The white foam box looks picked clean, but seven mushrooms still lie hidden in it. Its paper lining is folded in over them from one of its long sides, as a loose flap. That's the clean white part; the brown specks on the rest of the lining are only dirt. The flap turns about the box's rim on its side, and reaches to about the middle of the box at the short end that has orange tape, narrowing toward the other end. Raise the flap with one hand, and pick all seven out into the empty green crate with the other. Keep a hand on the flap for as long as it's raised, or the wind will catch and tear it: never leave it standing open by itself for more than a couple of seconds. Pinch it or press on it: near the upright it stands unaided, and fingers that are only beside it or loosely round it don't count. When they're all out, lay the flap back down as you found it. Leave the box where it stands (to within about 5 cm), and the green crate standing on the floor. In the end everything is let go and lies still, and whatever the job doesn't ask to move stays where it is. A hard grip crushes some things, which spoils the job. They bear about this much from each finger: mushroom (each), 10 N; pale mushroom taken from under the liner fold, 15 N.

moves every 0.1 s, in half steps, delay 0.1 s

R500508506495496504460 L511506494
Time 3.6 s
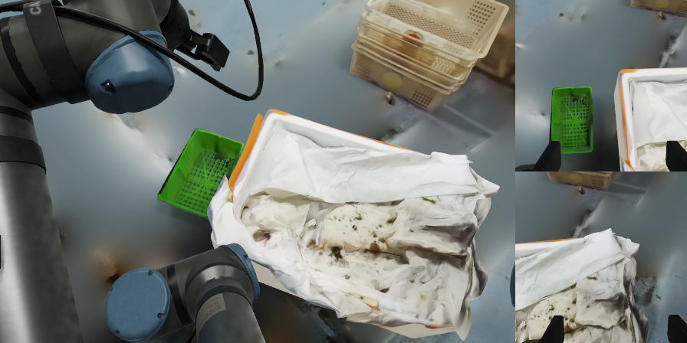C561 R609604308519588544591501459088 L476603364521588543592498461088

R500516513490492508460 L521512489
R499538530477484518460 L548524473498498501500
R499552540467476526461 L563532462
R507576559460468543478 L579540452499498503500
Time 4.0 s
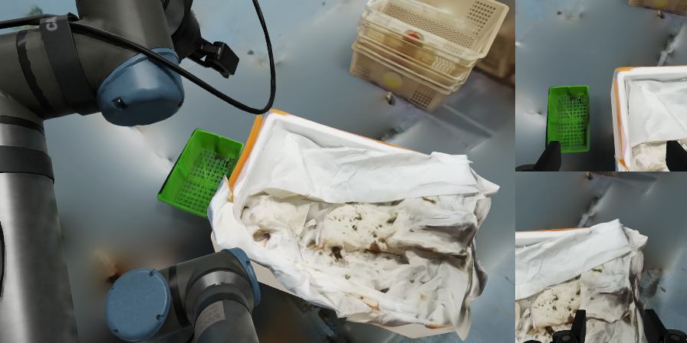C561 R609610313507594534594505467047 L483607360520588543592498462088

R512588568456464553484 L581542452499498503500
R527600575465468566500 L585544451
R536602576473472570500 L583544451496498501500
R558602573487484576500 L583542451
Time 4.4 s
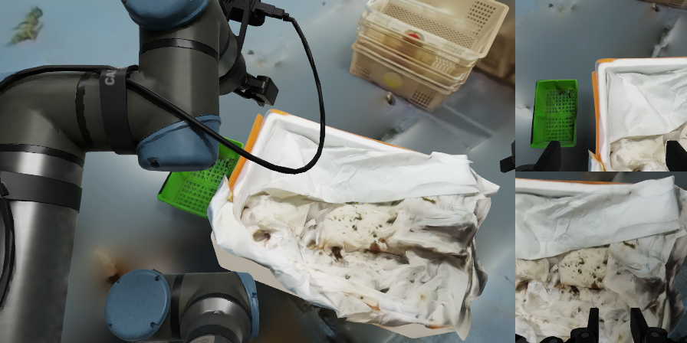C561 R612627326465593509592536483031 L498615351519589542593498463088

R568602570496492575500 L583542453497498503500
R580602562505504570500 L583544453
R582604555509508564500 L583546453497498503500
R581604540513514551500 L583546453
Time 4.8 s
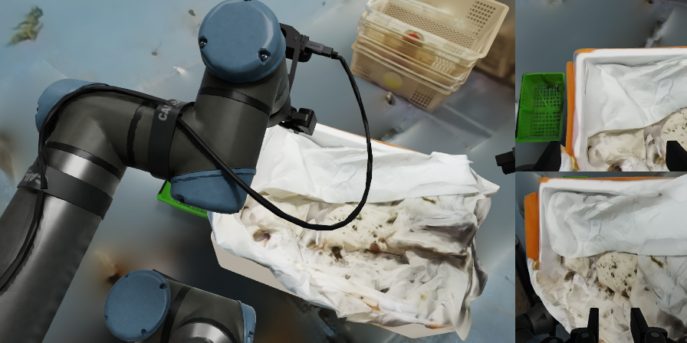C561 R626646338427568509566573484031 L514622342517590541593499463088

R576602532514516542500 L583546453
R571596523515518531500 L583544451496498501500
R568594521514518529500 L583544451
R563588519513518527500 L580542454
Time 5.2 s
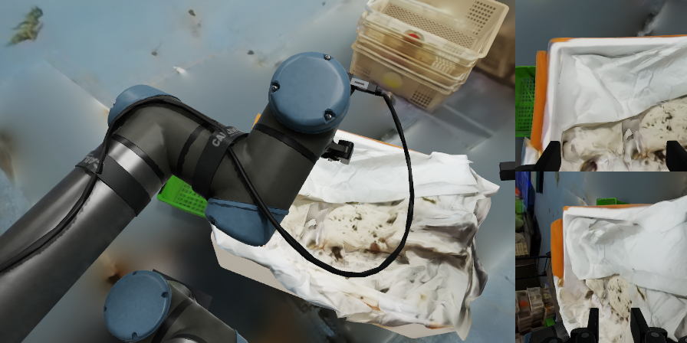C561 R639664343415548523546588486031 L529631333515591539594499465088

R561586518511516526500 L578540457499498503500
R544562513508512518500 L558532466
R530544509506508513500 L542522475
R514518504502504506500 L518508490
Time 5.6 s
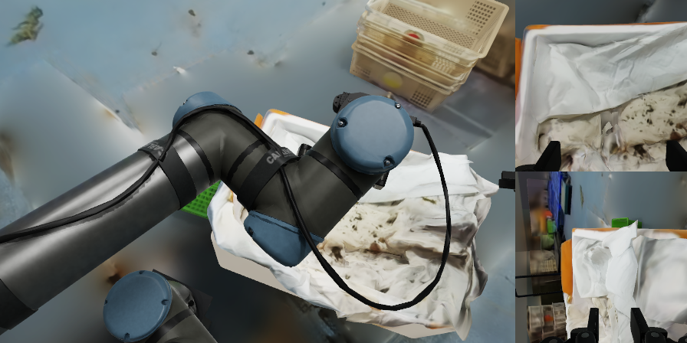C561 R648676345412535532533594488031 L540637327514591538594500465088

R507510502 L509504497
hold
hold
hold
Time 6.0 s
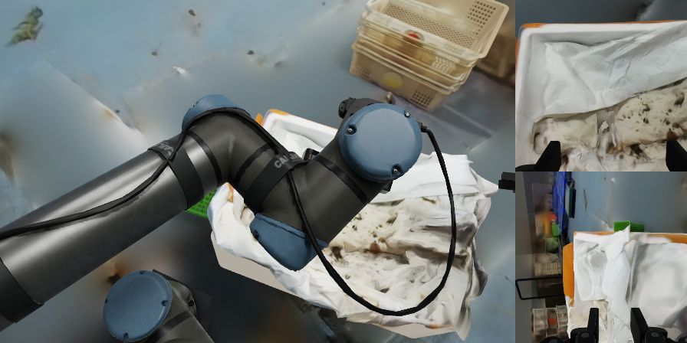C561 R649677346412534533532594488031 L541637326514591538594500465088

hold
R491506505
R480512511
R464520518
R456522521
R456520519
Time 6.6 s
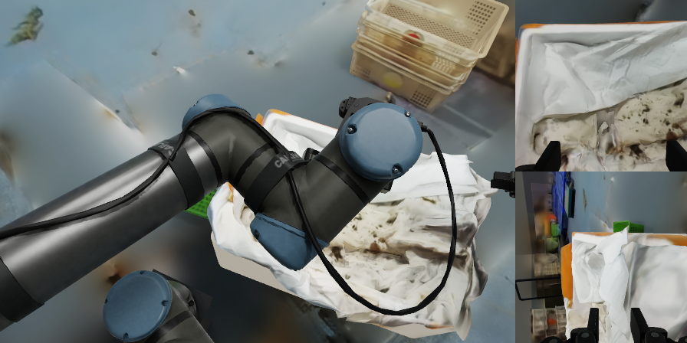C561 R643681348412534533532594488031 L541637326514591538594500465088

R459514516
R466508513
R471506514499500503500
R484494514486506509500
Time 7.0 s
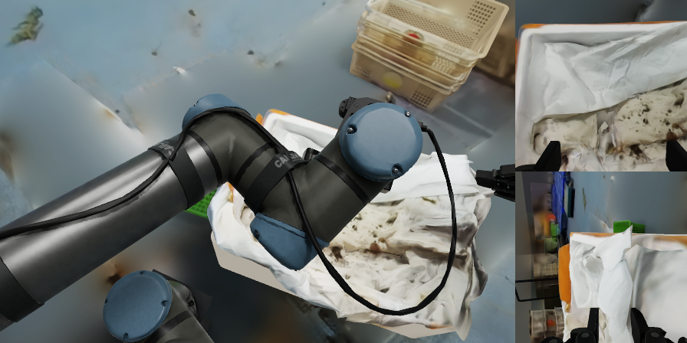C561 R637683351412534533531594488031 L541637326514591538594500465088

R494486515475512513500
R503478516463518516500
R504474520460518518500
R505468528451524523500
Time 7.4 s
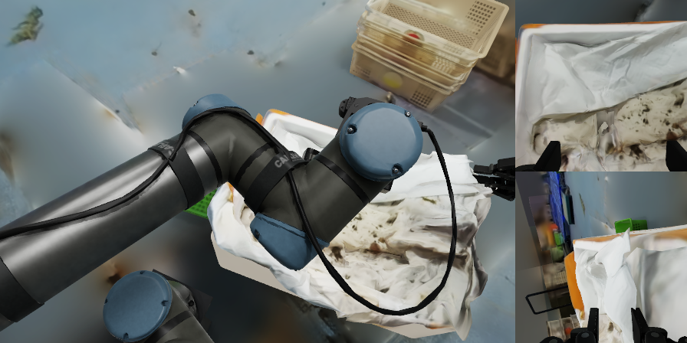C561 R637680353412532535520592466031 L541637326514591538594500465088

R507466534443530525500
R510468541432534525500
R513468544428536524500
R512478549423534522486
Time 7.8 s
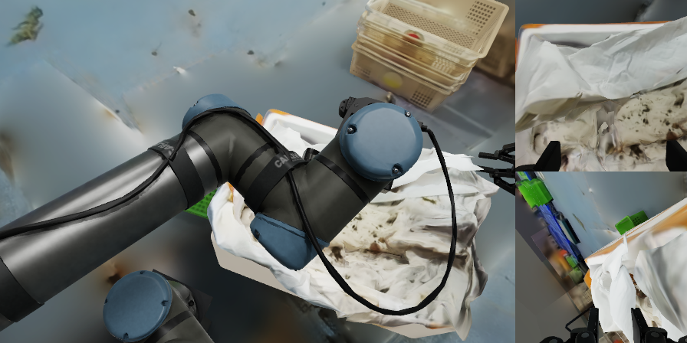C561 R638675360414534539496571430031 L541637326514591538594500465088

R514482548422532520486
R511490547420522520487
R511494547420518525500
R510502549420512533500
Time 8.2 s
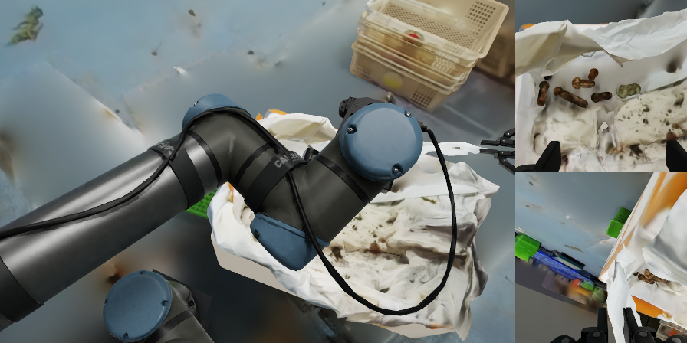C561 R641673368415541534475527407017 L541637326514591538594500465088

R510506549422510537500
R512514549425506540500
R511518547425506540500
R510522541436506534500
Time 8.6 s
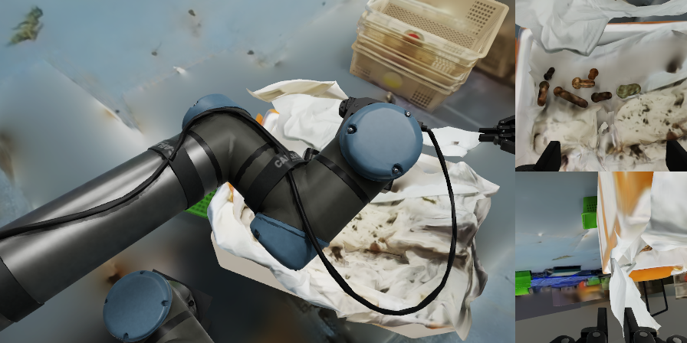C561 R643674377408532520470473408017 L541637326514591538594500465088

R508524535444506529500
R504520524464506518500
R503514516475504513500
R500506506489502504483
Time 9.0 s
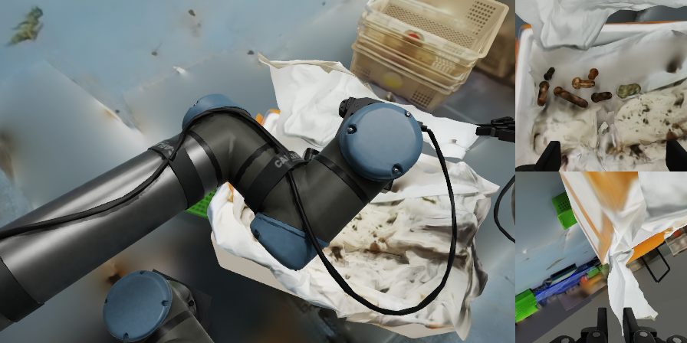C561 R644677382404524516473445421017 L541637326514591538594500465088

R499504504494500502483
R496502501500500500483
R498496501
hold
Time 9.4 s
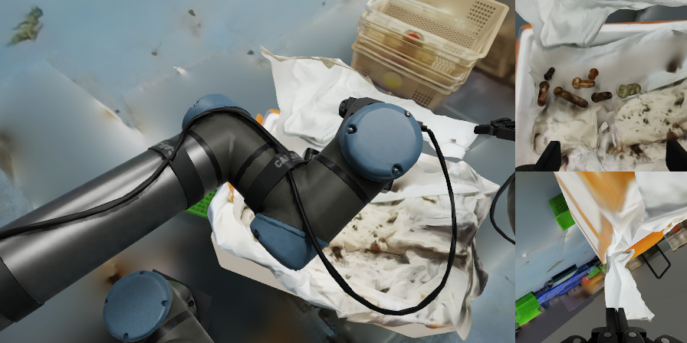C561 R644678382404524516473443422003 L541637326514591538594500465088

hold
hold
L501508504498506501460
L503514508497514503460
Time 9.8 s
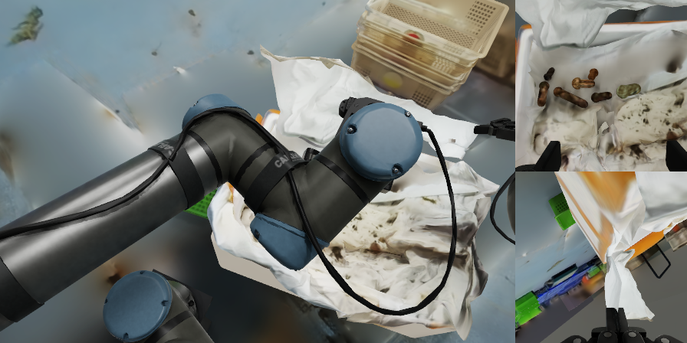C561 R644678382404524516473443422003 L542637326514591538594500465087

L506536519494532508460
L509554527492544513468
L514580542489564518485
L516592547487578523492
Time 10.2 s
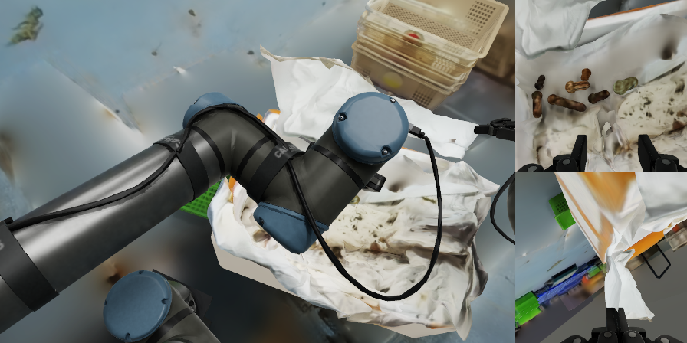C561 R644678382404524516473443422003 L543646331516594530581504442039

L518606555485590526500
L518608555485590526500
L520608559485590526500
L517606558485590526500
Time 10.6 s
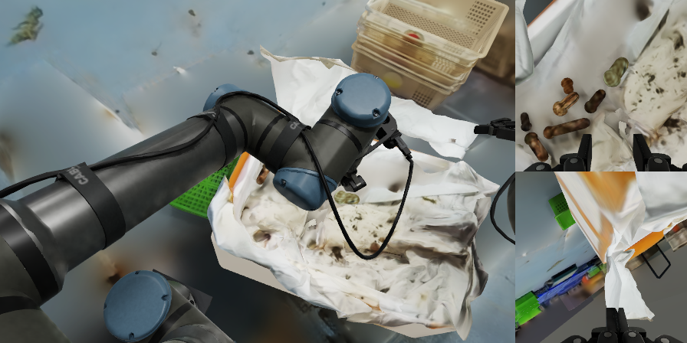C561 R644678382404524516473443422003 L547665341512598512535507407039

L515598552487582523500
L513592544488570521500
L510604530492548513500
L506620519494532508500
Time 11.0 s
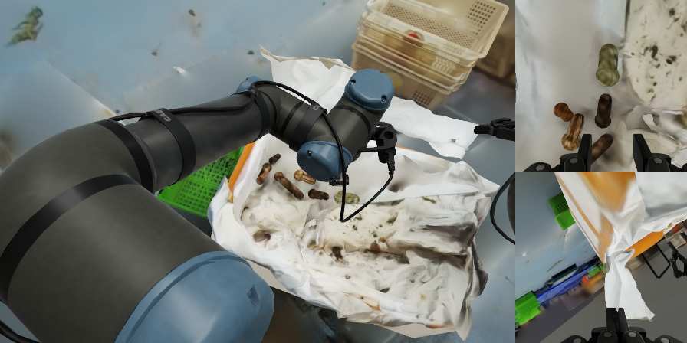C561 R644678382404524516473443422003 L549683350502600501488502401039

L502620506497514503500
L498610501
L497578499
L497554497
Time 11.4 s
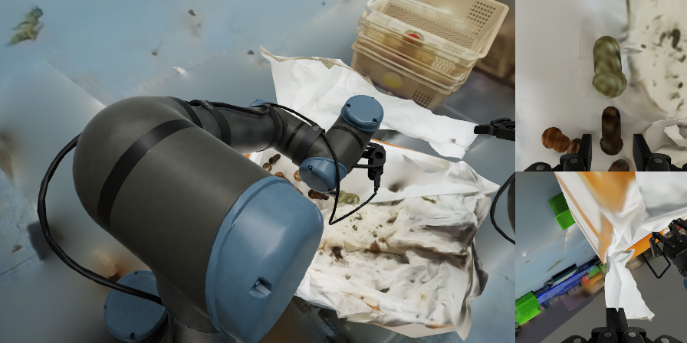C561 R644678382404524516473443422003 L550703351501600500482500402039

L499524498
L497512499
hold
hold
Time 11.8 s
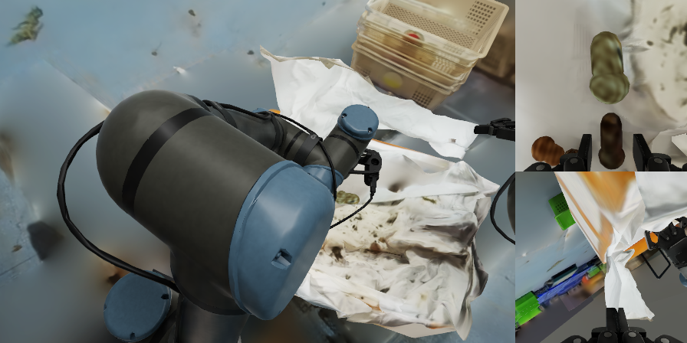C561 R644678382404524516473443422003 L550706351501600500482500402039

hold
L497510499
L496520499
L494530500500498500500
L494534500
L496534499
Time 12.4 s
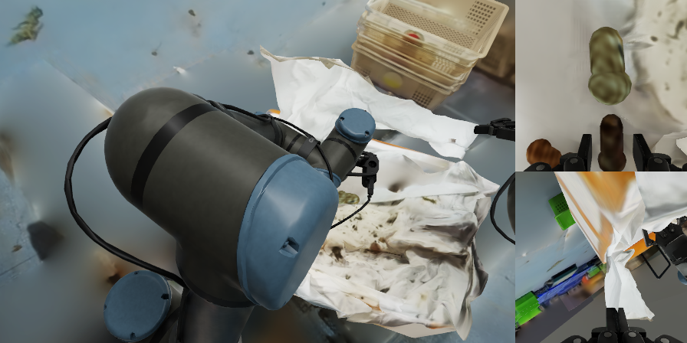C561 R644678382404524516473443422003 L549711351501600500483500401039

L497532499
L497526499
L497524499
L500514500498500501481
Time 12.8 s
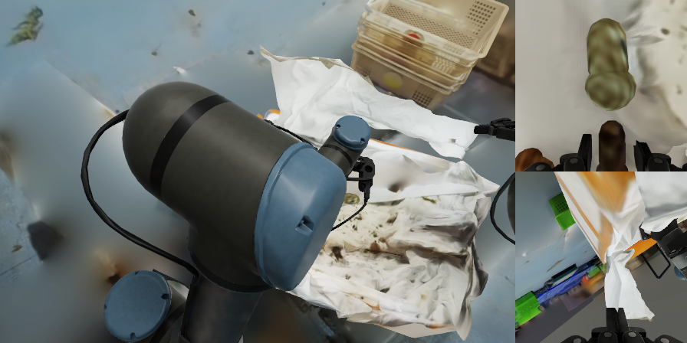C561 R644678382404524516473443422003 L548716351501600500483500401039

L500508500498500501481
L500500500500500500482
hold
hold
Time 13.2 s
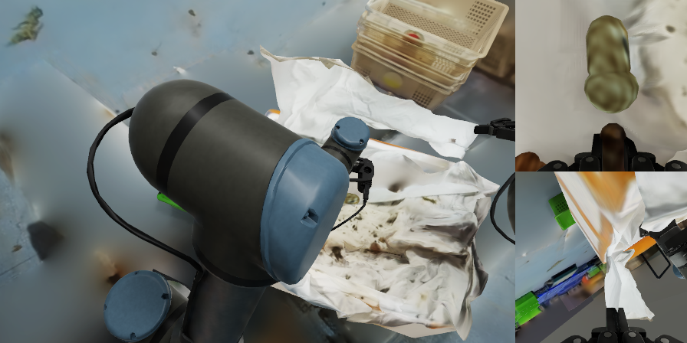C561 R644678382404524516473443422003 L548717351501600500483500401020

hold
L500490500
L500480500
L500452500
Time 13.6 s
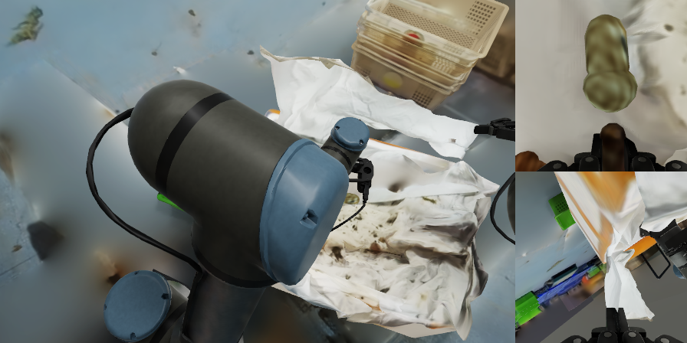C561 R644678382404524516473443422003 L548715351500600500483500401020

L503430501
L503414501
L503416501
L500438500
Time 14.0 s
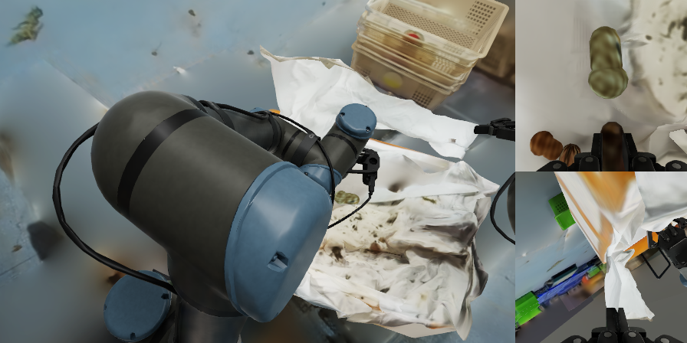C561 R644678382404524516473443422003 L548702351500600500483500401020

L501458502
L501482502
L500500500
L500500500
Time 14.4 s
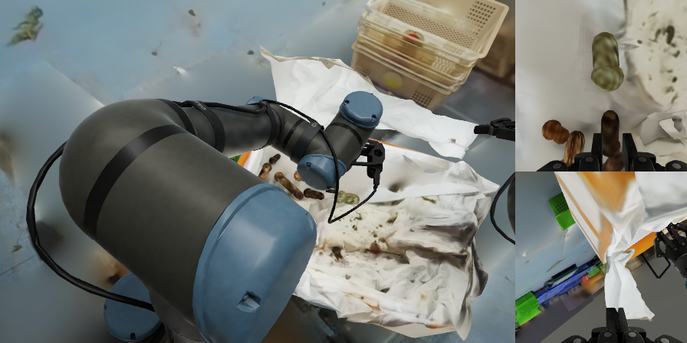C561 R644678382404524516473443422003 L548697351501600500483500401020

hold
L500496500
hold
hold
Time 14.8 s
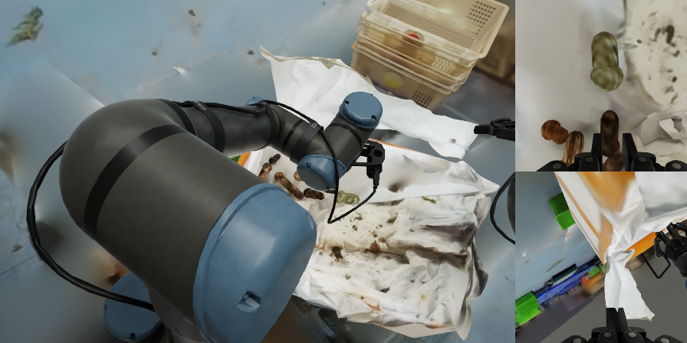C561 R644678382404524516473443422003 L548697351501600500483500401020

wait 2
L499498504492504503500
L497496509484508503500
L492516515469516508500
L487538517457520510500
L487550513463518510519
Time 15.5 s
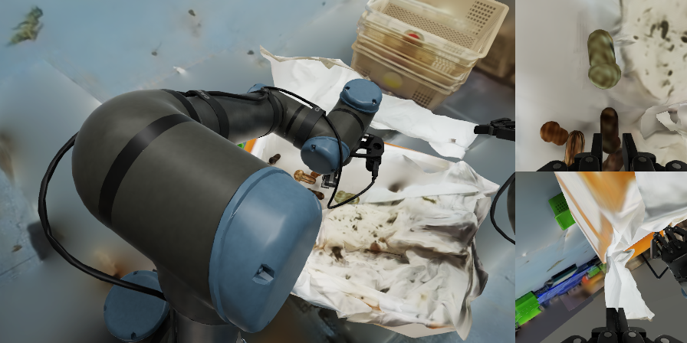C561 R644678382404524516473443422003 L547699353496599484475483405020

L489546506475512506519
L496530499491504503519
L498514501496502501506
hold
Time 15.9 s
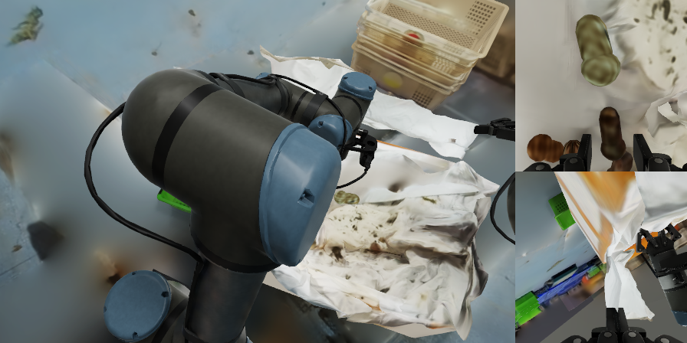C561 R644678382404524516473443422003 L546704354492596474471473408039

L499502498
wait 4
L499512496
L498520494
L497532491498498501500
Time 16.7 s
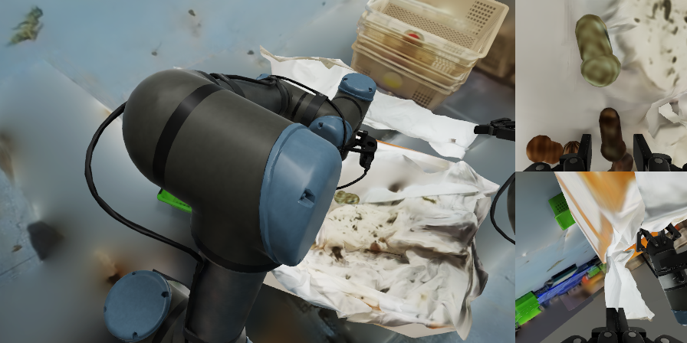C561 R644678382404524516473443422003 L546706354492596474471473408039

L495538491
L497538491
L497532492
L497524492
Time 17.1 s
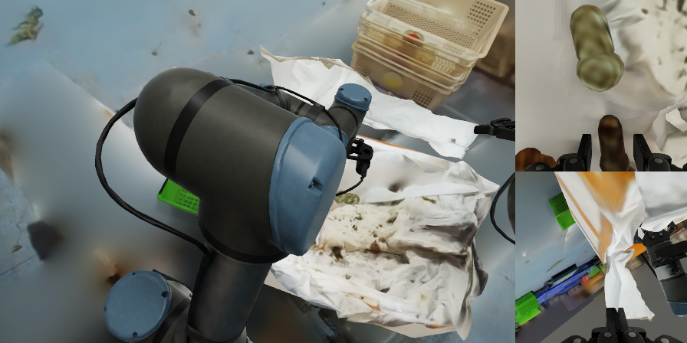C561 R644678382404524516473443422003 L545712352492596473472472408039

L498522494
L499514496499500498481
L501508497500500500481
L500502500500500500481
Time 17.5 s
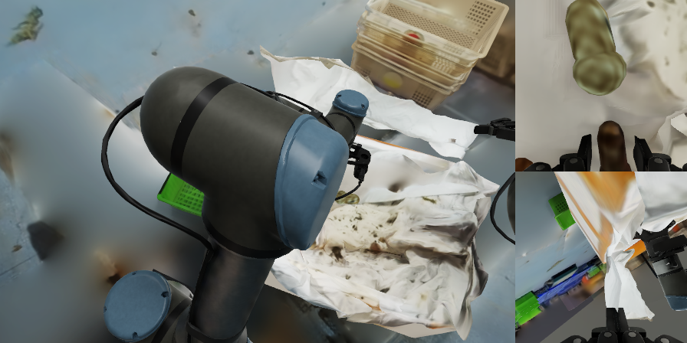C561 R644678382404524516473443422003 L545715351492596473472472408024

L501502502
L500504500
L500504500
L501492504
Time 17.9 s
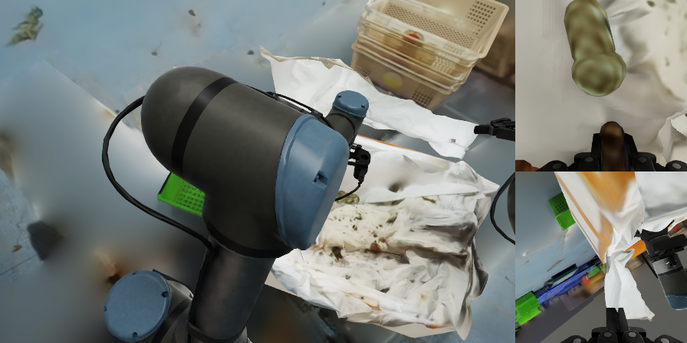C561 R644678382404524516473443422003 L545716351492596473472472408020

L502482506
L504454513
L507432521
L506418525
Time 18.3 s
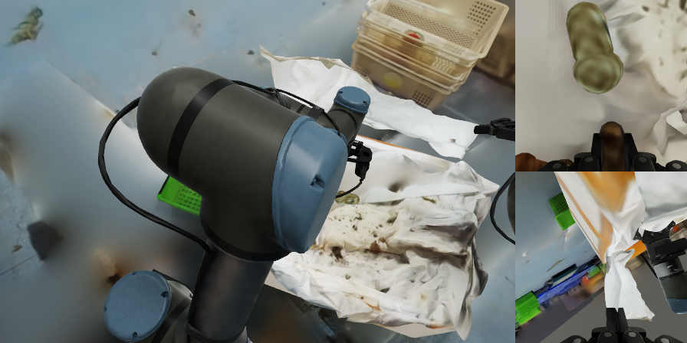C561 R644678382404524516473443422003 L545709353492596473472471408020

L506418525
L504438518
L504456513
L502482506
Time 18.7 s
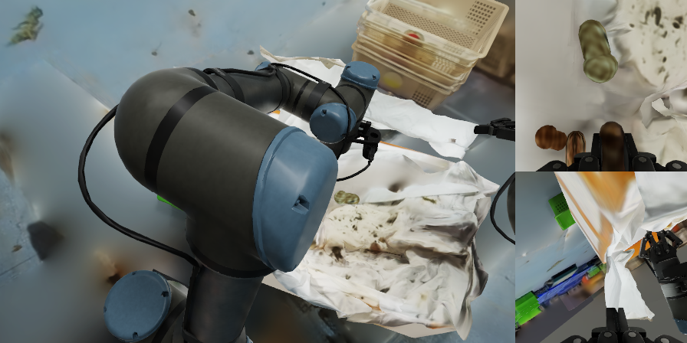C561 R644678382404524516473443422003 L546698356492596473472471408020

L502490506
L501496502
L501496502
L501496502
L499498503
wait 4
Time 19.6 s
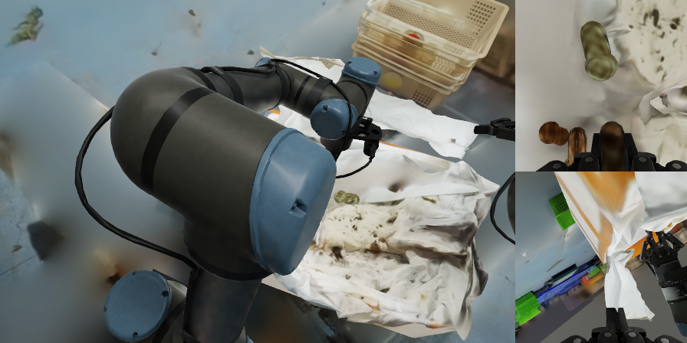C561 R644678382404524516473443422003 L546697356492596473472472408020

L501488504
L503474508
L486444515
L469422521502500499500
L432402529
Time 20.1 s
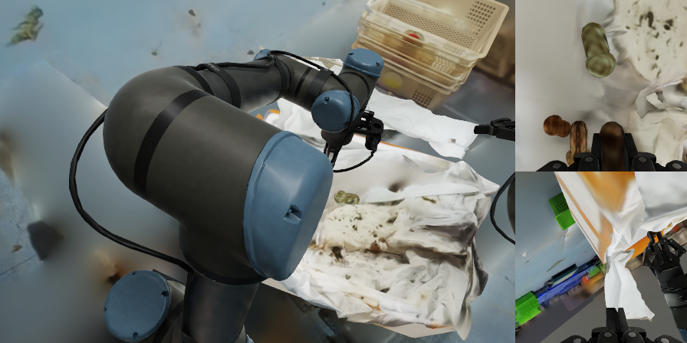C561 R644678382404524516473443422003 L544688359492596473472472408020

L409396530506500498500
L382406537506500498500
L375422542506502498500
L363454552506502498500
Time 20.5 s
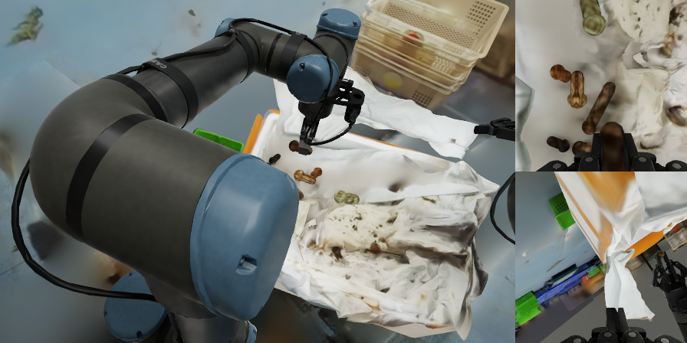C561 R644678382404524516473443422003 L525670366493597477471476407020

L361476557508502497500
L357498563508502497500
L357506565508502497500
L360520568507502496500
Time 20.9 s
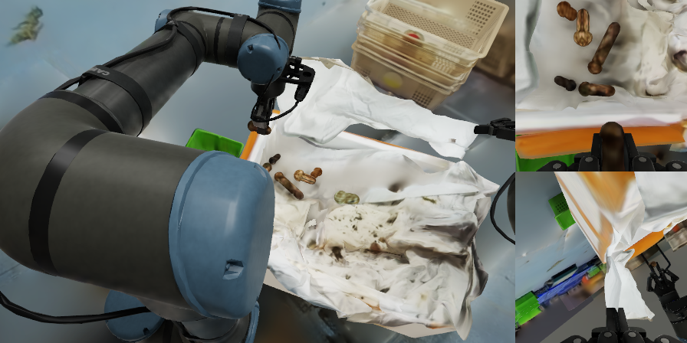C561 R644678382404524516473443422003 L499668377494598482469481407020

L365532570507502496500
L378556577508502497500
L389576577508502497500
L408600579508502497500
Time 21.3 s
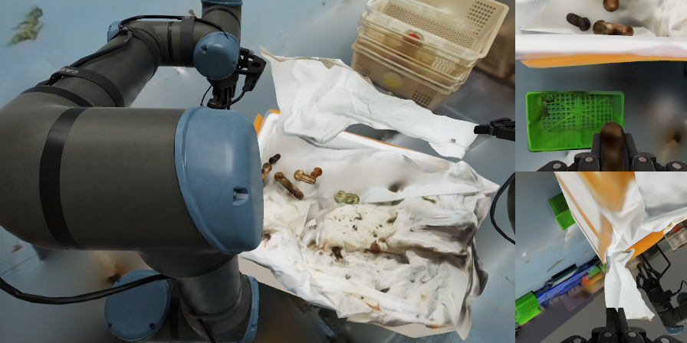C561 R644678382404524516473443422003 L476676391496599487468487406020

L422612577508502497500
L443628576506502498500
L453632573505500496500
L461638572505500496500
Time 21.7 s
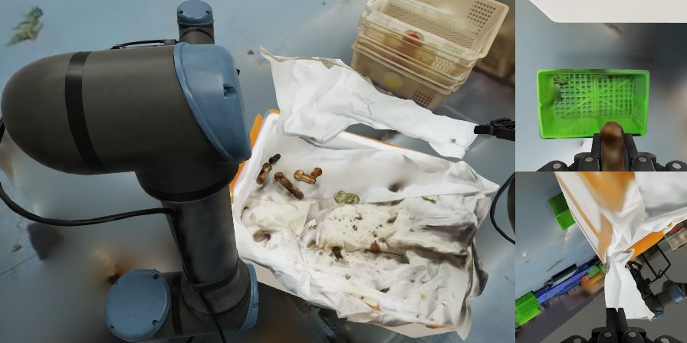C561 R644678382404524516473443422003 L463698405498600492467492406020

L461636572508502497500
L463638572508502497500
L461638572508502497500
L465640566505502496500
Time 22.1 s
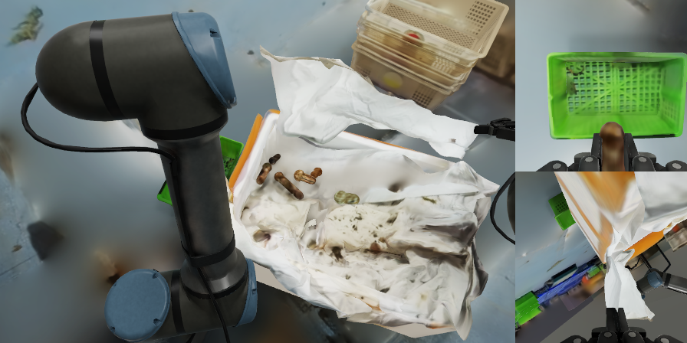C561 R644678382404524516473443422003 L456722419499600497466497406020

L468642561506502498500
L480630536
L491620516
L498584501
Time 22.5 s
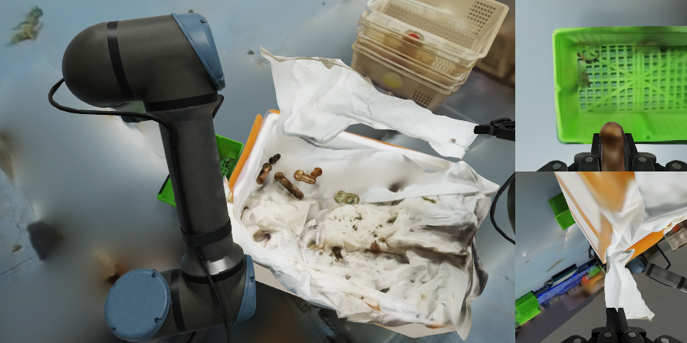C561 R644678382404524516473443422003 L452746427500600500465500406020

L500560500
L499526498
L501514497
L501504497
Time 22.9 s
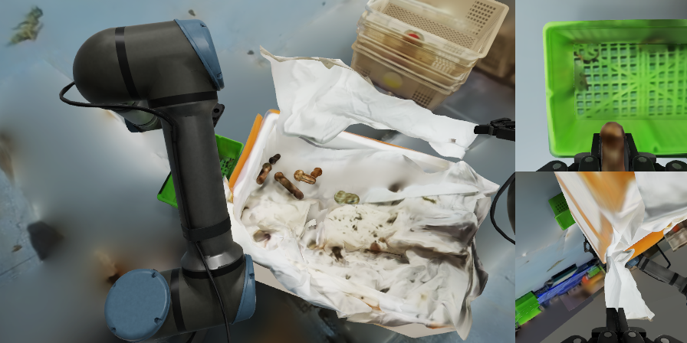C561 R644678382404524516473443422003 L452752428500600500465500406020

L501504497
L501504497
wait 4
L498512501
L498526501
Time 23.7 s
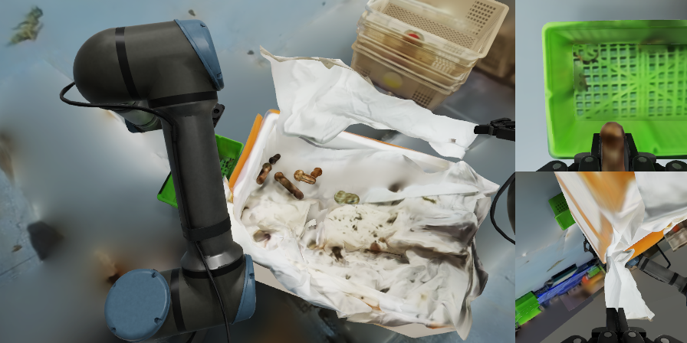C561 R644678382404524516473443422003 L452753427500600500465500406020

L495558504
L492582507
L490610508
L490620508
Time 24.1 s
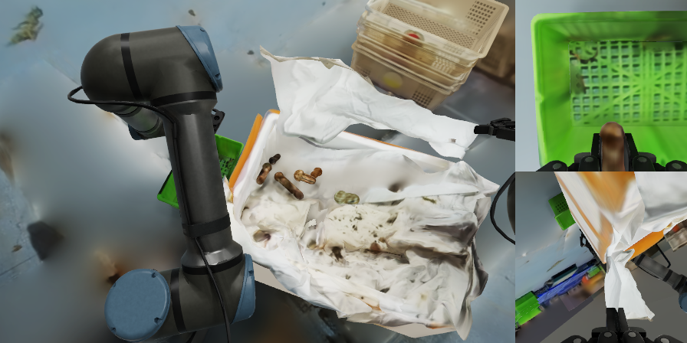C561 R644678382404524516473443422003 L451767428500600500465500406020

L491628505
L493628504
L496618501
L498610501
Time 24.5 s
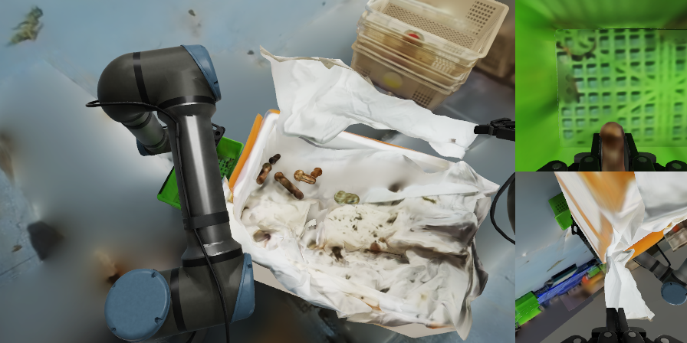C561 R644678382404524516473443422003 L450791429500600500465500406020

L500582500
L500562500
L501538502
L501532502
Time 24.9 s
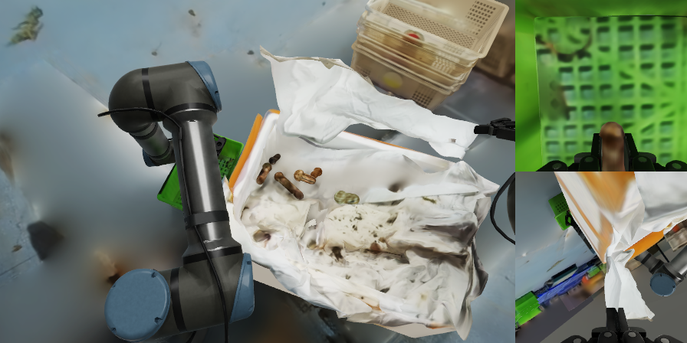C561 R644678382404524516473443422003 L450803428500600500465500406020

L499516503500502500511
L499506503500502500511
L499500503500502500511
hold
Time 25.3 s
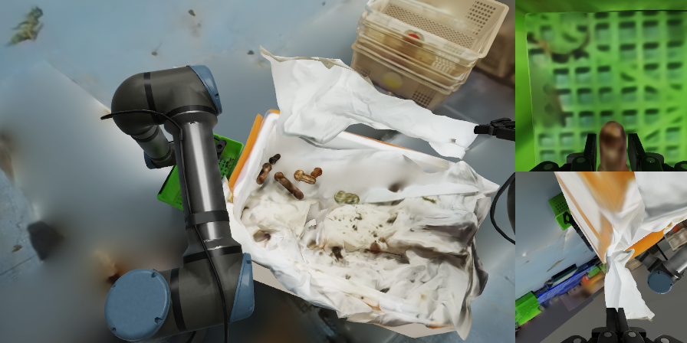C561 R644678382404524516473443422003 L450806429500600500464500407031

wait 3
L500486500
L500474500
L500436500
L499408504
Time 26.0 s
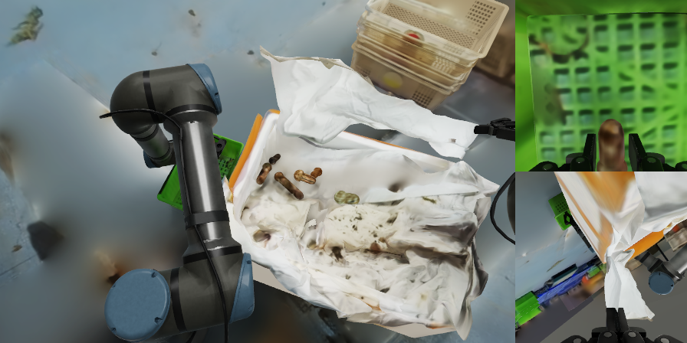C561 R644678382404524516473443422003 L450802428500600499464499407031

L499372504
L499358504
L503348501502502499500
L506350498502506499500
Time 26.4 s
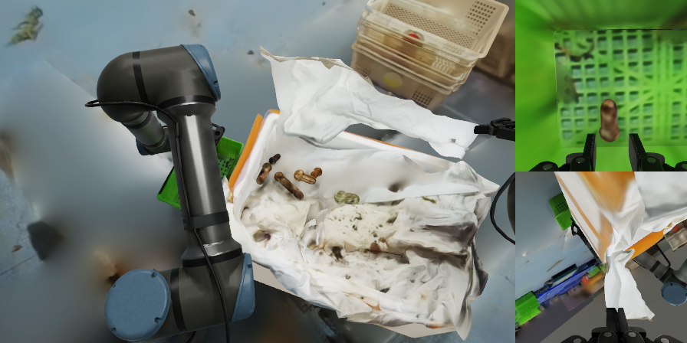C561 R644678382404524516473443422003 L450778428500600499464500407031

L515350487502516499511
L521348480502522499511
L533350468504534499511
L540352463504540499500
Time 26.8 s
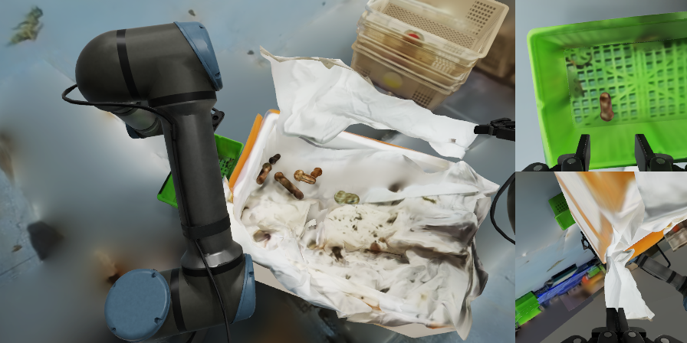C561 R644678382404524516473443422003 L453751425501600500452501412042

L548354454504548499500
L552356453503548497500
L552358449505550496500
L551358449505550496500
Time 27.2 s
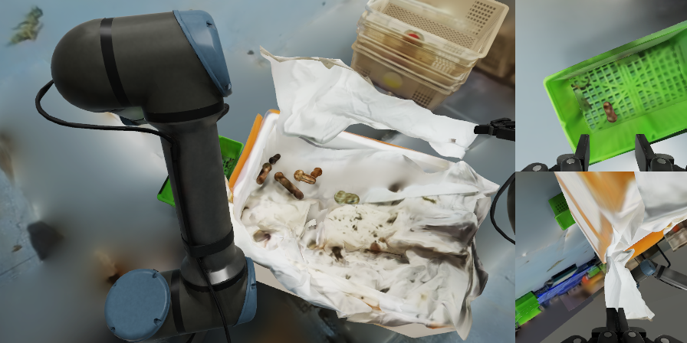C561 R644678382404524516473443422003 L462725416503600501428504431042

L551356449506550498500
L551356449506550498500
L552358449506550498500
L552358449506550498500
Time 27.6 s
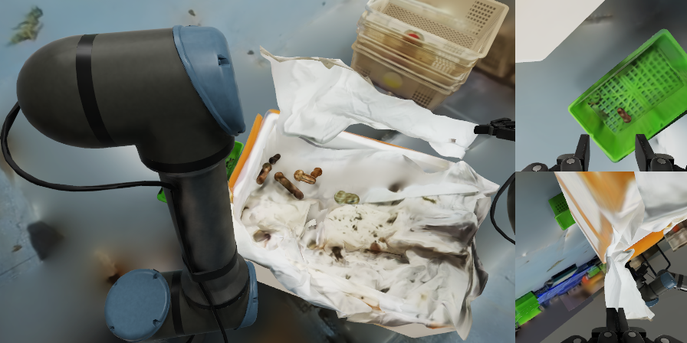C561 R644678382404524516473443422003 L471699406506600503410507458042

L556362447504550499500
L558362447504552499500
L575376441506556498500
L592390435508558497500
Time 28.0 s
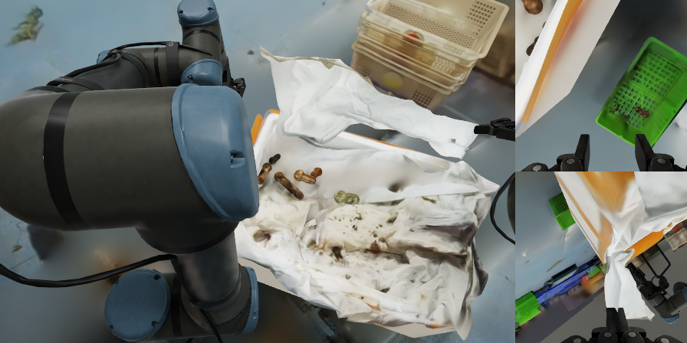C561 R644678382404524516473443422003 L482674396508600503401508490042

L616424430508558497500
L626444430508556497500
L635474432508554497500
L639490430508552497500
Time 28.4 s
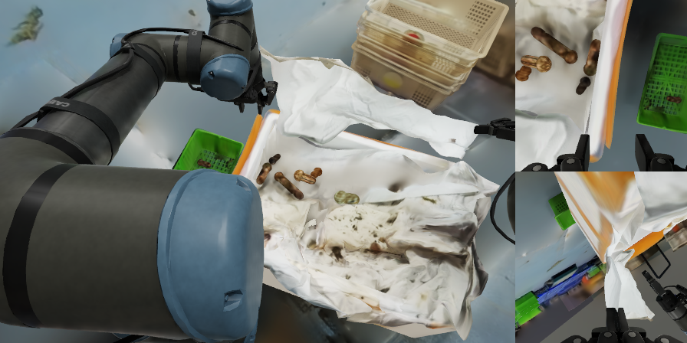C561 R644678382404524516473443422003 L505663384511599504404510526042

L637528437508548499500
L633550443508546499500
L616588457506538500500
L604606465504532499500
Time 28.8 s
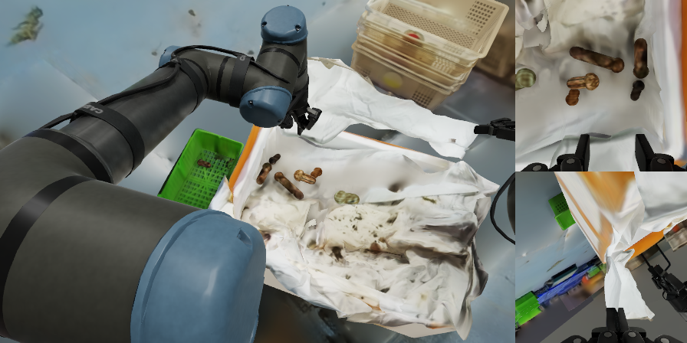C561 R644678382404524516473443422003 L529671373513599505416508554042

L589624475504524499500
L582628479504520499500
L552620491503512501500
L531610498
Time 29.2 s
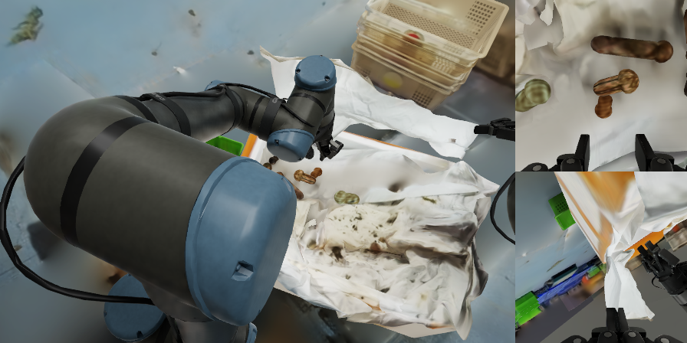C561 R644678382404524516473443422003 L544694370515599506424507564042

L511578503
L508554499
L502522499
L500510500
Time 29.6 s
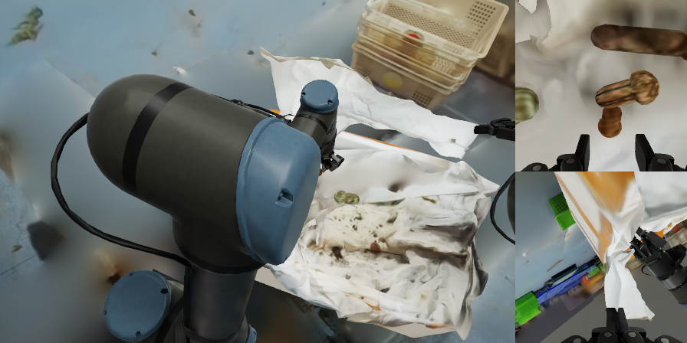C561 R644678382404524516473443422003 L546705370514599506424507565042

hold
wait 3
L499498498503504497500
L499498498504508494500
L497498499511516488500
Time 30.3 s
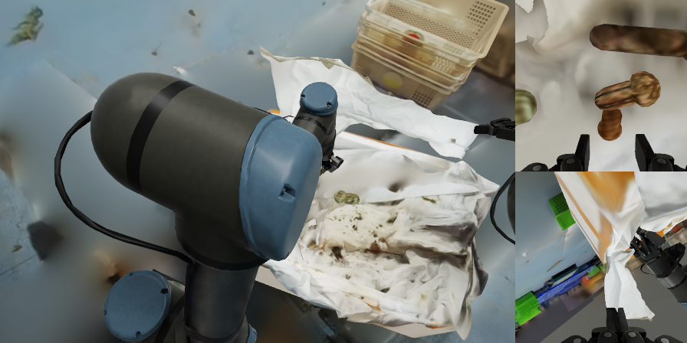C561 R644678382404524516473443422003 L546706370515599507426507566042

L496496499514522485500
L496496499515522487500
L497496499509516491500
L500498500505508496500
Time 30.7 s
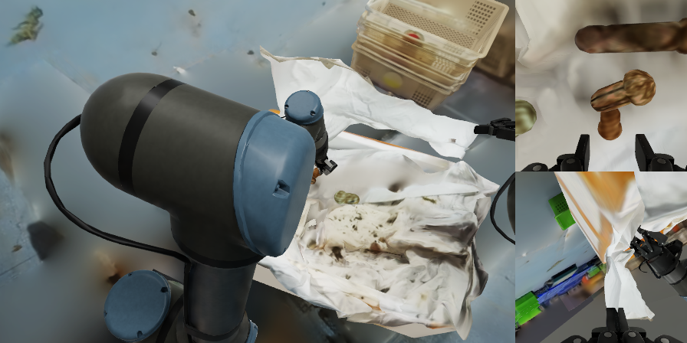C561 R644678382404524516473443422003 L545705370524596512435507576042

hold
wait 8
L503508501
L505518503
L510532505
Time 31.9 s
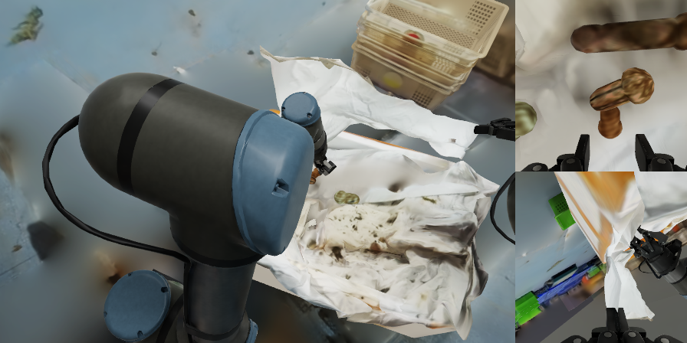C561 R644678382404524516473443422003 L545706370525596512436507577042

L510540505
L510540505
L508536504
L507528502
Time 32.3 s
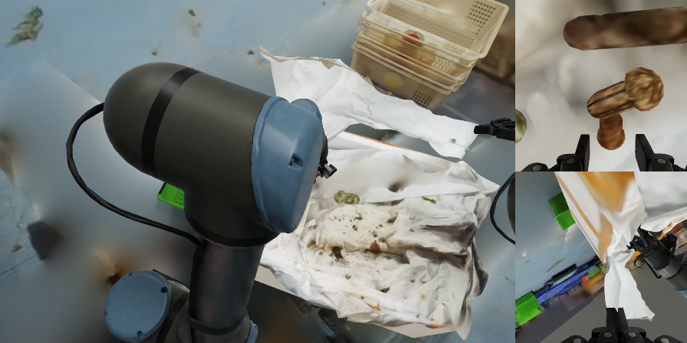C561 R644678382404524516473443422003 L547713371525596512436507577042

L505526503
L503516501500500500480
L500510500500500500480
L499504498500500500480
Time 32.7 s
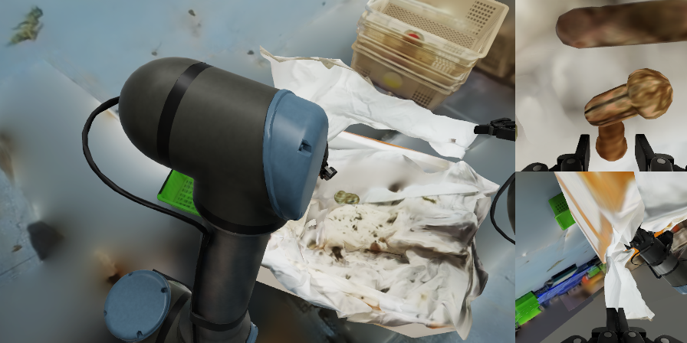C561 R644678382404524516473443422003 L548715372525596513436507577026

L499504498
L499504498
L499504498
L497494497
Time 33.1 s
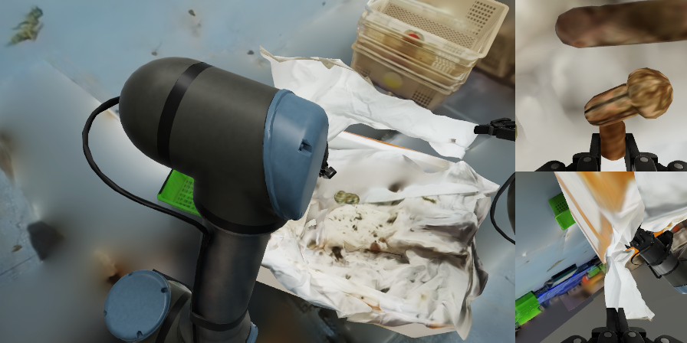C561 R644678382404524516473443422003 L548715372525596512436507577022

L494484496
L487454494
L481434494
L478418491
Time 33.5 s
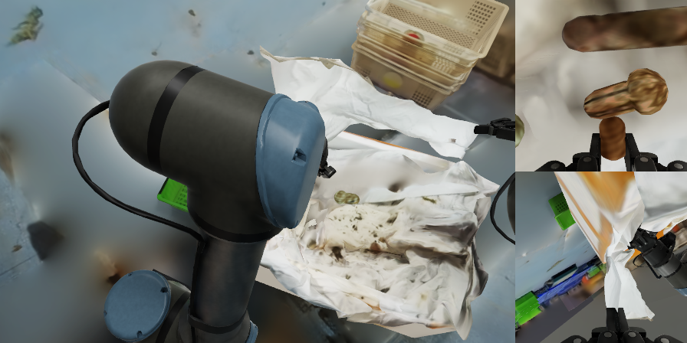C561 R644678382404524516473443422003 L546709371525596512436507577022

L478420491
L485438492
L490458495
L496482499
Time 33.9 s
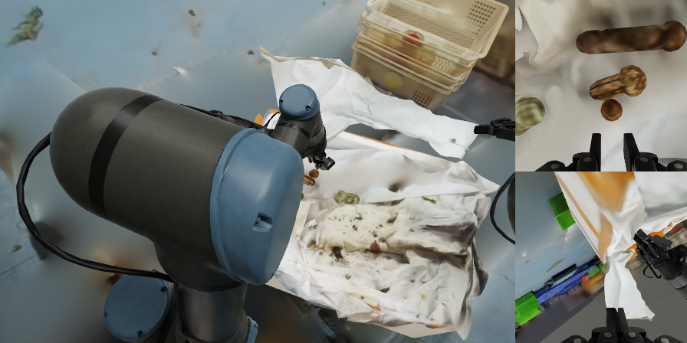C561 R644678382404524516473443422003 L543698369525596512436507577022

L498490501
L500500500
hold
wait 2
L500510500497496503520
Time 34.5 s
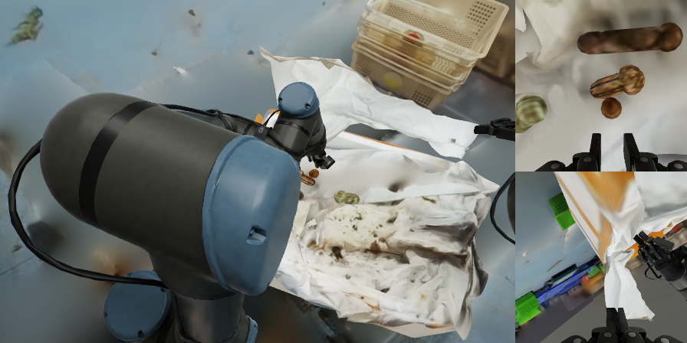C561 R644678382404524516473443422003 L543697369525596512436507577022

L503522501494492506520
L504548505486484515520
L506568506483480518507
L508568504488486515500
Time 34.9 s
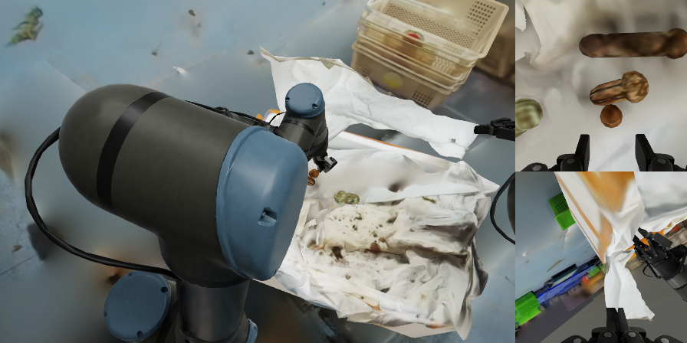C561 R644678382404524516473443422003 L543704369517598507429507571042

L507558502494494506500
L506540504
L506536504
L505526503
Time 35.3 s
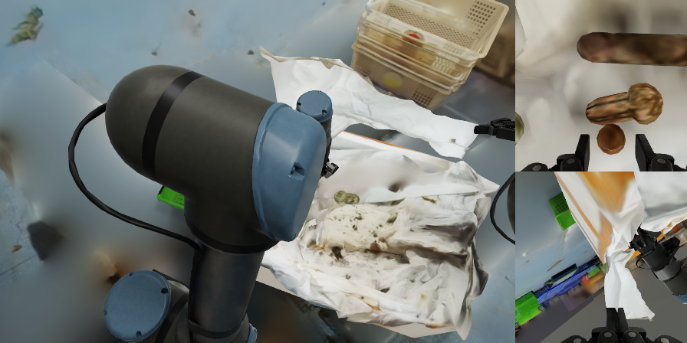C561 R644678382404524516473443422003 L544713370514599505427507568042

L505522503
L503512501500500500480
L500506500500500500480
L501500502502500499481
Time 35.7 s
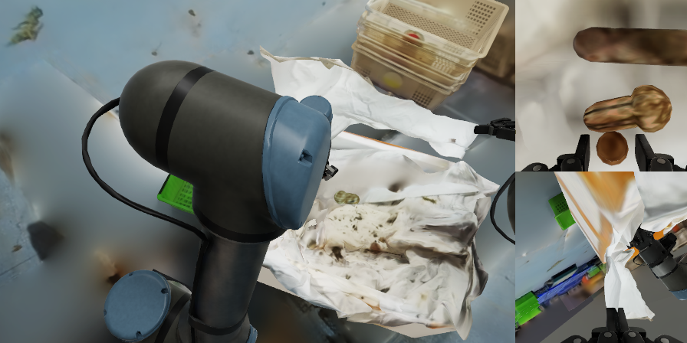C561 R644678382404524516473443422003 L545716370514599505428507569026

hold
L500502500
hold
L497492499
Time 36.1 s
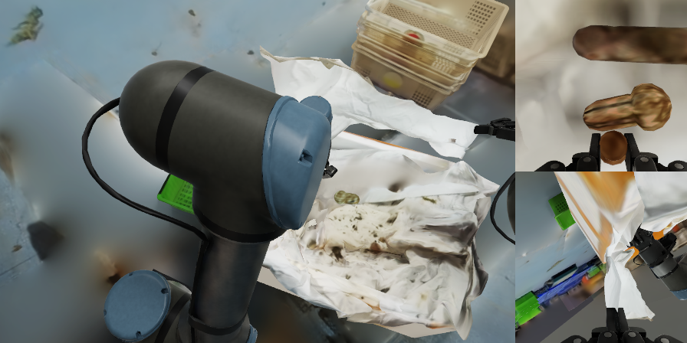C561 R644678382404524516473443422003 L545716370514599505428507569023

L496480499
L493452498
L491432499
L489416499
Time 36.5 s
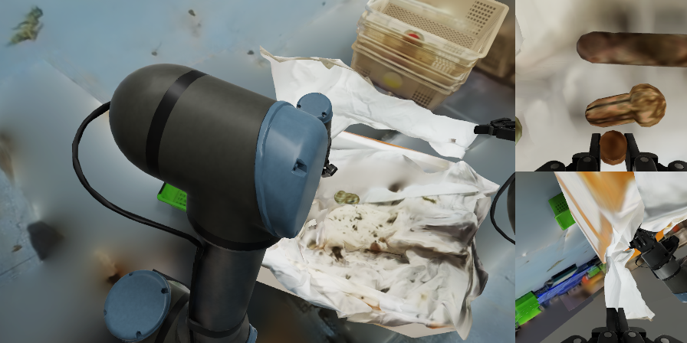C561 R644678382404524516473443422003 L544710369514599505427507569023

L489416499
L491434499
L494454500
L499480503
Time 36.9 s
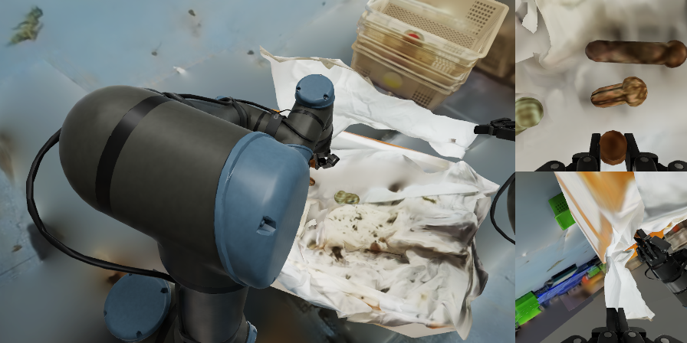C561 R644678382404524516473443422003 L542698368514599505427507569023

L501490504
L501496504
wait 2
L498484501
L496472499
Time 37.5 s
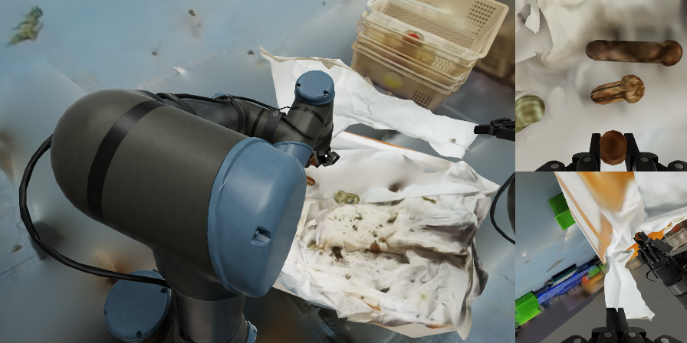C561 R644678382404524516473443422003 L542696369514599505427507569023

L477440501498494501500
L460418505498488501500
L428392511496476499500
L406386517496470499500
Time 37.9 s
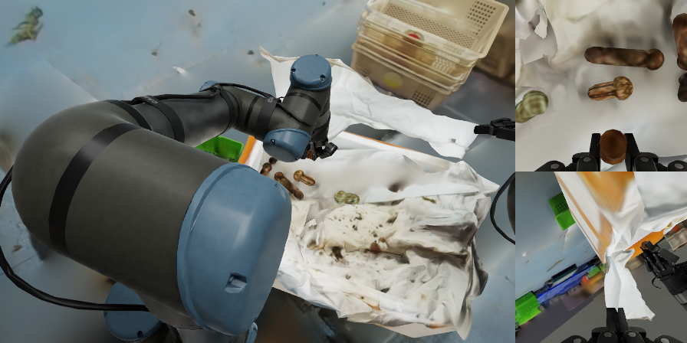C561 R644678382404524516473443422003 L535683369513599505423507563023

L379400524494458500500
L368422529494452502500
L353460534492444503500
L349484540492440503500
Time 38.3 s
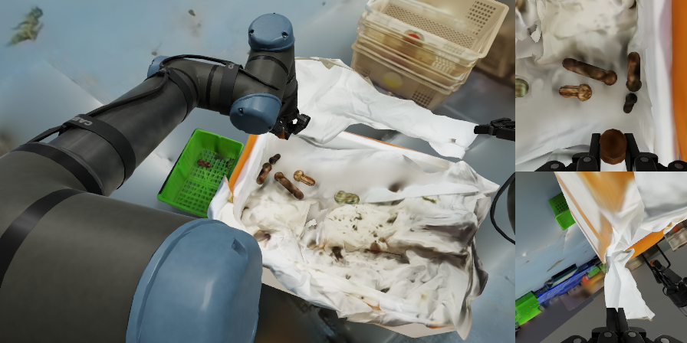C561 R644678382404524516473443422003 L512668375512599504408509538023

L347514541492436503500
L349530540492434503500
L358558537492434503500
L366580534492432503500
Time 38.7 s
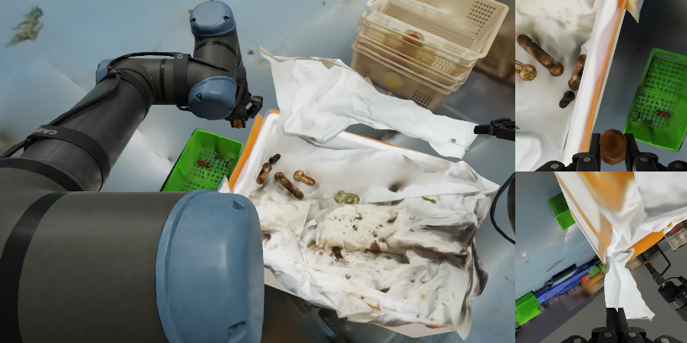C561 R644678382404524516473443422003 L484672382509600504400509497023

L385606528494434502500
L397620526495436504500
L408630522495438504500
L410632522495438504500
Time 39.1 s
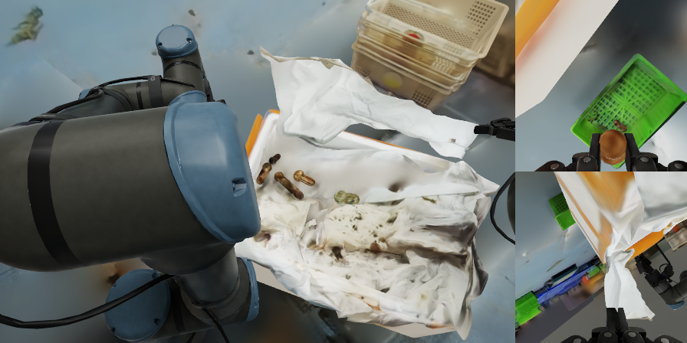C561 R644678382404524516473443422003 L464693388505600503410506456023

L412634521494438502500
L412634521494438502500
L410634522494438502500
L410632522495438504500
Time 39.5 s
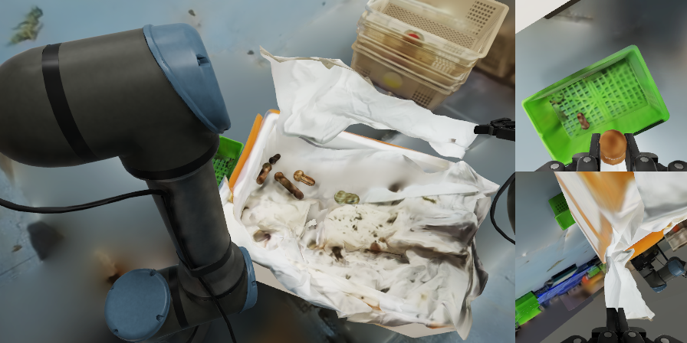C561 R644678382404524516473443422003 L448717392503600502434503425023

L416636520497442503500
L422638518497446503500
L449630511498466501500
L475618506498482501500
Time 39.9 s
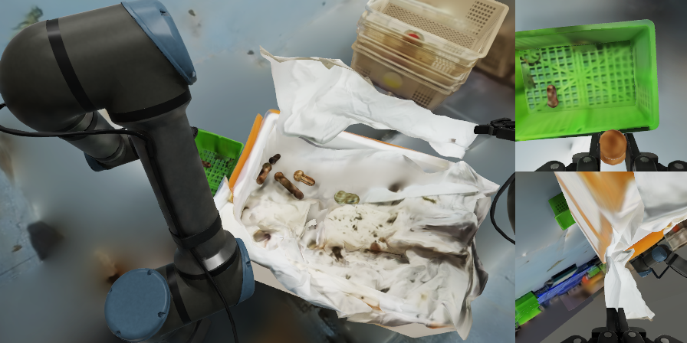C561 R644678382404524516473443422003 L433742395501600500463500407023

L496584499
L498558501
L500524500
L499510498
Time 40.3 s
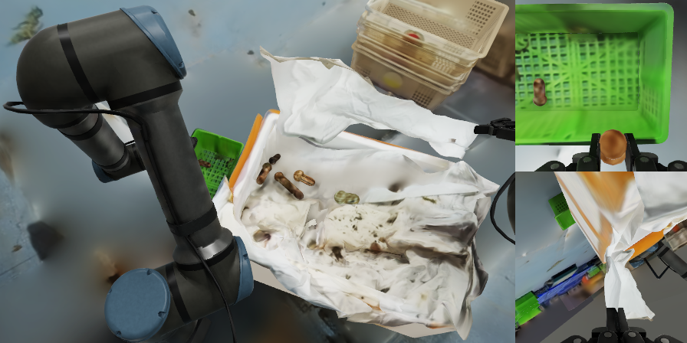C561 R644678382404524516473443422003 L433754395501600500464500407023

hold
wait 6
L501512502
L501524502
L500560500
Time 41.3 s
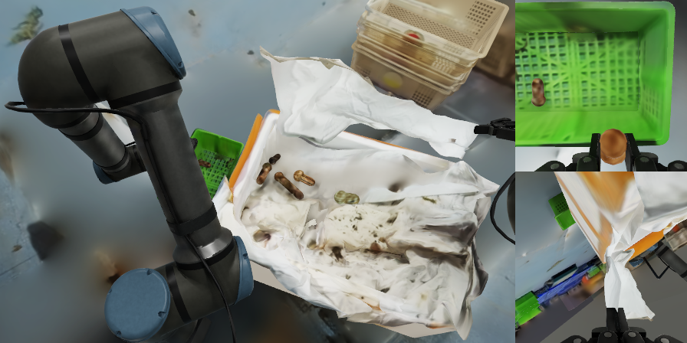C561 R644678382404524516473443422003 L433756395500600500465500407023

L501584497
L501612497
L501622497498498501500
L501630497
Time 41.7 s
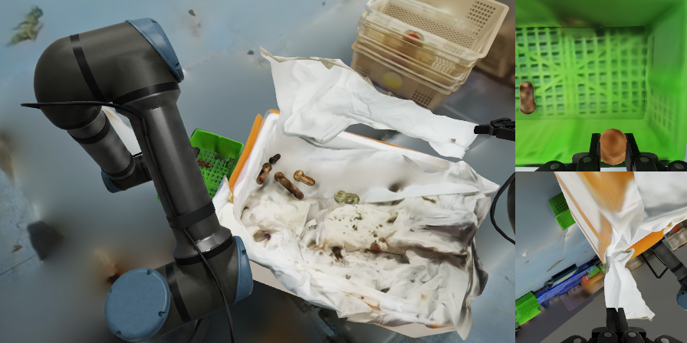C561 R644678382404524516473443422003 L433773395500600500465500406023

L503630497
L503618497
L503610497
L503582497
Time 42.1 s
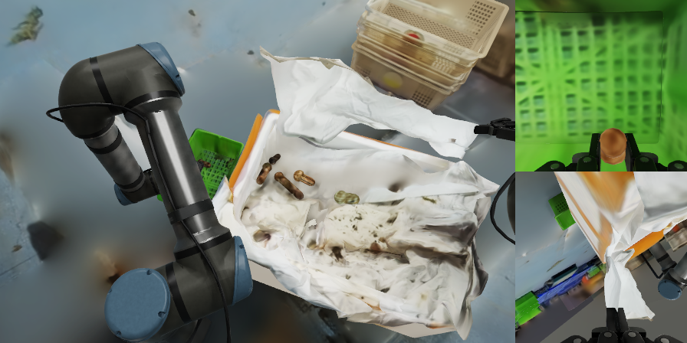C561 R644678382404524516473443422003 L433795395500600500465500406023

L503564497
L503540497
L503536497
L501520497500500500511
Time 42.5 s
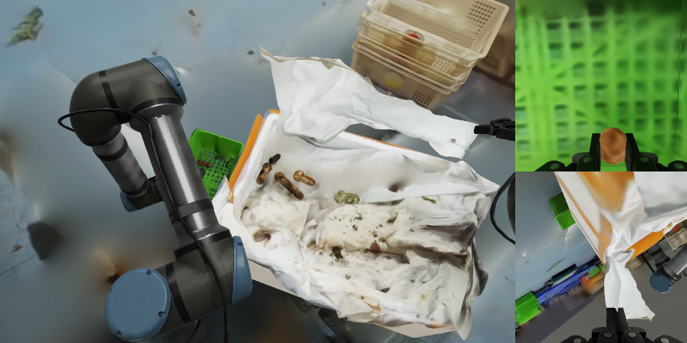C561 R644678382404524516473443422003 L433804395500600500465500406023

L502512499500500500511
L502504499500500500511
L503504497
L503504497
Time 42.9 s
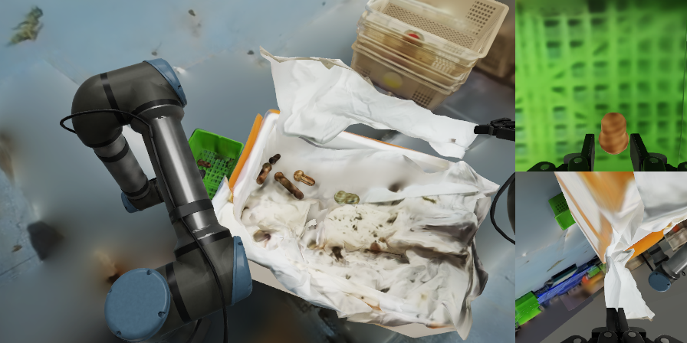C561 R644678382404524516473443422003 L433805396500600500465500406034

L503504497
L501502497
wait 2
L500486500
L500472500
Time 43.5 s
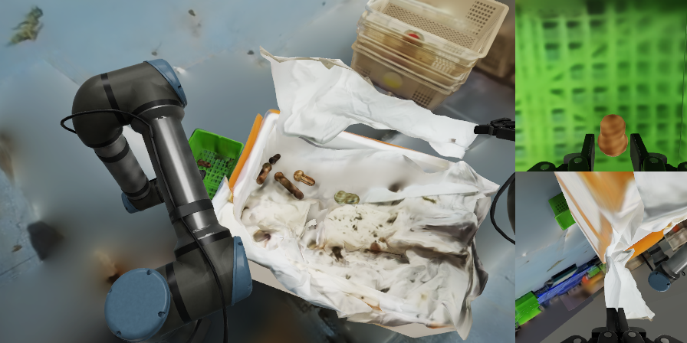C561 R644678382404524516473443422003 L433805395500600500465500406034

L500432500
L499402503
L499368504
L497354505
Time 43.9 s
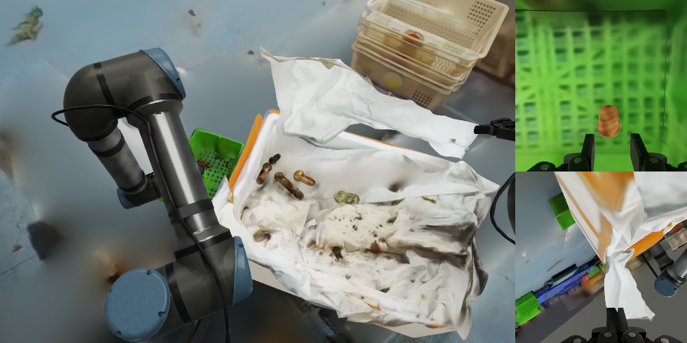C561 R644678382404524516473443422003 L433790395500600499465499406034

L503344503
L508346499
L526346496499498498521
L537346492499496498521
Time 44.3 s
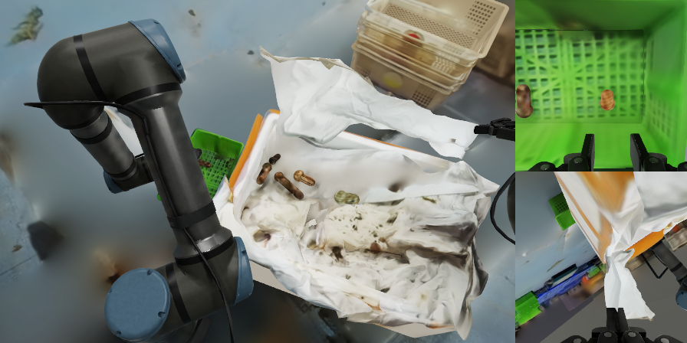C561 R644678382404524516473443422003 L435762394500600499466499406034

L552346487497494499521
L562350483497494499507
L570352481497496497500
L573354480497496497500
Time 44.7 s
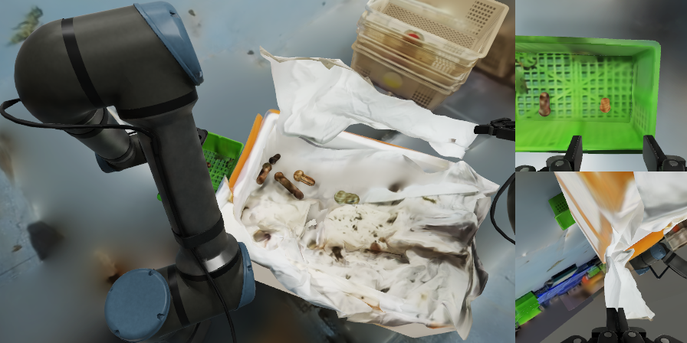C561 R644678382404524516473443422003 L446734391502600497469498405055

L573354478497494497500
L575354477497494497500
L573352480497494497500
L574354482497494497500
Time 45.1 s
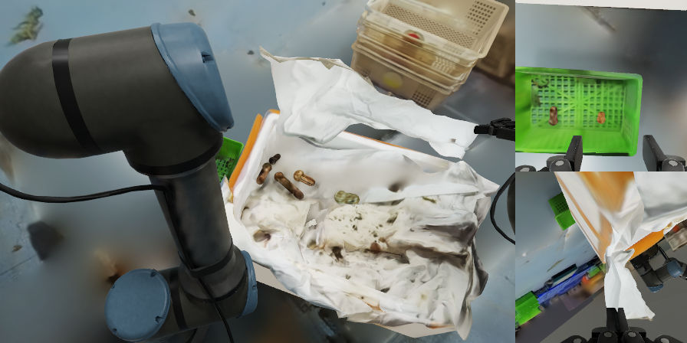C561 R644678382404524516473443422003 L460708386504600494472495404055

L578356480497494499500
L581358477497494497500
L596370472497494497500
L606382469497494497500
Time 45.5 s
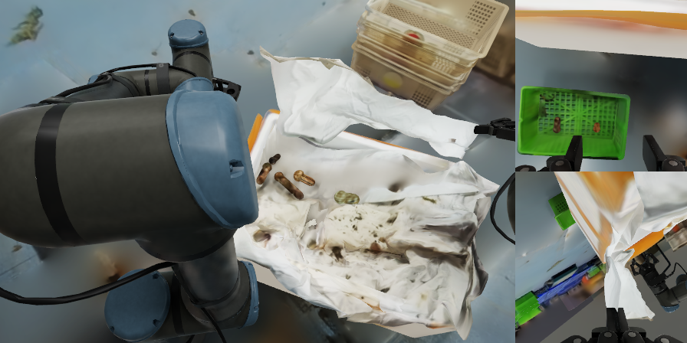C561 R644678382404524516473443422003 L474683382506599491476493403055

L626408462497494497500
L636426459497494497500
L649456454497492497500
L652472456495494497500
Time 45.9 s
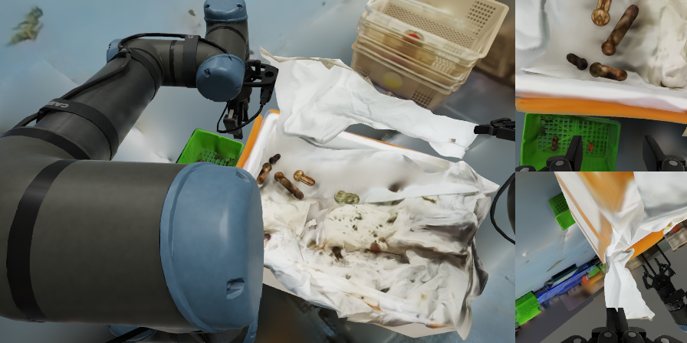C561 R644678382404524516473443422003 L499669374508599489480491403055

L655494452495494497500
L654506450495494497500
L649530448497494497500
L645544449497496497500
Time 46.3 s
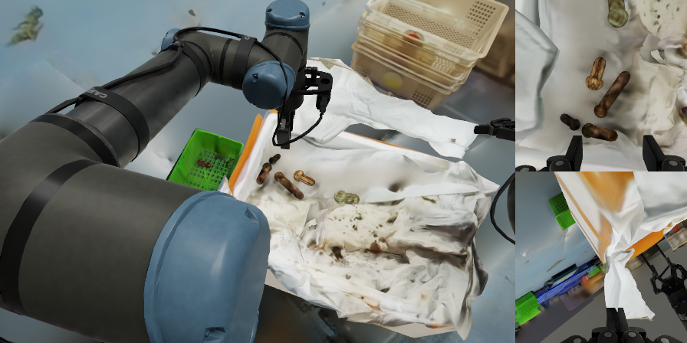C561 R644678382404524516473443422003 L527670365510599486484488402055

L635570450497496497500
L629582450
L611596454
L601598456497498499500
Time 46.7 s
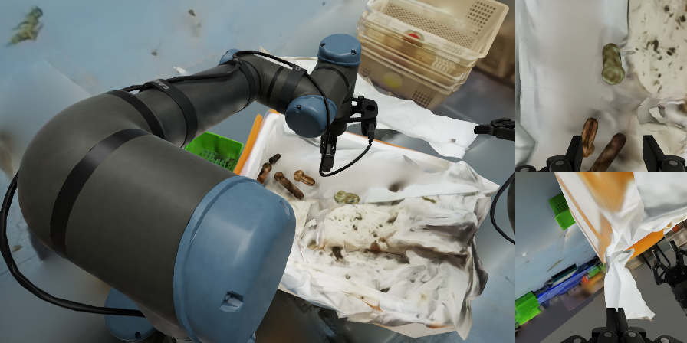C561 R644678382404524516473443422003 L551684356512598485485487402055

L563604466
L536604475
L510580486
L509554489
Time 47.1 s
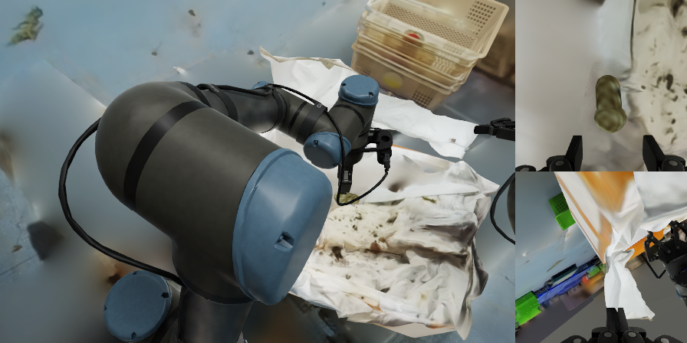C561 R644678382404524516473443422003 L560702351512598484486486402055

L503524495
L501510497
hold
hold
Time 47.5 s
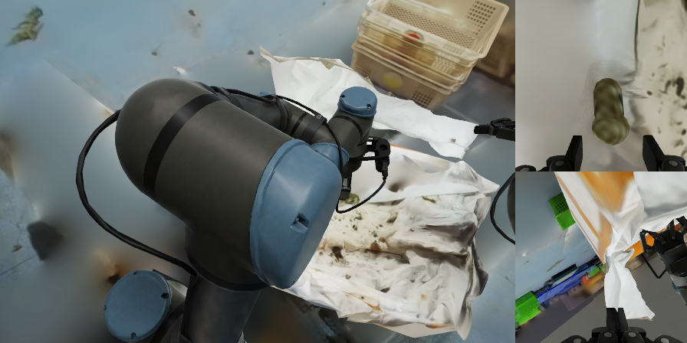C561 R644678382404524516473443422003 L560705351512598484486486402055

L501508497
L503518497
L506532494500502500500
L508538493
L506536494
L504532494
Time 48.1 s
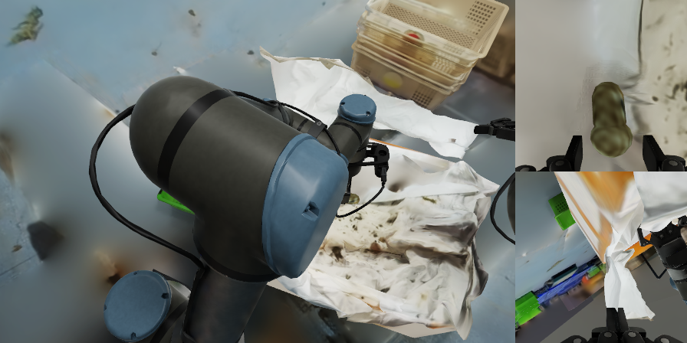C561 R644678382404524516473443422003 L561711350512598484485486402055

L503526495
L503522495
L501512497500502500481
L501506497500502500481
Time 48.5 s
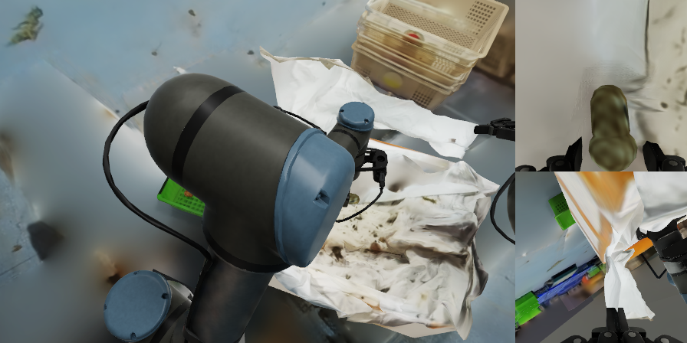C561 R644678382404524516473443422003 L562715349512598484485486402054

L502502499500502500481
L502504499
hold
hold
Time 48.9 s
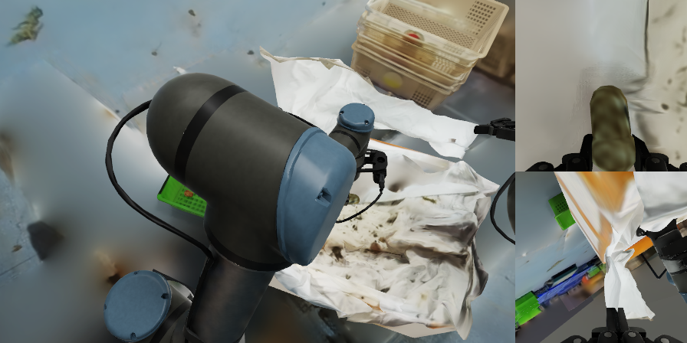C561 R644678382404524516473443422003 L562716349512598484484486402036

L498492501
L496482501
L494454506
L494430515
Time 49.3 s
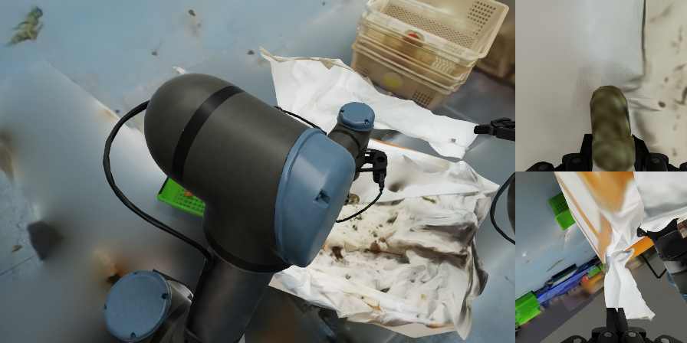C561 R644678382404524516473443422003 L561713349512598483484485402036

L493416517
L492416515
L494436513
L497454509
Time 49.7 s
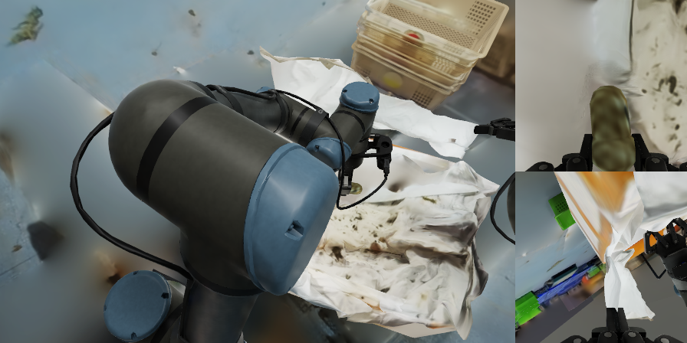C561 R644678382404524516473443422003 L560699351512598483484485402036

L497480505
L499488503
L501496502
hold
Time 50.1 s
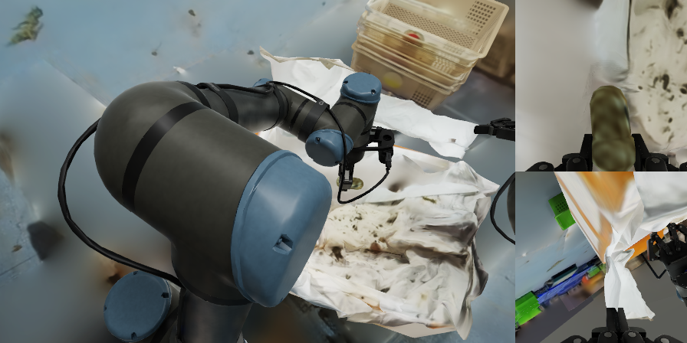C561 R644678382404524516473443422003 L560697352512598484484486402036

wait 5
L497486503
L496472506
L472444516
L451424523
L413408536503502501500
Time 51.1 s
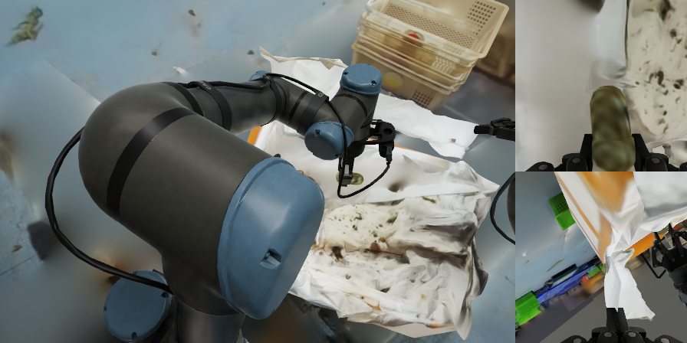C561 R644678382404524516473443422003 L555688354512598484484486402036

L393406540
L370414548505504503500
L364424548
L358448554505506503500
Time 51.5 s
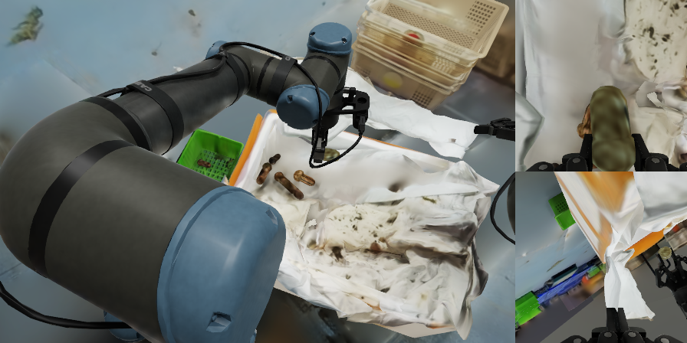C561 R644678382404524516473443422003 L534671363511599486482488402036

L355464557503506503500
L351486560505506503500
L350498563503504503500
L348508563505506503500
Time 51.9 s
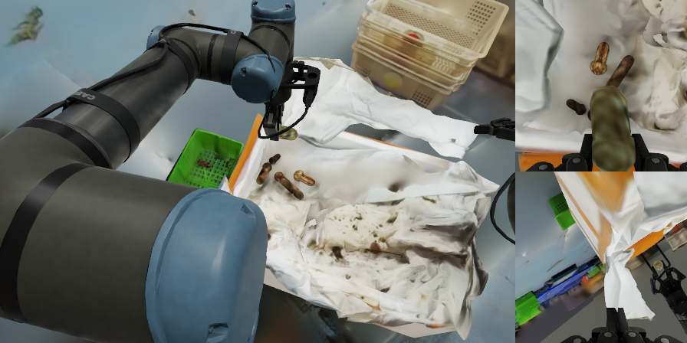C561 R644678382404524516473443422003 L507667374509599489479491403036

L351512565503506503500
L353528564505506503500
L357542565505506503500
L370574558506506504500
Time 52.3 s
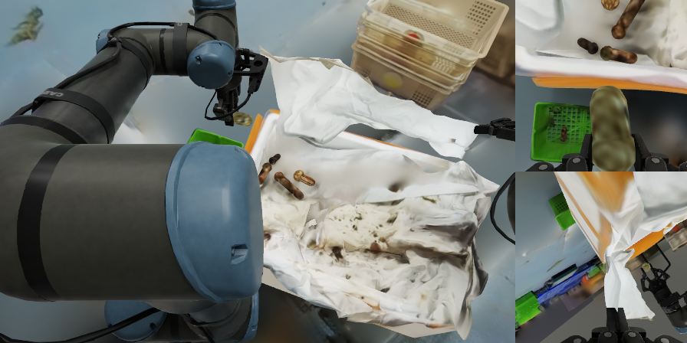C561 R644678382404524516473443422003 L479671386506600493475494403036

L381596555504506505500
L405624544503506503500
L420638539503508503500
L446654527503506503500
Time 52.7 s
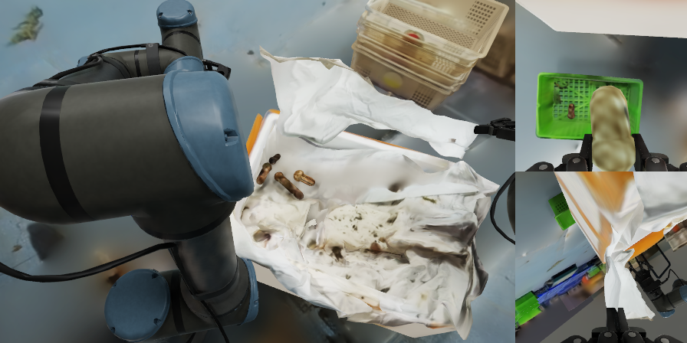C561 R644678382404524516473443422003 L461690396504600496471497404036

L457658523503506503500
L468662517503506501500
L470662516503506503500
L473664513503504503500
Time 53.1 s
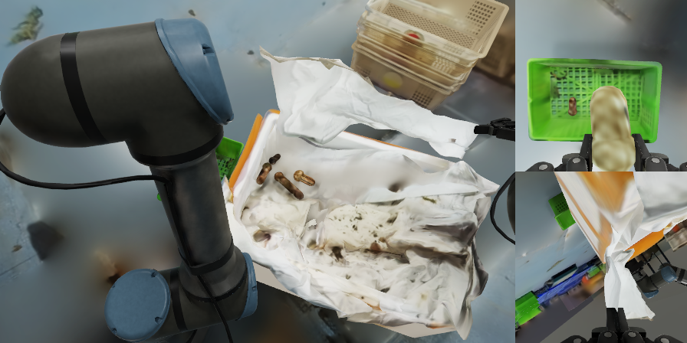C561 R644678382404524516473443422003 L454719400501600499467499405036

L475664513503504503500
L485648505
L492630503
L497590499
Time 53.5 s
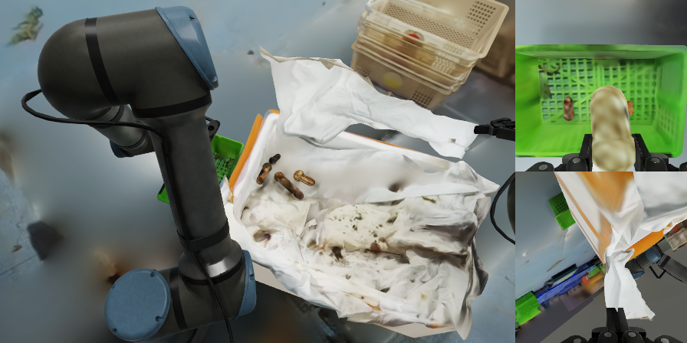C561 R644678382404524516473443422003 L450746402500600500466500406036

L499562498
L499528496
L499514496
L499504498
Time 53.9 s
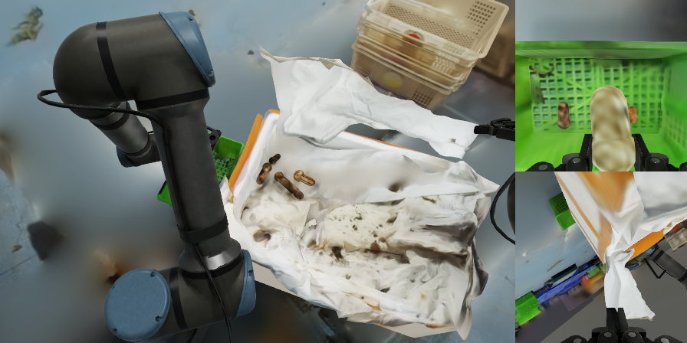C561 R644678382404524516473443422003 L450753402500600500466500406036

L501504497
L501504497
L501502497
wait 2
L499514498
L499526498
L500558500
L499580503500502500500
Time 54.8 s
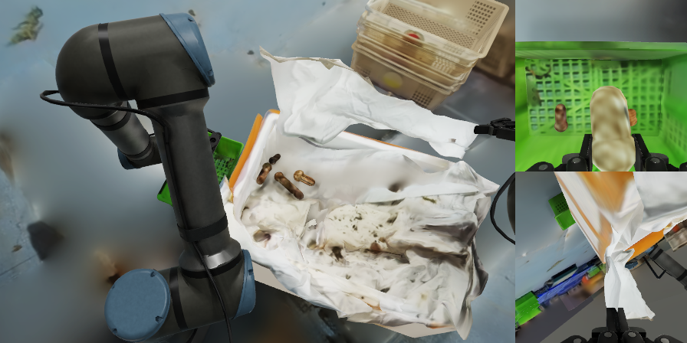C561 R644678382404524516473443422003 L450758402500600500466500406036

L500608500
L500618500
L500626500
L501624502
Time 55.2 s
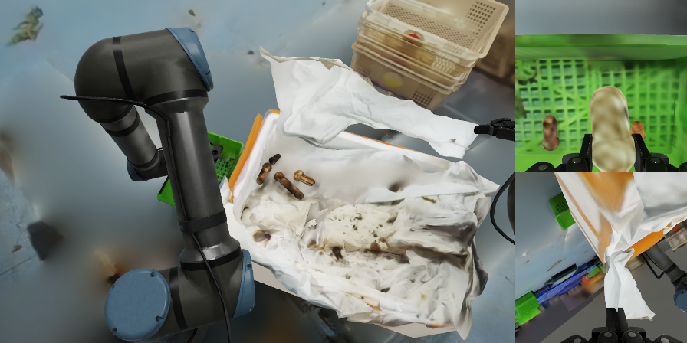C561 R644678382404524516473443422003 L450779402500600500465500406036

L500614500
L500606500
L500580500
L500560500
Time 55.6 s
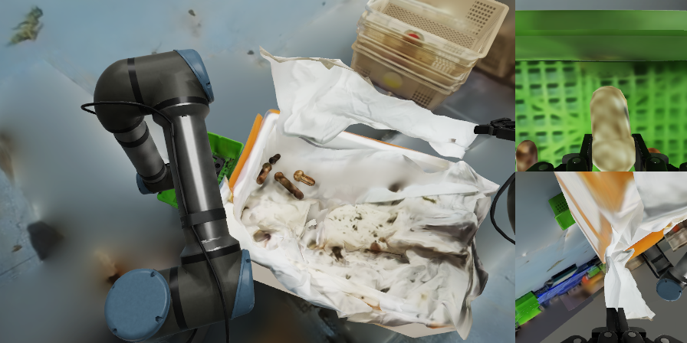C561 R644678382404524516473443422003 L450799402500600499465500406036

L498538501
L499532503
L499516503500502500507
L501506502500502500507
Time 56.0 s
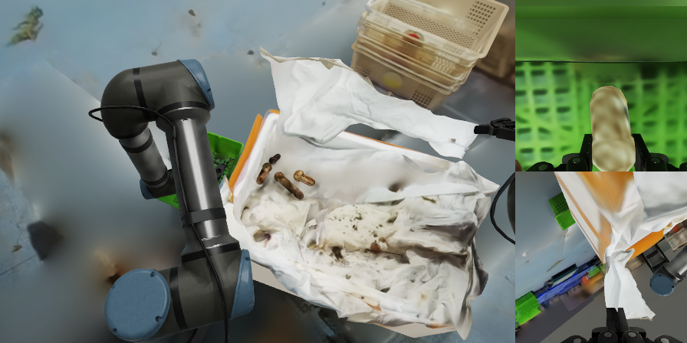C561 R644678382404524516473443422003 L450805402500600499465499406036

L500498500500502500506
hold
hold
hold
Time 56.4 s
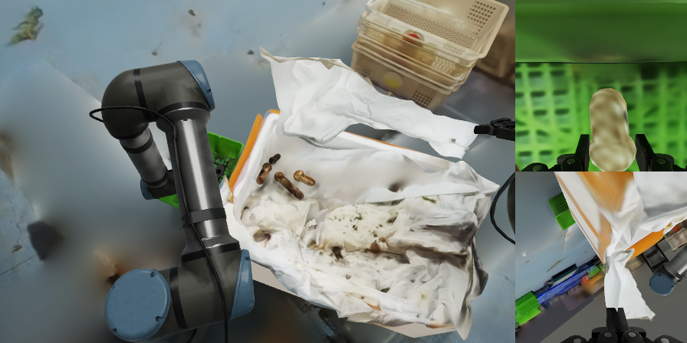C561 R644678382404524516473443422003 L450805401500600499464499407042

hold
L499484503
L499470503
L499432503
L500404500
L499368503
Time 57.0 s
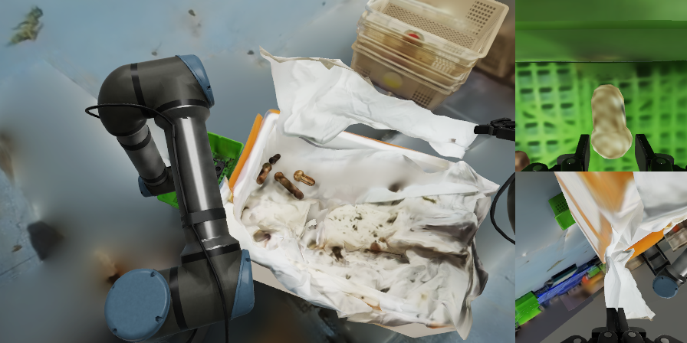C561 R644678382404524516473443422003 L450795402500600499464499407042

L499356503
L503346501
L506346498503500501500
L513344494503502503500
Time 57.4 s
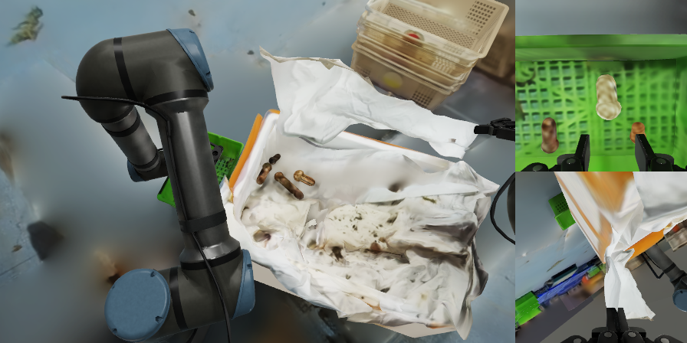C561 R644678382404524516473443422003 L451768401500600499464500407042

L518342492504502505500
L528340489504504507500
L534340487505506509500
L537342484508506510500
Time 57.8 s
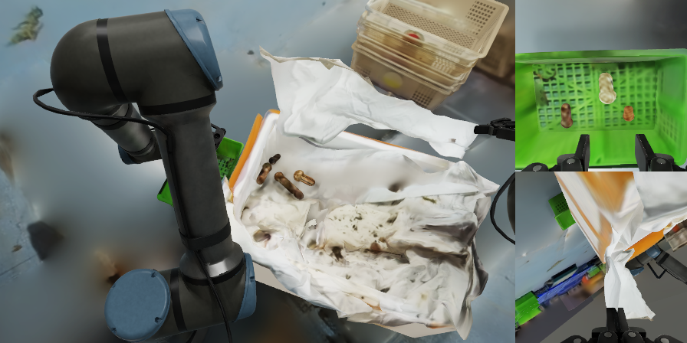C561 R644678382404524516473443422003 L455738399496600502462500408042

L539342483508506510500
L538342481508506510500
L539340483506506511500
L540342480506506511500
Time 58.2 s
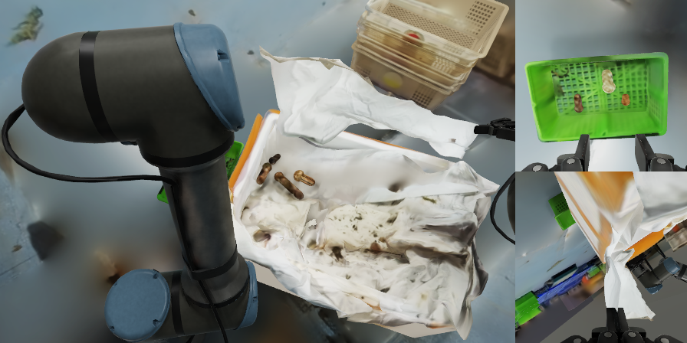C561 R644678382404524516473443422003 L462709396490599507458502409042

L542344482506506511500
L559352474508508510500
L574360469508508512500
L601384456508508512500
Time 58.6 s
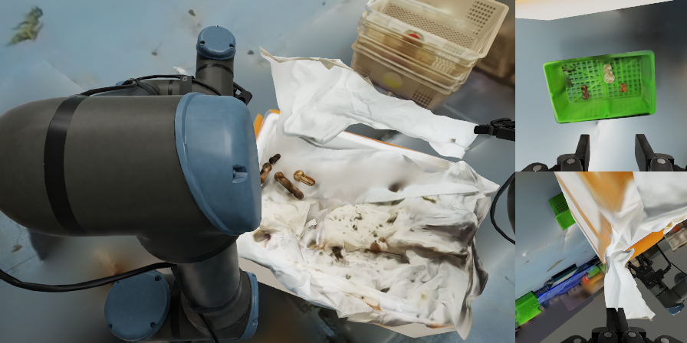C561 R644678382404524516473443422003 L473682391483598511453502412042

L616404449506508513500
L633438438506508513500
L641458436506506513500
L646480432506506513500
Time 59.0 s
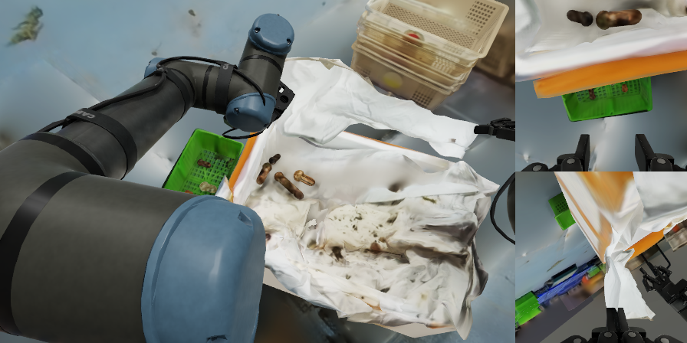C561 R644678382404524516473443422003 L496668380476596516449502414042

L646488432506506511500
L644512433506506511500
L643528437506506511500
L626572447503506509500
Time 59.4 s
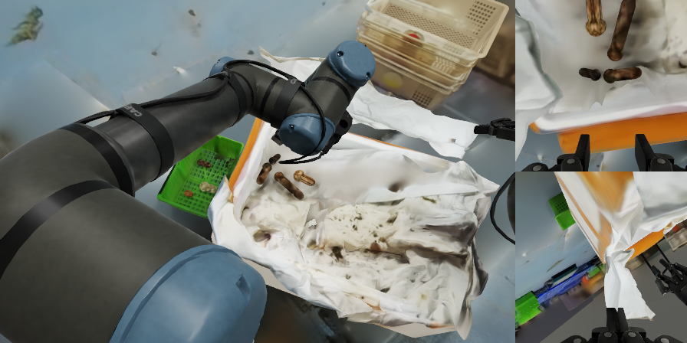C561 R644678382404524516473443422003 L522669368470593521446501416042

L610602457503504508500
L578622474
L558618483
L514610504
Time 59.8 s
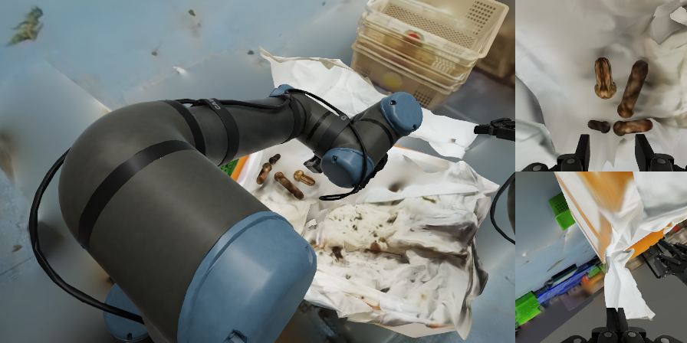C561 R644678382404524516473443422003 L539688362467592523444501417042

L487608513
L474580517
L481556513
L491524505
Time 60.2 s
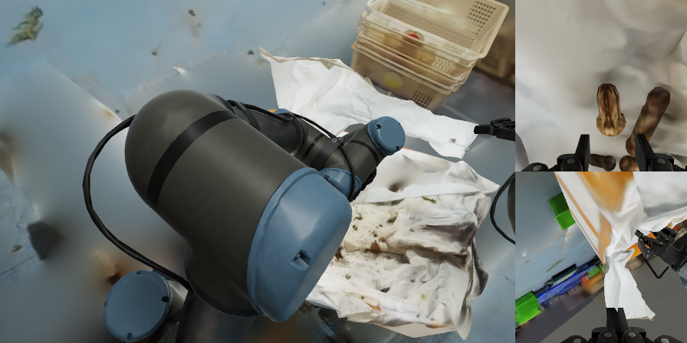C561 R644678382404524516473443422003 L537703364467592523444501417042

L494512502
hold
hold
L496512501
L492522503
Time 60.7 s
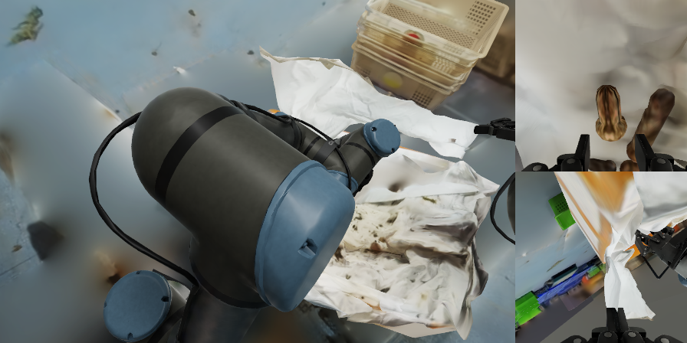C561 R644678382404524516473443422003 L536705365467592523444501417042

L487532506
L485536507
L486536509
L487532506
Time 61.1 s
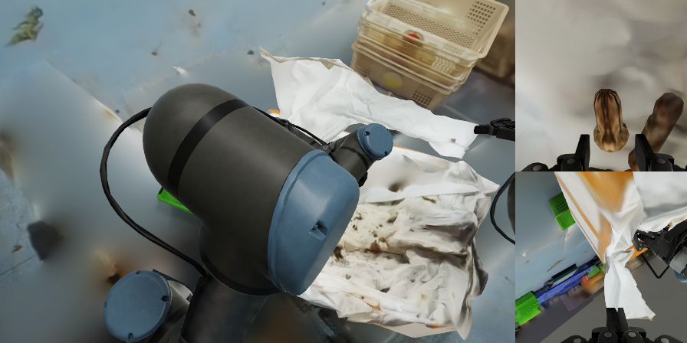C561 R644678382404524516473443422003 L534711366467592523444501417042

L491526505
L493522504
L495514504501500502488
L496508501501500502488
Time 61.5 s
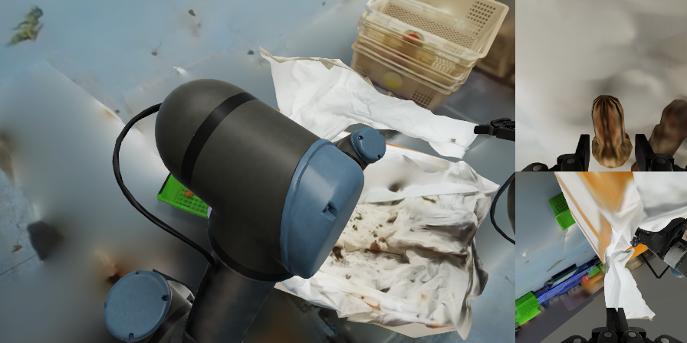C561 R644678382404524516473443422003 L532715367467592523444501417042

L498502501501500502489
hold
hold
hold
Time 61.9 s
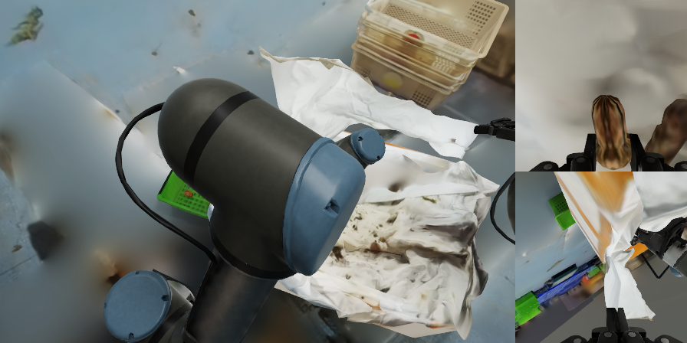C561 R644678382404524516473443422003 L532715367466591523444500417030

L505492496
L509482495
L518456490
L523436488
L528422484
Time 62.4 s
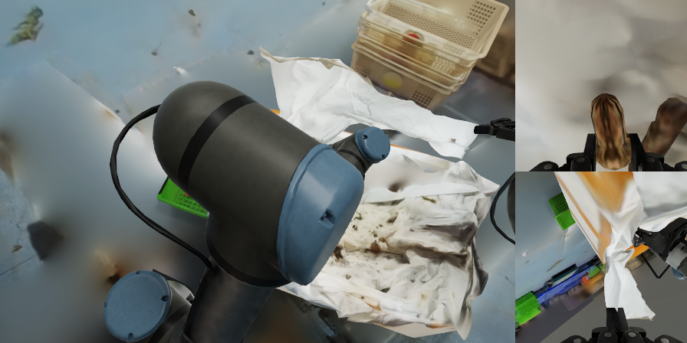C561 R644678382404524516473443422003 L535709365466591523444500417030

L528422482
L523440486
L516458490
L508482497
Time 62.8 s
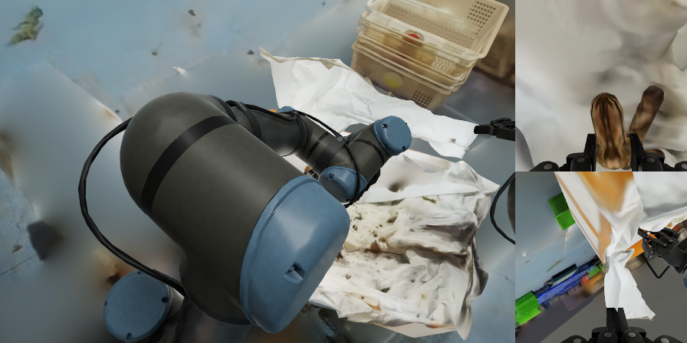C561 R644678382404524516473443422003 L539698362466591523444500417030

L504490501
hold
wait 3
L503486497
L507474496
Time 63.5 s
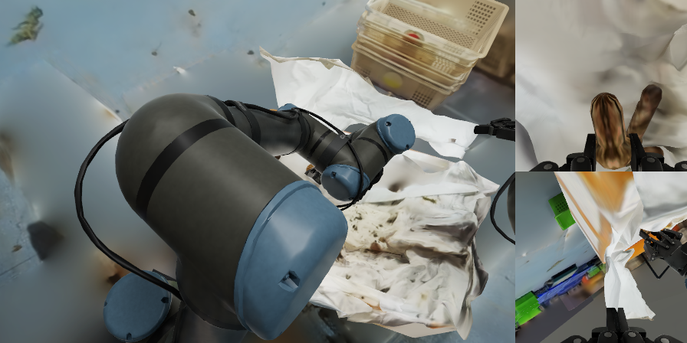C561 R644678382404524516473443422003 L539697362466591523444500417030

L498440494499498498500
L489416497
L456388508499498496500
L433380520499498496500
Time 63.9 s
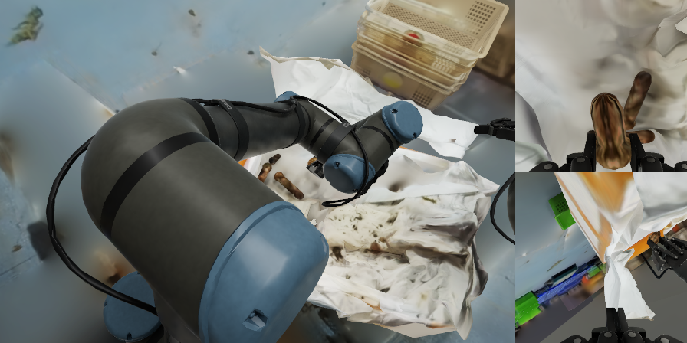C561 R644678382404524516473443422003 L537683362467592522445500417030

L396396537498496494500
L382420544496494495500
L364460554496494495500
L361484557496494493500
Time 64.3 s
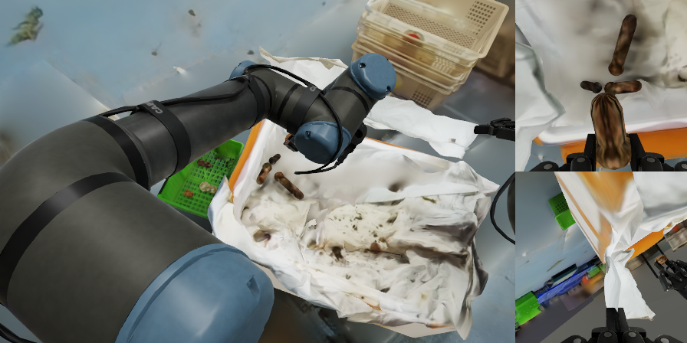C561 R644678382404524516473443422003 L517667370470593520448501415030

L354504562497494492500
L356506561495494491500
L359516564496494493500
L362524567495494491500
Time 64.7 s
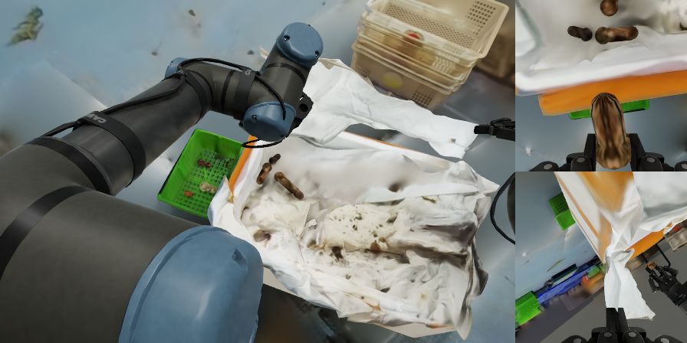C561 R644678382404524516473443422003 L490668382474595516451501413030

L372548572495492491500
L381568574495492491500
L407596575495492491500
L424610576495494491500
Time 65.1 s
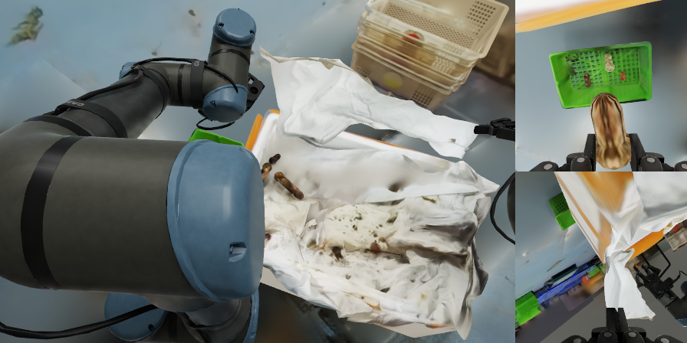C561 R644678382404524516473443422003 L468678395479597513455502410030

L453628573495494491500
L467636572496494493500
L486644566496492493500
L492646564494492494500
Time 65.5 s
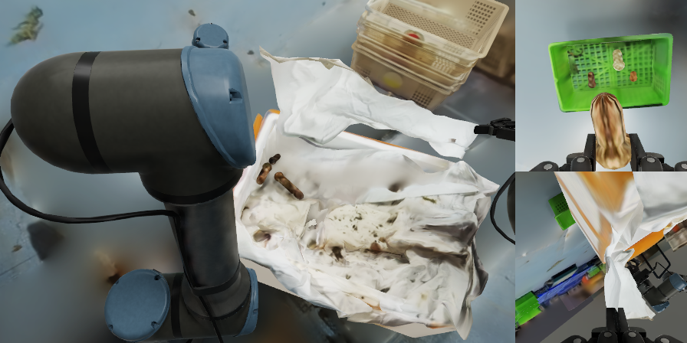C561 R644678382404524516473443422003 L461702409483598509459502409030

L498646562494494494500
L496646563496494493500
L496648556496494493500
L496648552496494493500
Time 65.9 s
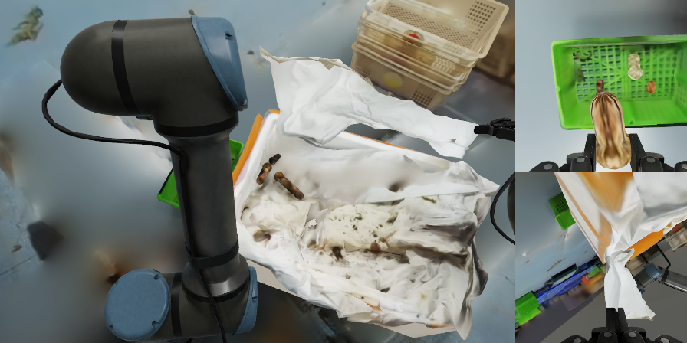C561 R644678382404524516473443422003 L461729421487599506463501407030

L498634530497496497500
L499620515
L500584500
L500558500
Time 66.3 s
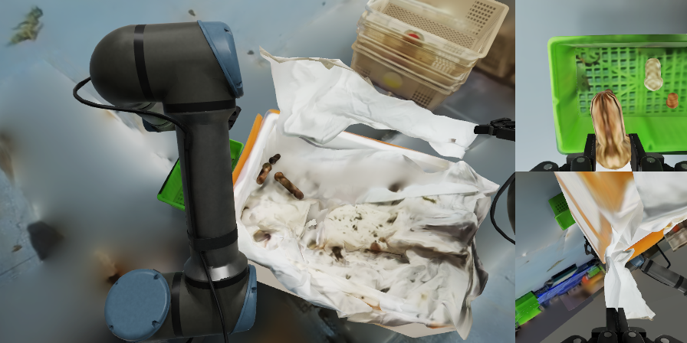C561 R644678382404524516473443422003 L460751425489599505465500406030

L499526498
L499512498
L499504498
L499504496
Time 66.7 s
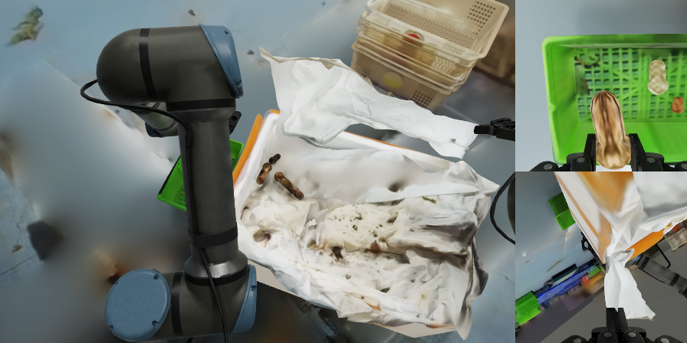C561 R644678382404524516473443422003 L460754425488599504465500406030

L499504496
L499504496
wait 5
L500512500
L500524500
L502556499
L501578502
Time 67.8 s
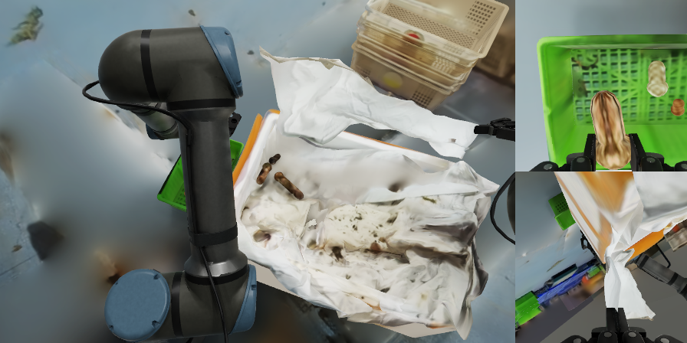C561 R644678382404524516473443422003 L460758424488599504465500406030

L502606499
L503616501
L502624499
L501624502
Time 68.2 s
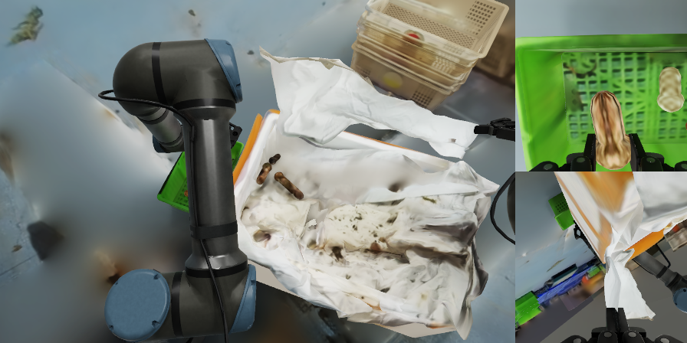C561 R644678382404524516473443422003 L460779424488599504465500406030

L500612500
L501604502
L501576502
L501558502
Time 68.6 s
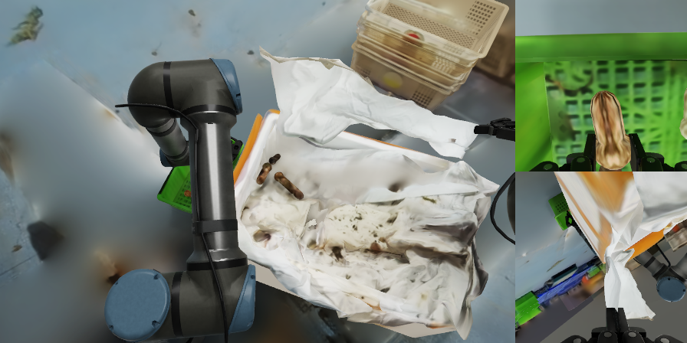C561 R644678382404524516473443422003 L460798424488599504465500406030

L501536502
L501532502
L501516502499502498509
L501506502499502498509
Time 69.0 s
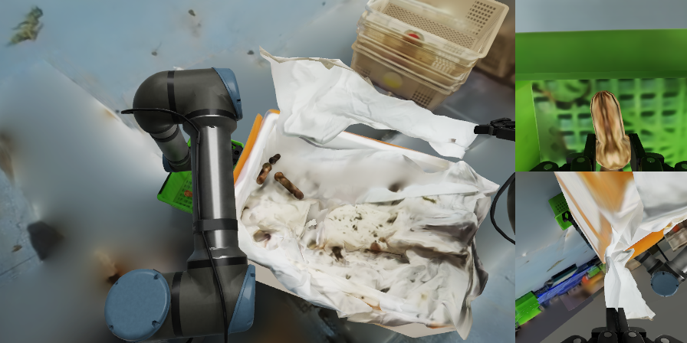C561 R644678382404524516473443422003 L460804424489599504465500406031

L501498502499500498508
hold
hold
L501496504
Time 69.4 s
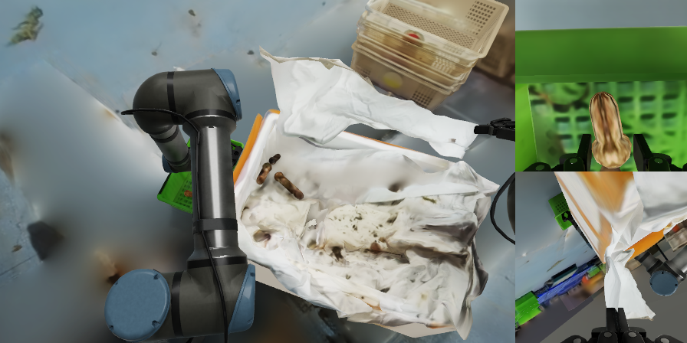C561 R644678382404524516473443422003 L461805424489599504465500406039

L501498504
hold
hold
hold
hold
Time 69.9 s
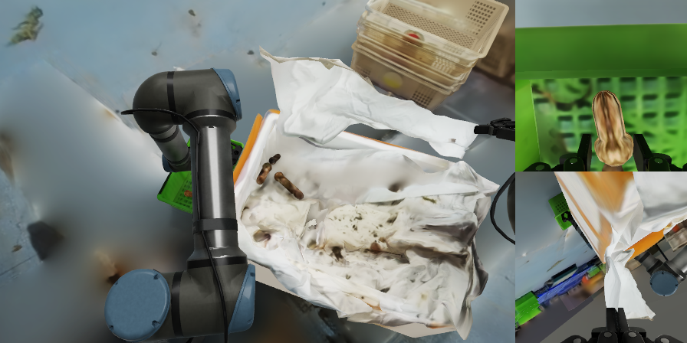C561 R644678382404524516473443422003 L461804424489599504465500406039

L499486498
L499472498
L500432500
L500404500
L500370500
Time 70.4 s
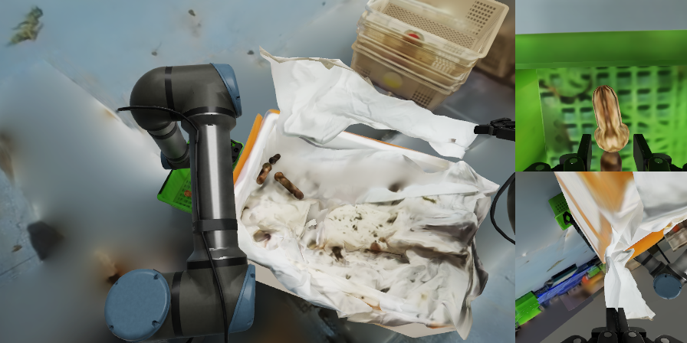C561 R644678382404524516473443422003 L461794424489599504465500406039

L500358500
L499348496500502500500
L499348492
L502346480498506501500
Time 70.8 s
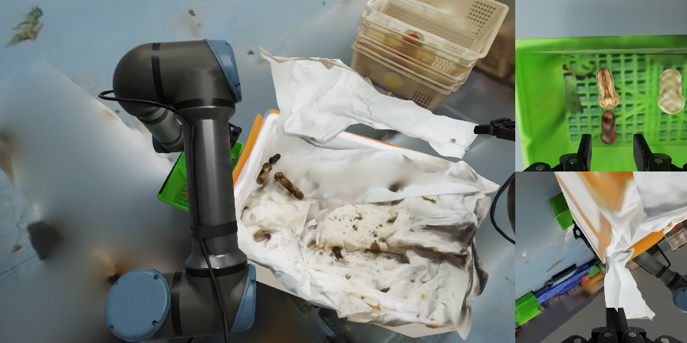C561 R644678382404524516473443422003 L461767423489599504464500407039

L501344472498508501500
L501344460496512501500
L501346453496512501500
L500346449496514499500
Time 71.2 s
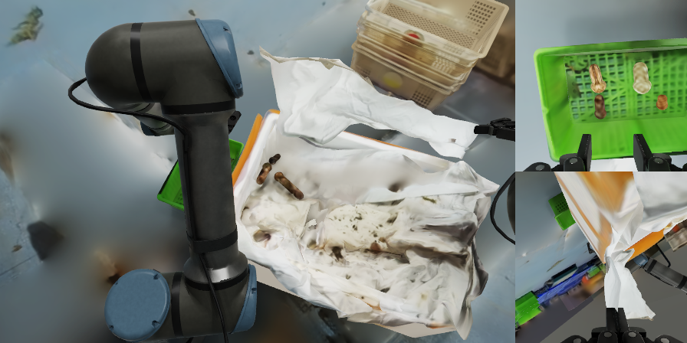C561 R644678382404524516473443422003 L461738417489599502458497409039

L502346449496514499500
L501346447496514499500
L503348446496514501500
L505348446494514502500
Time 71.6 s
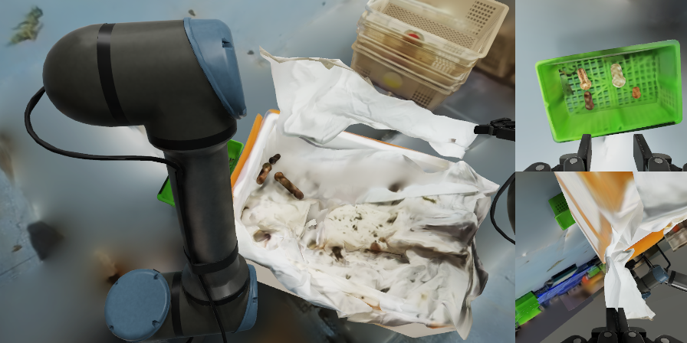C561 R644678382404524516473443422003 L462710407490599500450495414039

L507350445494514500500
L528356438494516500500
L544362435496518499500
L577382428494518500500
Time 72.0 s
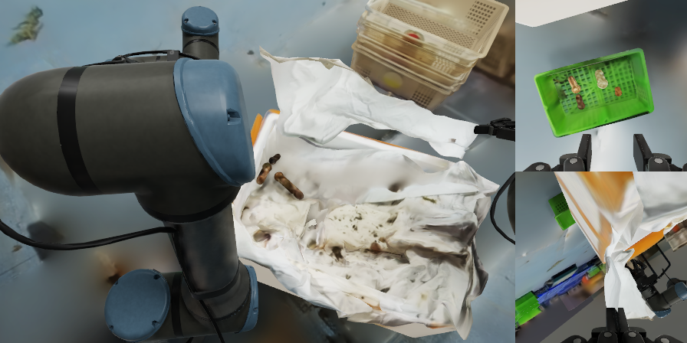C561 R644678382404524516473443422003 L466683396489599497441492419039

L595400426494518500500
L623434425494518500500
L632454428496518499500
L643478431495516497500
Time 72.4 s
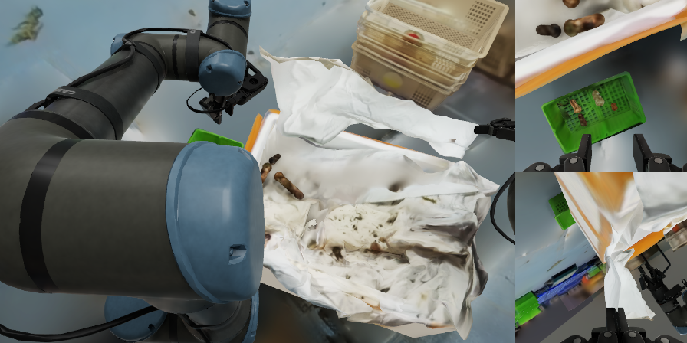C561 R644678382404524516473443422003 L487669382489599495432489427039

L647488434495514497500
L645500437496514499500
L641506436494514500500
L614542445496512499500
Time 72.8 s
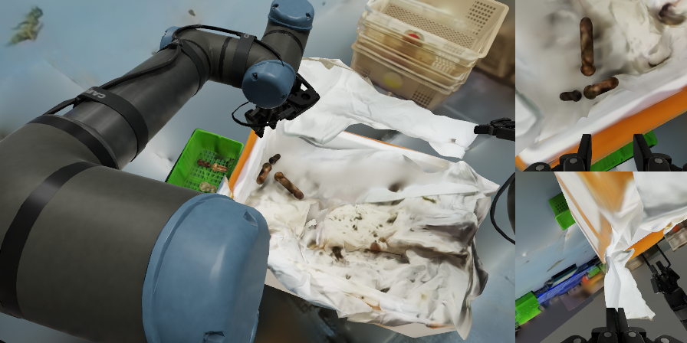C561 R644678382404524516473443422003 L513667370489599493426487434039

L588574454496508499500
L552622466
L535644471498504501500
L508644480
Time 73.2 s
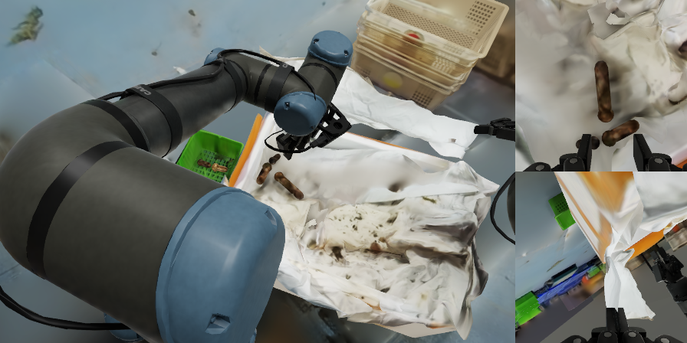C561 R644678382404524516473443422003 L525682363490599492423487437039

L497626486
L491588491
L492560494
L495526497
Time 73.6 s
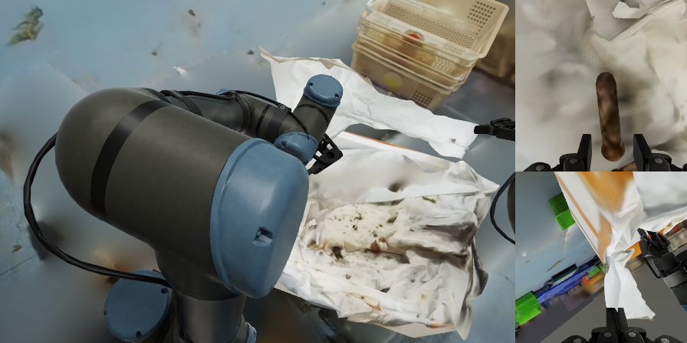C561 R644678382404524516473443422003 L525703361489599492423487438039

L497514499
hold
hold
hold
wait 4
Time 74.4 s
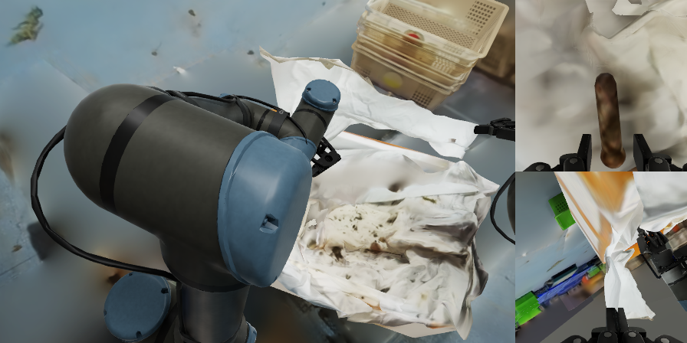C561 R644678382404524516473443422003 L525705361489599491423486438039

hold
L498510501500494500500
L497518499500488500500
L497532497500484500500
L497538497500484500500
L495538497498490501500
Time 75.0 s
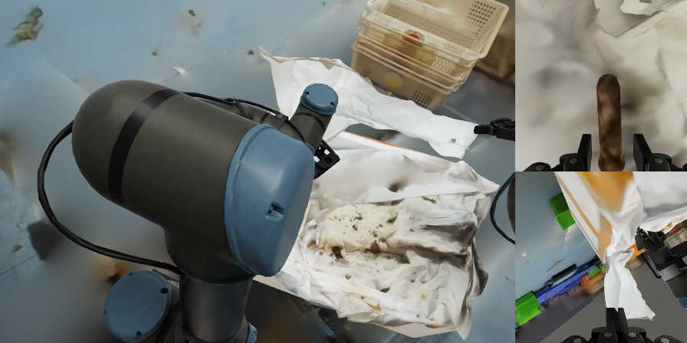C561 R644678382404524516473443422003 L525710360490599491428486432039

L495532497
L497526497
L497522499
L499512498499500498482
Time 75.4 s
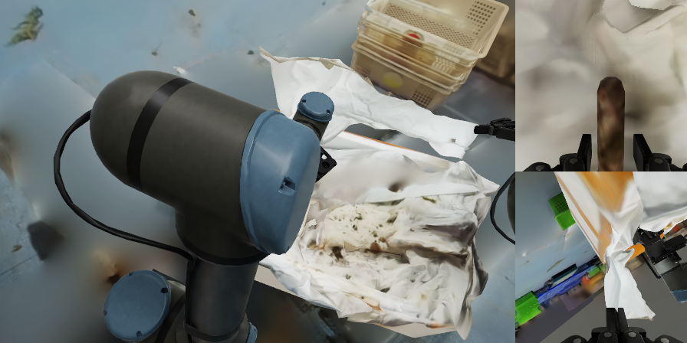C561 R644678382404524516473443422003 L524715360490599490429486431039

L500506500499500498482
L500502500500500500483
hold
hold
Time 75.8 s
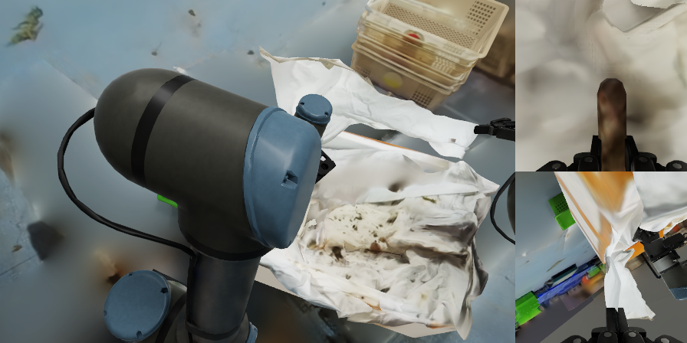C561 R644678382404524516473443422003 L524716359490599490429485431021

L501500502
L501490502
L501480504
L504452505
L507432508
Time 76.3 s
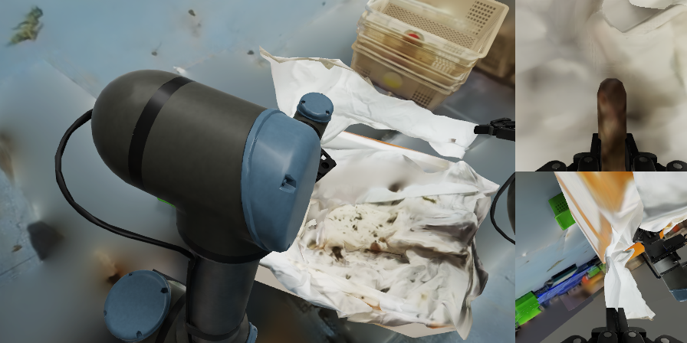C561 R644678382404524516473443422003 L524713360490599489429485431021

L509416509
L509418509
L508436506
L506456504
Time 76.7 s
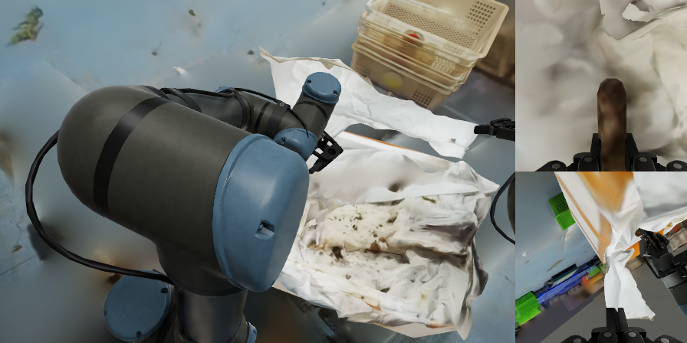C561 R644678382404524516473443422003 L526699361490599489429485431021

L503480501
L501490502
hold
hold
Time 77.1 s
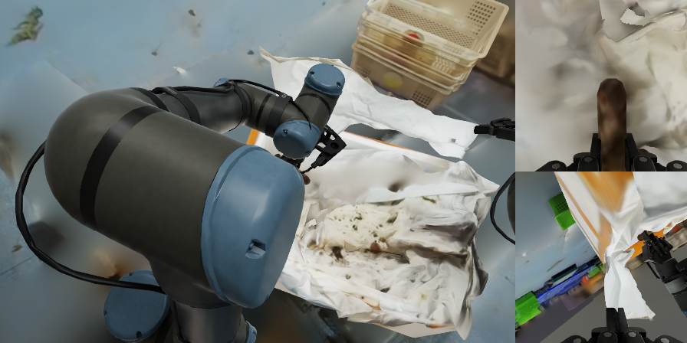C561 R644678382404524516473443422003 L526696362490599490429485431021

L501484502
L503472501
L496440514
L489416523502498499500
L463388542504496499500
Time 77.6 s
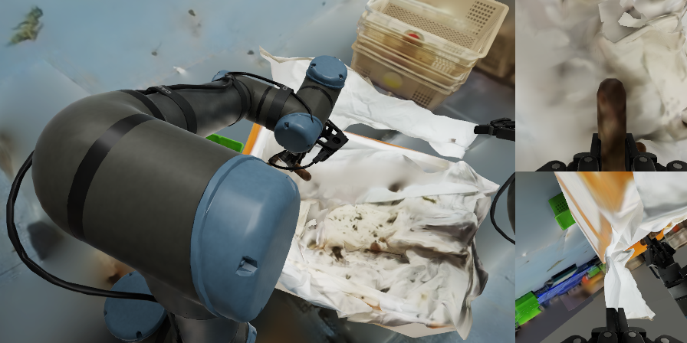C561 R644678382404524516473443422003 L526690363490599489430485431021

L446378552504494499500
L415398567504492499500
L396426573504490499500
L374468576504488499500
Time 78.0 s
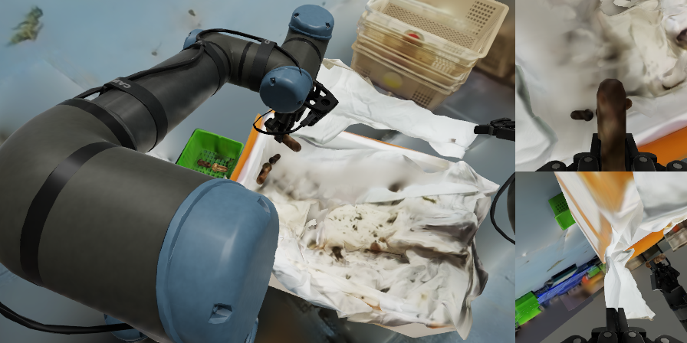C561 R644678382404524516473443422003 L512669374491599491433488427021

L365488577503486497500
L362508574503486497500
L362514572503486497500
L370538571504486499500
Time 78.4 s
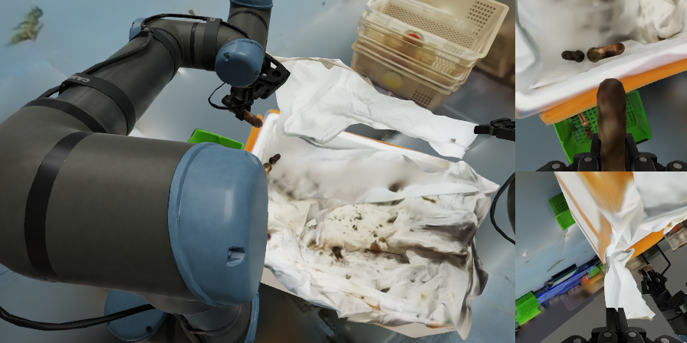C561 R644678382404524516473443422003 L487668388494600493440491421021

L374556572504484499500
L391588566503484497500
L404606560503484497500
L430630549503486497500
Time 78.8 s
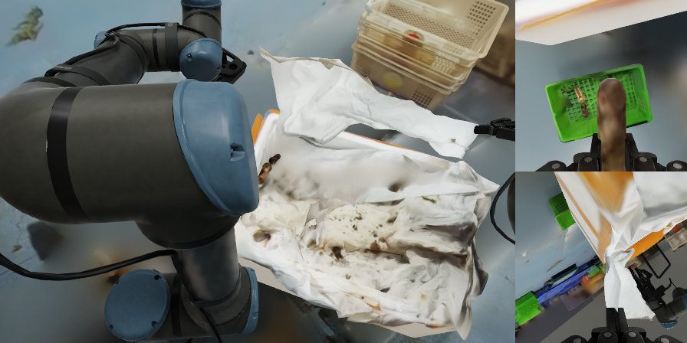C561 R644678382404524516473443422003 L466682401496600496448494415021

L444640542503486497500
L461650534503486497500
L465652533503486497500
L470654529503486497500
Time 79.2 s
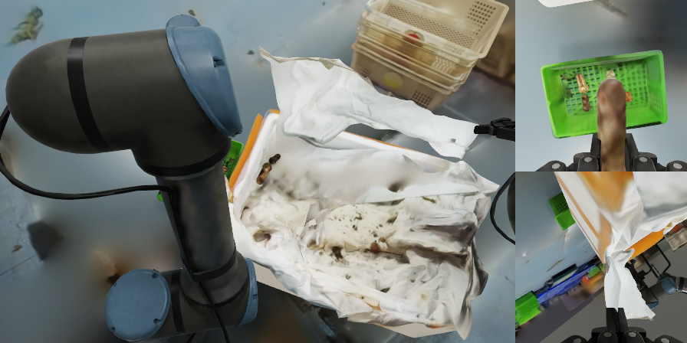C561 R644678382404524516473443422003 L457708409498600498456497410021

L470654529503486497500
L473654526501488497500
L475654525501488497500
L482636516501492497500
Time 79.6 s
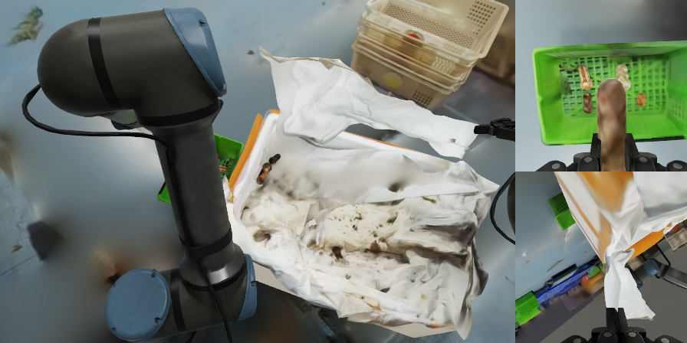C561 R644678382404524516473443422003 L452736414500600500463500407021

L492620507
L498582501
L500558500
L498524501
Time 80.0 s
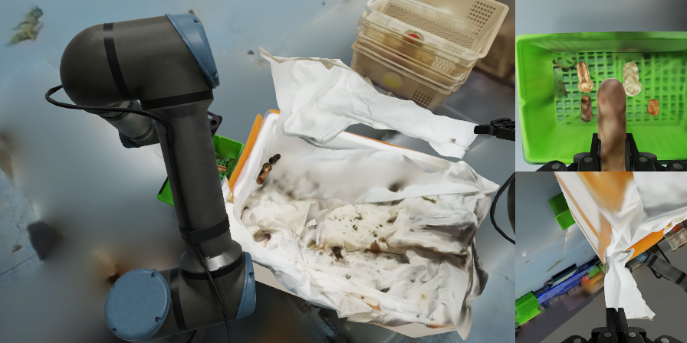C561 R644678382404524516473443422003 L451753415501600500464501407021

L500512500
hold
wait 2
L500514500
L500526500
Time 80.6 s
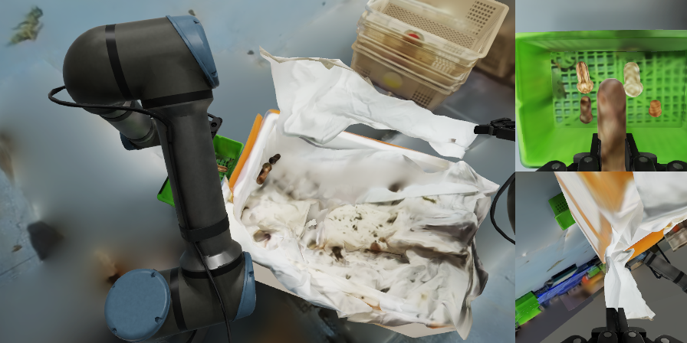C561 R644678382404524516473443422003 L451754415501600500465500407021

L500558500
L499582498
L499610498
L499620498
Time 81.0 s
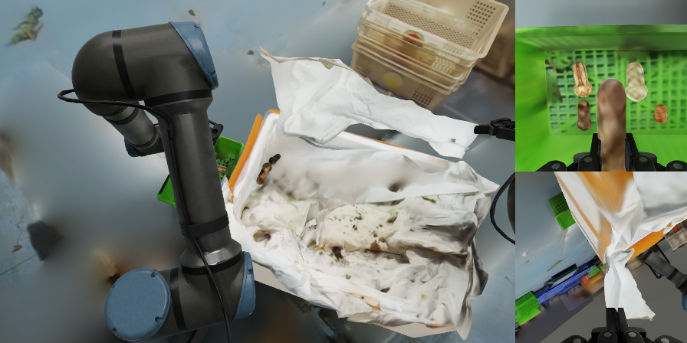C561 R644678382404524516473443422003 L451768415501600500465501407021

L500626500
L499626498
L499618498
L499608498
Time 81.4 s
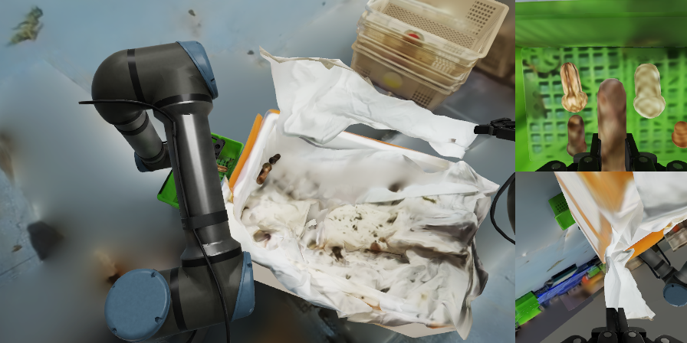C561 R644678382404524516473443422003 L451790415501600500465501407021

L499580498
L499560498
L499540498
L500534500
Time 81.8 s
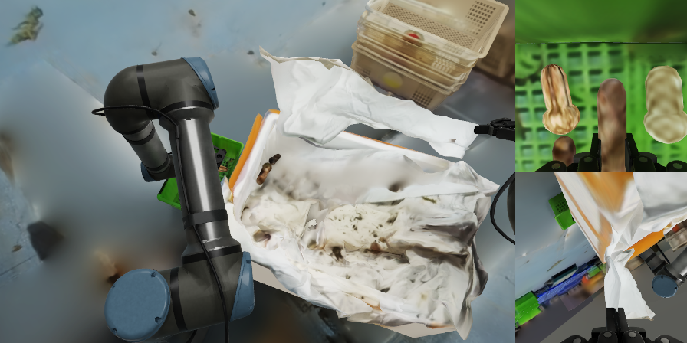C561 R644678382404524516473443422003 L451803415501600500465500407021

L499518498498500501510
L499508498498500501510
L499500498498500501510
hold
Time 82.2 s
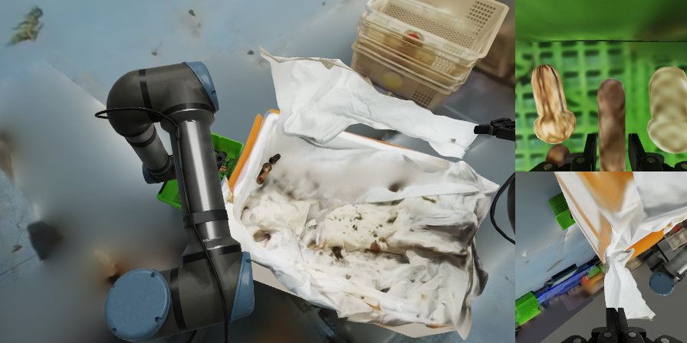C561 R644678382404524516473443422003 L451805415501600499464500407031

hold
hold
L500486500
L500472500
L500436500
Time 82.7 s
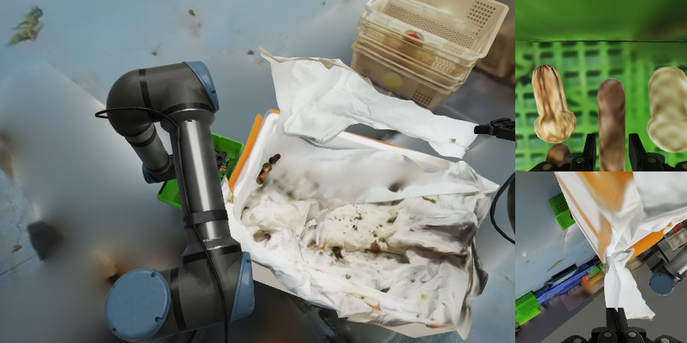C561 R644678382404524516473443422003 L451803415501600499465499407031

L499410503
L499376503
L501360502
L504350499501506502500
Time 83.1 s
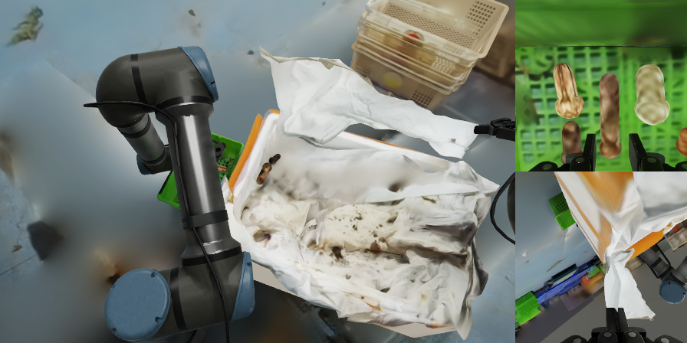C561 R644678382404524516473443422003 L451783415501600499465499407031

L505352496501510502500
L515352489499520503500
L522348484497528503500
L535348478496542506500
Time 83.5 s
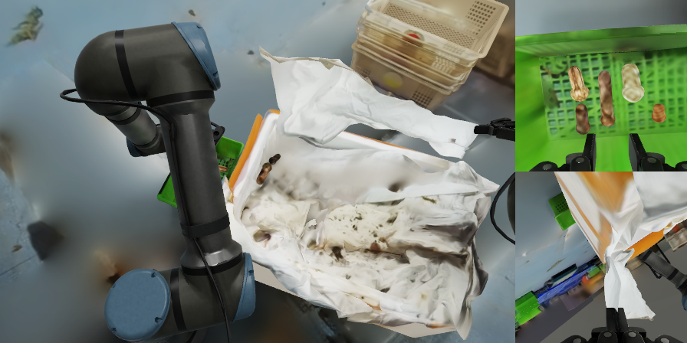C561 R644678382404524516473443422003 L453756413499600498455498411031

L540350474496552508500
L547352470494560508500
L548352467494562508500
L550354466494562508500
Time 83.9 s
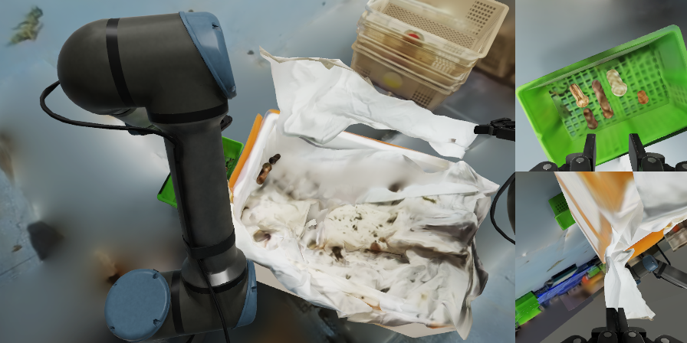C561 R644678382404524516473443422003 L461729408493600496426492433031

L550354466494562508500
L550354466494564508500
L550354466494564508500
L551352468495564510500
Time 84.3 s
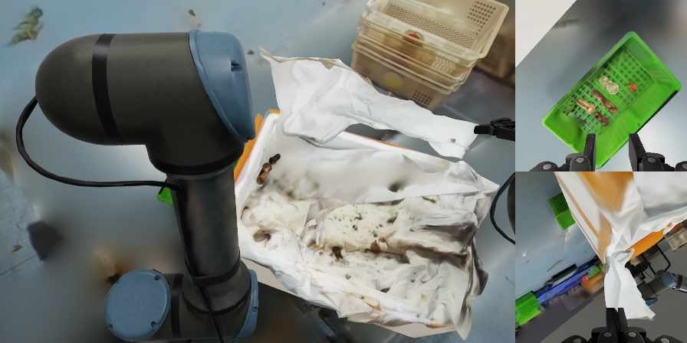C561 R644678382404524516473443422003 L471702402486599497406486468031

L551352468495562510500
L558356464492564509500
L563362460492566509500
L587386450489570510500
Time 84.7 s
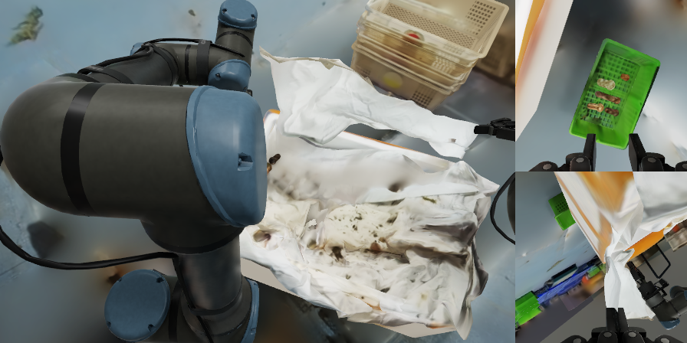C561 R644678382404524516473443422003 L481676395480598499402480508031

L605406442487574511500
L626444435485572511500
L633466430485568511500
L625508439485562511500
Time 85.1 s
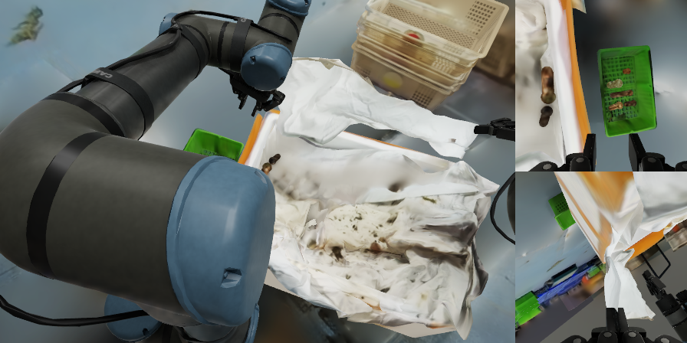C561 R644678382404524516473443422003 L503663384473596502418476552031

L614532449485558511500
L583582476486546509500
L564612495488538508500
L531644511489528506500
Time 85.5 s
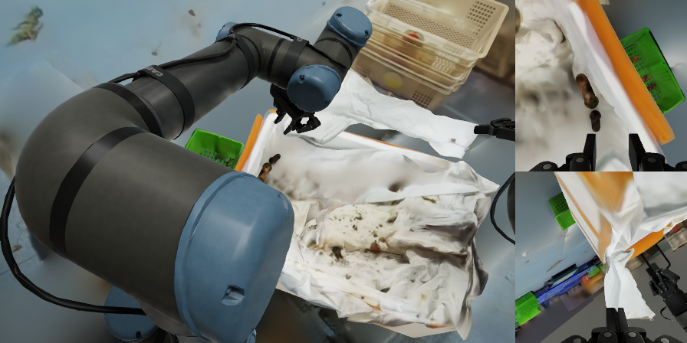C561 R644678382404524516473443422003 L520674378468595503440477577031

L516650511491524505500
L491636509494514502500
L475616506498506501500
L471578501
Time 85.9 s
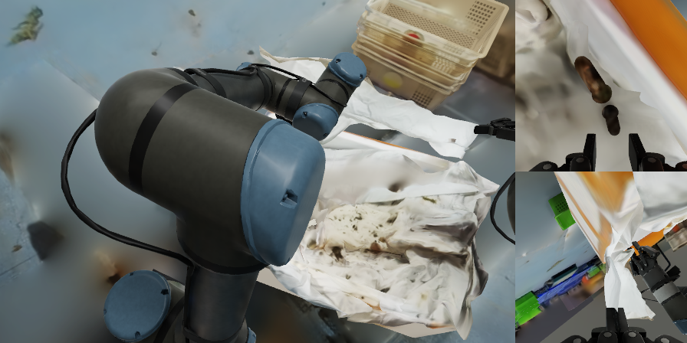C561 R644678382404524516473443422003 L520699380466594503450479584031

L479554501
L491524499
L496512499
hold
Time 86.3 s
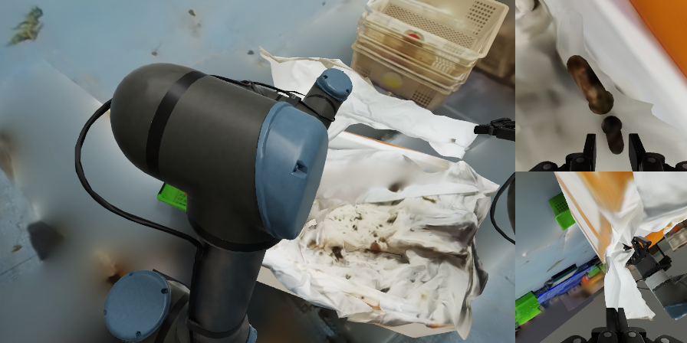C561 R644678382404524516473443422003 L518705380466594503449479584031

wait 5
L494514502500496500500
L489528504500494500500
L484538503500492500500
L486540503
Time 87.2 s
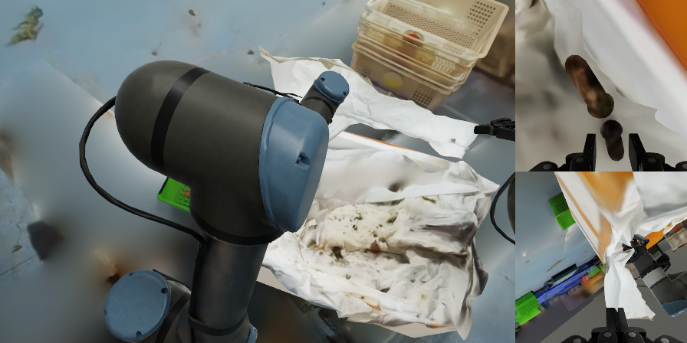C561 R644678382404524516473443422003 L516710380466594502447479582031

L488534502
L490530501
L496516499500500500487
L497508499500500500487
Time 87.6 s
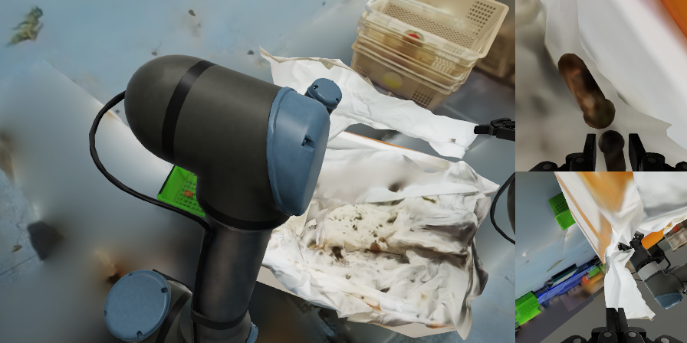C561 R644678382404524516473443422003 L514715380466594502446479582031

L497504499500500500488
L497506499
L500504500
L500502500
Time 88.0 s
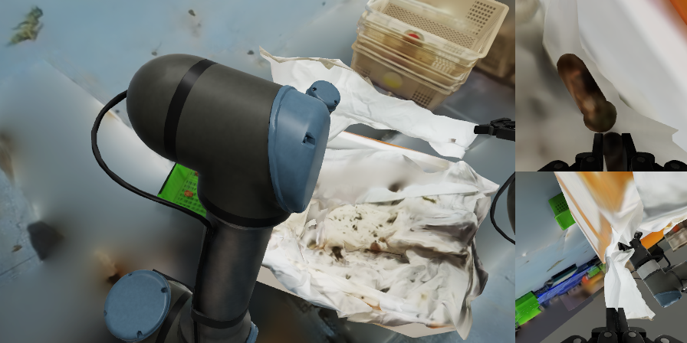C561 R644678382404524516473443422003 L514716380466594502446479582019

L504492501
L506482500
L517454501
L526432502
L532418502
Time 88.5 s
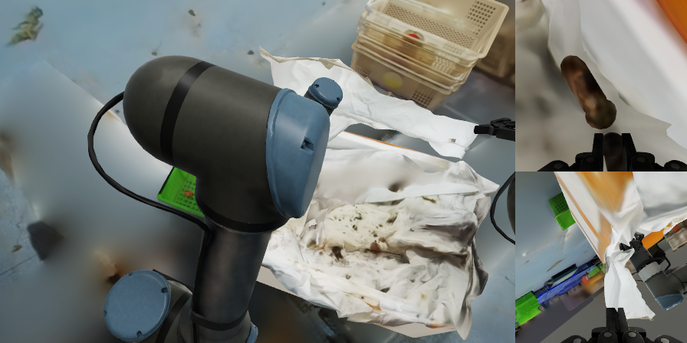C561 R644678382404524516473443422003 L516710380466594501446479582019

L532420500
L523438501
L517456501
L508480499
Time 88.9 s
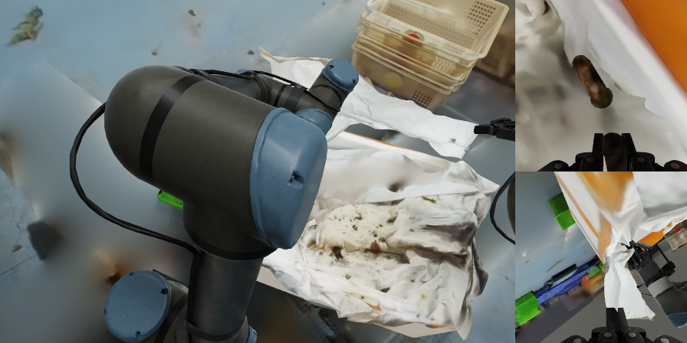C561 R644678382404524516473443422003 L520699380466594501446479582019

L506488500
L503496501
L503496501
L503496501
L503496501
L503496501
hold
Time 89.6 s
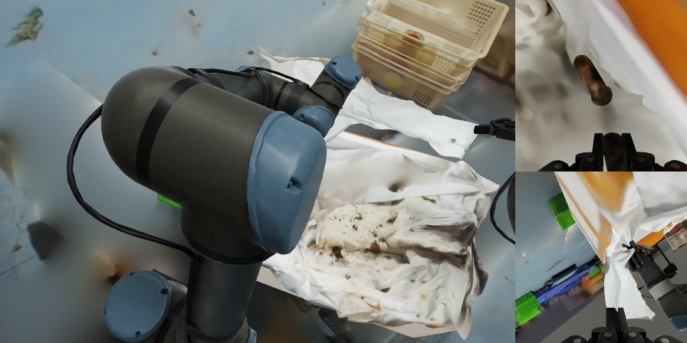C561 R644678382404524516473443422003 L521698380466594502446479582019

hold
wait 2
L504486499
L508474497
L510440486502494499500
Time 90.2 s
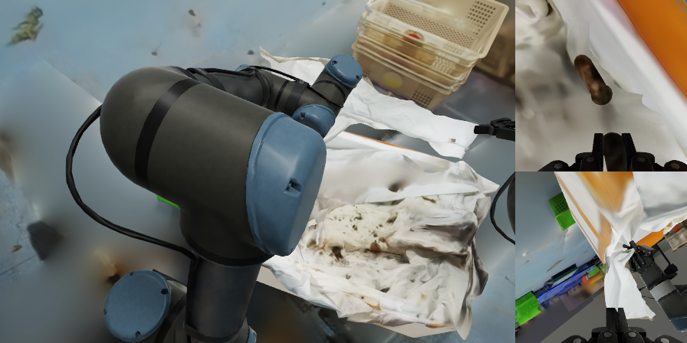C561 R644678382404524516473443422003 L521695380466594502446479582019

L511416475504488499500
L498386456506476494500
L485380444508470491500
L455398460509458489500
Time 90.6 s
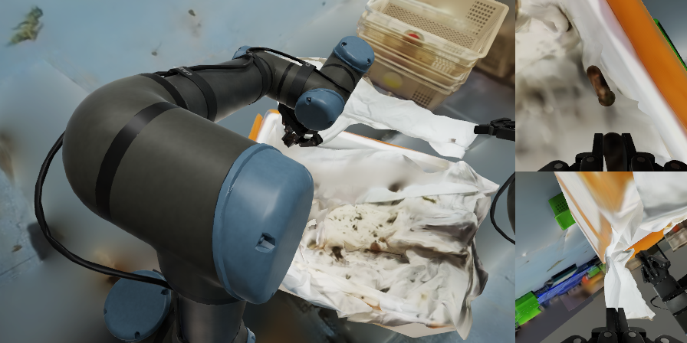C561 R644678382404524516473443422003 L521677373469595501436478574019

L435426484509452489500
L399466525510442486500
L379488547512438485500
L362516565512430485500
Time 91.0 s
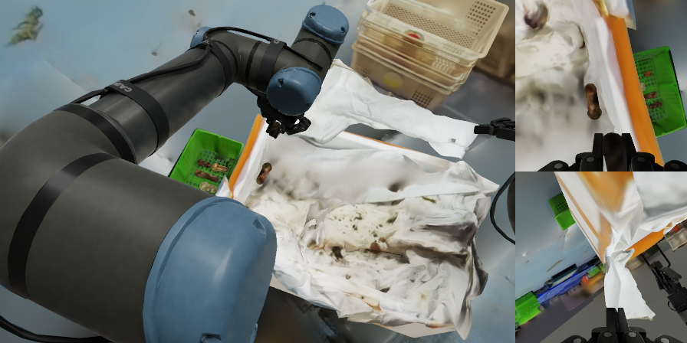C561 R644678382404524516473443422003 L505667375477597498413481546019

L362528565509428484500
L369556563506424485500
L376576558504424486500
L392606549500424487500
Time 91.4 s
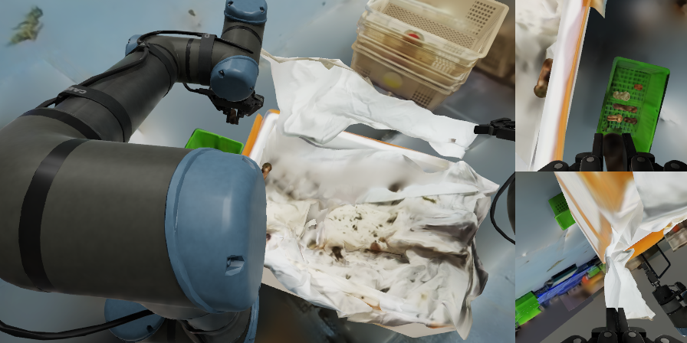C561 R644678382404524516473443422003 L481675387488599495401488499019

L403620543497426486500
L415634537496428487500
L421636535494430487500
L423638534494430489500
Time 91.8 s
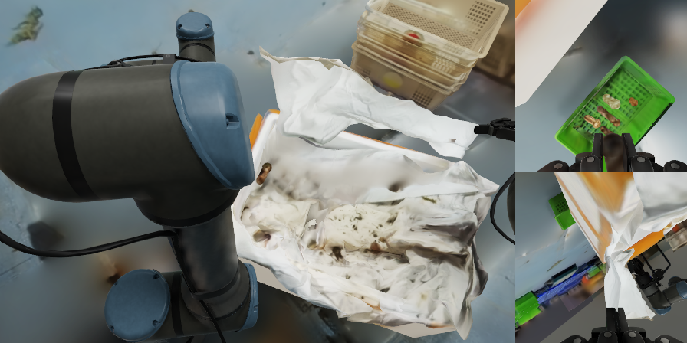C561 R644678382404524516473443422003 L464698395500600491411496454019

L423638534494430489500
L422640532494430489500
L424640532494432487500
L429640532494436487500
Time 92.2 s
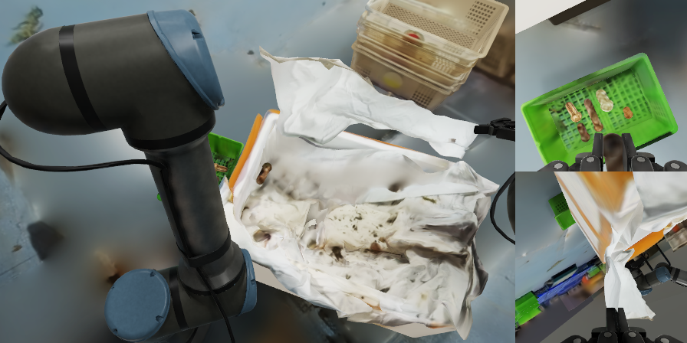C561 R644678382404524516473443422003 L450723401512599490439500420019

L432640531494440489500
L456632519496460493500
L477620508499480496500
L497586499
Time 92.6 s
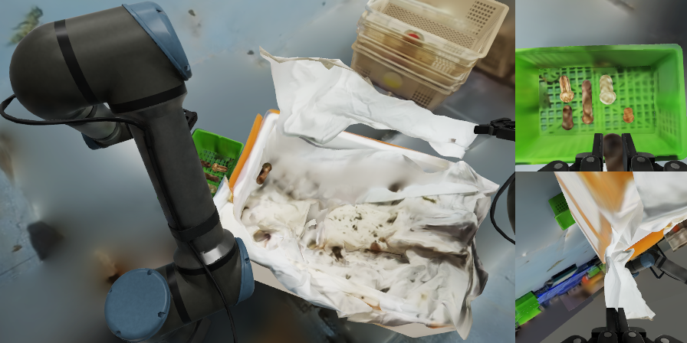C561 R644678382404524516473443422003 L441746405520598492464500407019

L499558496
L499526498
L499514498
L499504498
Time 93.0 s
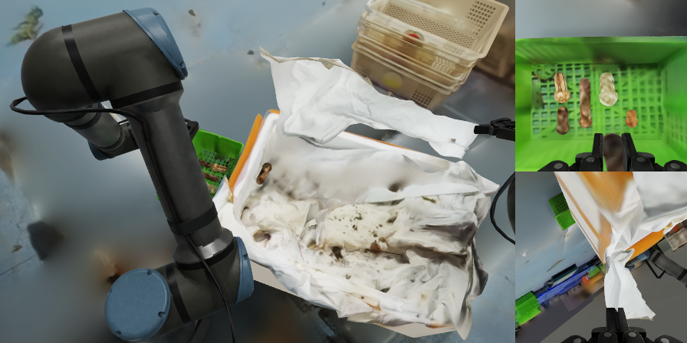C561 R644678382404524516473443422003 L441753405520598493464500407019

L499504498
L499504498
L499504498
hold
hold
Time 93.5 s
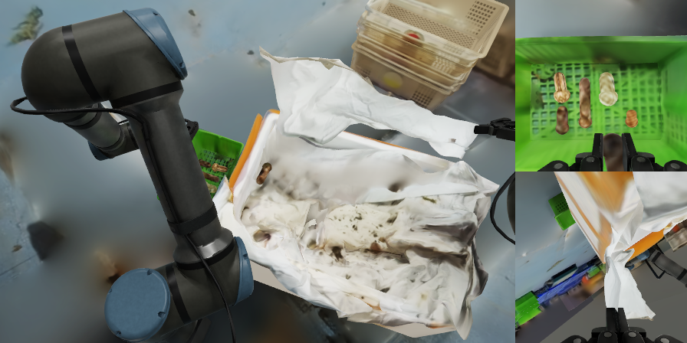C561 R644678382404524516473443422003 L441754405520598493464500407019

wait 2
L500512500
L500524500
L500558500
L500580500
L500608500
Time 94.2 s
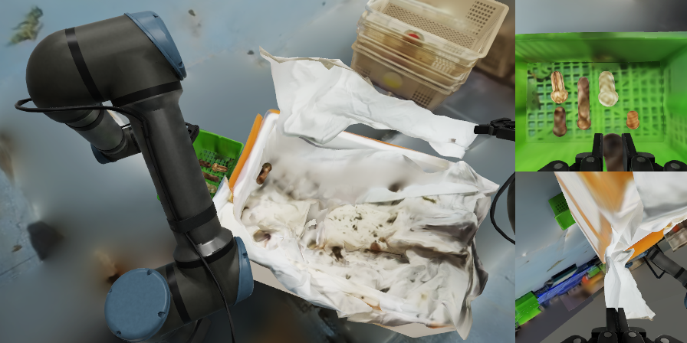C561 R644678382404524516473443422003 L441760405520598493464500407019

L500618500
L500626500
L499626498
L500616500
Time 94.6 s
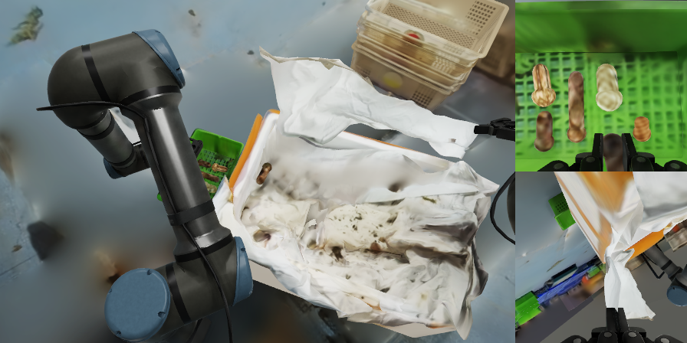C561 R644678382404524516473443422003 L441785405520598493464500407019

L499606498
L500578500
L502558499
L501538502
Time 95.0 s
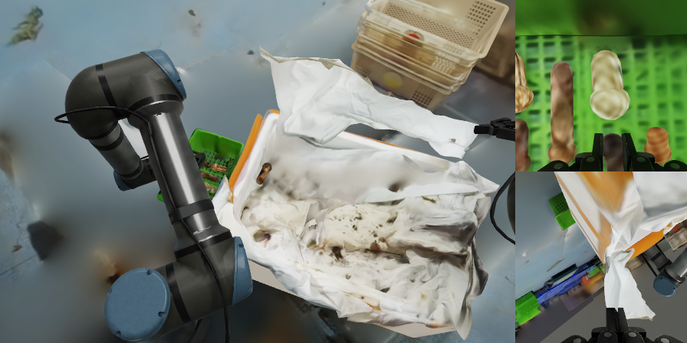C561 R644678382404524516473443422003 L441801405520598493464500407019

L500532500
L500518500498500501511
L500506500498500501511
L500500500500500500510
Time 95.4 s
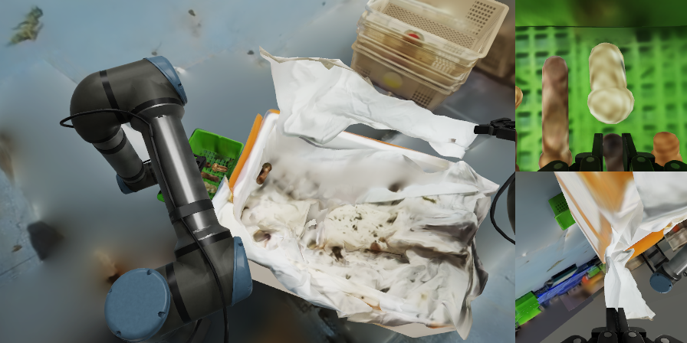C561 R644678382404524516473443422003 L441805405520598492464499407029

hold
hold
hold
hold
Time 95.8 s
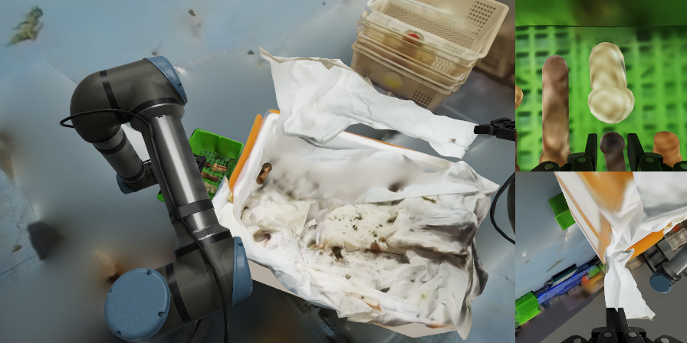C561 R644678382404524516473443422003 L441805405520598492464500407029

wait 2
L500486500
L500472500
L501434502
L499406504
L499372504
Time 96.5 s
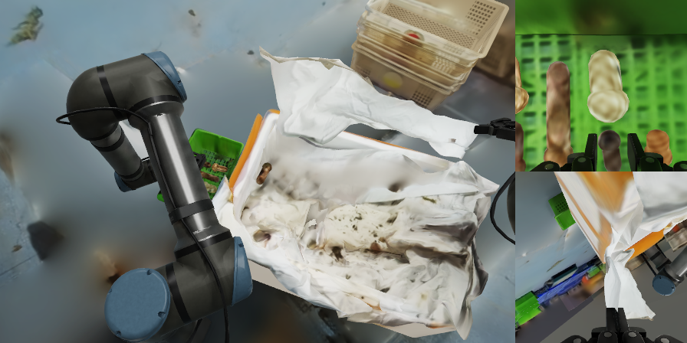C561 R644678382404524516473443422003 L441798404520598492464500407029

L499358504
L503348503501502502500
L507348502501506504500
L516348497503514508500
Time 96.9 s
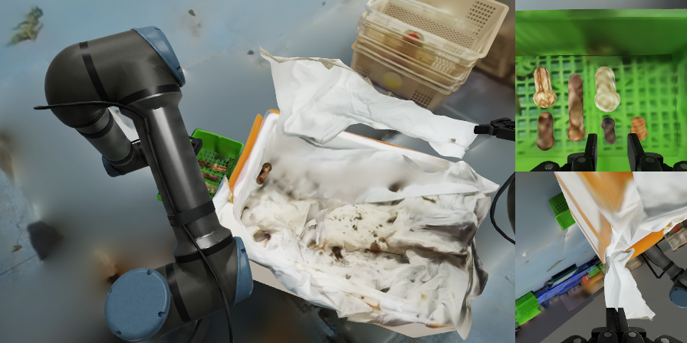C561 R644678382404524516473443422003 L442769404519598492463499407029

L523346492503520509500
L533346485504530511500
L540346480506538513500
L546348478508544516500
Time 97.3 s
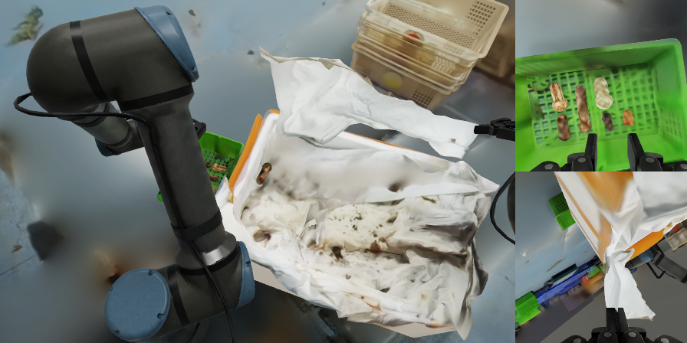C561 R644678382404524516473443422003 L447742402511599491447498415029

L547348478508544516500
L549348477506544517500
L551350477506544517500
L551350477506544519500
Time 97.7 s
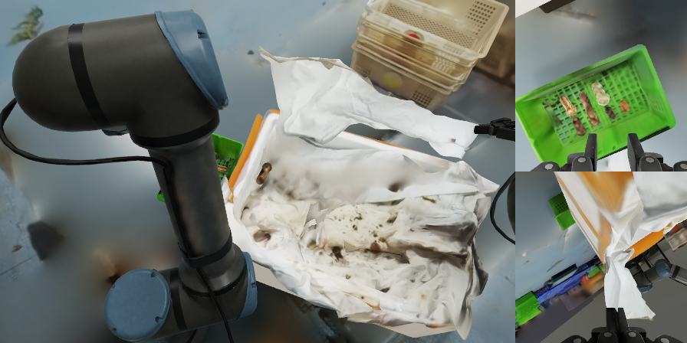C561 R644678382404524516473443422003 L456714397498600494426495433029

L549350477508544518500
L554352473506546517500
L561354473506546517500
L579368465504550520500
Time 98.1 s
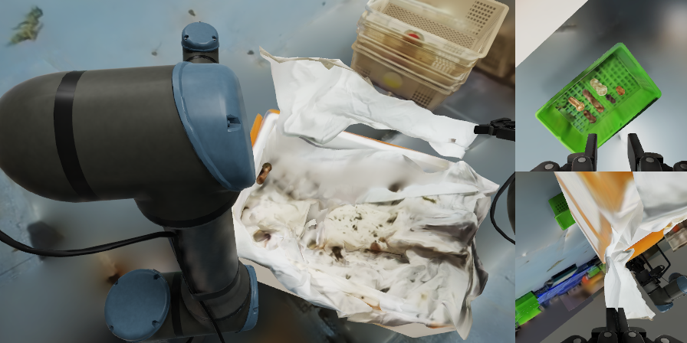C561 R644678382404524516473443422003 L467687392486599499411487457029

L593380456503552522500
L614412445499552523500
L626432441498550524500
L637464435496548525500
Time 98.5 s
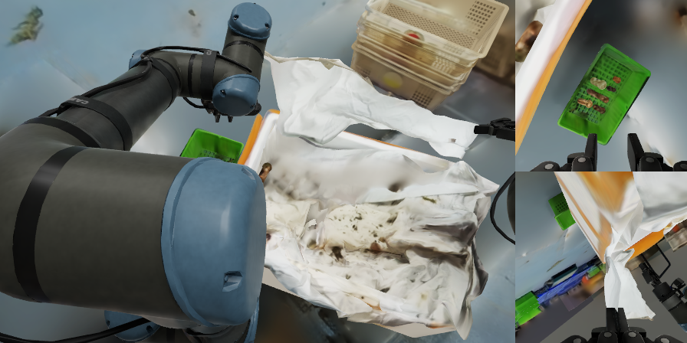C561 R644678382404524516473443422003 L486670383473596506404474487029

L638476433494546525500
L630500435493542523500
L623512440492540522500
L590556453495532516500
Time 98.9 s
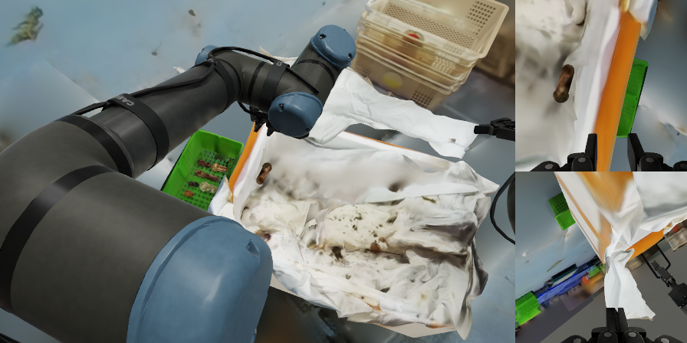C561 R644678382404524516473443422003 L511668371461591512410460515029

L563590462496524514500
L524628477497516509500
L506640485497512509500
L477630501497508505500
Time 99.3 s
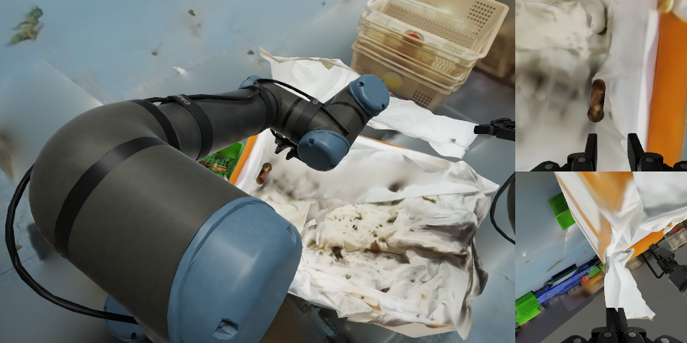C561 R644678382404524516473443422003 L518689366456589515416454527029

L463610508
L464572512
L475548508
L491520505
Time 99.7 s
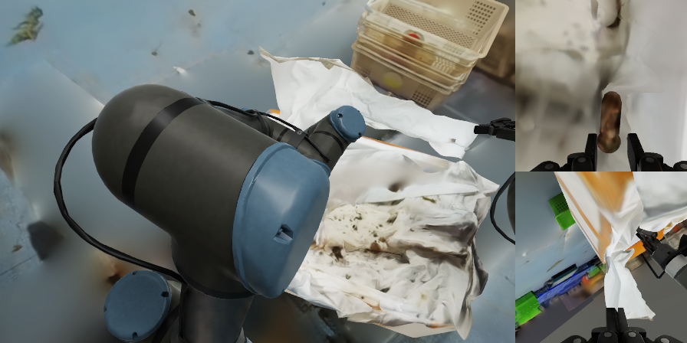C561 R644678382404524516473443422003 L513704367456588515417453529029

L494508502
hold
hold
L492512503
L486526503500498500500
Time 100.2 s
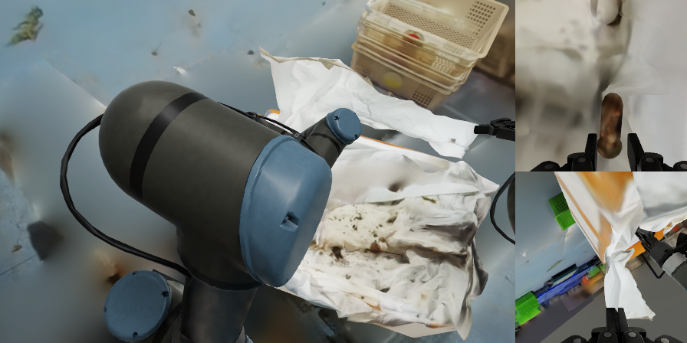C561 R644678382404524516473443422003 L512706368455588515417453529029

L480536504
L480538504
L483534506
L485530505
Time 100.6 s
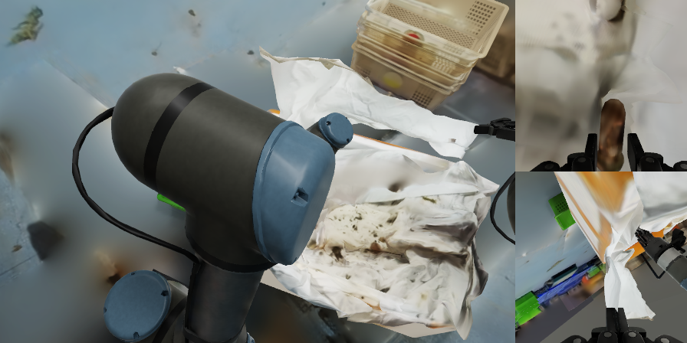C561 R644678382404524516473443422003 L508712369455588515416453529029

L491516503500500500492
L494508502500500500492
L498502501500498500492
L498504501
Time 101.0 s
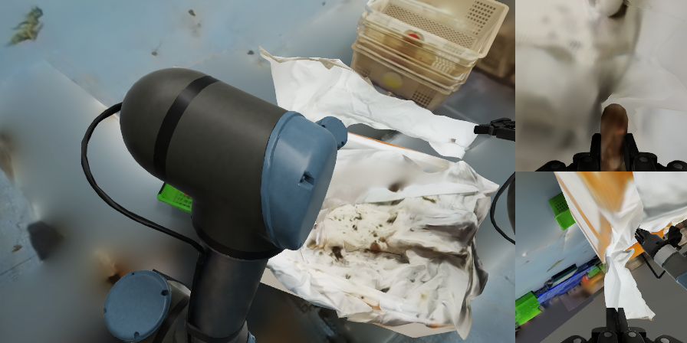C561 R644678382404524516473443422003 L507714369455588515416453528021

L498504501
L498504501
L502494499
L508484497
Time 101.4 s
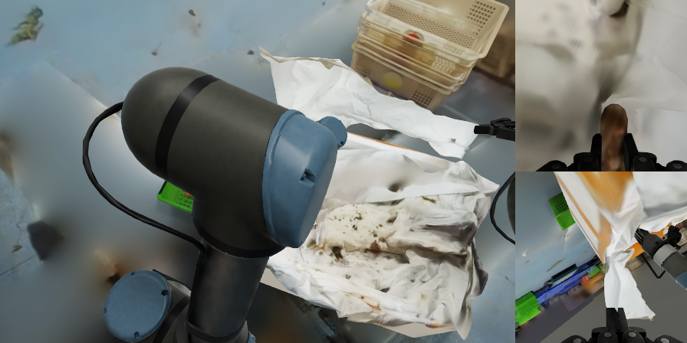C561 R644678382404524516473443422003 L507715369455588514416453528021

L521458493
L533438491
L539424489
L539426489
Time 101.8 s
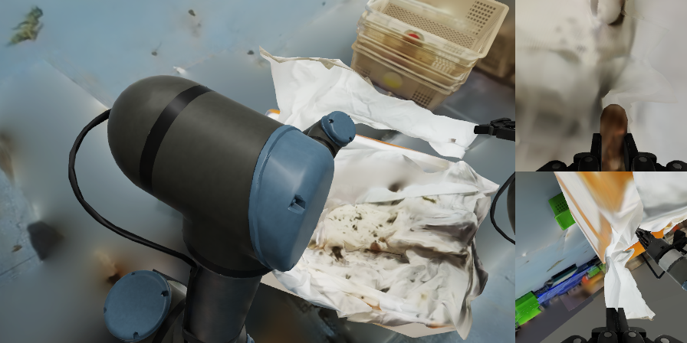C561 R644678382404524516473443422003 L512706367455588514416453528021

L529442492
L521460495
L510482499
L506492500
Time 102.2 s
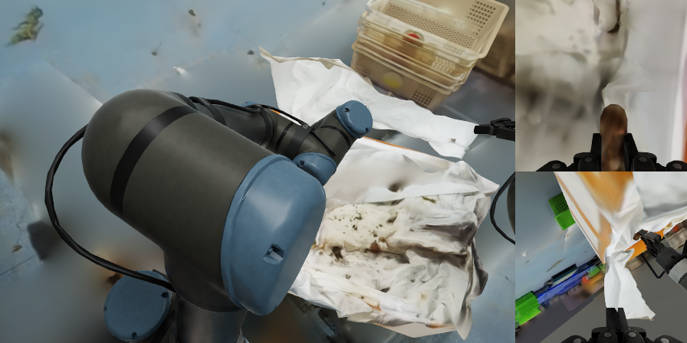C561 R644678382404524516473443422003 L516698366455588514416453528021

hold
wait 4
L506484500
L512472498
L515434495501496497500
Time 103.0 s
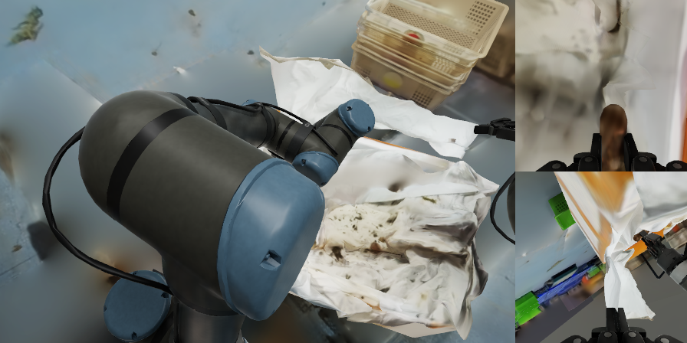C561 R644678382404524516473443422003 L517695366455588514416453528021

L513406496503492497500
L495374504506484492500
L478366510507478489500
L437394521509468484500
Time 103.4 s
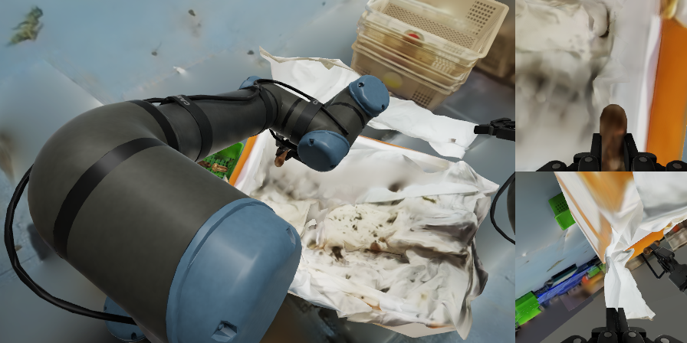C561 R644678382404524516473443422003 L516675366458590513412456519021

L409430530511464484500
L371478543511456482500
L356496550513452481500
L346524551512446479500
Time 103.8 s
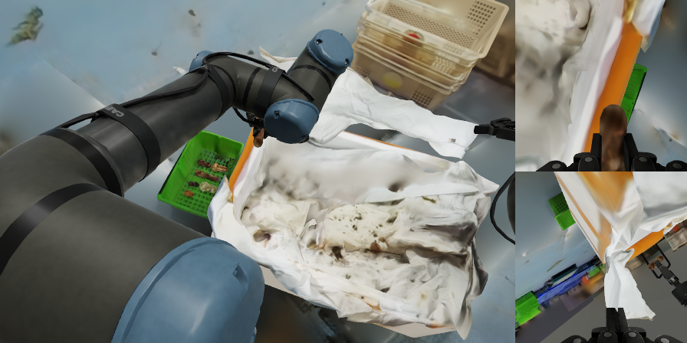C561 R644678382404524516473443422003 L496667373466593510406466492021

L350534550511444477500
L365570543509442476500
L379592541509440476500
L406628529506440479500
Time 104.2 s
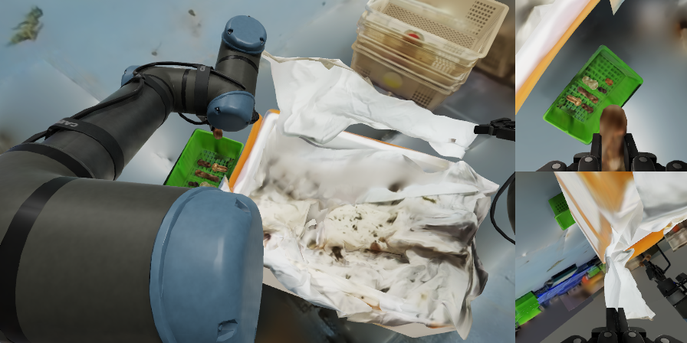C561 R644678382404524516473443422003 L471678382477597506412482456021

L425644523503442482500
L446658514501446483500
L452658514501448483500
L458660512501448483500
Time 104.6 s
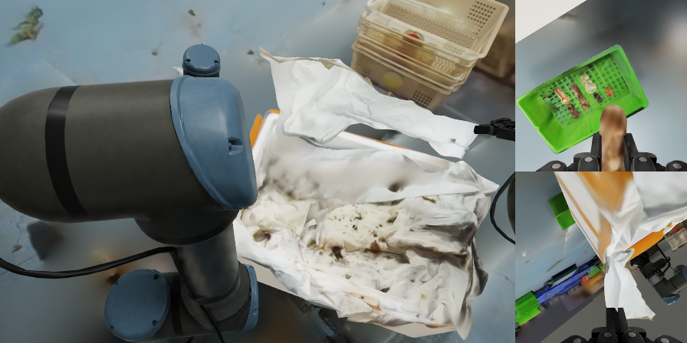C561 R644678382404524516473443422003 L459705386487599502432493427021

L458662512501448483500
L459662510501450483500
L461662509501452483500
L474646504499470490500
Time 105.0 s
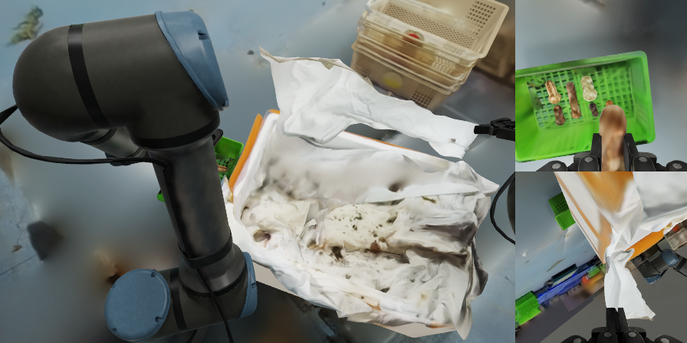C561 R644678382404524516473443422003 L451734389498600500458499409021

L486630503498484494500
L497590499
L499562496
L499526498
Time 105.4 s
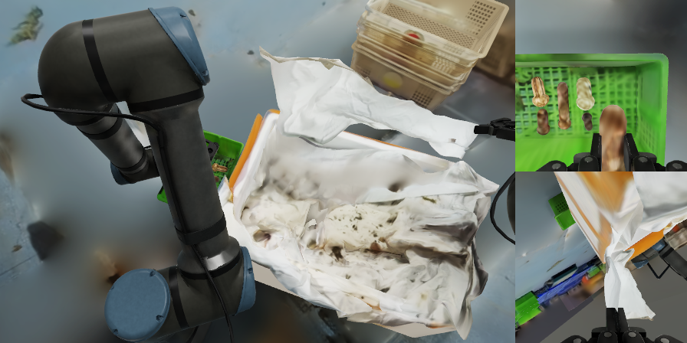C561 R644678382404524516473443422003 L450752389500600500464500407021

L499512498
hold
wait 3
L499514498
L499526498
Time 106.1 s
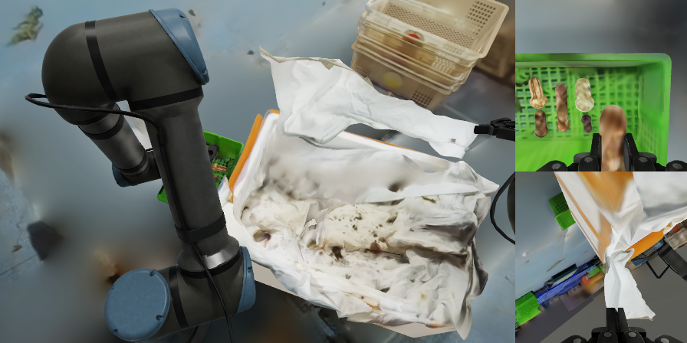C561 R644678382404524516473443422003 L450754389500600499465500406021

L500558500
L501580502
L501608502
L501618502
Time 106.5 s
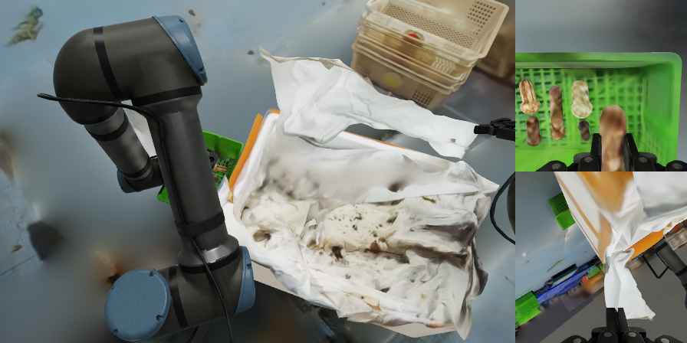C561 R644678382404524516473443422003 L449767389500600500465500406021

L502626499
L502626499
L502616499
L500606500
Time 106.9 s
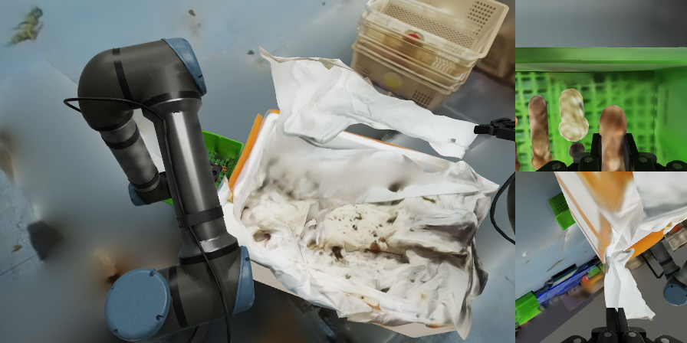C561 R644678382404524516473443422003 L449790389500600499465500406021

L502580499
L501560497
L500538500
L500532500
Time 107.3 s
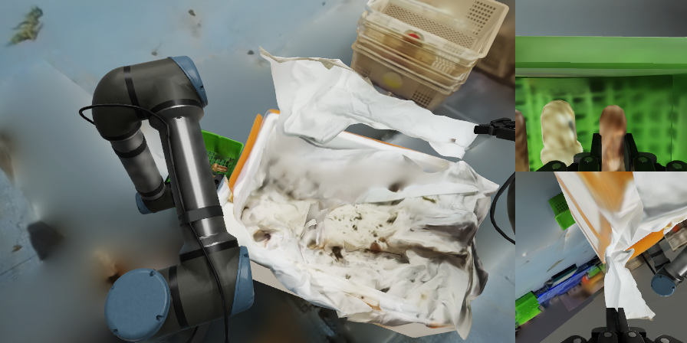C561 R644678382404524516473443422003 L450803389500600499465500406021

L500518500500500500510
L500508500500500500510
L500500500500500500510
hold
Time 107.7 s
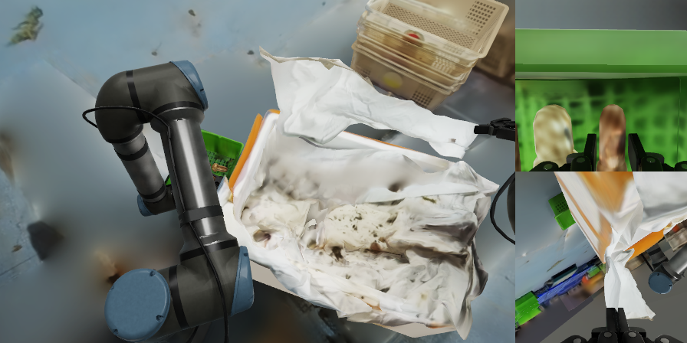C561 R644678382404524516473443422003 L450805389500600499465500406031

hold
hold
R500500500500500500514 L500488500
R500500500500500500514 L500476500
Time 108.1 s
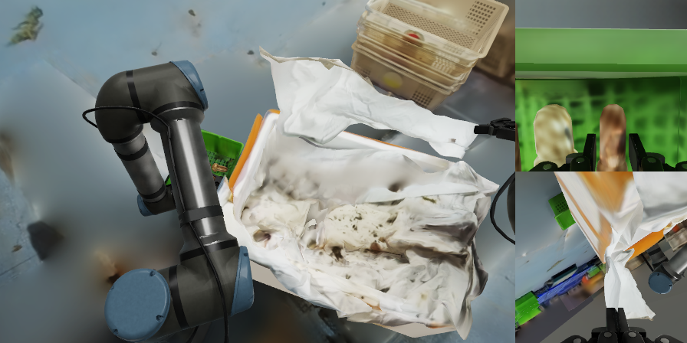C561 R644678382404524516473443422003 L450805389500600499465499406031

R499498496506498498514 L501442502
R498496494511498494500 L499420503
R495486485529494486500 L499396503
R495478479542494480500 L499392503
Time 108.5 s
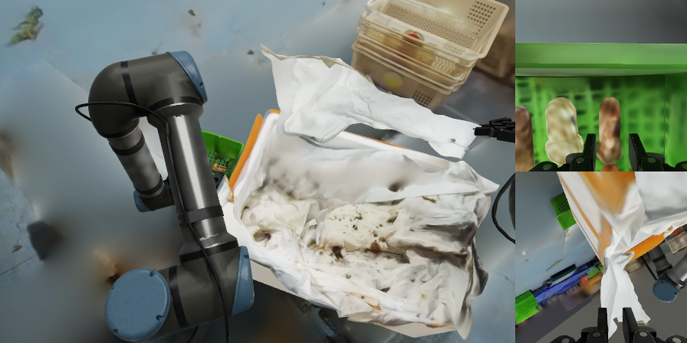C561 R644677382405526516473450418017 L450792388501600499465499406031

R492476465559492470500 L499388504
R492478458568494464500 L499388504
R488482451575492460500 L501388502
R488486451577494459500 L501388502
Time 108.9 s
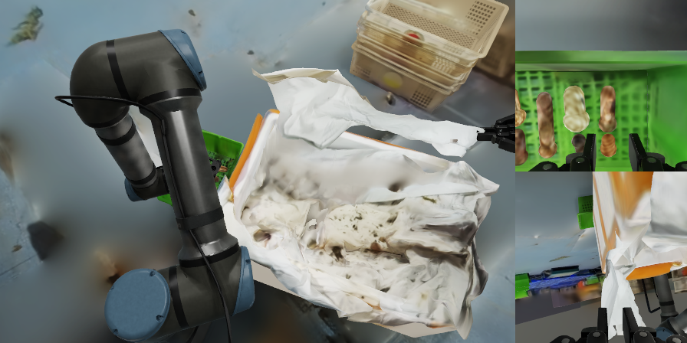C561 R642674375411537525471494405017 L450772389501600499465499406031

R488492451579490465514 L501394502
R490494453581488471514 L499400504
R491502454581480477514 L501426502
R489506453580476480500 L501450502
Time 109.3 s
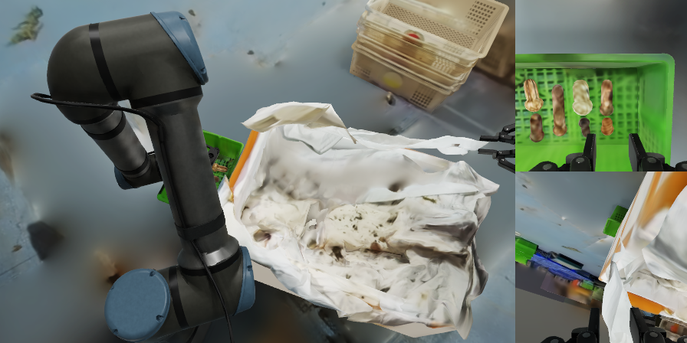C561 R640674366416539538482546413031 L449754389500600499465499406031

R487512454578468480500 L500478500
R487518454577466478500 L501488502
R490526459570466477500
R492530463563468475500
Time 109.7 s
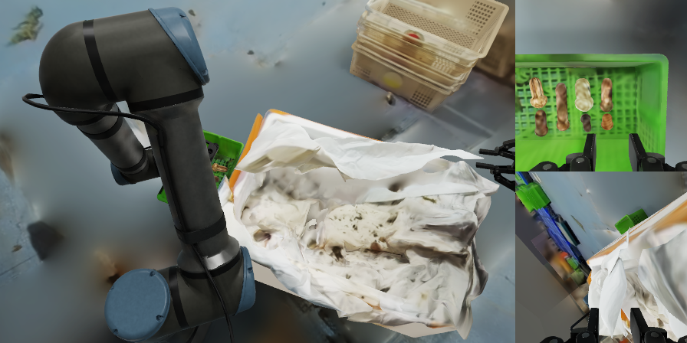C561 R638676358413531537507583445031 L450752389500600499465499406031

R492528471550474479500
R495524479542480482500
R497524484535484484500
R497524484535484484500
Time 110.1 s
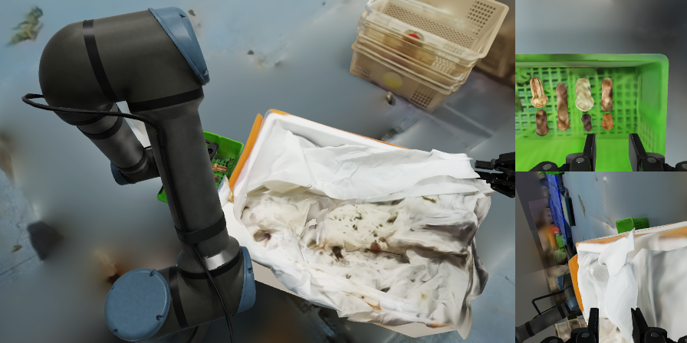C561 R636681354412533534524593474031 L450751389500600499465500406031

R497518486525488487500
R499514490520490491500
R500508494509496495500
hold
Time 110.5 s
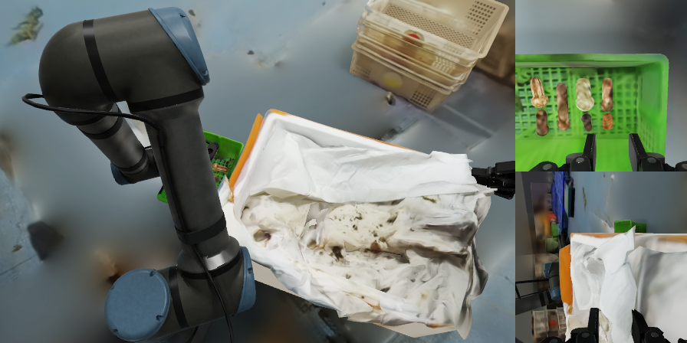C561 R636683352412534532532594489031 L450751389500600499465500406031

hold
hold
hold
R513494496
R525490492
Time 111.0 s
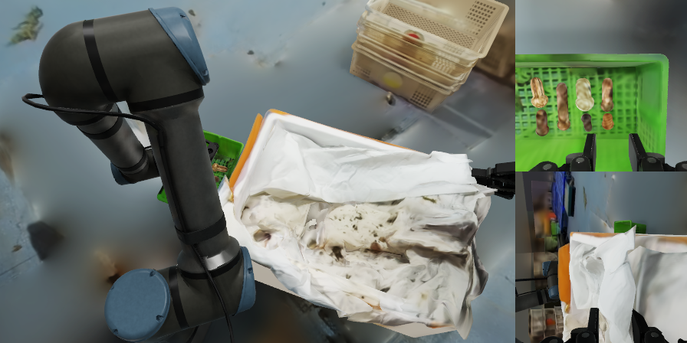C561 R636683351412534532532594489031 L450751389500600499465500406031

R542480486
R549476482
R554446480
R551420483
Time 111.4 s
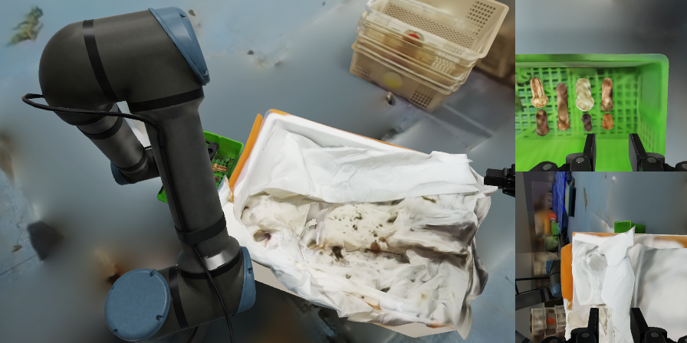C561 R645678348412534533532594489031 L450751389500600499465500406031

R546400485
R544394485
R532418487
R521444493
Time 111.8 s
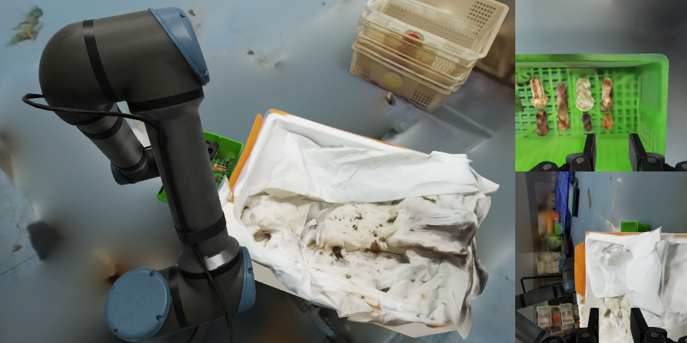C561 R653660346412534533532594489031 L450751389500600499465500406031

R508478497
R504490501
hold
hold
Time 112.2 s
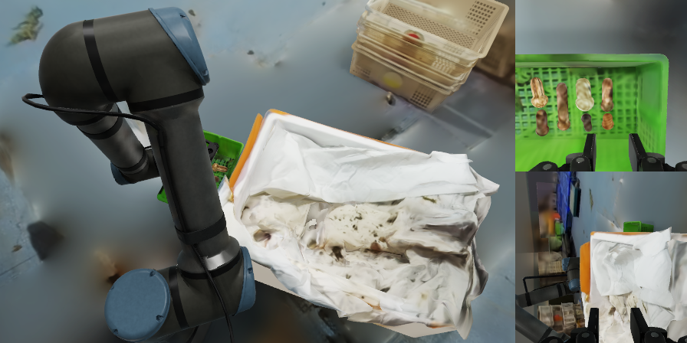C561 R654657345412534532532594489031 L450751389500600499465500406031

hold
hold
hold
hold
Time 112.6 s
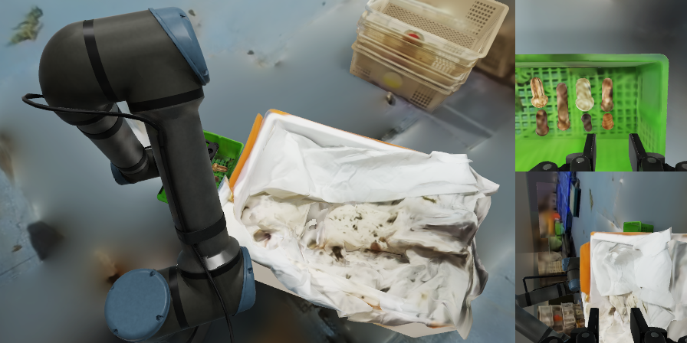C561 R654657345412534533532594489031 L450751389500600499465500406031

hold
hold
hold
hold
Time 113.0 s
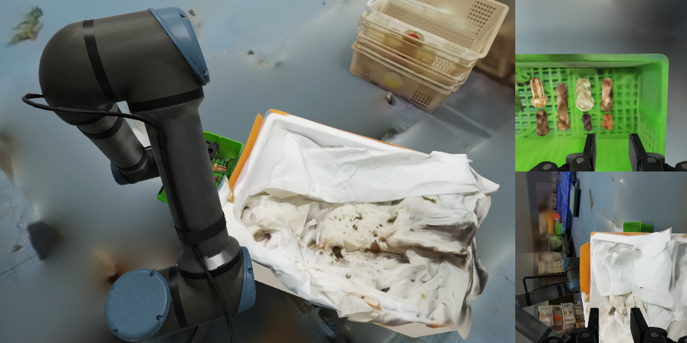C561 R654657345412534533532594489031 L450751389500600499465500406031

hold
hold
hold
hold
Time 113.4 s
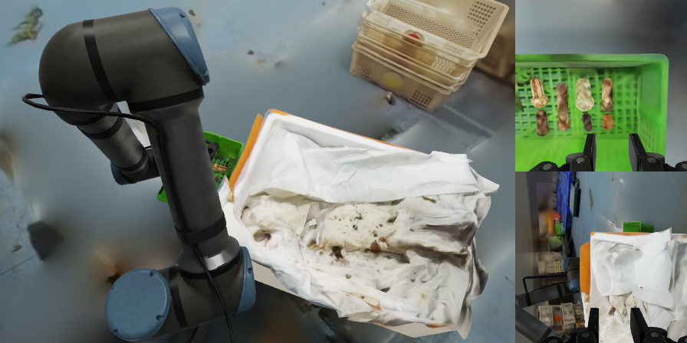C561 R654657345412534533532594489031 L450751389500600499465500406031

done
